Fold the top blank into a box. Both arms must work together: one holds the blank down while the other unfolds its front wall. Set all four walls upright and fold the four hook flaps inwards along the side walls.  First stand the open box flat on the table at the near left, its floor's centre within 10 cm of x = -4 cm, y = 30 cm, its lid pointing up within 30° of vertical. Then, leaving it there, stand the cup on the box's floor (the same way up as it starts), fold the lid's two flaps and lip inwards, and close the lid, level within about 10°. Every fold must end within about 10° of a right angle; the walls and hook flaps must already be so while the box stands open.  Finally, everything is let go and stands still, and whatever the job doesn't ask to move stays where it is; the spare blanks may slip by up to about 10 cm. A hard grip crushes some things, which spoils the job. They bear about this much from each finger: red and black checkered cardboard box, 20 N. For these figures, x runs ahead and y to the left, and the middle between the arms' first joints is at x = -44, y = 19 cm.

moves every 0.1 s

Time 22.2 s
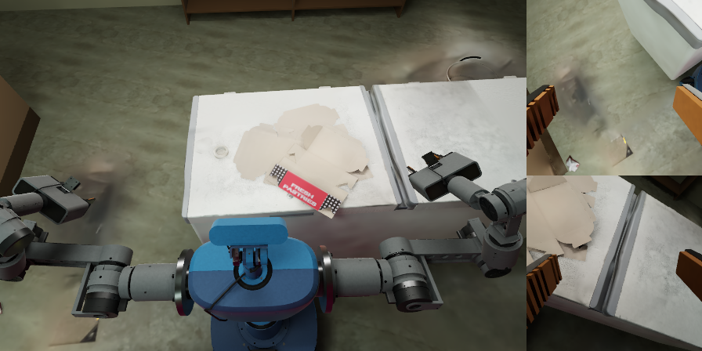C559 R607694381498563578586461533068 L365694361502582557580533450069

R501498499500500501500
R503494496502499505500
R506489490504498510500
R509483484505497516500
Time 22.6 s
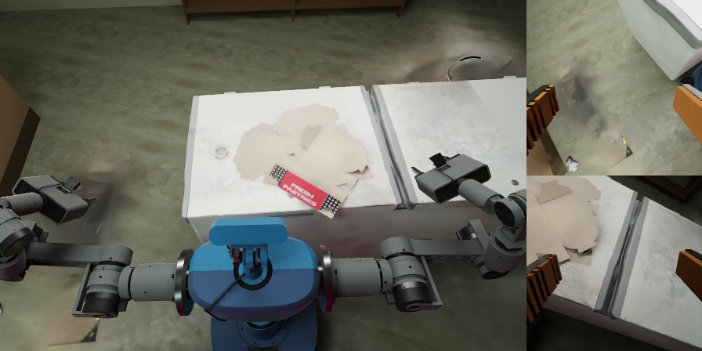C559 R609691377490559580589470534068 L365694361502582557580533450069

R511479479507494520500
R513476473510491523500
R515474466514488527500
R518475460517485529500
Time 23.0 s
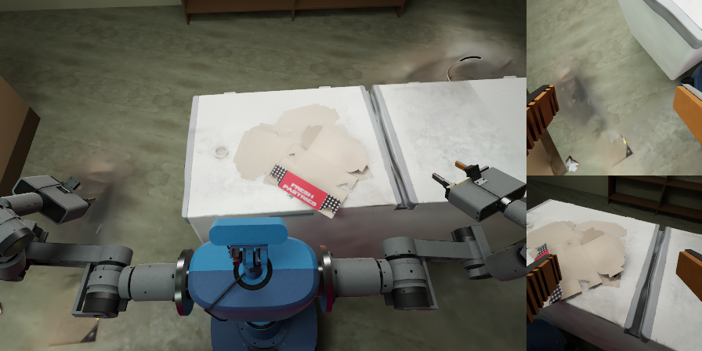C559 R615681364458536583589497546068 L365694361502582557580533450069

R521478454521480530500
R524483450525476530500
R527492448530474530500
R529502448534472529500
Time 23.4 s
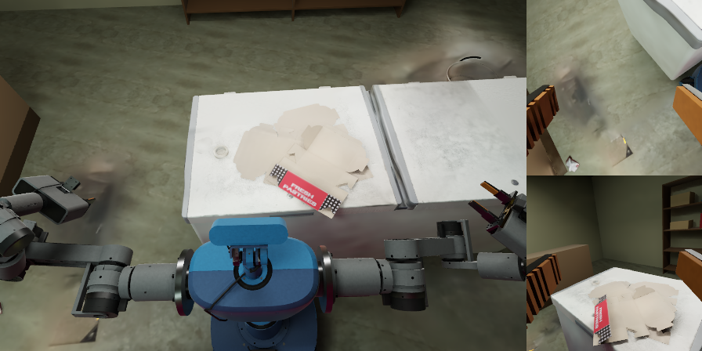C559 R626675342426479564564507577068 L365694361502582557580533450069

R531513452538470527500
R532524460541470526500
R530536473543470525500
R525543488543471524500
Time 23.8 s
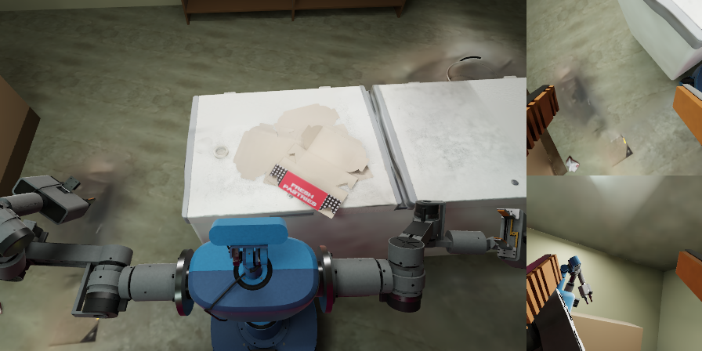C559 R639688327429429498528470591068 L365694361502582557580533450069

R520548503544471524500
R512547518543473523500
R503542531540474523500
R494535540536475522500
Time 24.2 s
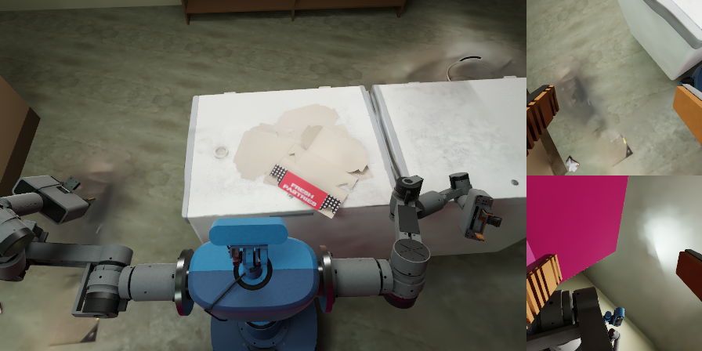C559 R643706334464431438515430570068 L365694361502582557580533450069

R486525544532477520500
R480517545528478518500
R476509542523480516500
R476503537519482513500
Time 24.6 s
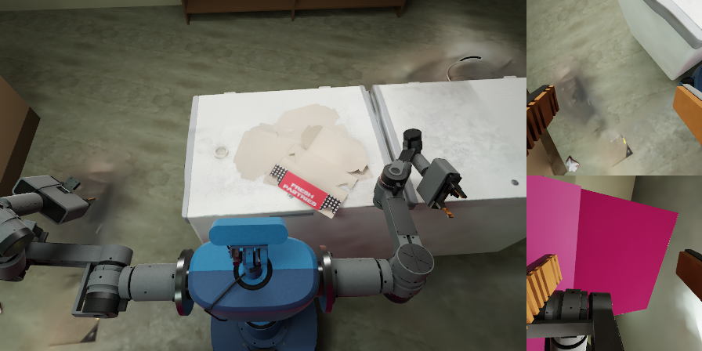C559 R634714355509463407521410538068 L365694361502582557580533450069

R479499529515485510500
R483497520510489507500
R490498511505494504500
R498499504
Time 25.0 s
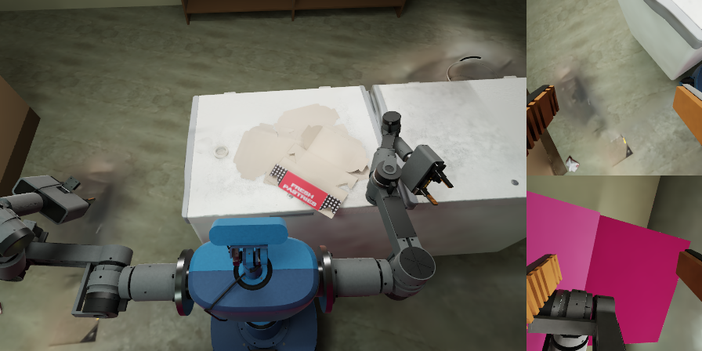C559 R627714362525477406525408529068 L365694361502582557580533450069

hold
hold
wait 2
R503501501
R507503503502497502500
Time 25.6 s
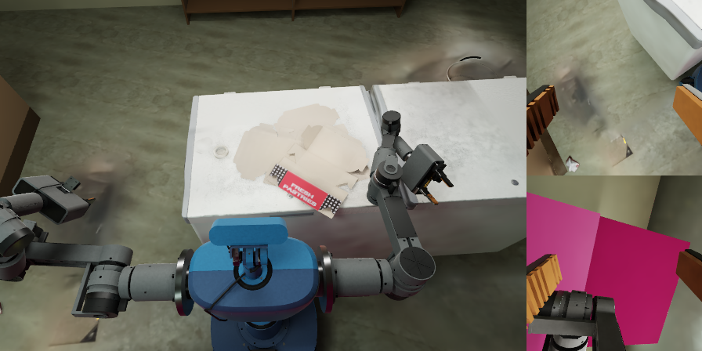C559 R628714363526478406526408529068 L365694361502582557580533450069

R512506507504494505500
R517510513506491508500
R521513518507488510500
R525517522509485512500
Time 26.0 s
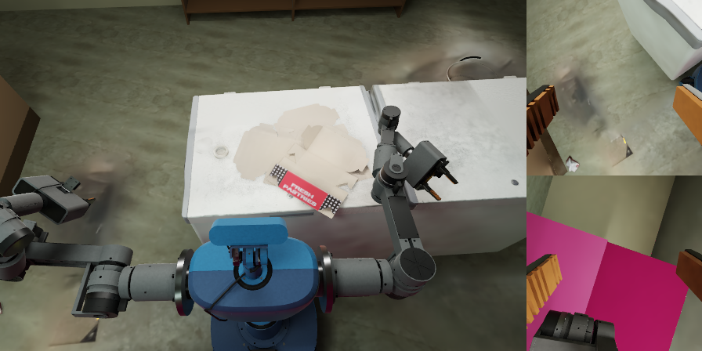C559 R636719369542491410534409525068 L365694361502582557580533450069

R525520527511483513500
R523523534512482515500
R520525540513480517500
R515527545514478518500
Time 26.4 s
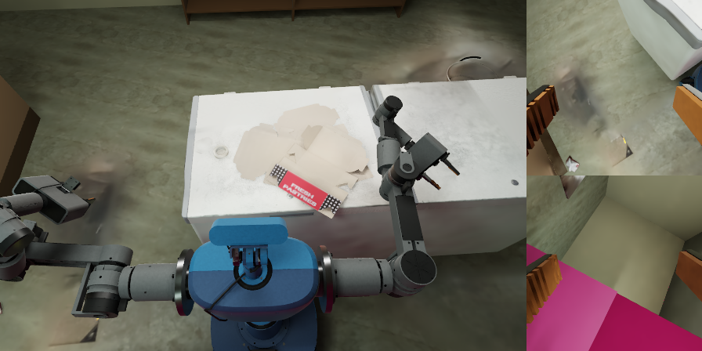C559 R645730385565520426549415521068 L365694361502582557580533450069

R505528551515477518500
R495527554516476519500
R484525556516476520500
R472521555516476520500
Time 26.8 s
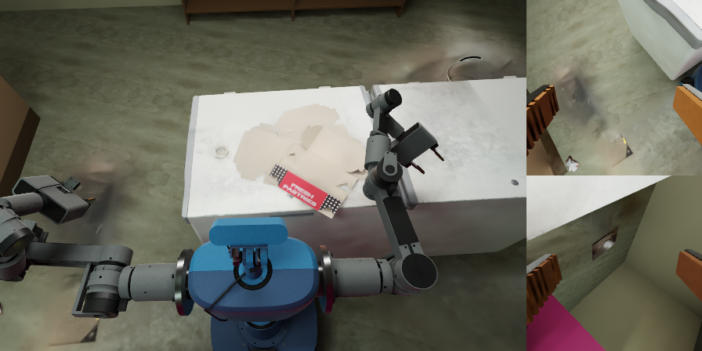C559 R641741408574554460565428523068 L365694361502582557580533450069

R462517552516476521500
R451513546515477521500
R444509538513478520500
R437504529512479521500
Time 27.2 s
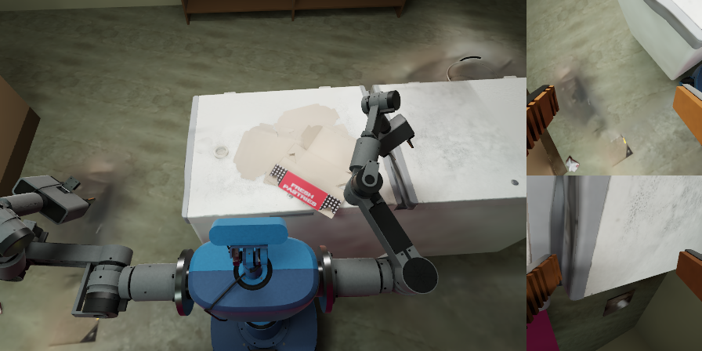C559 R619746426558581495577447535068 L365694361502582557580533450069

R435501518512479520500
R434498507514480518500
R434497496516481516500
R438496485517481513500
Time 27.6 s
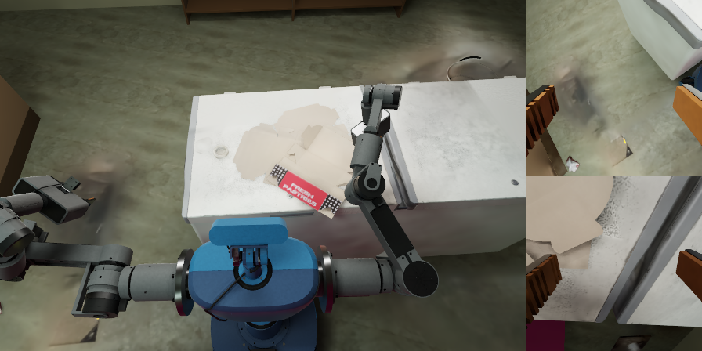C559 R593745431528596505582473551068 L365694361502582557580533450069

R443496478520483511500
R440496472522483511500
R441496467524484511500
R447497465526486509500
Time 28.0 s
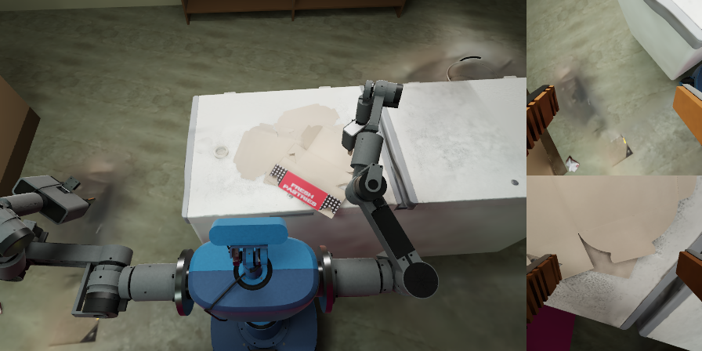C559 R578742428511599502579489561068 L365694361502582557580533450069

R452499463527488508500
R458500465528490506500
R461501466529490505500
R461501466529490505500
R461500466529490505500
R461501466529490505500
R461500466529490505500
R461500466529490505500
R461500466529490505500
R461500466529490505500
R461500466529490505500
R461500466529490505500
R461500466529490505500
R461500466529490505500
R461501465529490505500
R461500466529490505500
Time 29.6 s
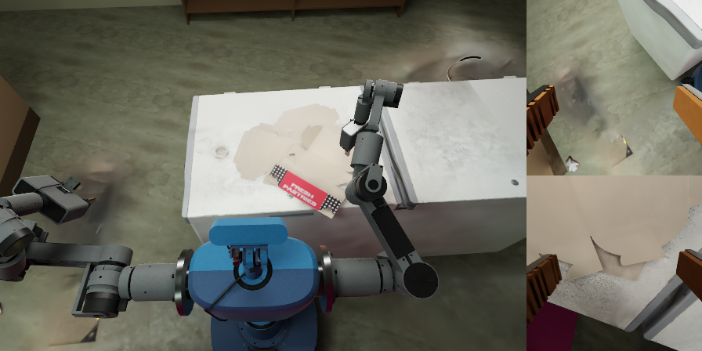C559 R577742427509600502578492562068 L365694361502582557580533450069

R494498503500498497495 L506504505498500498460
R488496505500496494495 L512508510496500496460
R478495507501494492494 L524516520493501493460
R470494509502492490495 L535522528490501490468
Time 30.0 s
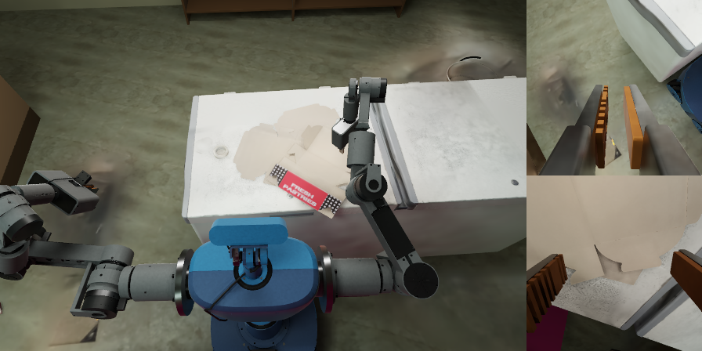C559 R569740430518598504573484567061 L373699367509586551582522448005

R464495508503489489494 L539526531488501488491
R459495506503488489495 L540527532487501487500
R457498502504488491494 L540526532487501488500
R455499499504486491495 L541527533487501488500
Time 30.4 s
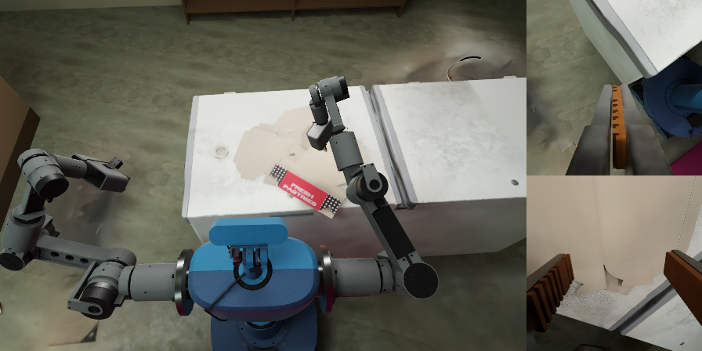C559 R551739431532594513556470577053 L390710382527590534584496445000

R455501494504486492493 L540528532487501488500
R454503490503485493494 L541528533487501487500
R462506490502487497494 L541526533488501488500
R467508491502489500495 L542527533487501488500
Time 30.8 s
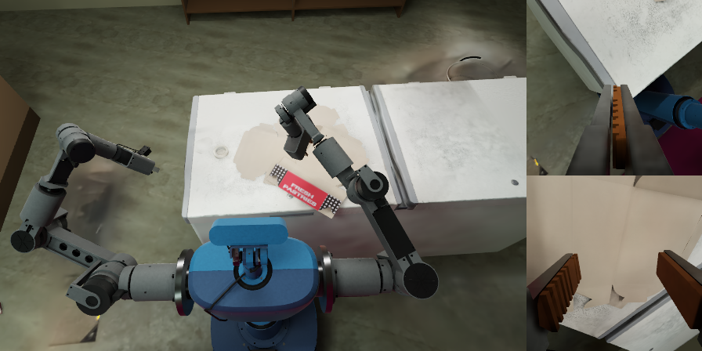C559 R533740427535590525537462585044 L407721396544588517580470448000

R480512495499492507494 L541527532487501487500
R490515498496496514495 L541527532487501487500
R500515496493501519494 L541526532488501488500
R506514495491503522495 L542527533487501488500
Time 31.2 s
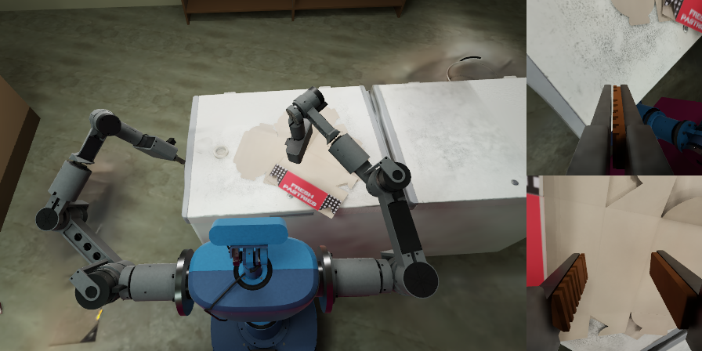C559 R529746425513597519540477589036 L424732411561579501571446454000

R511510491489504523493 L539526531487501488500
R513508487488506524494 L540525529488501488500
R512507483487506522494 L529518521491501492500
R512507479487504520495 L520512512494501495500
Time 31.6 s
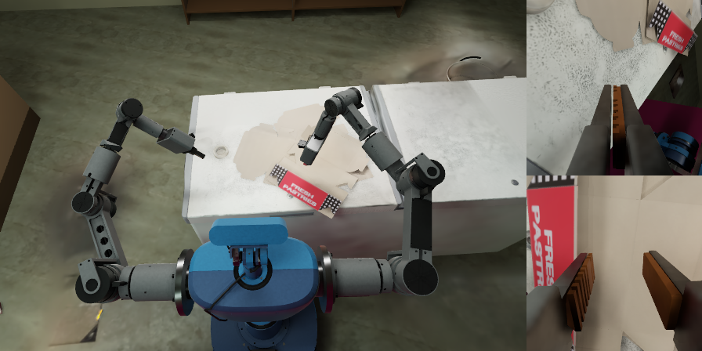C559 R533750419480598501549509587028 L438741422572569489561430463000

R511508475485505520494 L510505506498500497500
R510509474483506520495 L503502501
R511509473483507521500
R512508473482508522500
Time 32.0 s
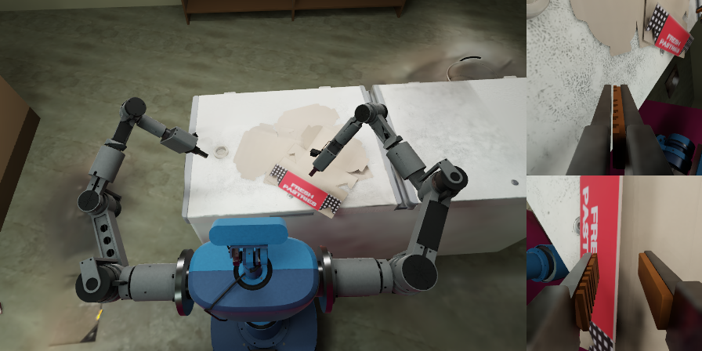C559 R537753407451585481548545576023 L439742423573568488560429463000

R514505477482509522500
R516502481483510521500
R518502488486510518500
R518502493488510515500
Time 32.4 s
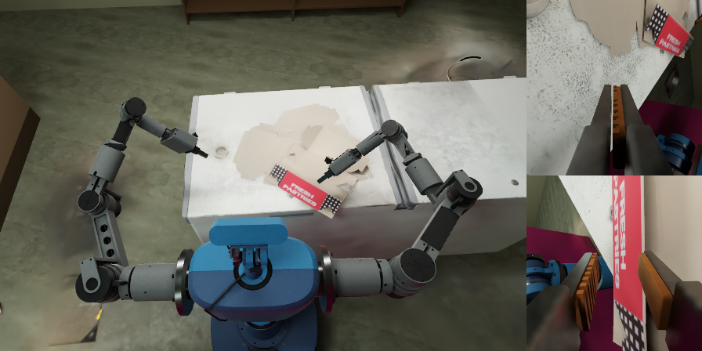C559 R544754400426561472539573555023 L439742423573568488560429463000

R509508498493506509500
R500515503498501502500
R496514503
R497511502
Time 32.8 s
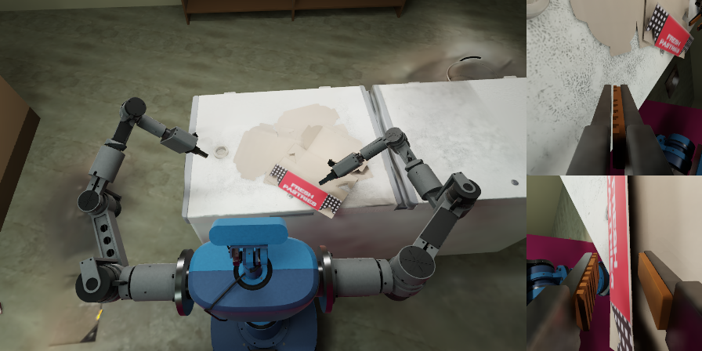C559 R545759401422556472537577551023 L439742423573568488560429463000

R498506501
hold
hold
hold
R494503499
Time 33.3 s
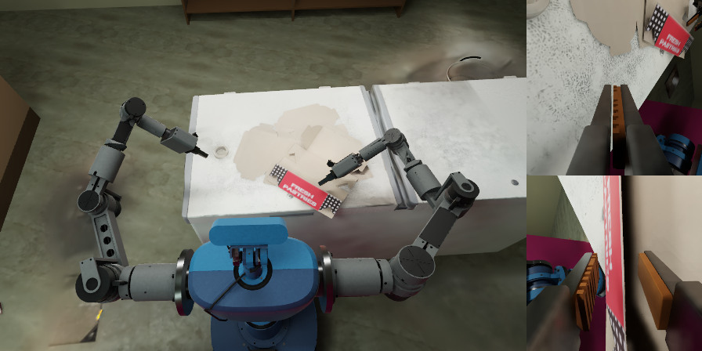C559 R544760401422556472537577551023 L439742423573568488560429463000

R489507498
R485509496
R483510495
R485509495
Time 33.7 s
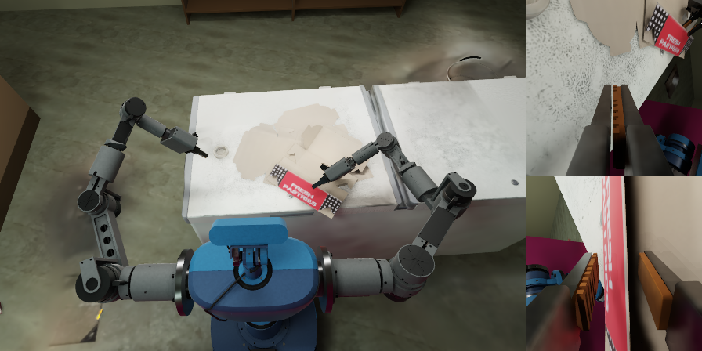C559 R538763399422556472537577551023 L439742423573568488560429463000

R487508496
R493504498
R498501499
hold
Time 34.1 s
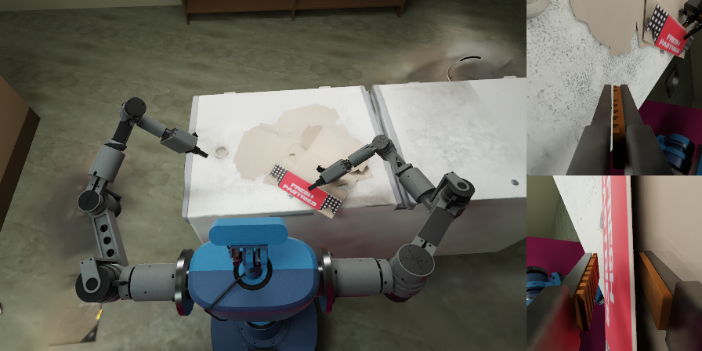C559 R535765399422556472537577551023 L439742423573568488560429463000

hold
R498497498501501500490
R497494496501501500490
R497493495
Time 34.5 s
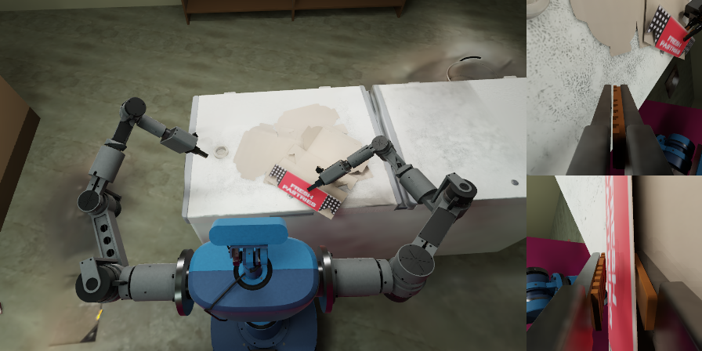C559 R534764397422556472537577551014 L439742423573568488560429463000

R497493495
R498496498500500500491
R499499500500500500491
hold
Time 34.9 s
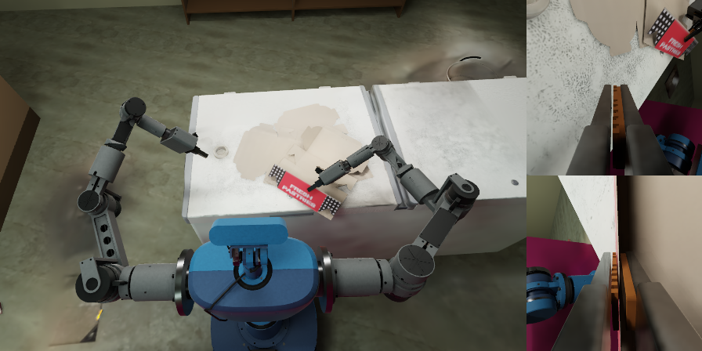C559 R533762396422556472538577551002 L439742423573568488560429463000

hold
hold
hold
R497495500
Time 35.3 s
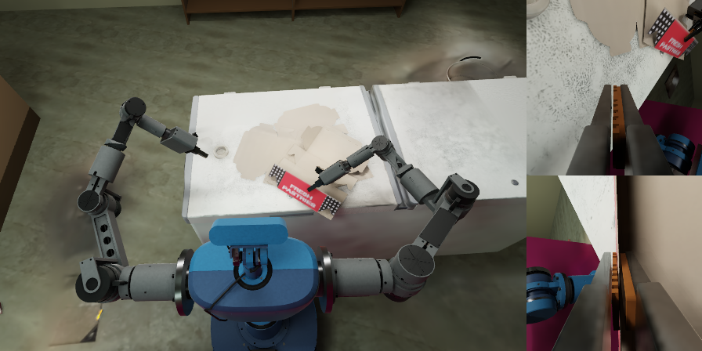C559 R533762396422556473538577551002 L439742423573568488560429463000

R494489499
R478492498500498500500
R463498498
R455500496500498501500
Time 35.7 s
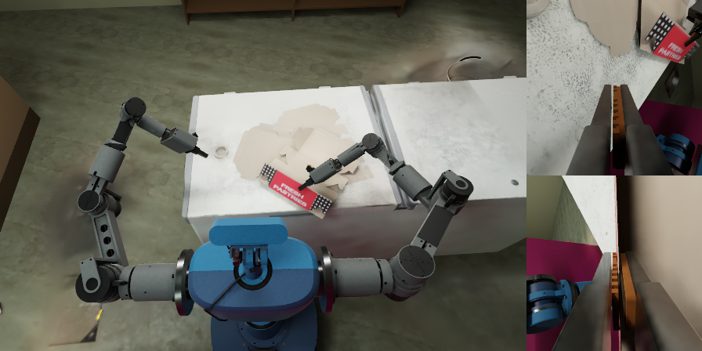C559 R522759396422556472537577552002 L439742423573568488560429463000

R454500496500497501500
R452501496500497500500
R452501495500497500500
R453500495
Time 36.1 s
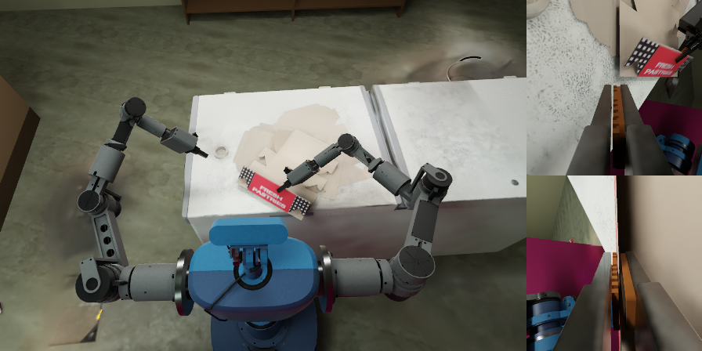C559 R505760394423556469535577553002 L439742423573568488560429463000

R452501496500497500500
R452501495500497501500
R451501494500497501500
R469502493505498508500
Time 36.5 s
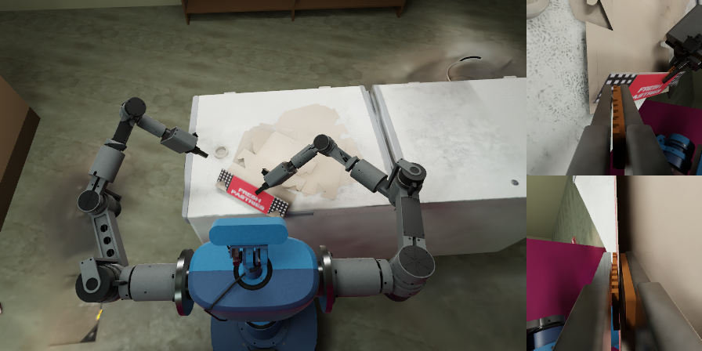C559 R483760392423554467530577556002 L439742423573568488560429463000

R486502493510499516500
R501501495510500518500
R507498495510500518500
R511496495511499518500
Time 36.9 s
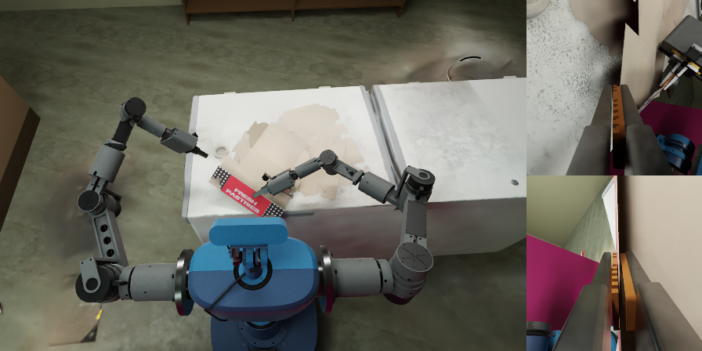C559 R482759389411536473508573568002 L439742423573568488560429463000

R513495494513497518500
R511496495510497513500
R509497496507497509500
R503499498502499501500
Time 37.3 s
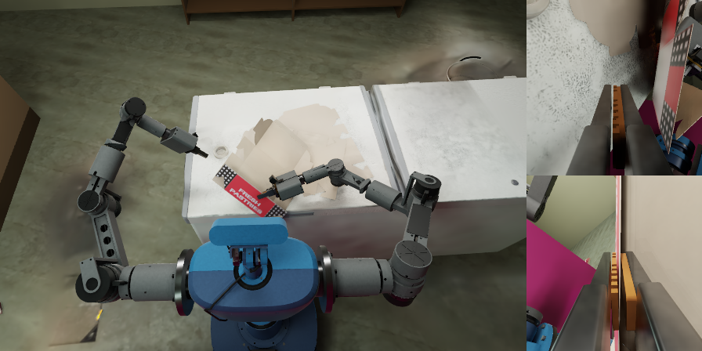C559 R486757387407523473493563577002 L439742423573568488560429463000

R497502502496501494500
R492503505493502489500
R490504507490503485500
R490504506490502485500
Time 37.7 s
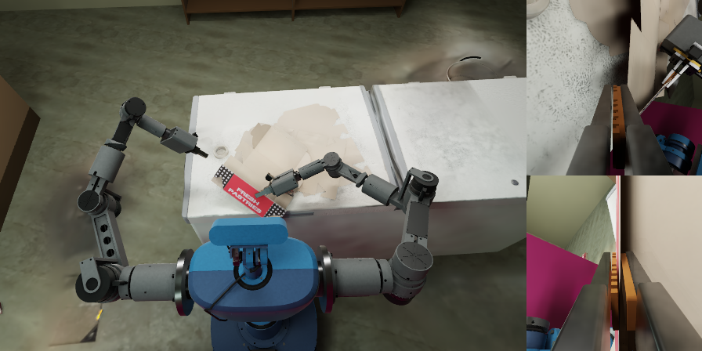C559 R484759390411537473510574567002 L439742423573568488560429463000

R491505505491502485500
R492507503491501485500
R493508503491499485500
R493506501493499488500
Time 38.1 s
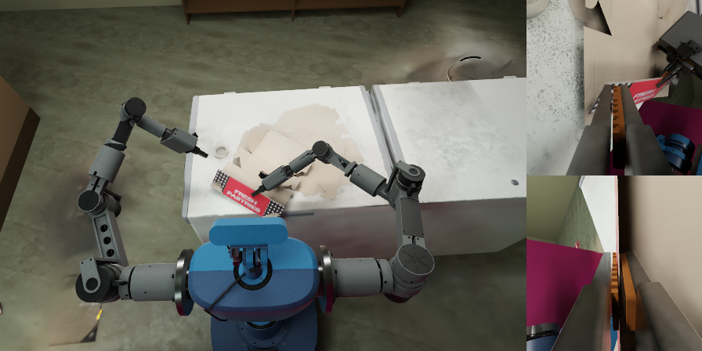C559 R481762392421551468528578556002 L439742423573568488560429463000

R494504500495499491500
R497502501497499495500
R499501500
R500500499
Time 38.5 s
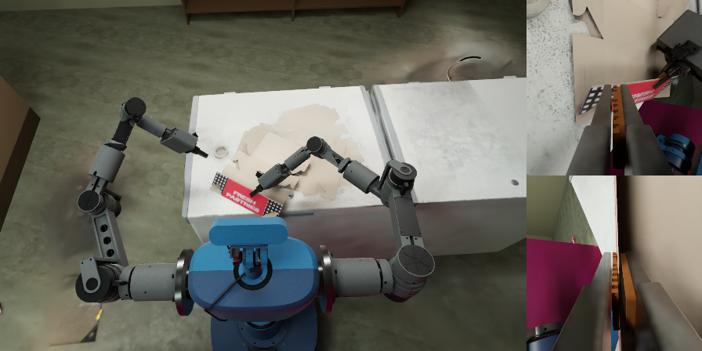C559 R480763392424555465532578553002 L439742423573568488560429463000

hold
hold
L507503499500500502500
L514506499
L530513497501501505500
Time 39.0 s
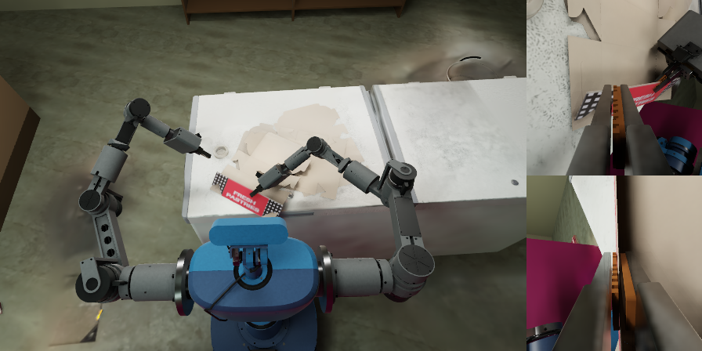C559 R480763392424555465532578553002 L444744423571570489562431463000

L542519496502502507500
L549522495503503508500
L551523495503502508500
L544522494502501506500
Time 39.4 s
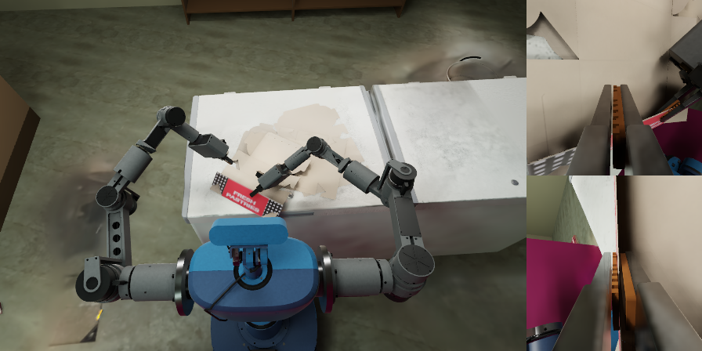C559 R480763392424555465532578553002 L464753421562577489568439459000

L537522493501501505500
L527523492501501503500
L521525490
L512521494
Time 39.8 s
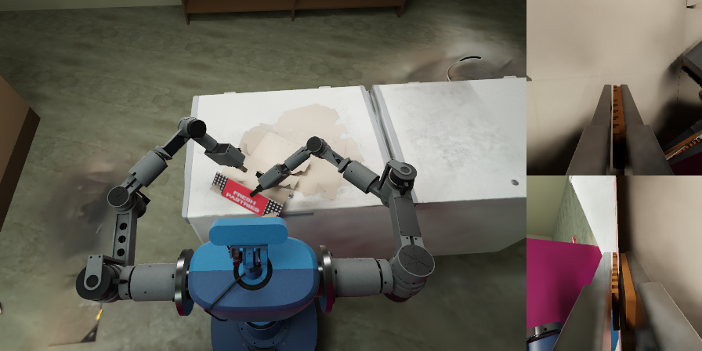C559 R480763392424555465532578553002 L475763418560580490570442458000

L507517497
L503514498
L501512499
L500509500
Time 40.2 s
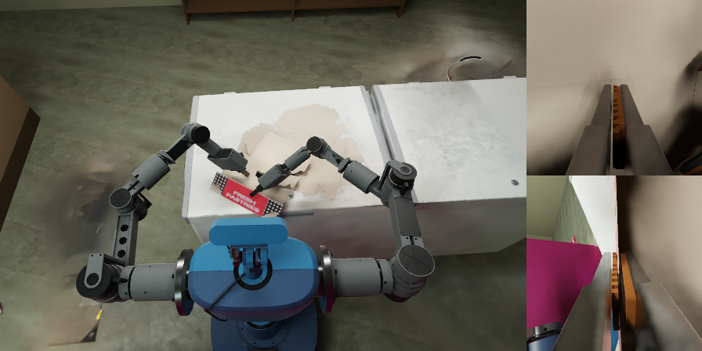C559 R480763392424555465532578553002 L476768417560580490570442458000

L500506500
L500504500
L500504500
L500504500
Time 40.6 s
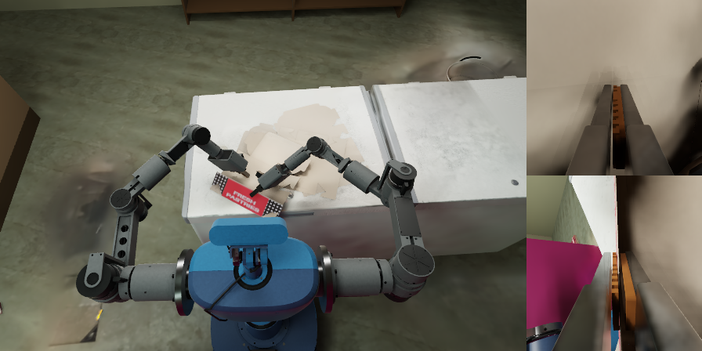C559 R480763392424555465532578553002 L476770417560580490570442458000

L500504500
R499498499505500497500 L499502500
R498496497509500495500
R497494494516500491500
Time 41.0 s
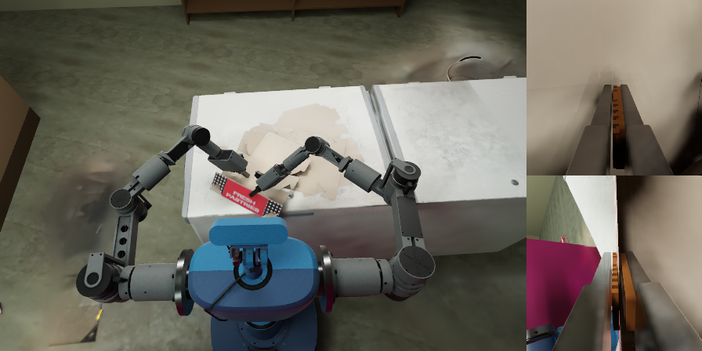C559 R479762391428563471537570561002 L476770417560579490570442459000

R496492492521500487500
R495492491523499486500
R494492491524499486500
R494494490524500486500
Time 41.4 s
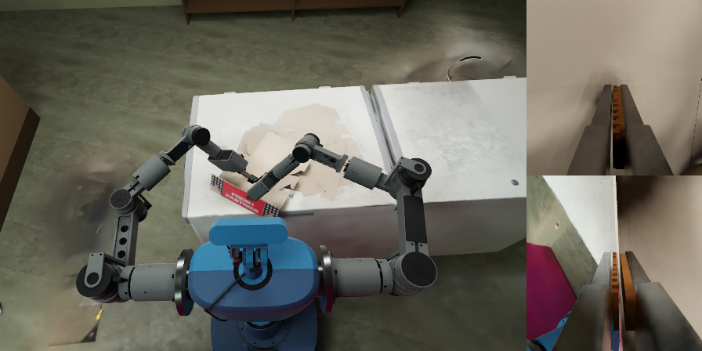C559 R477759387443582496549538579002 L476770417560579490570442458000

R493494490523499486500
R493496489523499486500
R493497489523499486500
R494498491518499489500
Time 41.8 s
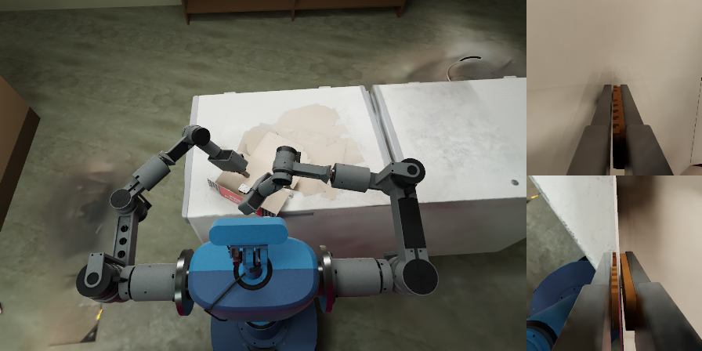C559 R474758383460588524552500585002 L476770417560579490570442458000

R495499493512499493500
R498492495506499497522
R501485497501500499522
R508478499500500500540
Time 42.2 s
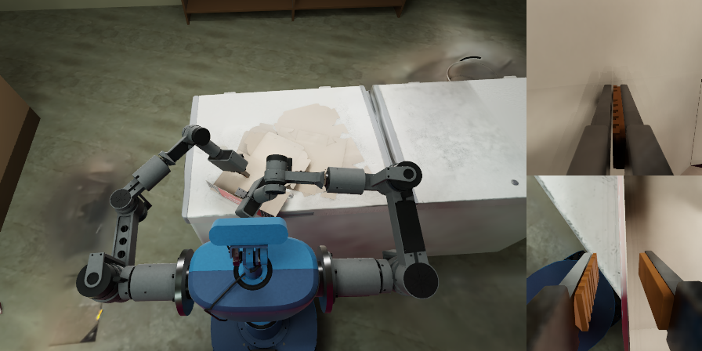C559 R474754380464588531551491586036 L476770417560579490570442458000

R514474500500500501540
R532483505499501502519
R548494509499502503506
R555497512499502504500
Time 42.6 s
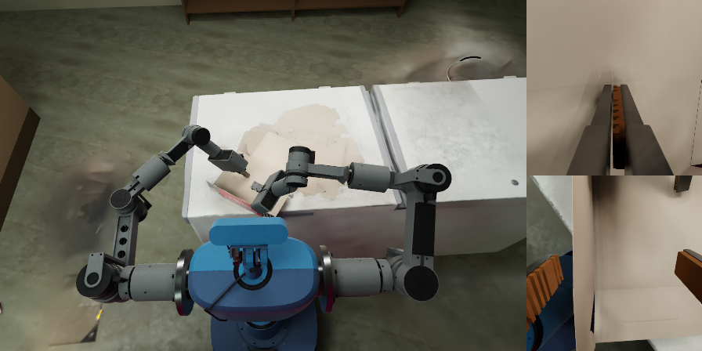C559 R489748383462587530552493585067 L476770417560579490570442458000

R556498512499501505500
R557500512498502505500
R557502512498502504500
R549511512499502503500
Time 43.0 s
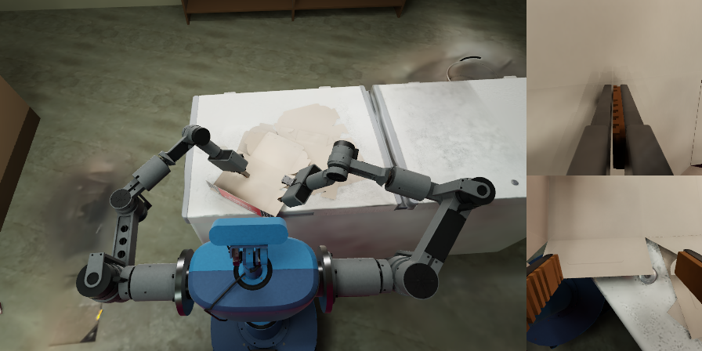C559 R512749387457585529553498585067 L476770417560579490570442458000

R540519511499502502500
R533527510
R528532510
R520526508
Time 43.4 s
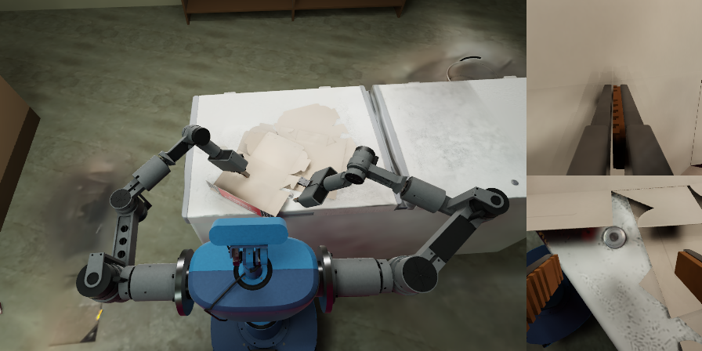C559 R525760392456585528553500584067 L476770417560579490570442458000

R513517505
R506509502
R502503501
hold
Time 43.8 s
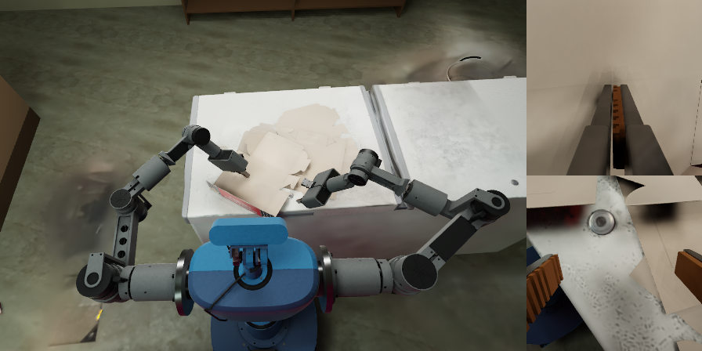C559 R527763392456585528554500584067 L476770417560579490570442458000

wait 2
R499506503
R497512506
R497514504
R498513503
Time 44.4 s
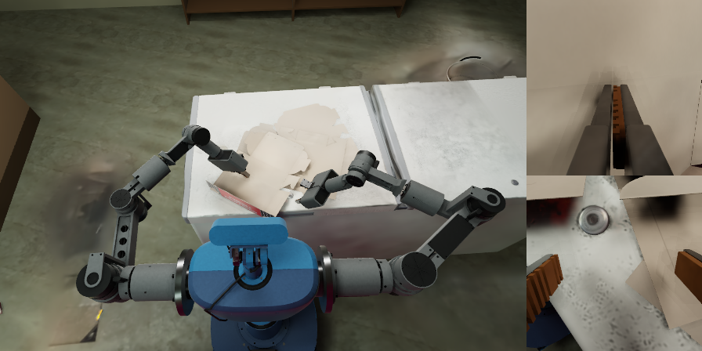C559 R527768394456585529554500584067 L476770417560579490570442458000

R495508504
R491505506
R488502507
R487500507
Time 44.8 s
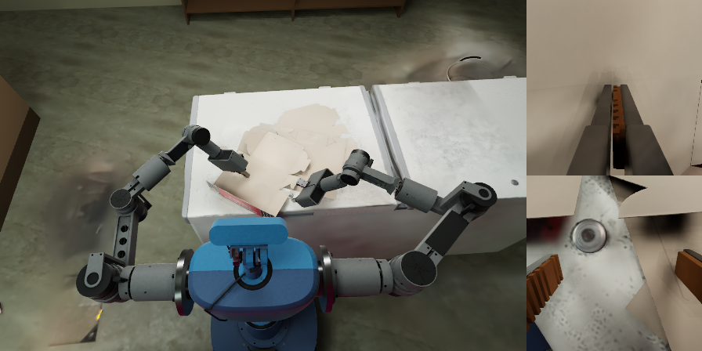C559 R523770397456585529554500584067 L476770417560579490570442458000

R486496507499500500500
R486493508499501500500
R486488508
R486483507500502500500
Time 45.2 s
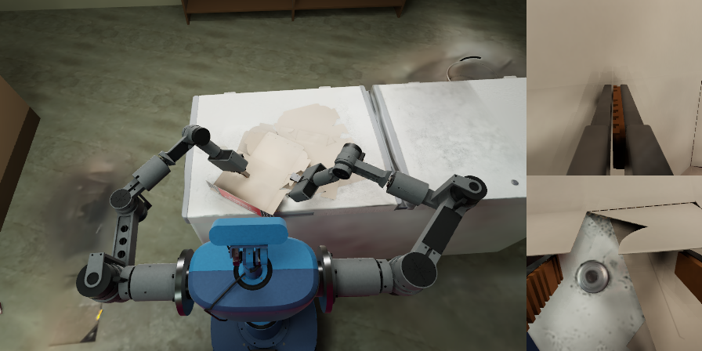C559 R517766401456585529555500583067 L476770417560579490570442458000

R485486507
R485490508501501499500
R488494507
R490497505500501500500
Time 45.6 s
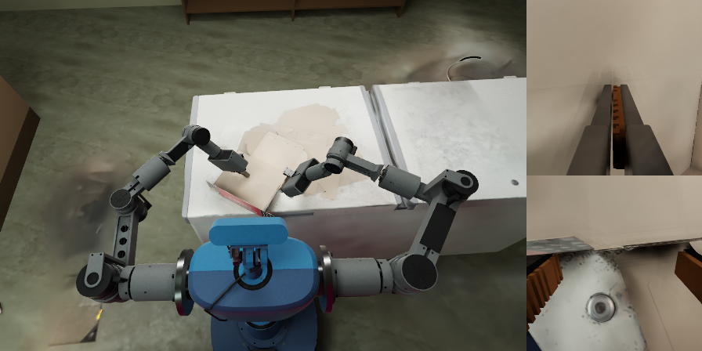C559 R512762404457585530557500582067 L476770417560579490570442458000

R494499503
hold
hold
hold
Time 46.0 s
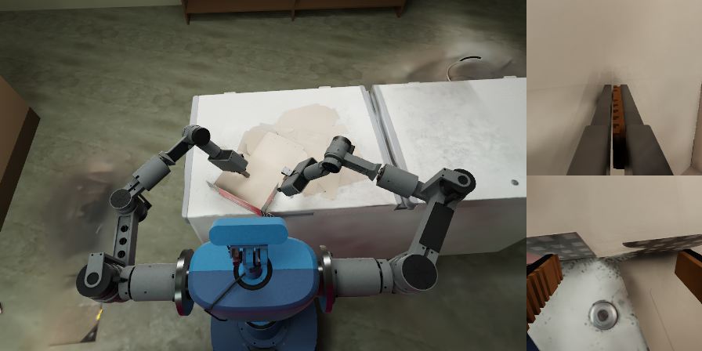C559 R511762404457585530558500582067 L476770417560579490570442458000

R505496496500500500460
R511493492500500500460
R506476487500500499478
R498461483499500499489
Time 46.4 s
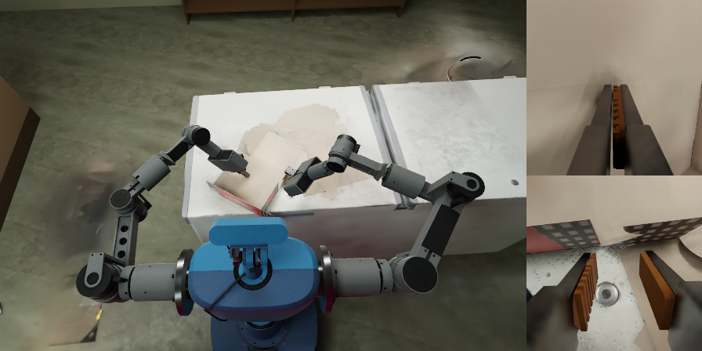C559 R513755400458586530558500582023 L476770417560579490570442458000

R487466469495497492500
R480477458490495484500
R476489453487494480500
R473496448486494477500
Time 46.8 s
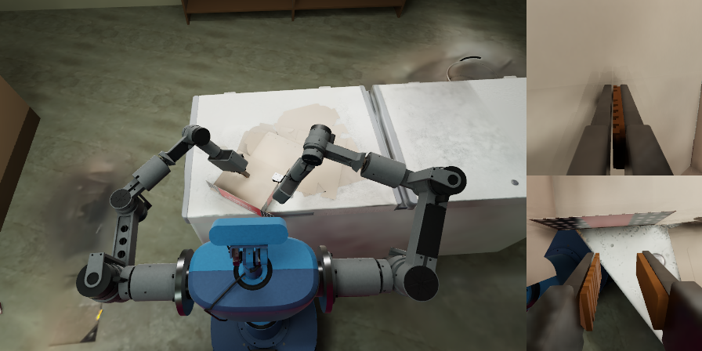C559 R505746383479597514553499585021 L476770417560579490570442458000

R475499453487494479500
R478501459489494482500
R486506475494496489500
R494512488498498496500
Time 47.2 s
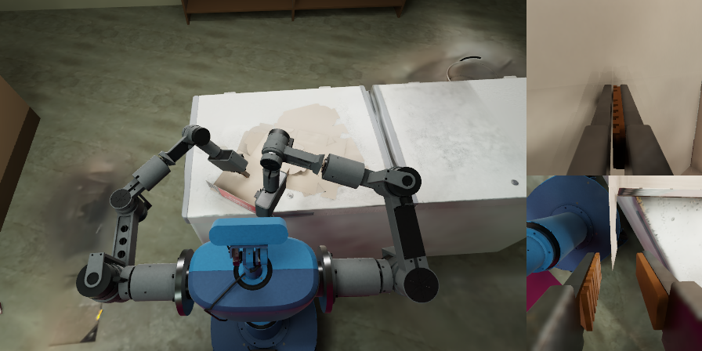C559 R498748368500600500547500588020 L476770417560579490570442458000

R499508497
R500502499
hold
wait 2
R500507498
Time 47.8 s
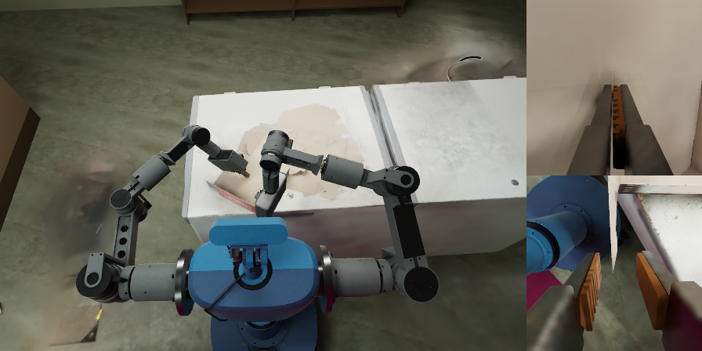C559 R498750368501600500547500588020 L476770417560579490570442458000

R500513496
R501515499499495500500
R501514502499492500500
R502508507500481500500
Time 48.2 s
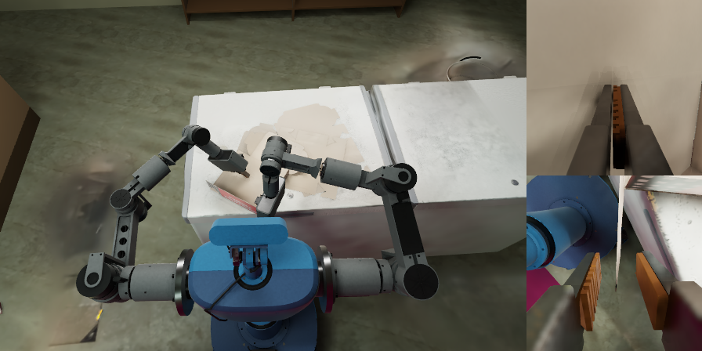C559 R498755368501600499536500593020 L476770417560579490570442458000

R503502511500470500500
R502500514500466500500
R501500515500463500500
R498500514500463500500
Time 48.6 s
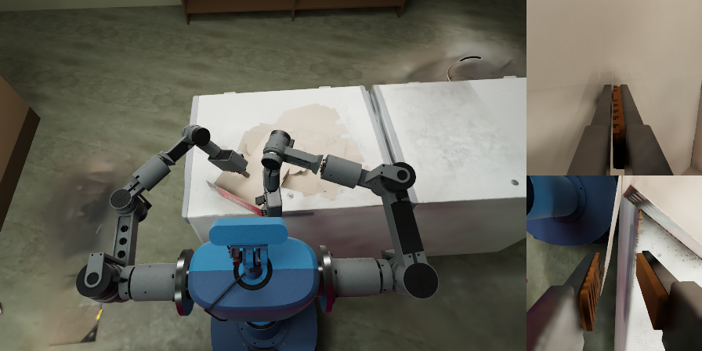C559 R499755374500600500482500598020 L476770417560579490570442458000

R496500514500463500500
R494501513500463500500
R493501512500463500500
R491500510500466500500
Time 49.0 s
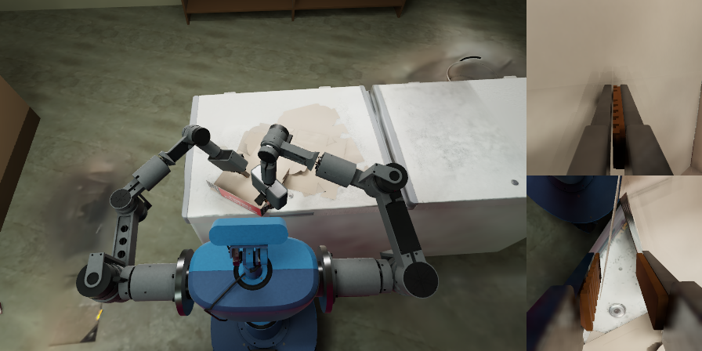C559 R496755379500600500431500572020 L476770417560579490570442458000

R491500508500469500500
R494507504500480500500
R497513502500490500500
R499515501500496500491
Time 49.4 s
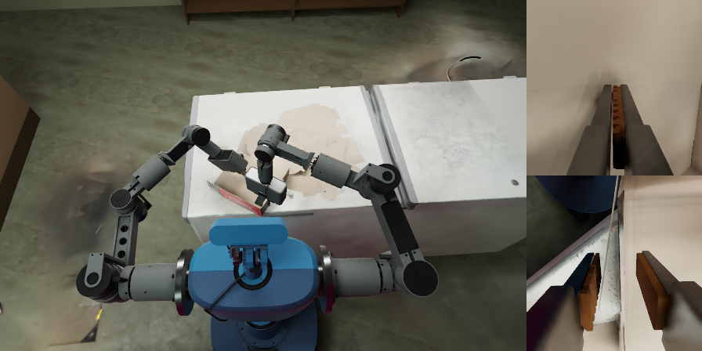C559 R494759381501600500414500552018 L476770417560579490570442458000

R499516500500499500491
R500510500500500500490
R500504500500500500492
hold
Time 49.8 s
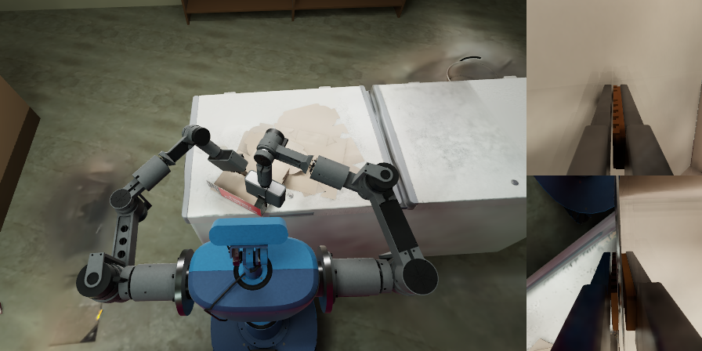C559 R494762381500600500414500551002 L476770417560579490570442458000

R500501500
hold
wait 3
L495495501
L490489502
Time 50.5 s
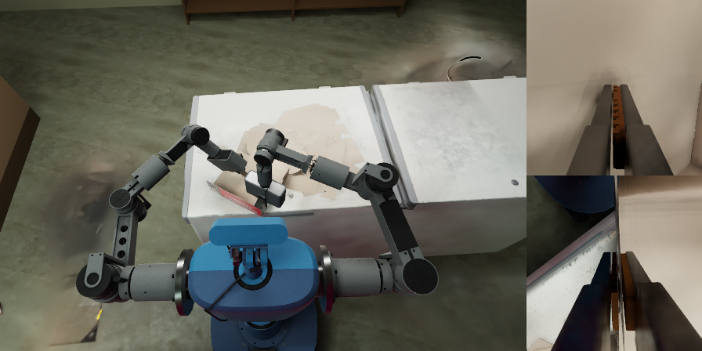C559 R494763381500600500414500551002 L475770417560580490570442458000

L485479505496495500500
L481472507493490500500
L476464512487480500500
L474459514482472499500
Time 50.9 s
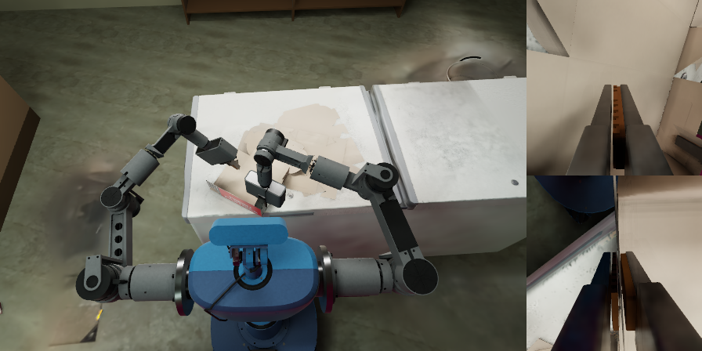C559 R494763381500600500414500551002 L466757421562578491577437485000

R500500500501498503500 L470458514479468498500
R501500501503496507500 L467460513477467498500
R502499504505495510500 L462473506476467498540
R502499505506494512500 L457485500475468497540
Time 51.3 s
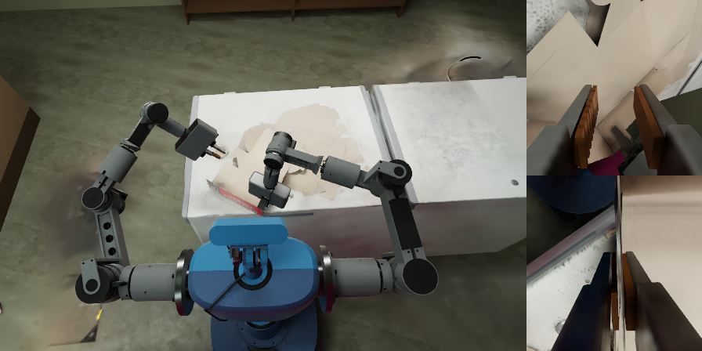C559 R494763381489599505411488545002 L451743424568574497567441546031

R501500507506492511500 L454494495475469496540
R501500509505491510500 L453500493475468496528
R500500510503489509500 L451502492474468495512
R499501511502488507500 L451502491474468495500
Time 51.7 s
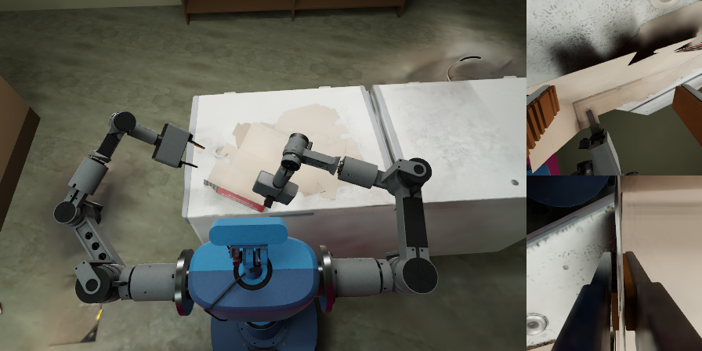C559 R494763385474596508408473529002 L431742421573568502529466590068

R498501512501488505500 L454502491475470495500
R497501513500488504500 L454501494477471495500
R497501513500488505500 L471509496483479497500
R496502512500487505500 L485516497488486498500
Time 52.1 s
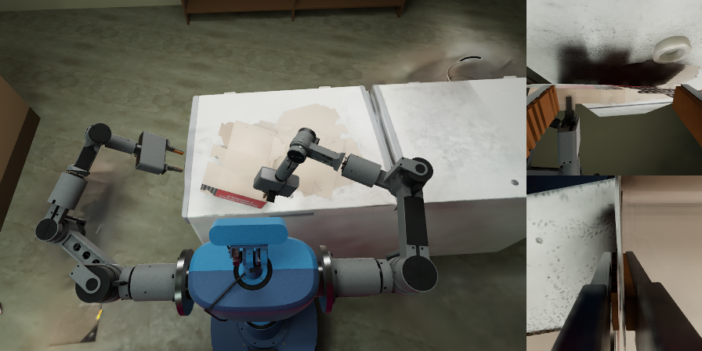C559 R493763390466594503407466510002 L417745418575565509492495600068

R497502513501487504500 L499520499494493499500
R497501513501487504500 L508523501
R497501511500489503500 L510520501
R497501508500491503500 L509516501
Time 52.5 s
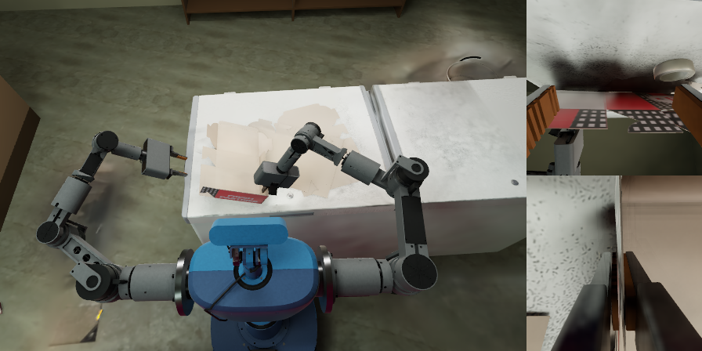C559 R492764396461592497408460492002 L419753418575565510488499599068

R498501504500496502500 L505509500
L501502500
hold
hold
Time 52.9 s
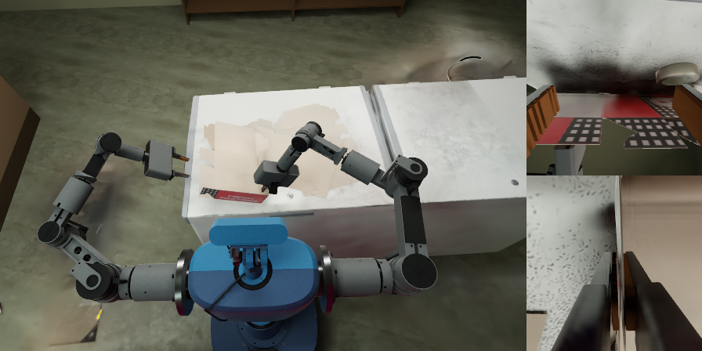C559 R491764396460591496409459491002 L420755418575565510488499599068

L506498502500500501500
L512494505501502503500
L518493507502503504500
L522495506502503504500
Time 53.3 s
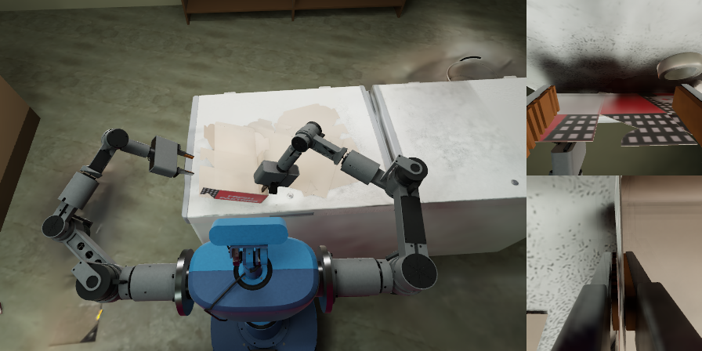C559 R491764396460591496409459491002 L426753420572568509491497600068

L523494504
L522492502
L519487501
L516483500
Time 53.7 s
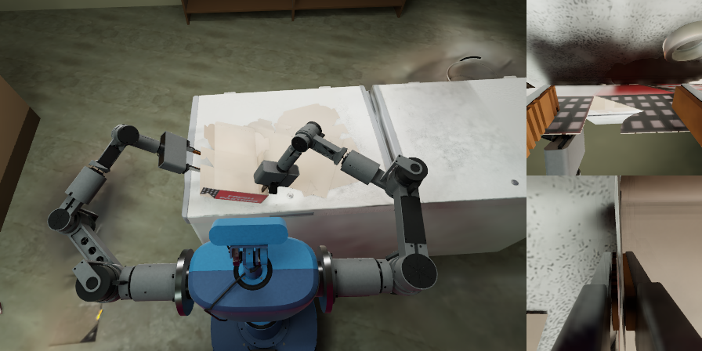C559 R491764396460591496409459491002 L434749421572569509492496600068

L518486500
L520489500500499499500
L520494501501497500500
L519498501502497500500
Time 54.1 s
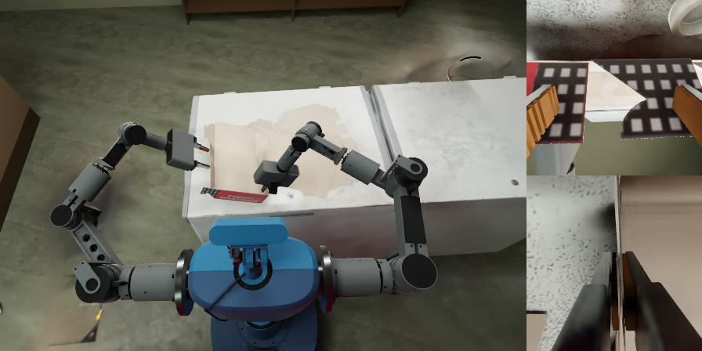C559 R491764396460591496409459491002 L442745422572569511489495599068

L516501501
L511502501501498500500
L506501500
hold
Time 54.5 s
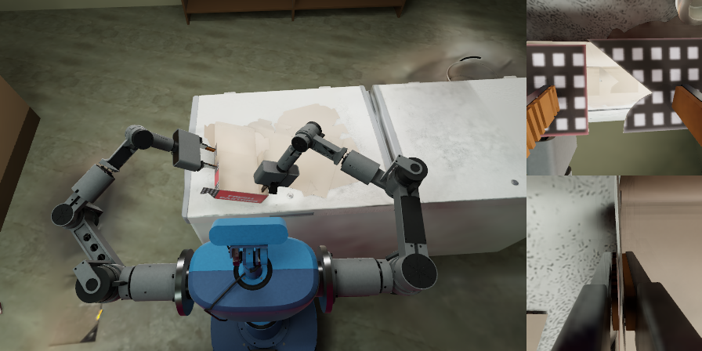C559 R491764396460591496409459491002 L447745421572569514487494599068

hold
hold
L493494500
L486489499
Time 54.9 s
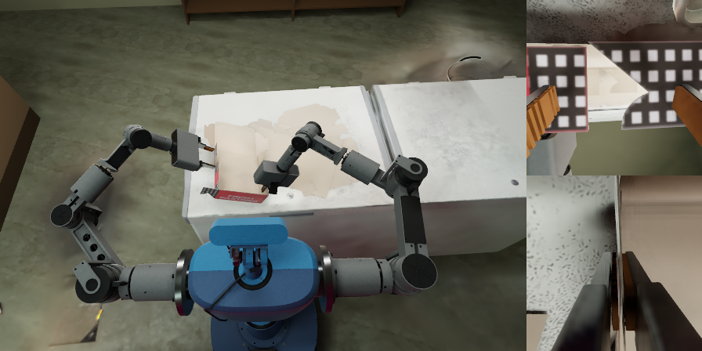C559 R491764396460591496409459491002 L445744421571569514487494599068

L482484483498503499460
L480481467497505498460
L482481454496506497460
L485483446496508497468
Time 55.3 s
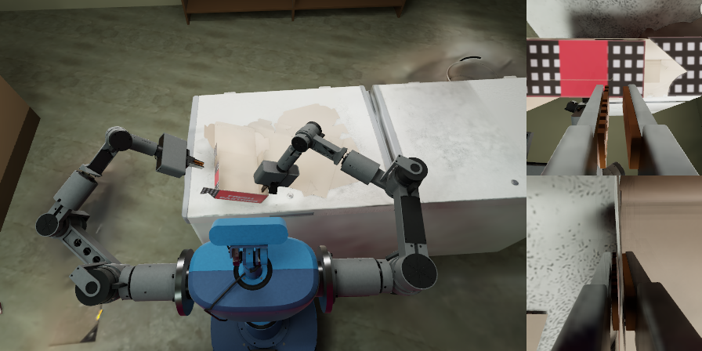C559 R491764396460591496409459491002 L437736406574567504495499600004

L490487446497506497492
L494491449497504498500
L499497453499503499500
L503500455
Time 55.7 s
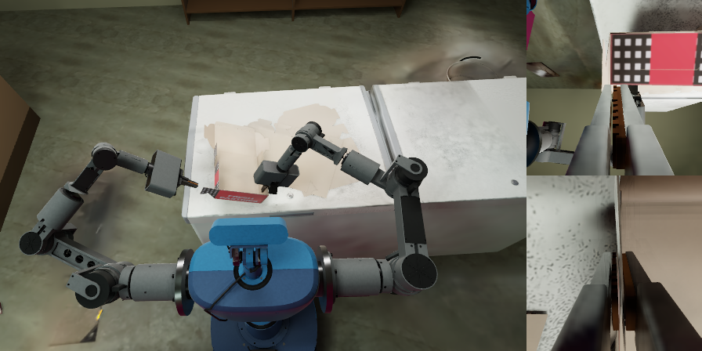C559 R491764396460591496409459491002 L436733384576565498501502600000

L513503473
L522506490
L514511506
L503514516
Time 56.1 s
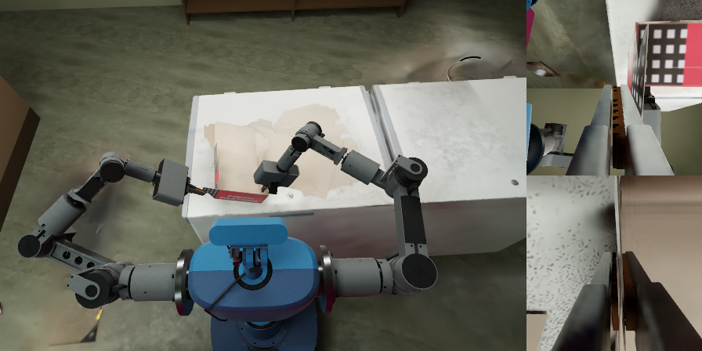C559 R491764396460591496409459491002 L442736381576565498501502600000

L505510522
L510506525
L515506521
L518508515
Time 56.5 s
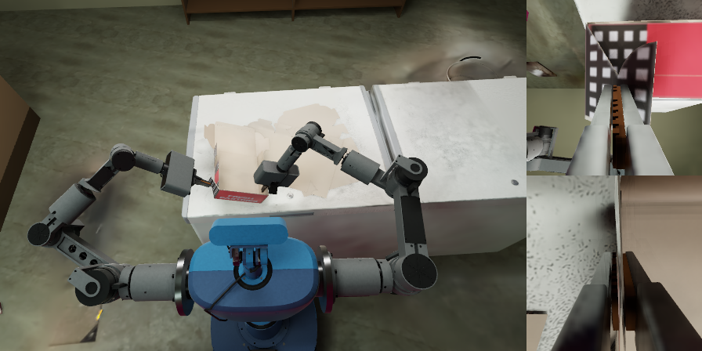C559 R491764396460591496409459491002 L446739391576565499500502600000

L515507508
L512505504
L506503502
hold
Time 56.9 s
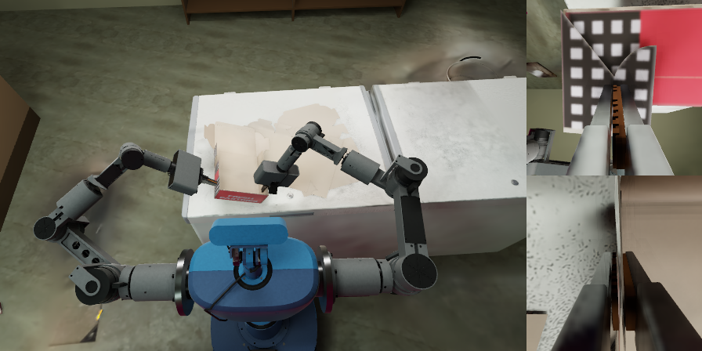C559 R491764396460591496409459491002 L450741392576565498501502600000

hold
hold
L492497500
L483494501500499499500
L483508519500496493500
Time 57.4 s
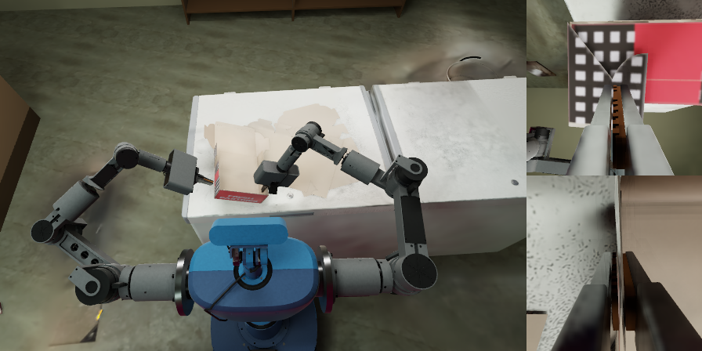C559 R491764396460591496409459491002 L446741394578563499500501600000

L485524536501493488500
L485533544501491486500
L486537546501490485500
L491535546501491486500
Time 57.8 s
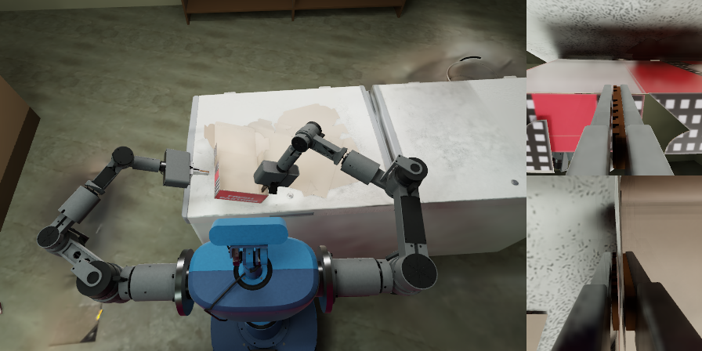C559 R491764396460591496409459491002 L440754413588545512487499599000

L494532545501493488500
L505523537500496493500
L515514528
R499499500499499496500 L519506514
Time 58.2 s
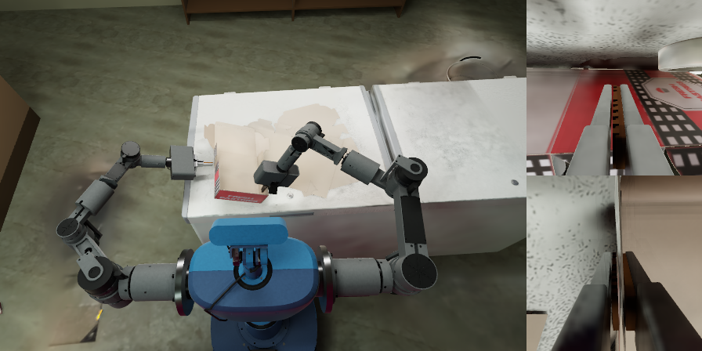C559 R491764396461592495409460491002 L442763428591537517482499598000

R498499501499499493500 L519502503
R497499499499499492500 L511500501
R498498499499499492500 L503500500
R498499500499500496518
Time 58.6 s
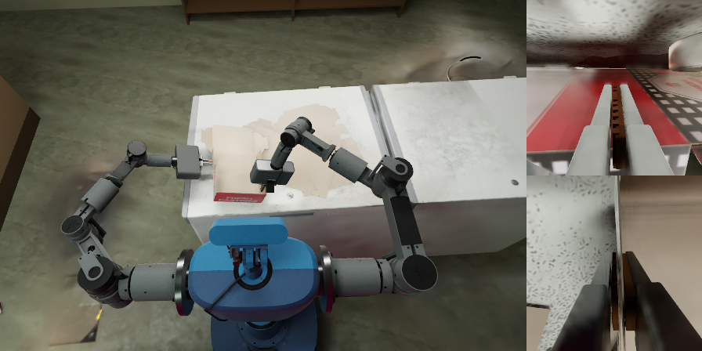C559 R490763396470595494405470490008 L446763429591537517482500598000

R498500499500500499518
R500500500500500500505
hold
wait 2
R502492500
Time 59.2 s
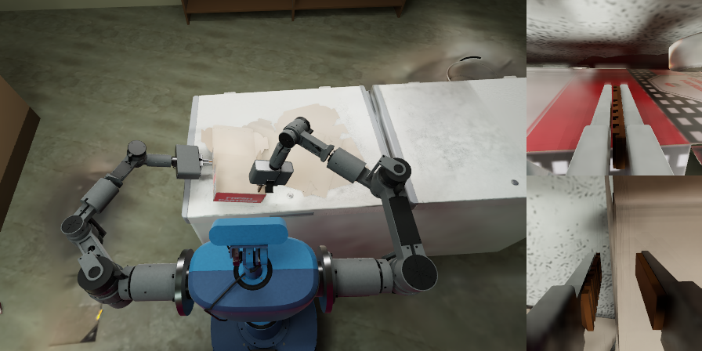C559 R490763396471596494405471490020 L446763429591537517482500598000

R505485501
R508472502
R511462503
R492466510508504508480
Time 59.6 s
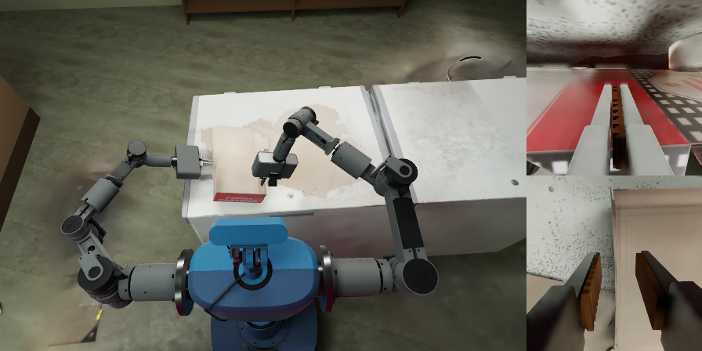C559 R493753397471596494405471490020 L446763429591537517482500598000

R471473517515509516480
R462481520516510517500
R457488521516509516500
R459499517511505511500
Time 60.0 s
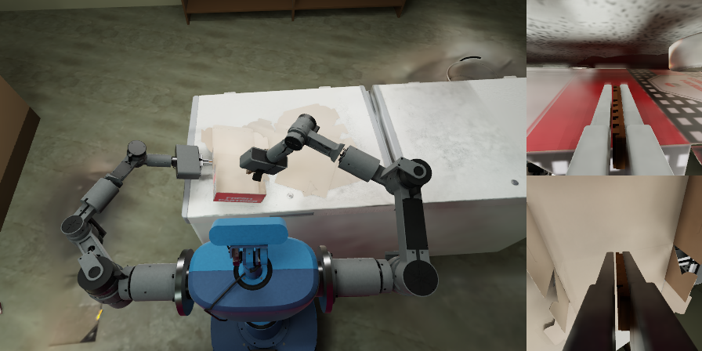C559 R476744406449583522414449494000 L446763429591537517482500598000

R463507513506502506500
R464512511502501502500
R465515510
R473512508
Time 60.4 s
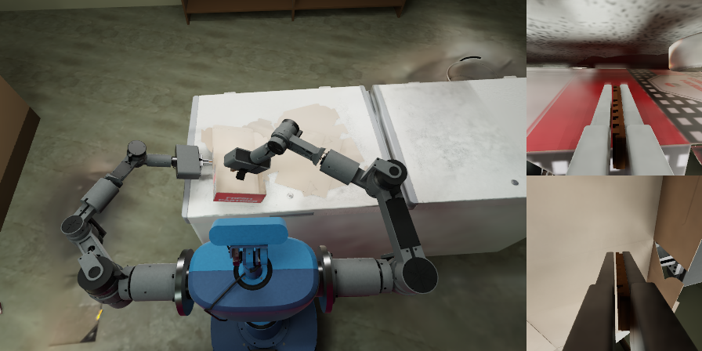C559 R461749411446581525416446494000 L446763429591537517482500598000

R481508505
R490504502
R497502500
R500500500
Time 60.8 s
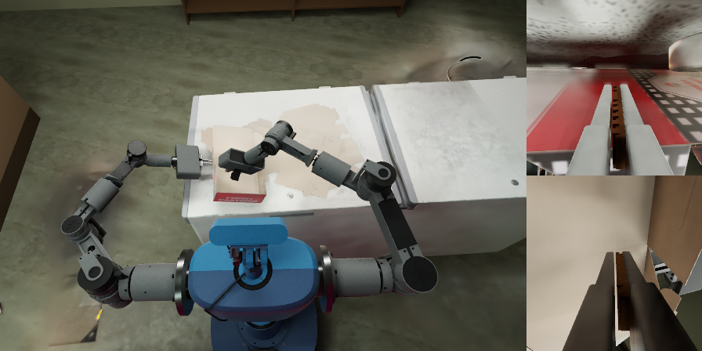C559 R458750412446581525416446494000 L446763429591537517482500598000

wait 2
R495506501
R489511502
R486515502500499500500
R484518503500498500500
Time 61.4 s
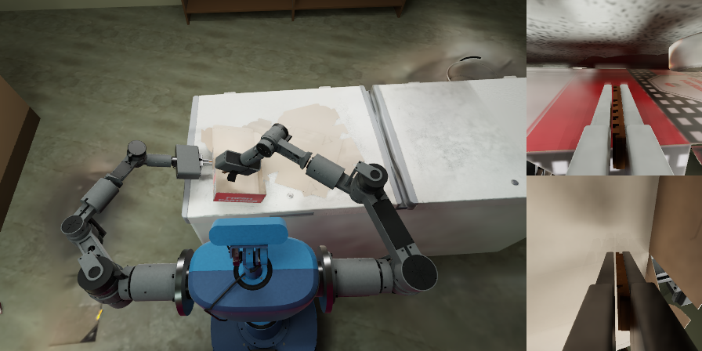C559 R453755413446581525416446493000 L446763429591537517482500598000

R489518501
R495518499
R497518499
R496518499
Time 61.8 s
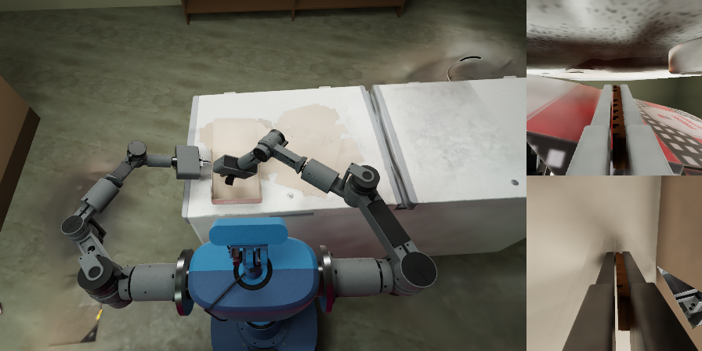C559 R451763414446580524416446492000 L446764428591538517482500598000

R497516499
R498514499
R499511500
R499508500
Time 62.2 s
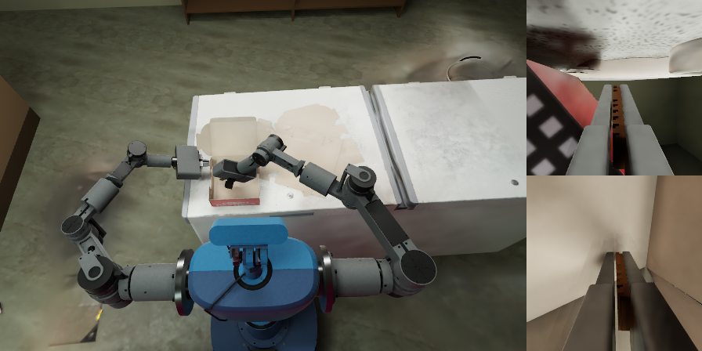C559 R450768413446581524416446493000 L446764429591537517482500598000

R499506500
R500505500
R500505500
R500505500
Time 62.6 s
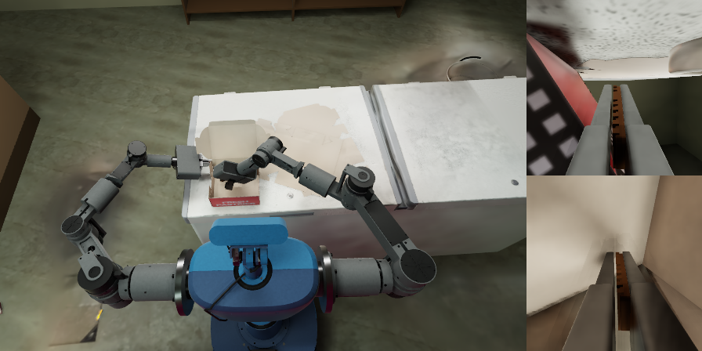C559 R450770413446580524416446493000 L446764429591537517482500598000

R500504499
R500503500
L500500496
L500500492
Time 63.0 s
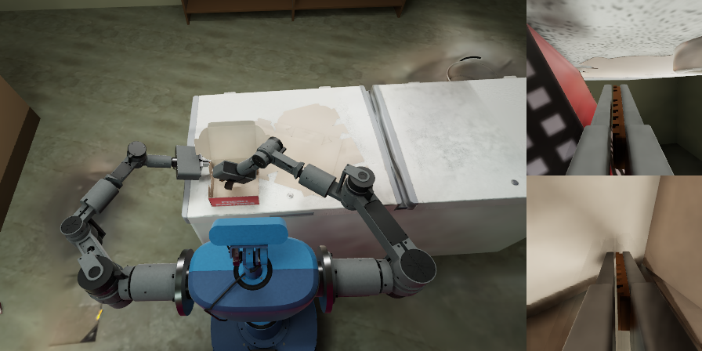C559 R449770414445580525417445493000 L446763428591537517482500598000

L500500489500499500500
L500500488
L500500489
L500500491
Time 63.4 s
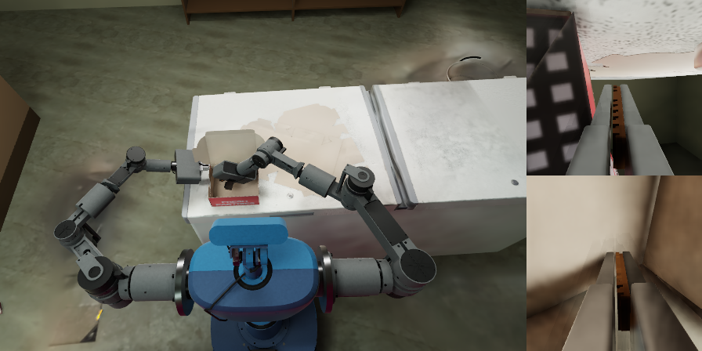C559 R449770414445580525417445493000 L447763423591537518481500598000

L500500493
L501500494
L500500496
hold
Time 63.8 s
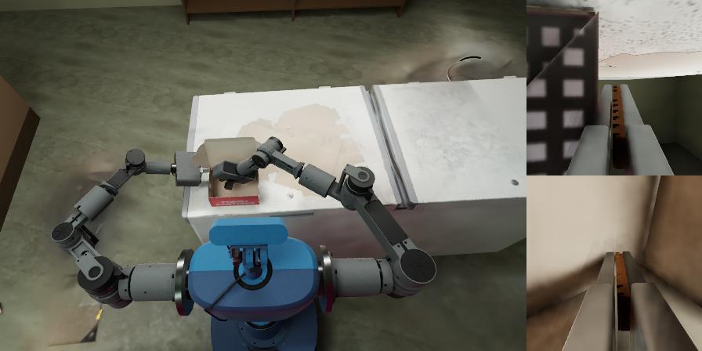C559 R449770414445580525417445493000 L447763421591537518481499598000

hold
hold
hold
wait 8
R503498499503502500500 L493497504
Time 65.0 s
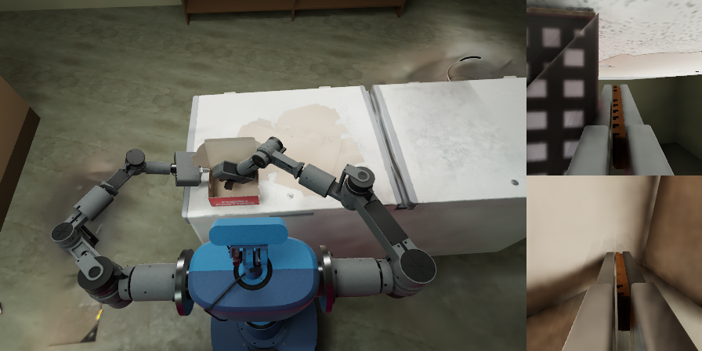C559 R449770413445580526417445493000 L446763421591537518481500598000

R505494498506505500500 L486493508
R510487499511510500500 L484478511499502501500
R512480499516514500500 L484463513499504502500
R510481501514510500500 L490451512500507503500
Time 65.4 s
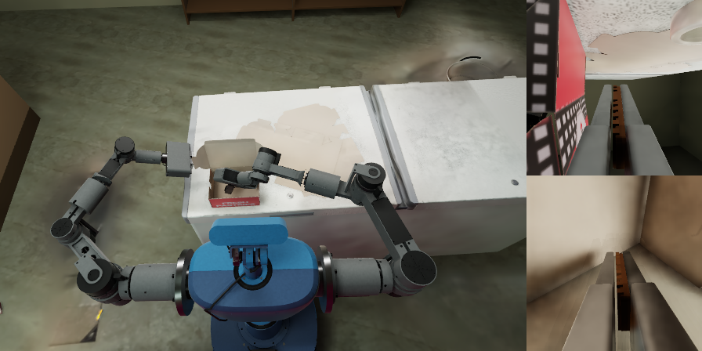C559 R453765412451574546416445498000 L439752426591539513485501599000

R506484503509506500500 L495445511500509504500
R503487503505503500500 L503455507500508504500
R501489505 L512466501501506503500
R500490506 L516482498500503501500
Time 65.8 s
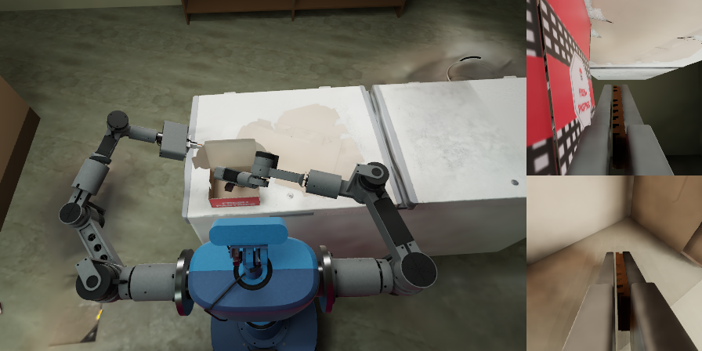C559 R454760414453570553416446497000 L441734428590543504495500600000

R500491505 L517492496
R500495502 L511496493
R500498501 L504495491
L501494490
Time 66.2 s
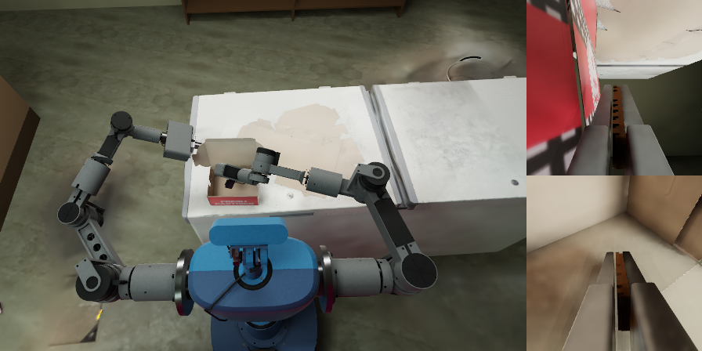C559 R455758415453570553416446498000 L445732425590543503496501600000

L502493490
L502493490
L502493489
L503493489
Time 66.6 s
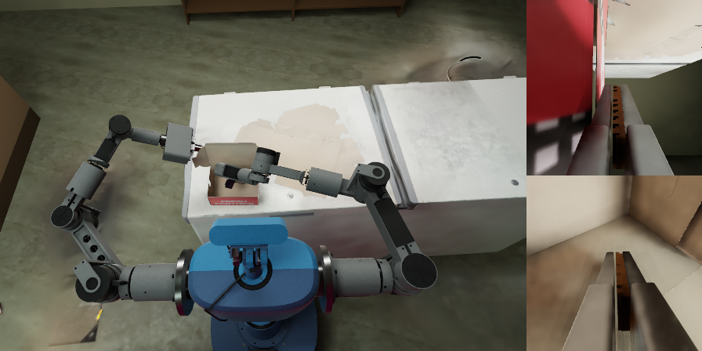C559 R455758415453570553416446498000 L447729420590543503496501600000

L503493490
L503494490
L503495489
L501498489
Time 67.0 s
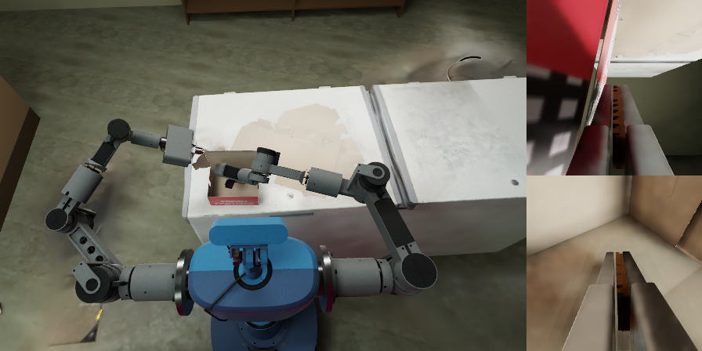C559 R455758415453570553416446498000 L448727415590543503496501600000

L500500489
L500501494
hold
hold
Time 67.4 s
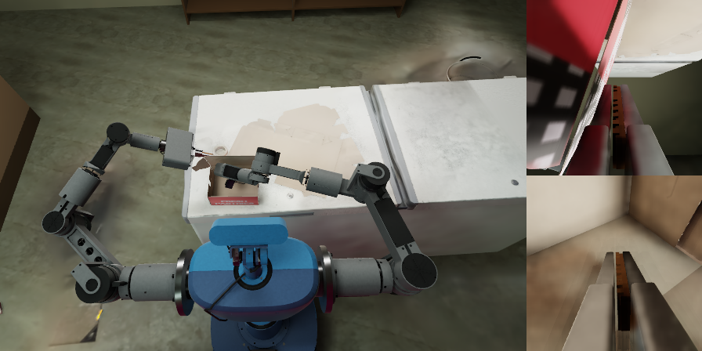C559 R455758415453570553416446498000 L448727413590543503496501600000

hold
L494498506
L488496512
R504496494 L487499514508504505534
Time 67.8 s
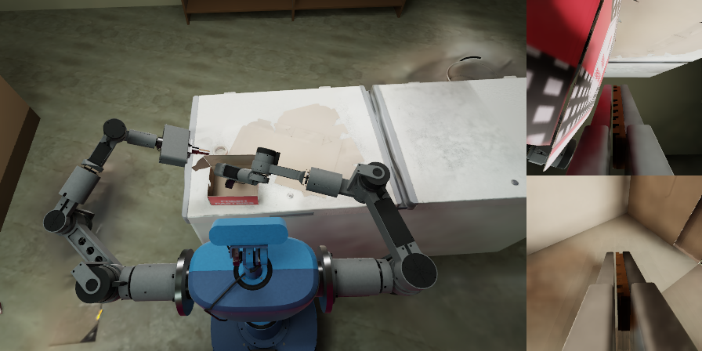C559 R454758414453570553416446497000 L444726416589545504497498600010

R507493488 L488503513515510510534
R513487480 L491507513522515515514
R518483474 L494510511528518518500
R525482475496503503500 L495510511530519519500
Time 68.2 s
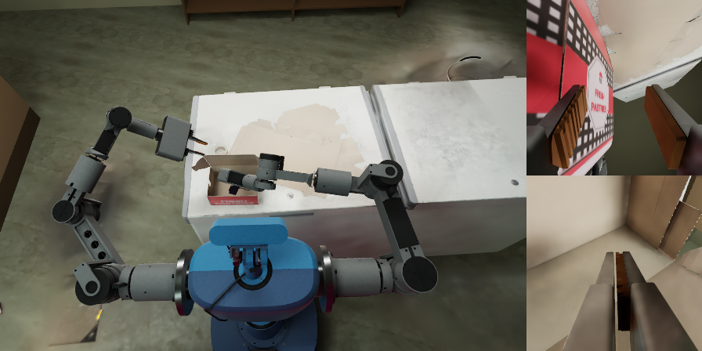C559 R460752405452571552417445499000 L440730422577563504524465591034

R530483478491504506500 L494510512529518519500
R538486486485507512500 L494510512530518519500
R543488493479510517500 L494510512530519519500
R546489497477511519500 L494512514529520520500
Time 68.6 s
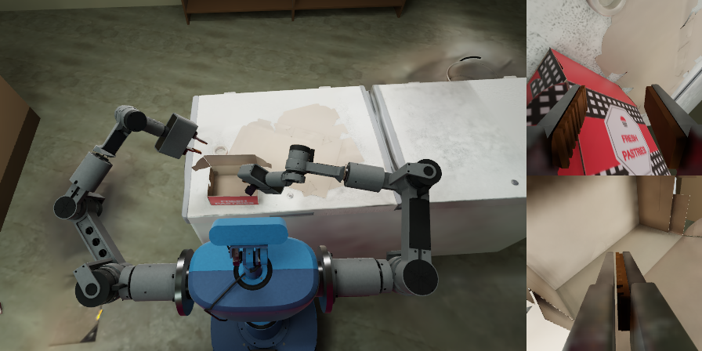C559 R476747398444572540430433523000 L437735427559579517560443557034

R546489497476512519500 L495514515527520521500
R546490497476511519500 L499519517523523522500
R546490498476511519500 L501524521520525524500
R541490500475511518500 L505530522517526526500
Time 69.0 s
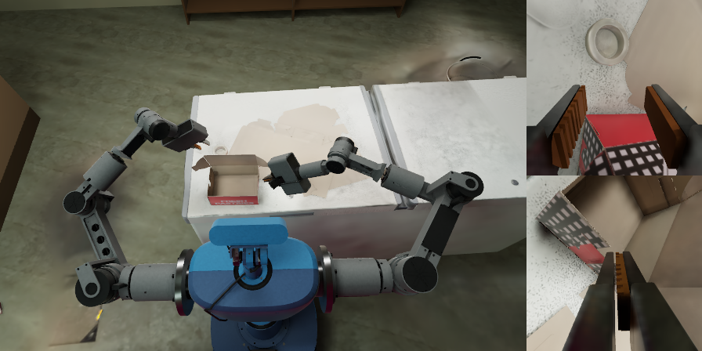C559 R495742396429567524455432558000 L437743436537588529590458510034

R537490503474511517500 L506532523515526526500
R526490510472509515500 L506530521513524524500
R516490516472507513500 L505526518512522522500
R508490521471506512500 L504518513508515515500
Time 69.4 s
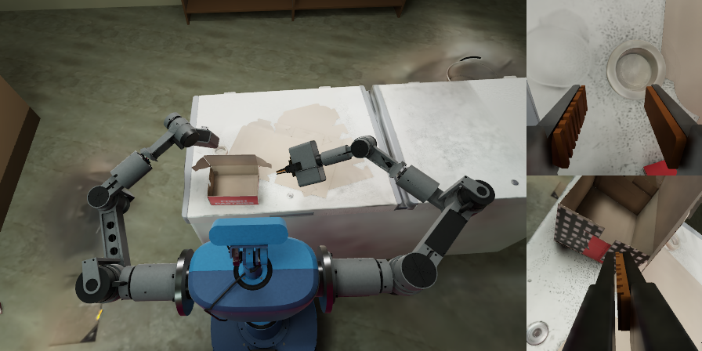C559 R505737402418557508477455586000 L438755444517592536596493472034

R503491523470505511500 L503511508505508509500
R501491522472503510500 L502505503502504504500
R500491521472503510500
R499493514480502507500
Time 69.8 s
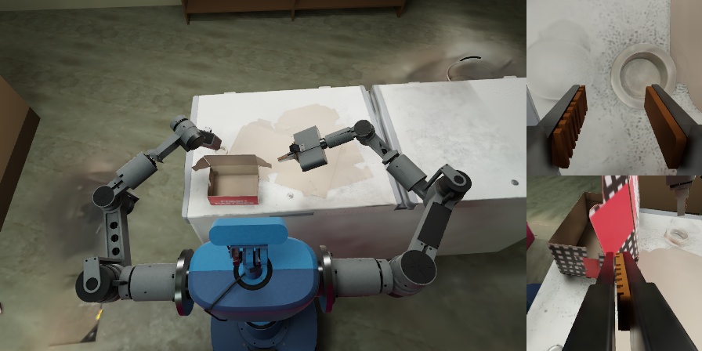C559 R506733411411544492486491599000 L439757446514591538594499467034

R499496508489501504500
R499498504494500502500
hold
hold
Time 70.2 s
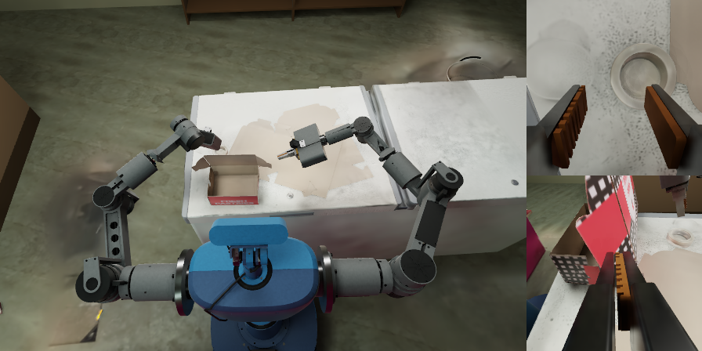C559 R505732413410541488487499599000 L439757446514591538594499467034

hold
hold
L501506502
L501512505
L502517506
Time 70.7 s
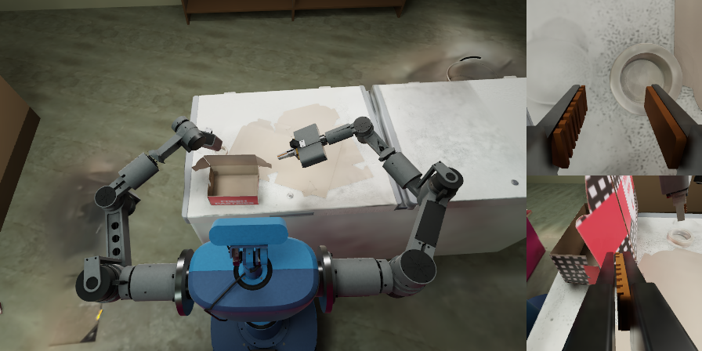C559 R505732413410541488487499599000 L439760447514591538594499467034

L502519507
L502517507
L503515506
L503513505
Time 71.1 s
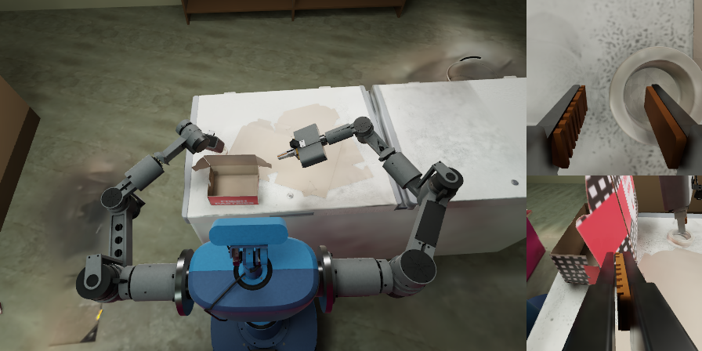C559 R505732413410541488487499599000 L440767450514591538594499467034

L502511504
L501506503
hold
hold
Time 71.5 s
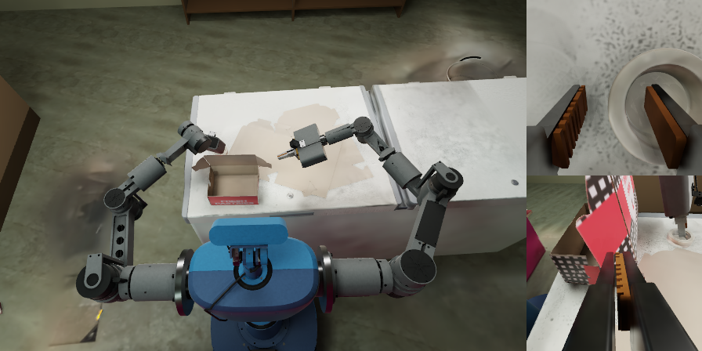C559 R505732413410541488487499599000 L440770451514591538594499467034

hold
L500500500500500500472
L500500500500500500472
L500500500500500500494
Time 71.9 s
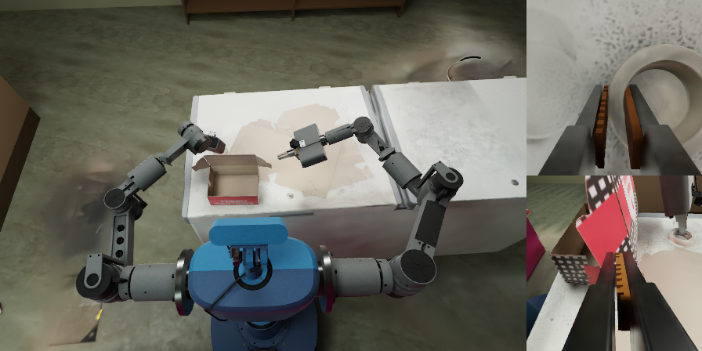C559 R505732413410541488487499599000 L440770451514591538594499467009

hold
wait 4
L500492500
L500483500
L500479500
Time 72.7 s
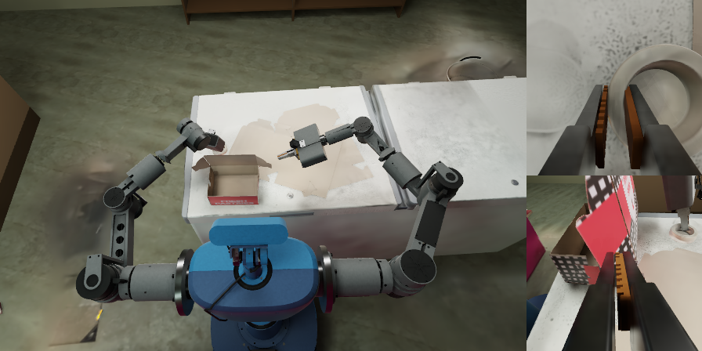C559 R505732413410541488487499599000 L440765451514591538594499467009

L500479500
L500488500
L500497500
hold
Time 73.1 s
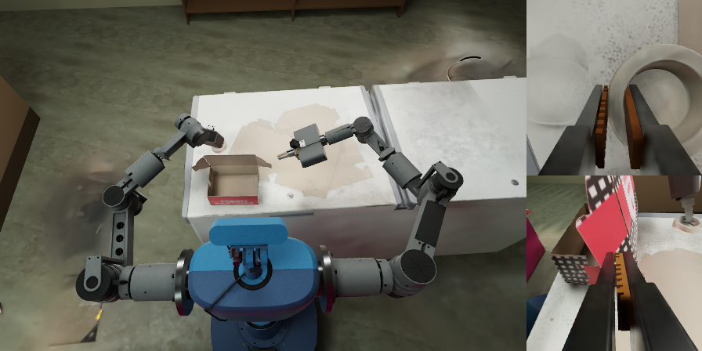C559 R505732413410541488487499599000 L440761451514591539594499467009

hold
L494498495500502500500
L487495490500504500500
L472490482500508500500
L461486474500511500500
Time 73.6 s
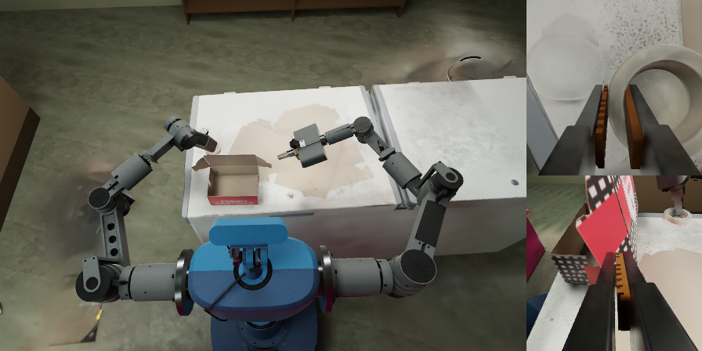C559 R505732413410541488487499599000 L433758444518591536591500457009

L454483470500512500500
L453483470500513500500
L457483465500512500500
L461483461500510499500
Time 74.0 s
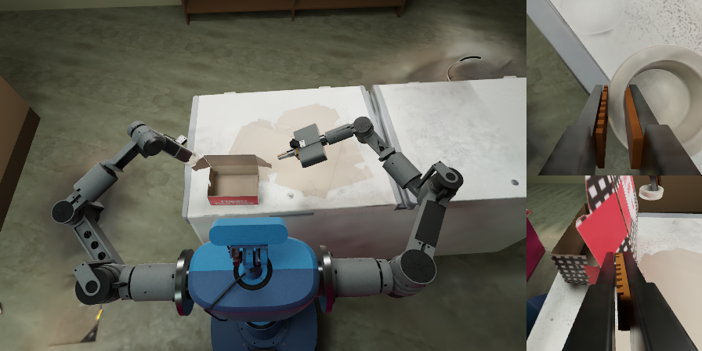C559 R505732413410541488487499599000 L415751430524591532580500440009

L476484453500506499500
L490486447
L508489447500497500500
L520491450500494500500
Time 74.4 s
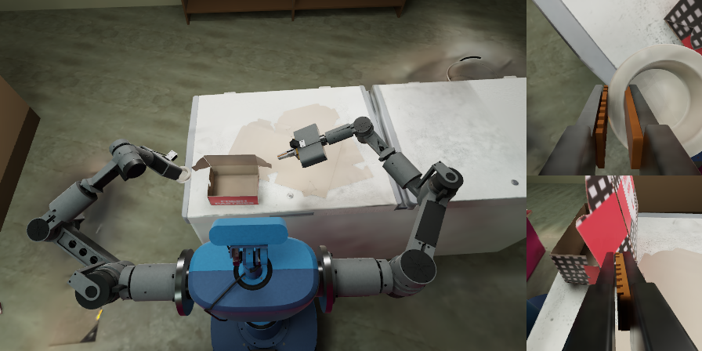C559 R505732413410541488487499599000 L414746408525591532581499441009

L535493460501489501500
L546495471501484501500
L553498483501483501500
L556499492500482501500
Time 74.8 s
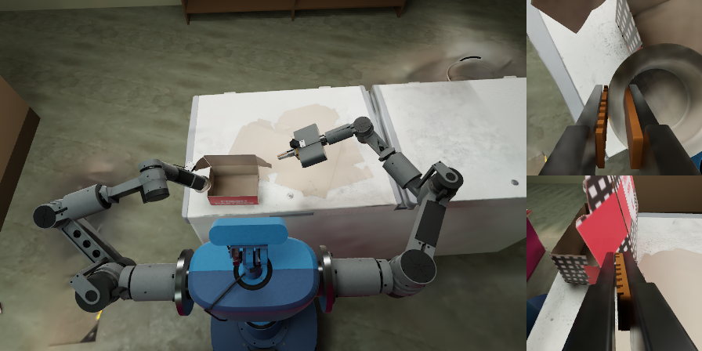C559 R505732413410541488487499599000 L434744397516592537593499464009

L555501497500483501500
L553503500501484501500
L544507506500486501500
L539510511500487501500
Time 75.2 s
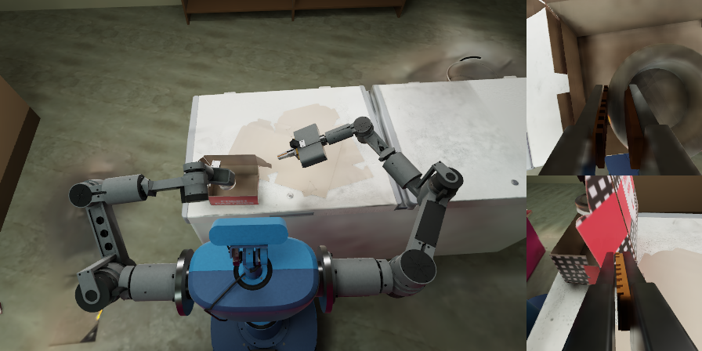C559 R505732413410541488487499599000 L454745399505591540599499489009

L529517513500489500500
L524526511500493500500
L512532507500496500500
L503534504
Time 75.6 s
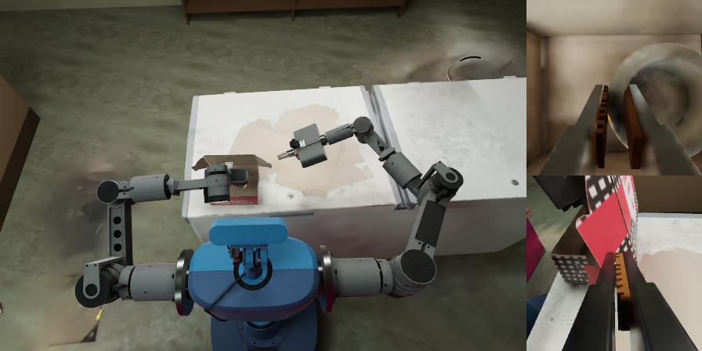C559 R505732413410541488487499599000 L462757404501591541600499498009

L501532503
L500528503
L500519502
L500512500
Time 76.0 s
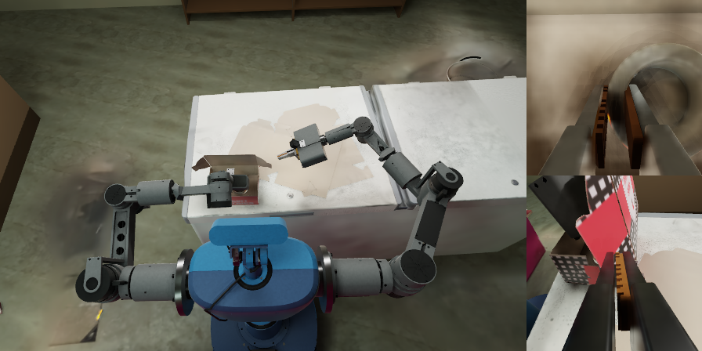C559 R505732413410541488487499599000 L462767404501591540600500498009

L500509500
L500508500
L500504500500500500519
L500501500500500500519
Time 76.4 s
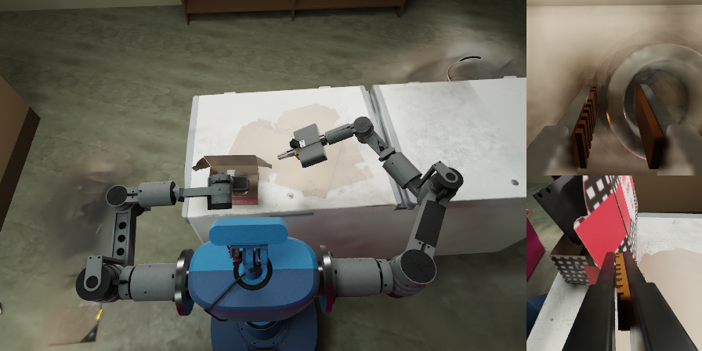C559 R505732413410541488487499599000 L462769404501591541600500498024

L500500501500500500506
hold
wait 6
L500492499
L500484497
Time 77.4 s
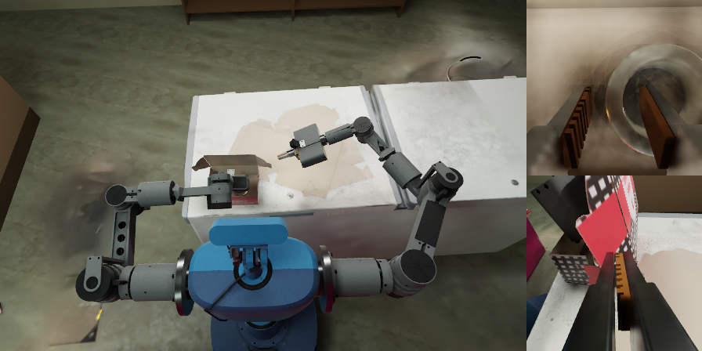C559 R505732413410541488487499599000 L462767404501592540600500498028

L499475495500502500500
L498468494500504500500
L496456492500508500500
L494448489500511500500
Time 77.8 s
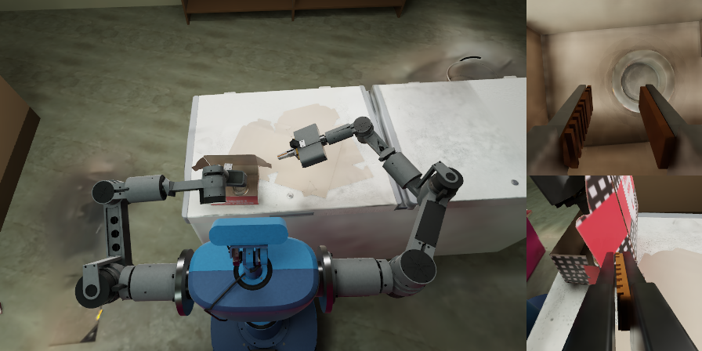C559 R505732413410541488487499599000 L461751401504592540599500489028

L481455492501518495473
L469464495502525489473
L458477499502528484500
L452487501502530482500
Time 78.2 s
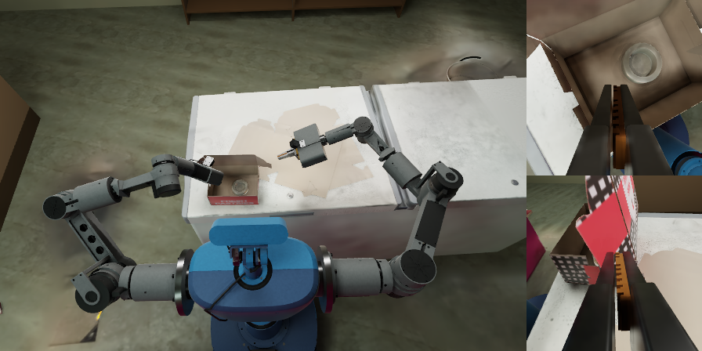C559 R505732413410541488487499599000 L447738399535587535585486449000

L451491502502529482500
L452492502501528482500
L471495501500515489500
L475495502501516489500
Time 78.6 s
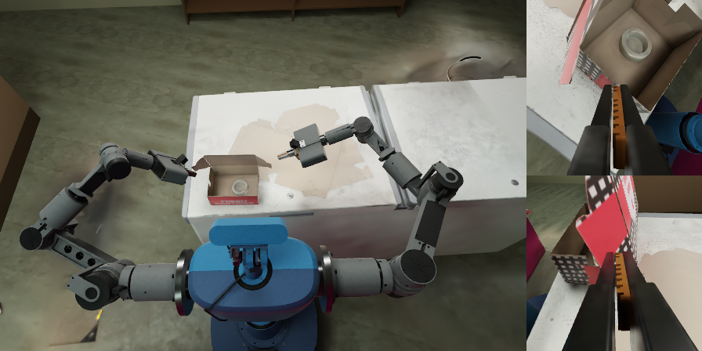C559 R505732413410541488487499599000 L431735399562576519556474422000

L464493504504528485500
L470494512507528482500
L483497519512527482500
R493499500500500499500 L494499524516525482500
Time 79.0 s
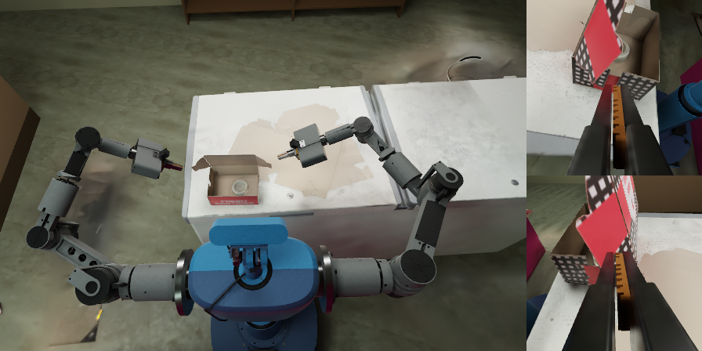C559 R505732413410541488487499599000 L420733406583556499511482402000

R486498501500501498500 L500499528517523482500
R484497501 L511500521513518487500
R484497501501500499500 L520500514509513491500
R490498501 L520500506505507495500
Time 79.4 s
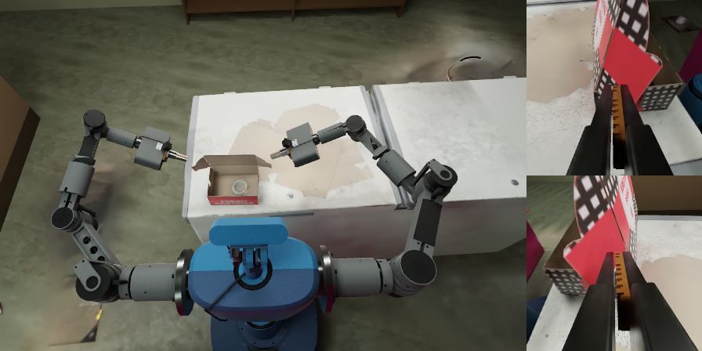C559 R499731413410543489487499599000 L425733414590542487485501401000

R498499500 L519500500
L510500500
L503500499
hold
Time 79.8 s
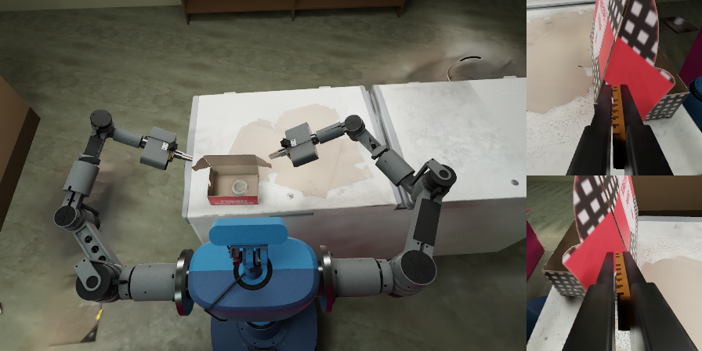C559 R498731413410543488487499599000 L429733414590542487484502401000

hold
hold
R495503497 L505502496
R491505494 L511505492
R494510491 L507513491
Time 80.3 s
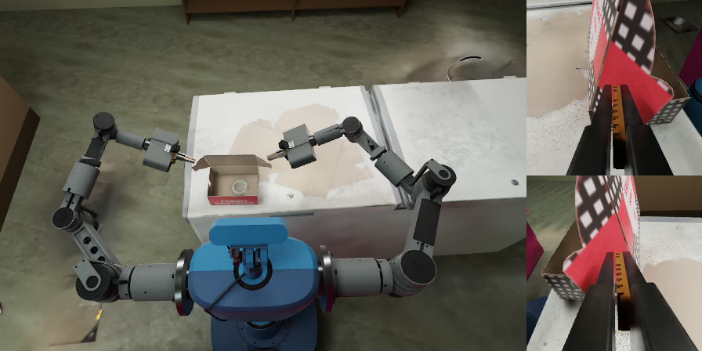C559 R496733411410543489487499599000 L432734412590541487484502401000

R498515489 L501519491
R497517488 L505516488
R494516489 L512511486
R489510491 L515506489
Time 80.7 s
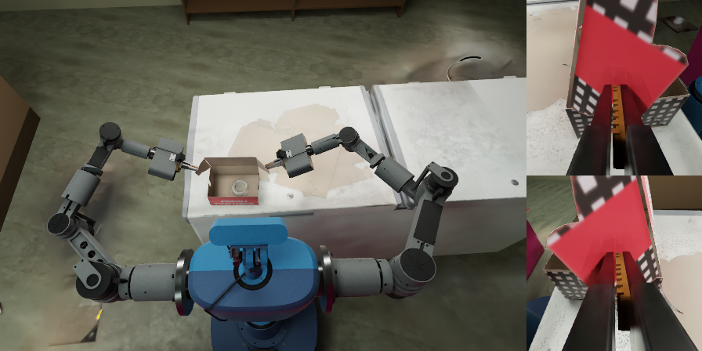C559 R494738407410543489487499599000 L435740407590541487484502401000

R484506491 L516503490
R485503491 L512501491
R489502492 L506501492
R493501493 L504501492
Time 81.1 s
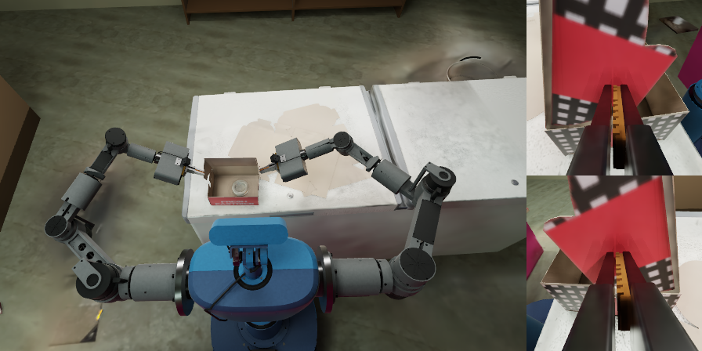C559 R489740403410543489487499599000 L440741403590541486484502401000

R496500493 L503500493
R497500494 L501500496
R497500494
R498500496
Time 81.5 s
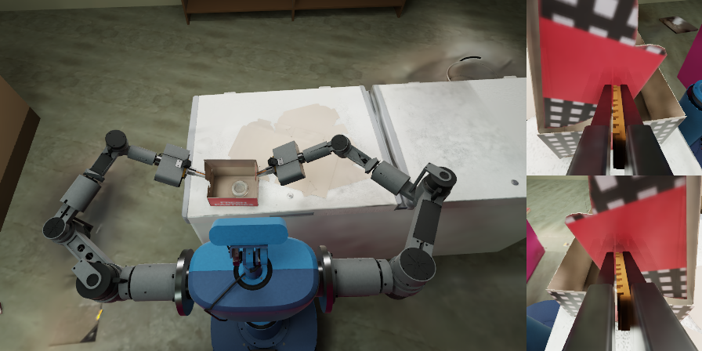C559 R487740400410543489487499599000 L440741401590541486484501401000

hold
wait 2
L501500500
L502500500
hold
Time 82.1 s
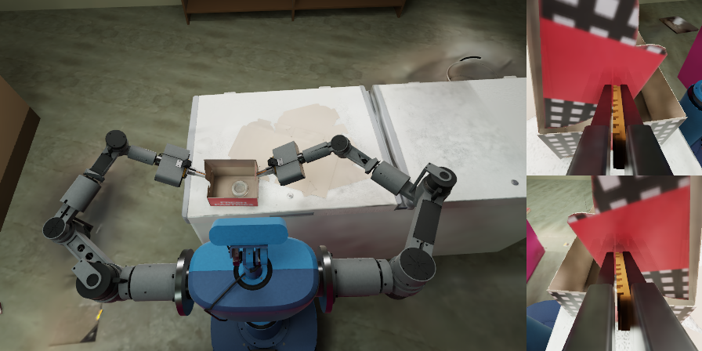C559 R487740400410543489487499599000 L441741401590541487485501401000

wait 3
L501500500
L503500500
L502500500
hold
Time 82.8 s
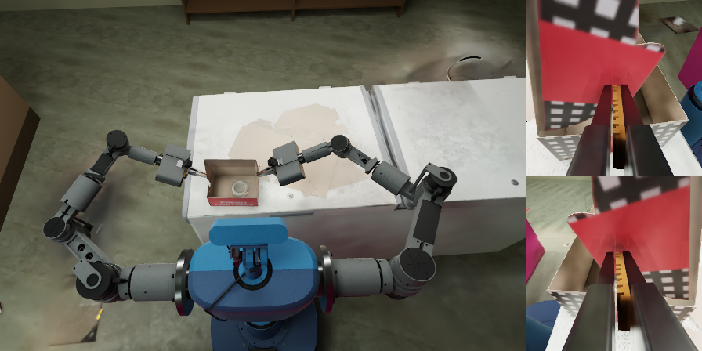C559 R487740400410543489487499599000 L441741401590541487485501401000

hold
hold
R508496500 L495500495
R515491499 L489501491
R513478500507505492518 L495503483499498498500
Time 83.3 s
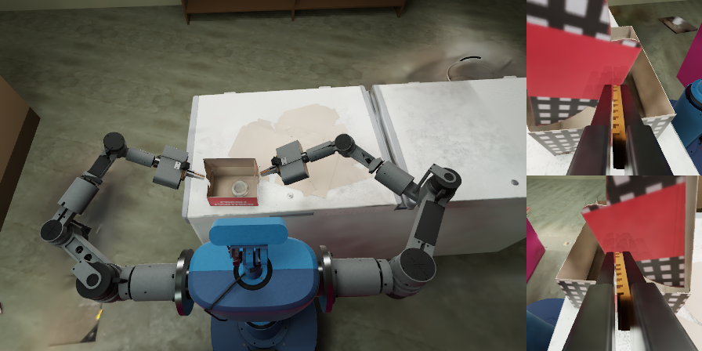C559 R490738400411546491489498599005 L439741398590541487485501401000

R509466500515509485518 L502504476499497496500
R505457502522510481506 L506505473500497495500
R501453501524511478500 L507506474500497496500
R492456500523510479500 L510509481500498497500
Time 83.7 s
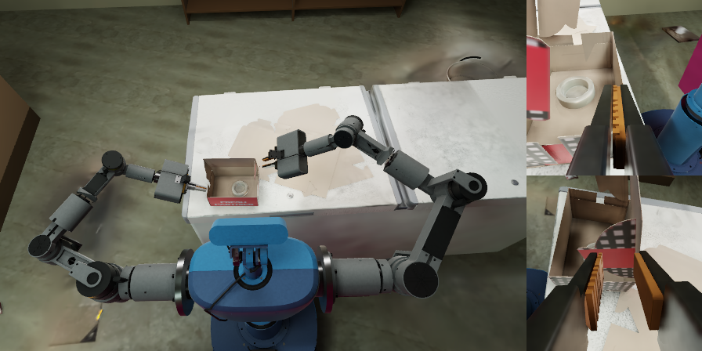C559 R492720400429567521501471596017 L442744388593536491489502401000

R485461500521509481500 L512511488500498498500
R471480500512505489500 L512511493
R460497500505501497500 L511511498
R466504500 L506506500
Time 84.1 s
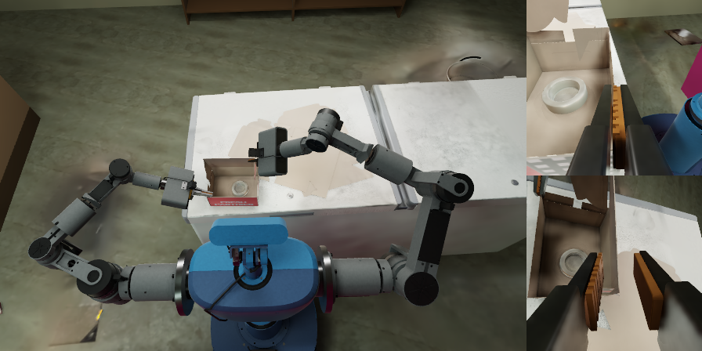C559 R480714401440571536503457590017 L447748385594534492491502400000

R475504500 L502501500
R487502500 L500500500
R497501499
hold
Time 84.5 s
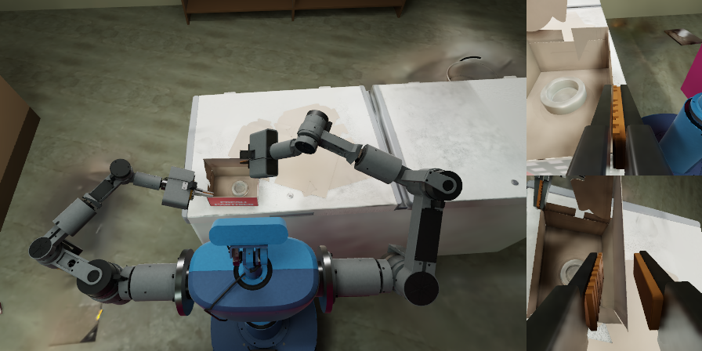C559 R475715400440571536502456590017 L447748385594534492491502400000

hold
R499505504 L500501500
R498509507 L500502500
R497511508500500499500 L500503501499500499500
R498511508 L501504501
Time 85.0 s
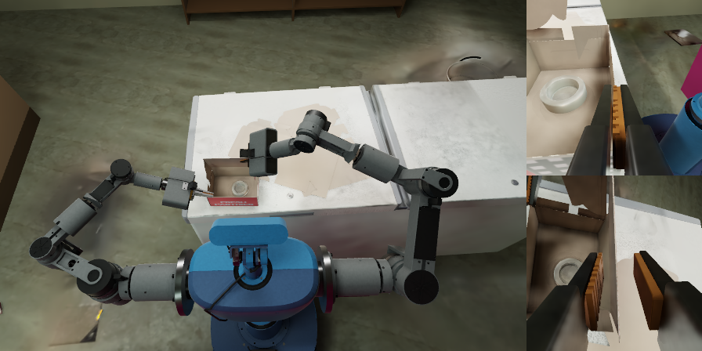C559 R474718403440571536502456590017 L447749385594534492491501400000

R499506504500500499487 L501504501
R500502501500500499487 L500503501
R499499504498499500500
R500498507497500500500
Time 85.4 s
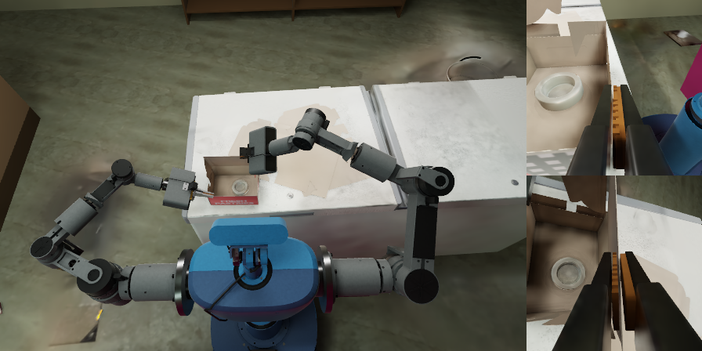C559 R474718406441572535502457590002 L447750386594534492491501400000

R500499508495501500500
R500499509495500500500
R500498508495500501500
R500499507495500501500
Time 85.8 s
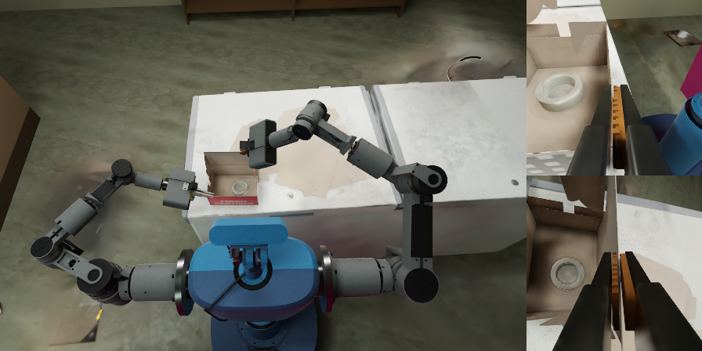C559 R474718409440574530502464593002 L447750386594534492491501400000

R500500504
hold
hold
hold
L495495500
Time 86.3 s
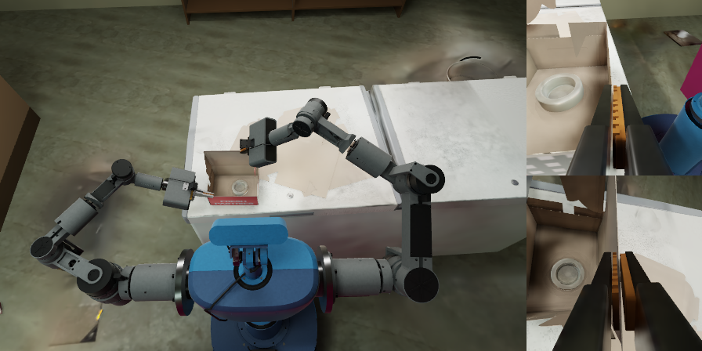C559 R474718410440575529502465594002 L447750386594534491490501400000

L489489501
L477493509
L466498516
L476505533497499501500
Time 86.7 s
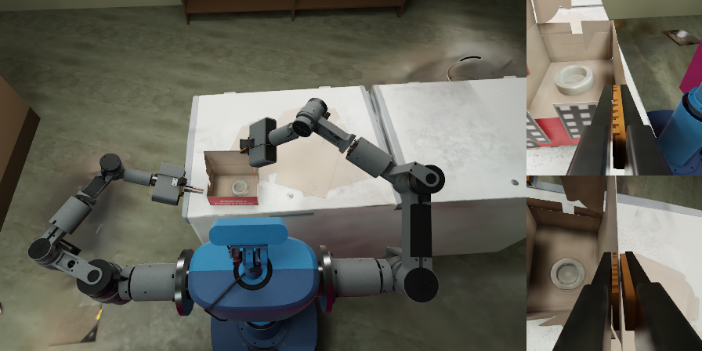C559 R474718410440575529502465594002 L437748392594534492491500400000

L489510548494499502500
L497512554494499503500
L502512553494500504500
L505513552494500503500
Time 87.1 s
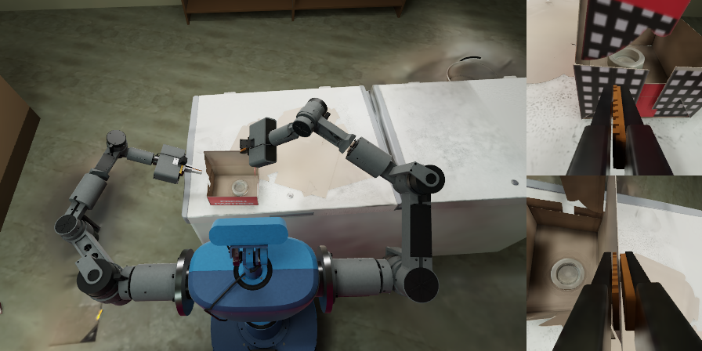C559 R474718410440575529502465594002 L434753415592537490493491401000

L507512550494499503500
L506508528496500502500
L518508509
L527512507499500501500
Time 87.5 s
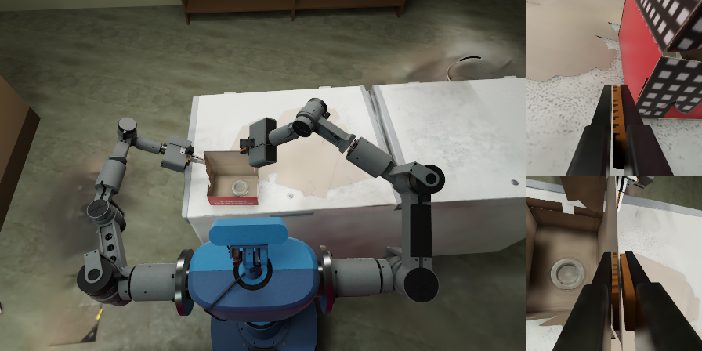C559 R474718410440575529502465594002 L439757426592539489494486401000

L531512500
L532511494
R500500499505500499500 L523509493
R500500499510500499500 L516507493
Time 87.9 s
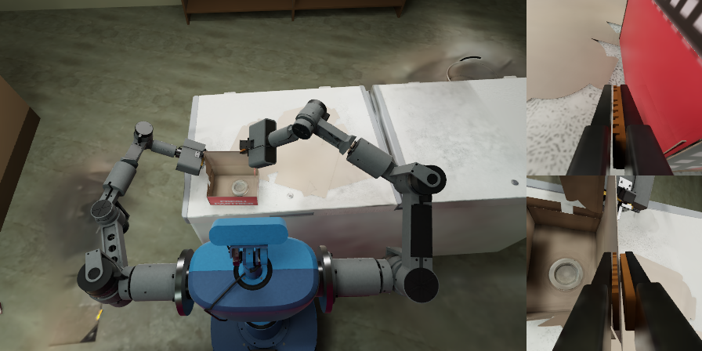C559 R474718409440573532502461592002 L451762424591539488493486401000

R500500498518499499500 L507503495
R500500498524499498500 L501501495
R501500498526499498500 L499500497
R500500499526499499500
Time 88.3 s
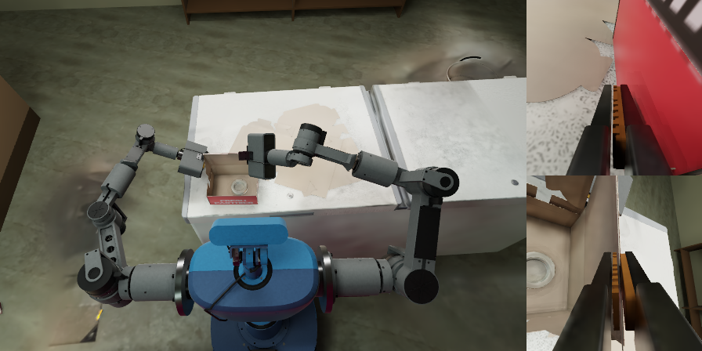C559 R474719408441559555500432574002 L452762422591539488493486401000

R500500499527499499500
R500501498526499499500
R499501498526499499500
R500501500527499498500
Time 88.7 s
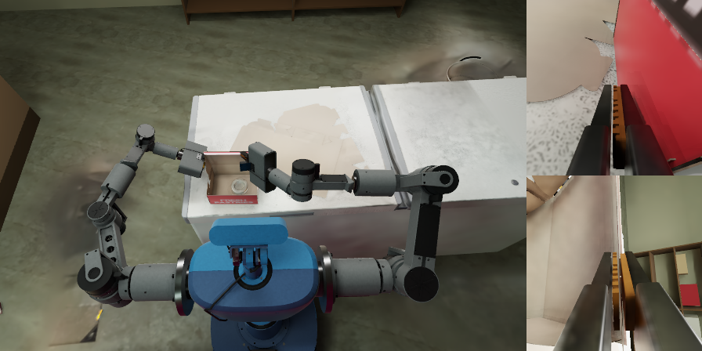C559 R474719408441534574500409542002 L452762422591539488494486401000

R499502499526499498500
R499503499526499499500
R499503499526499499500
R500506499524499500500
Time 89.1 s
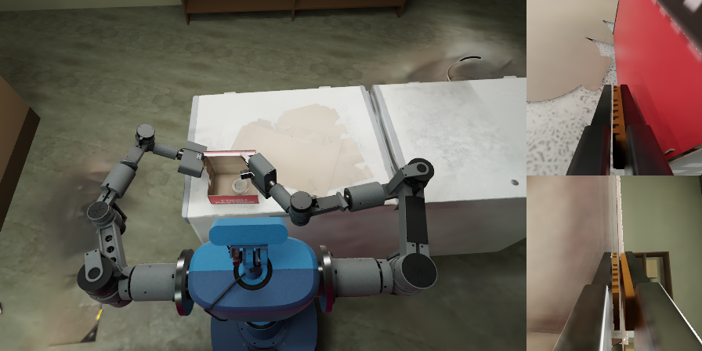C559 R474719408440504580498400503002 L452762422591539489494486401000

R500504499525499500500
R500506499524500500500
R500505500518500500500
R500504500512500499500
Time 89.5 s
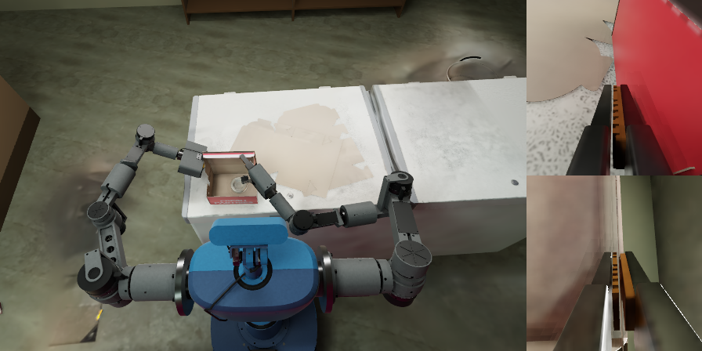C559 R473720408440479577498404472002 L452762422591539489494486401000

R500503500505500500500
hold
hold
hold
hold
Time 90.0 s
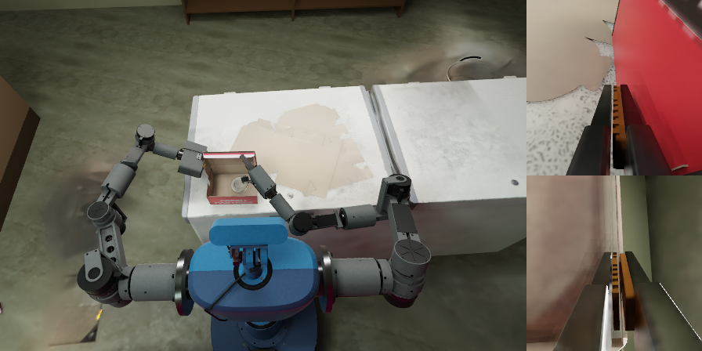C559 R473721408440476577498405469002 L452762422591539489494486401000

R500500499500500500510
R500500500500500500510
hold
hold
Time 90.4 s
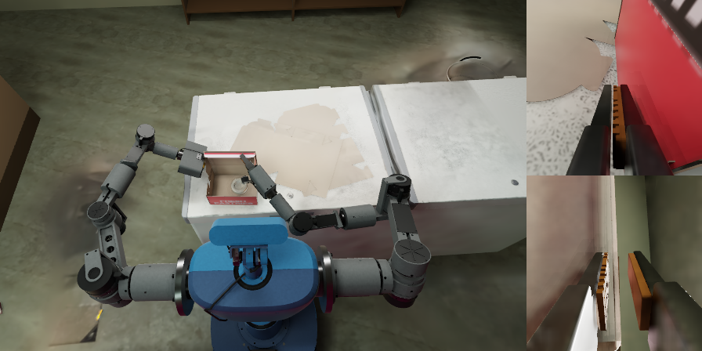C559 R473721408440476577498405469011 L452762422591539489494486401000

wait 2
R498503493500499499509
R495506486499499499509
R496502490488499501500 L499493502
R498497495477499501500 L498486505
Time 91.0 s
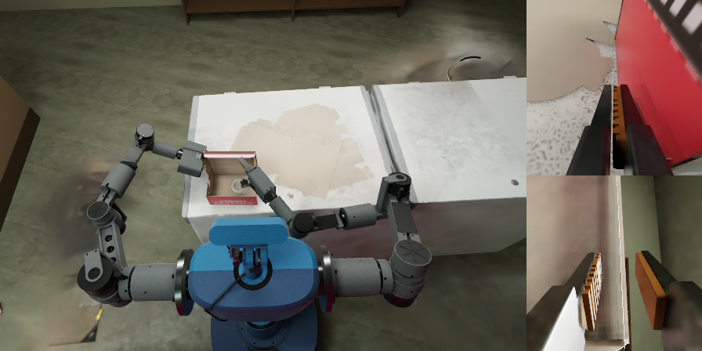C559 R473723405439487578498402482020 L451761423591539489494485401000

R499491498473499500500 L499474508499499500500
R499489498473500500500 L500466508498499501500
R499487498473500500500 L502457504496496502500
R499484499474500501500 L505450500494493504500
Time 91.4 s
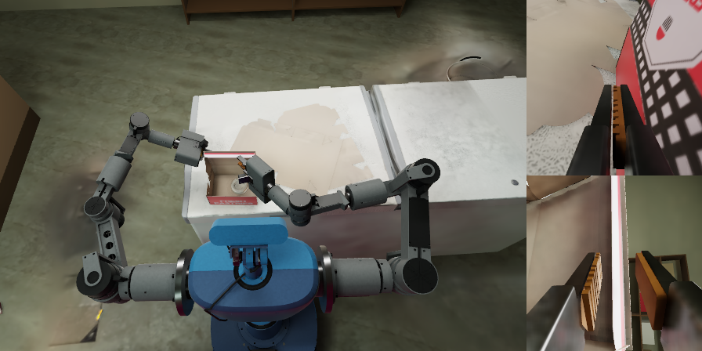C559 R472720403438520576498403525020 L452745425591541490499479402000

R500488499480501501500 L505446499493491505500
R501491499487501501500 L506445498493491505500
R500495499494500500500 L506449498493492504500
L506451497493492504500
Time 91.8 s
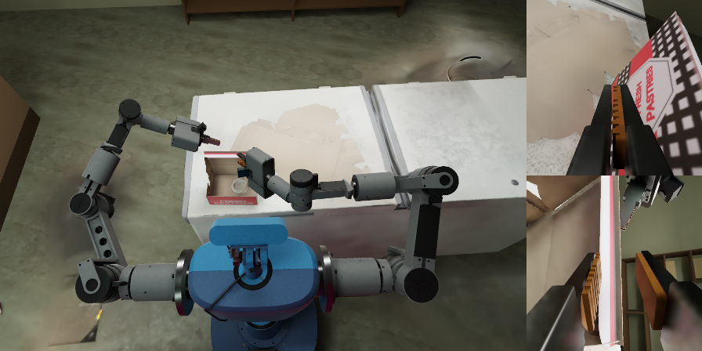C559 R472717403439533572499408540020 L454722424589546497514467407000

L506467489495495503500
L505482482498498502500
L503493484
L502500485
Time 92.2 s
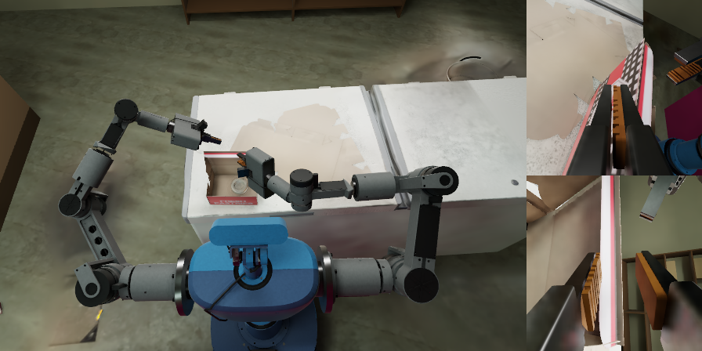C559 R472717403439533572499409540020 L457715417587548498518465408000

L501501492
hold
hold
hold
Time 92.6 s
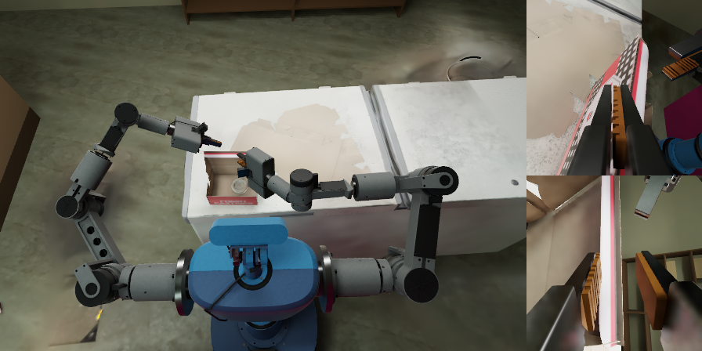C559 R472717403439533572499408540020 L457715416587549498518464408000

R503498500495499501540 L501503497
R505495500490499502540 L503505495
R509490500484500503522 L503506495500501500500
R511488499480499503508 L503508494501502501500
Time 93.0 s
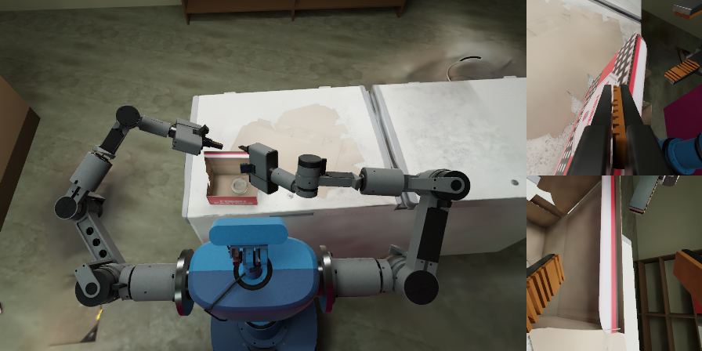C559 R475715402437544564499417556066 L458717414587549498517465408000

R515487500479499504500 L502507489506504500500
R519488501479499504500 L500505485511507499500
R526489502480499504500 L499505483515508499500
R530490502480499504500 L499506481516509500500
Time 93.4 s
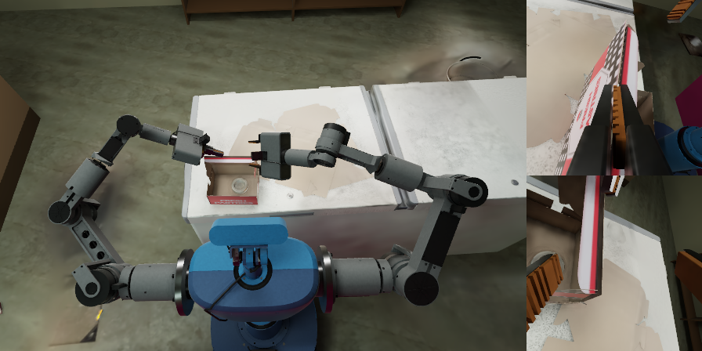C559 R484710403433558547500438578067 L458720407587549497507482402000

R532491502482499504500 L499508480515508500500
R533493503484499504500 L499511479514507499500
R529494504487500503500 L498513479509505499500
R521495502490500502500 L498515481504502500500
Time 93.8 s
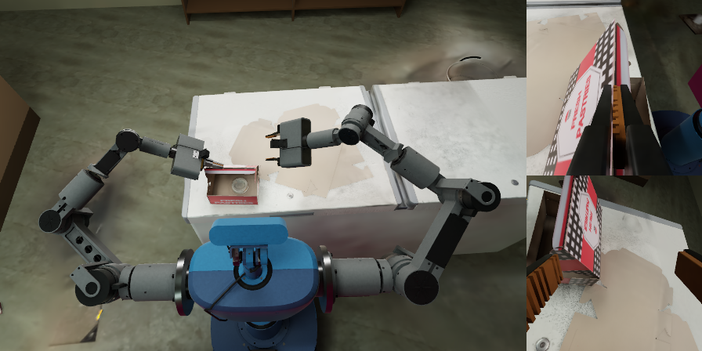C559 R496707404431564533502456590067 L458725398587549497497499400000

R511497502495500501500 L499518482
R504499501 L499519483
L499520485
L499522487
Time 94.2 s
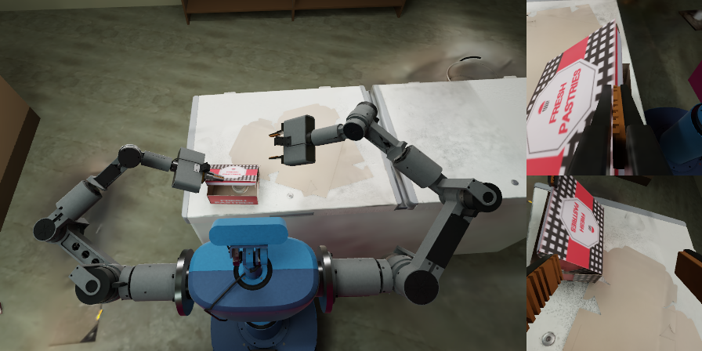C559 R498706405430564531502458591067 L458733391587549498497500400000

L499523489
L499524490
L499522493
L500521495
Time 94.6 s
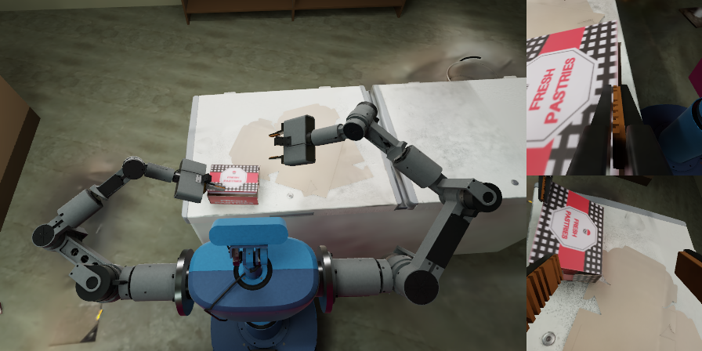C559 R498706405430564531502459591067 L458743388587549498497501400000

L500516497
L500512499
L500511500
L500510499
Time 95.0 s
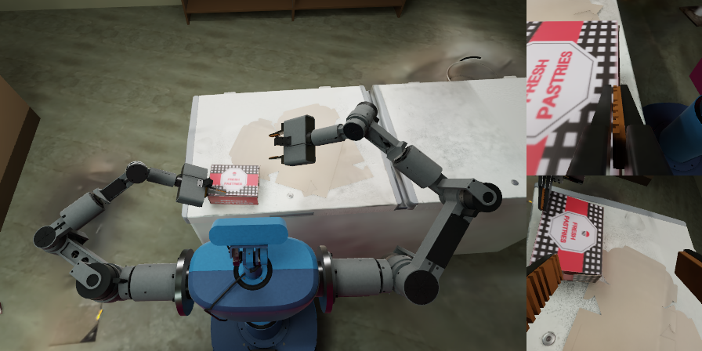C559 R498706405430564531502459591067 L458749387587549498497500400000

L500505499
hold
hold
hold
L500493500
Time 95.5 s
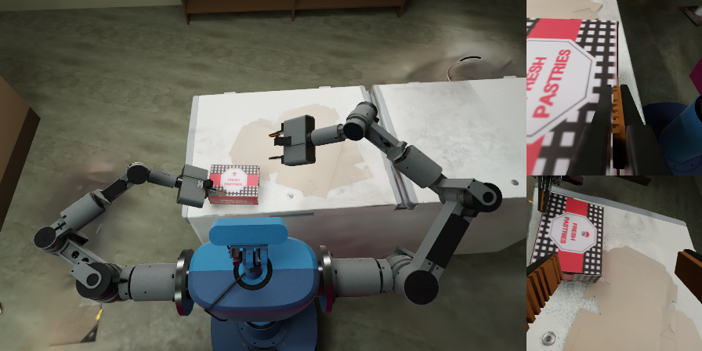C559 R498706405430564531502459591067 L458749387587549498497500400000

L499485500
L490480504500500500540
L481478508500500500540
L466477513500500500540
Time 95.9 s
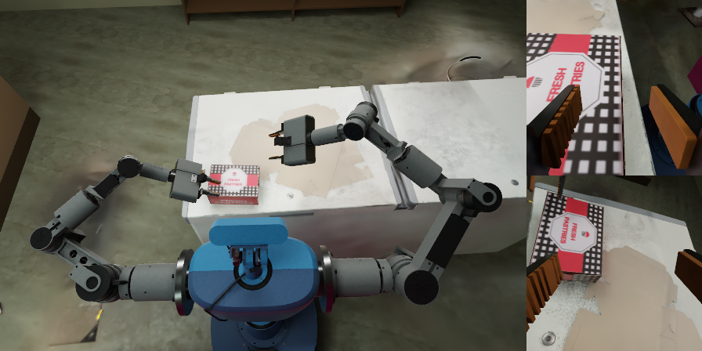C559 R498706405430564531502459591067 L452741389587549497497500400048

L454476517500500500528
L452476519500500500512
L454477518
L467483512
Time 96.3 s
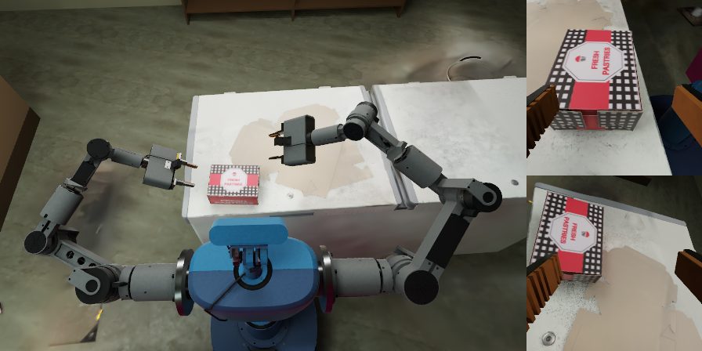C559 R498706405430564531502459591067 L432731396587549497497500400068

L479489508
L491495504
L498499500
hold
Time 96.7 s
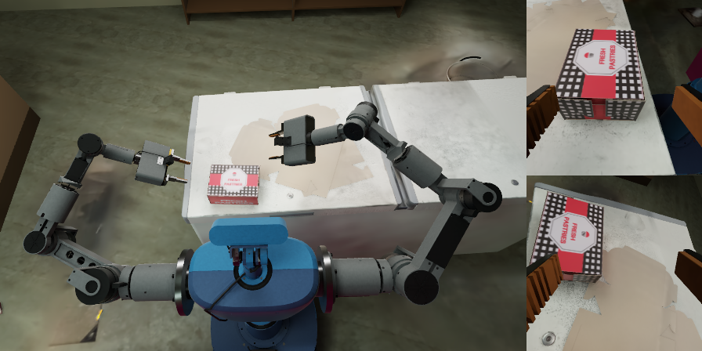C559 R498706405430564531502459591067 L428729398587549498497500400068

hold
hold
hold
hold
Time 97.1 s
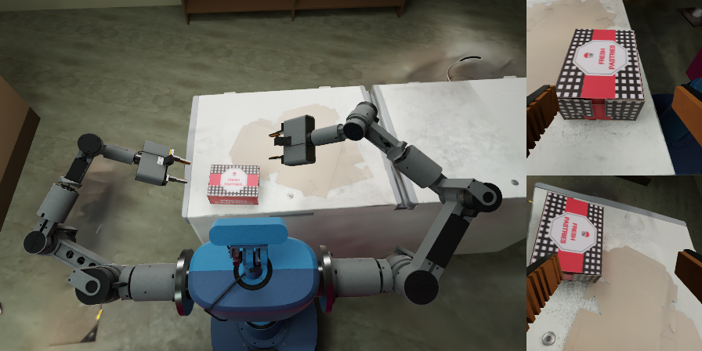C559 R498706405430564531502459591067 L428729398587549498497500400068

hold
hold
hold
hold
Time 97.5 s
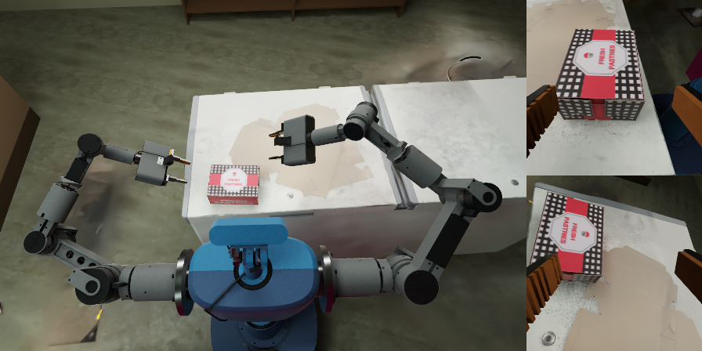C559 R498706405430564531502459591067 L428729398587549498497500400068

hold
hold
hold
hold
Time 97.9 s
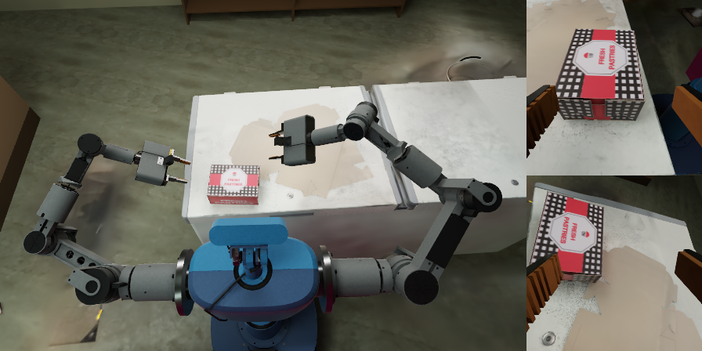C559 R498706405430564531502459591067 L428729398587549498497500400068

done
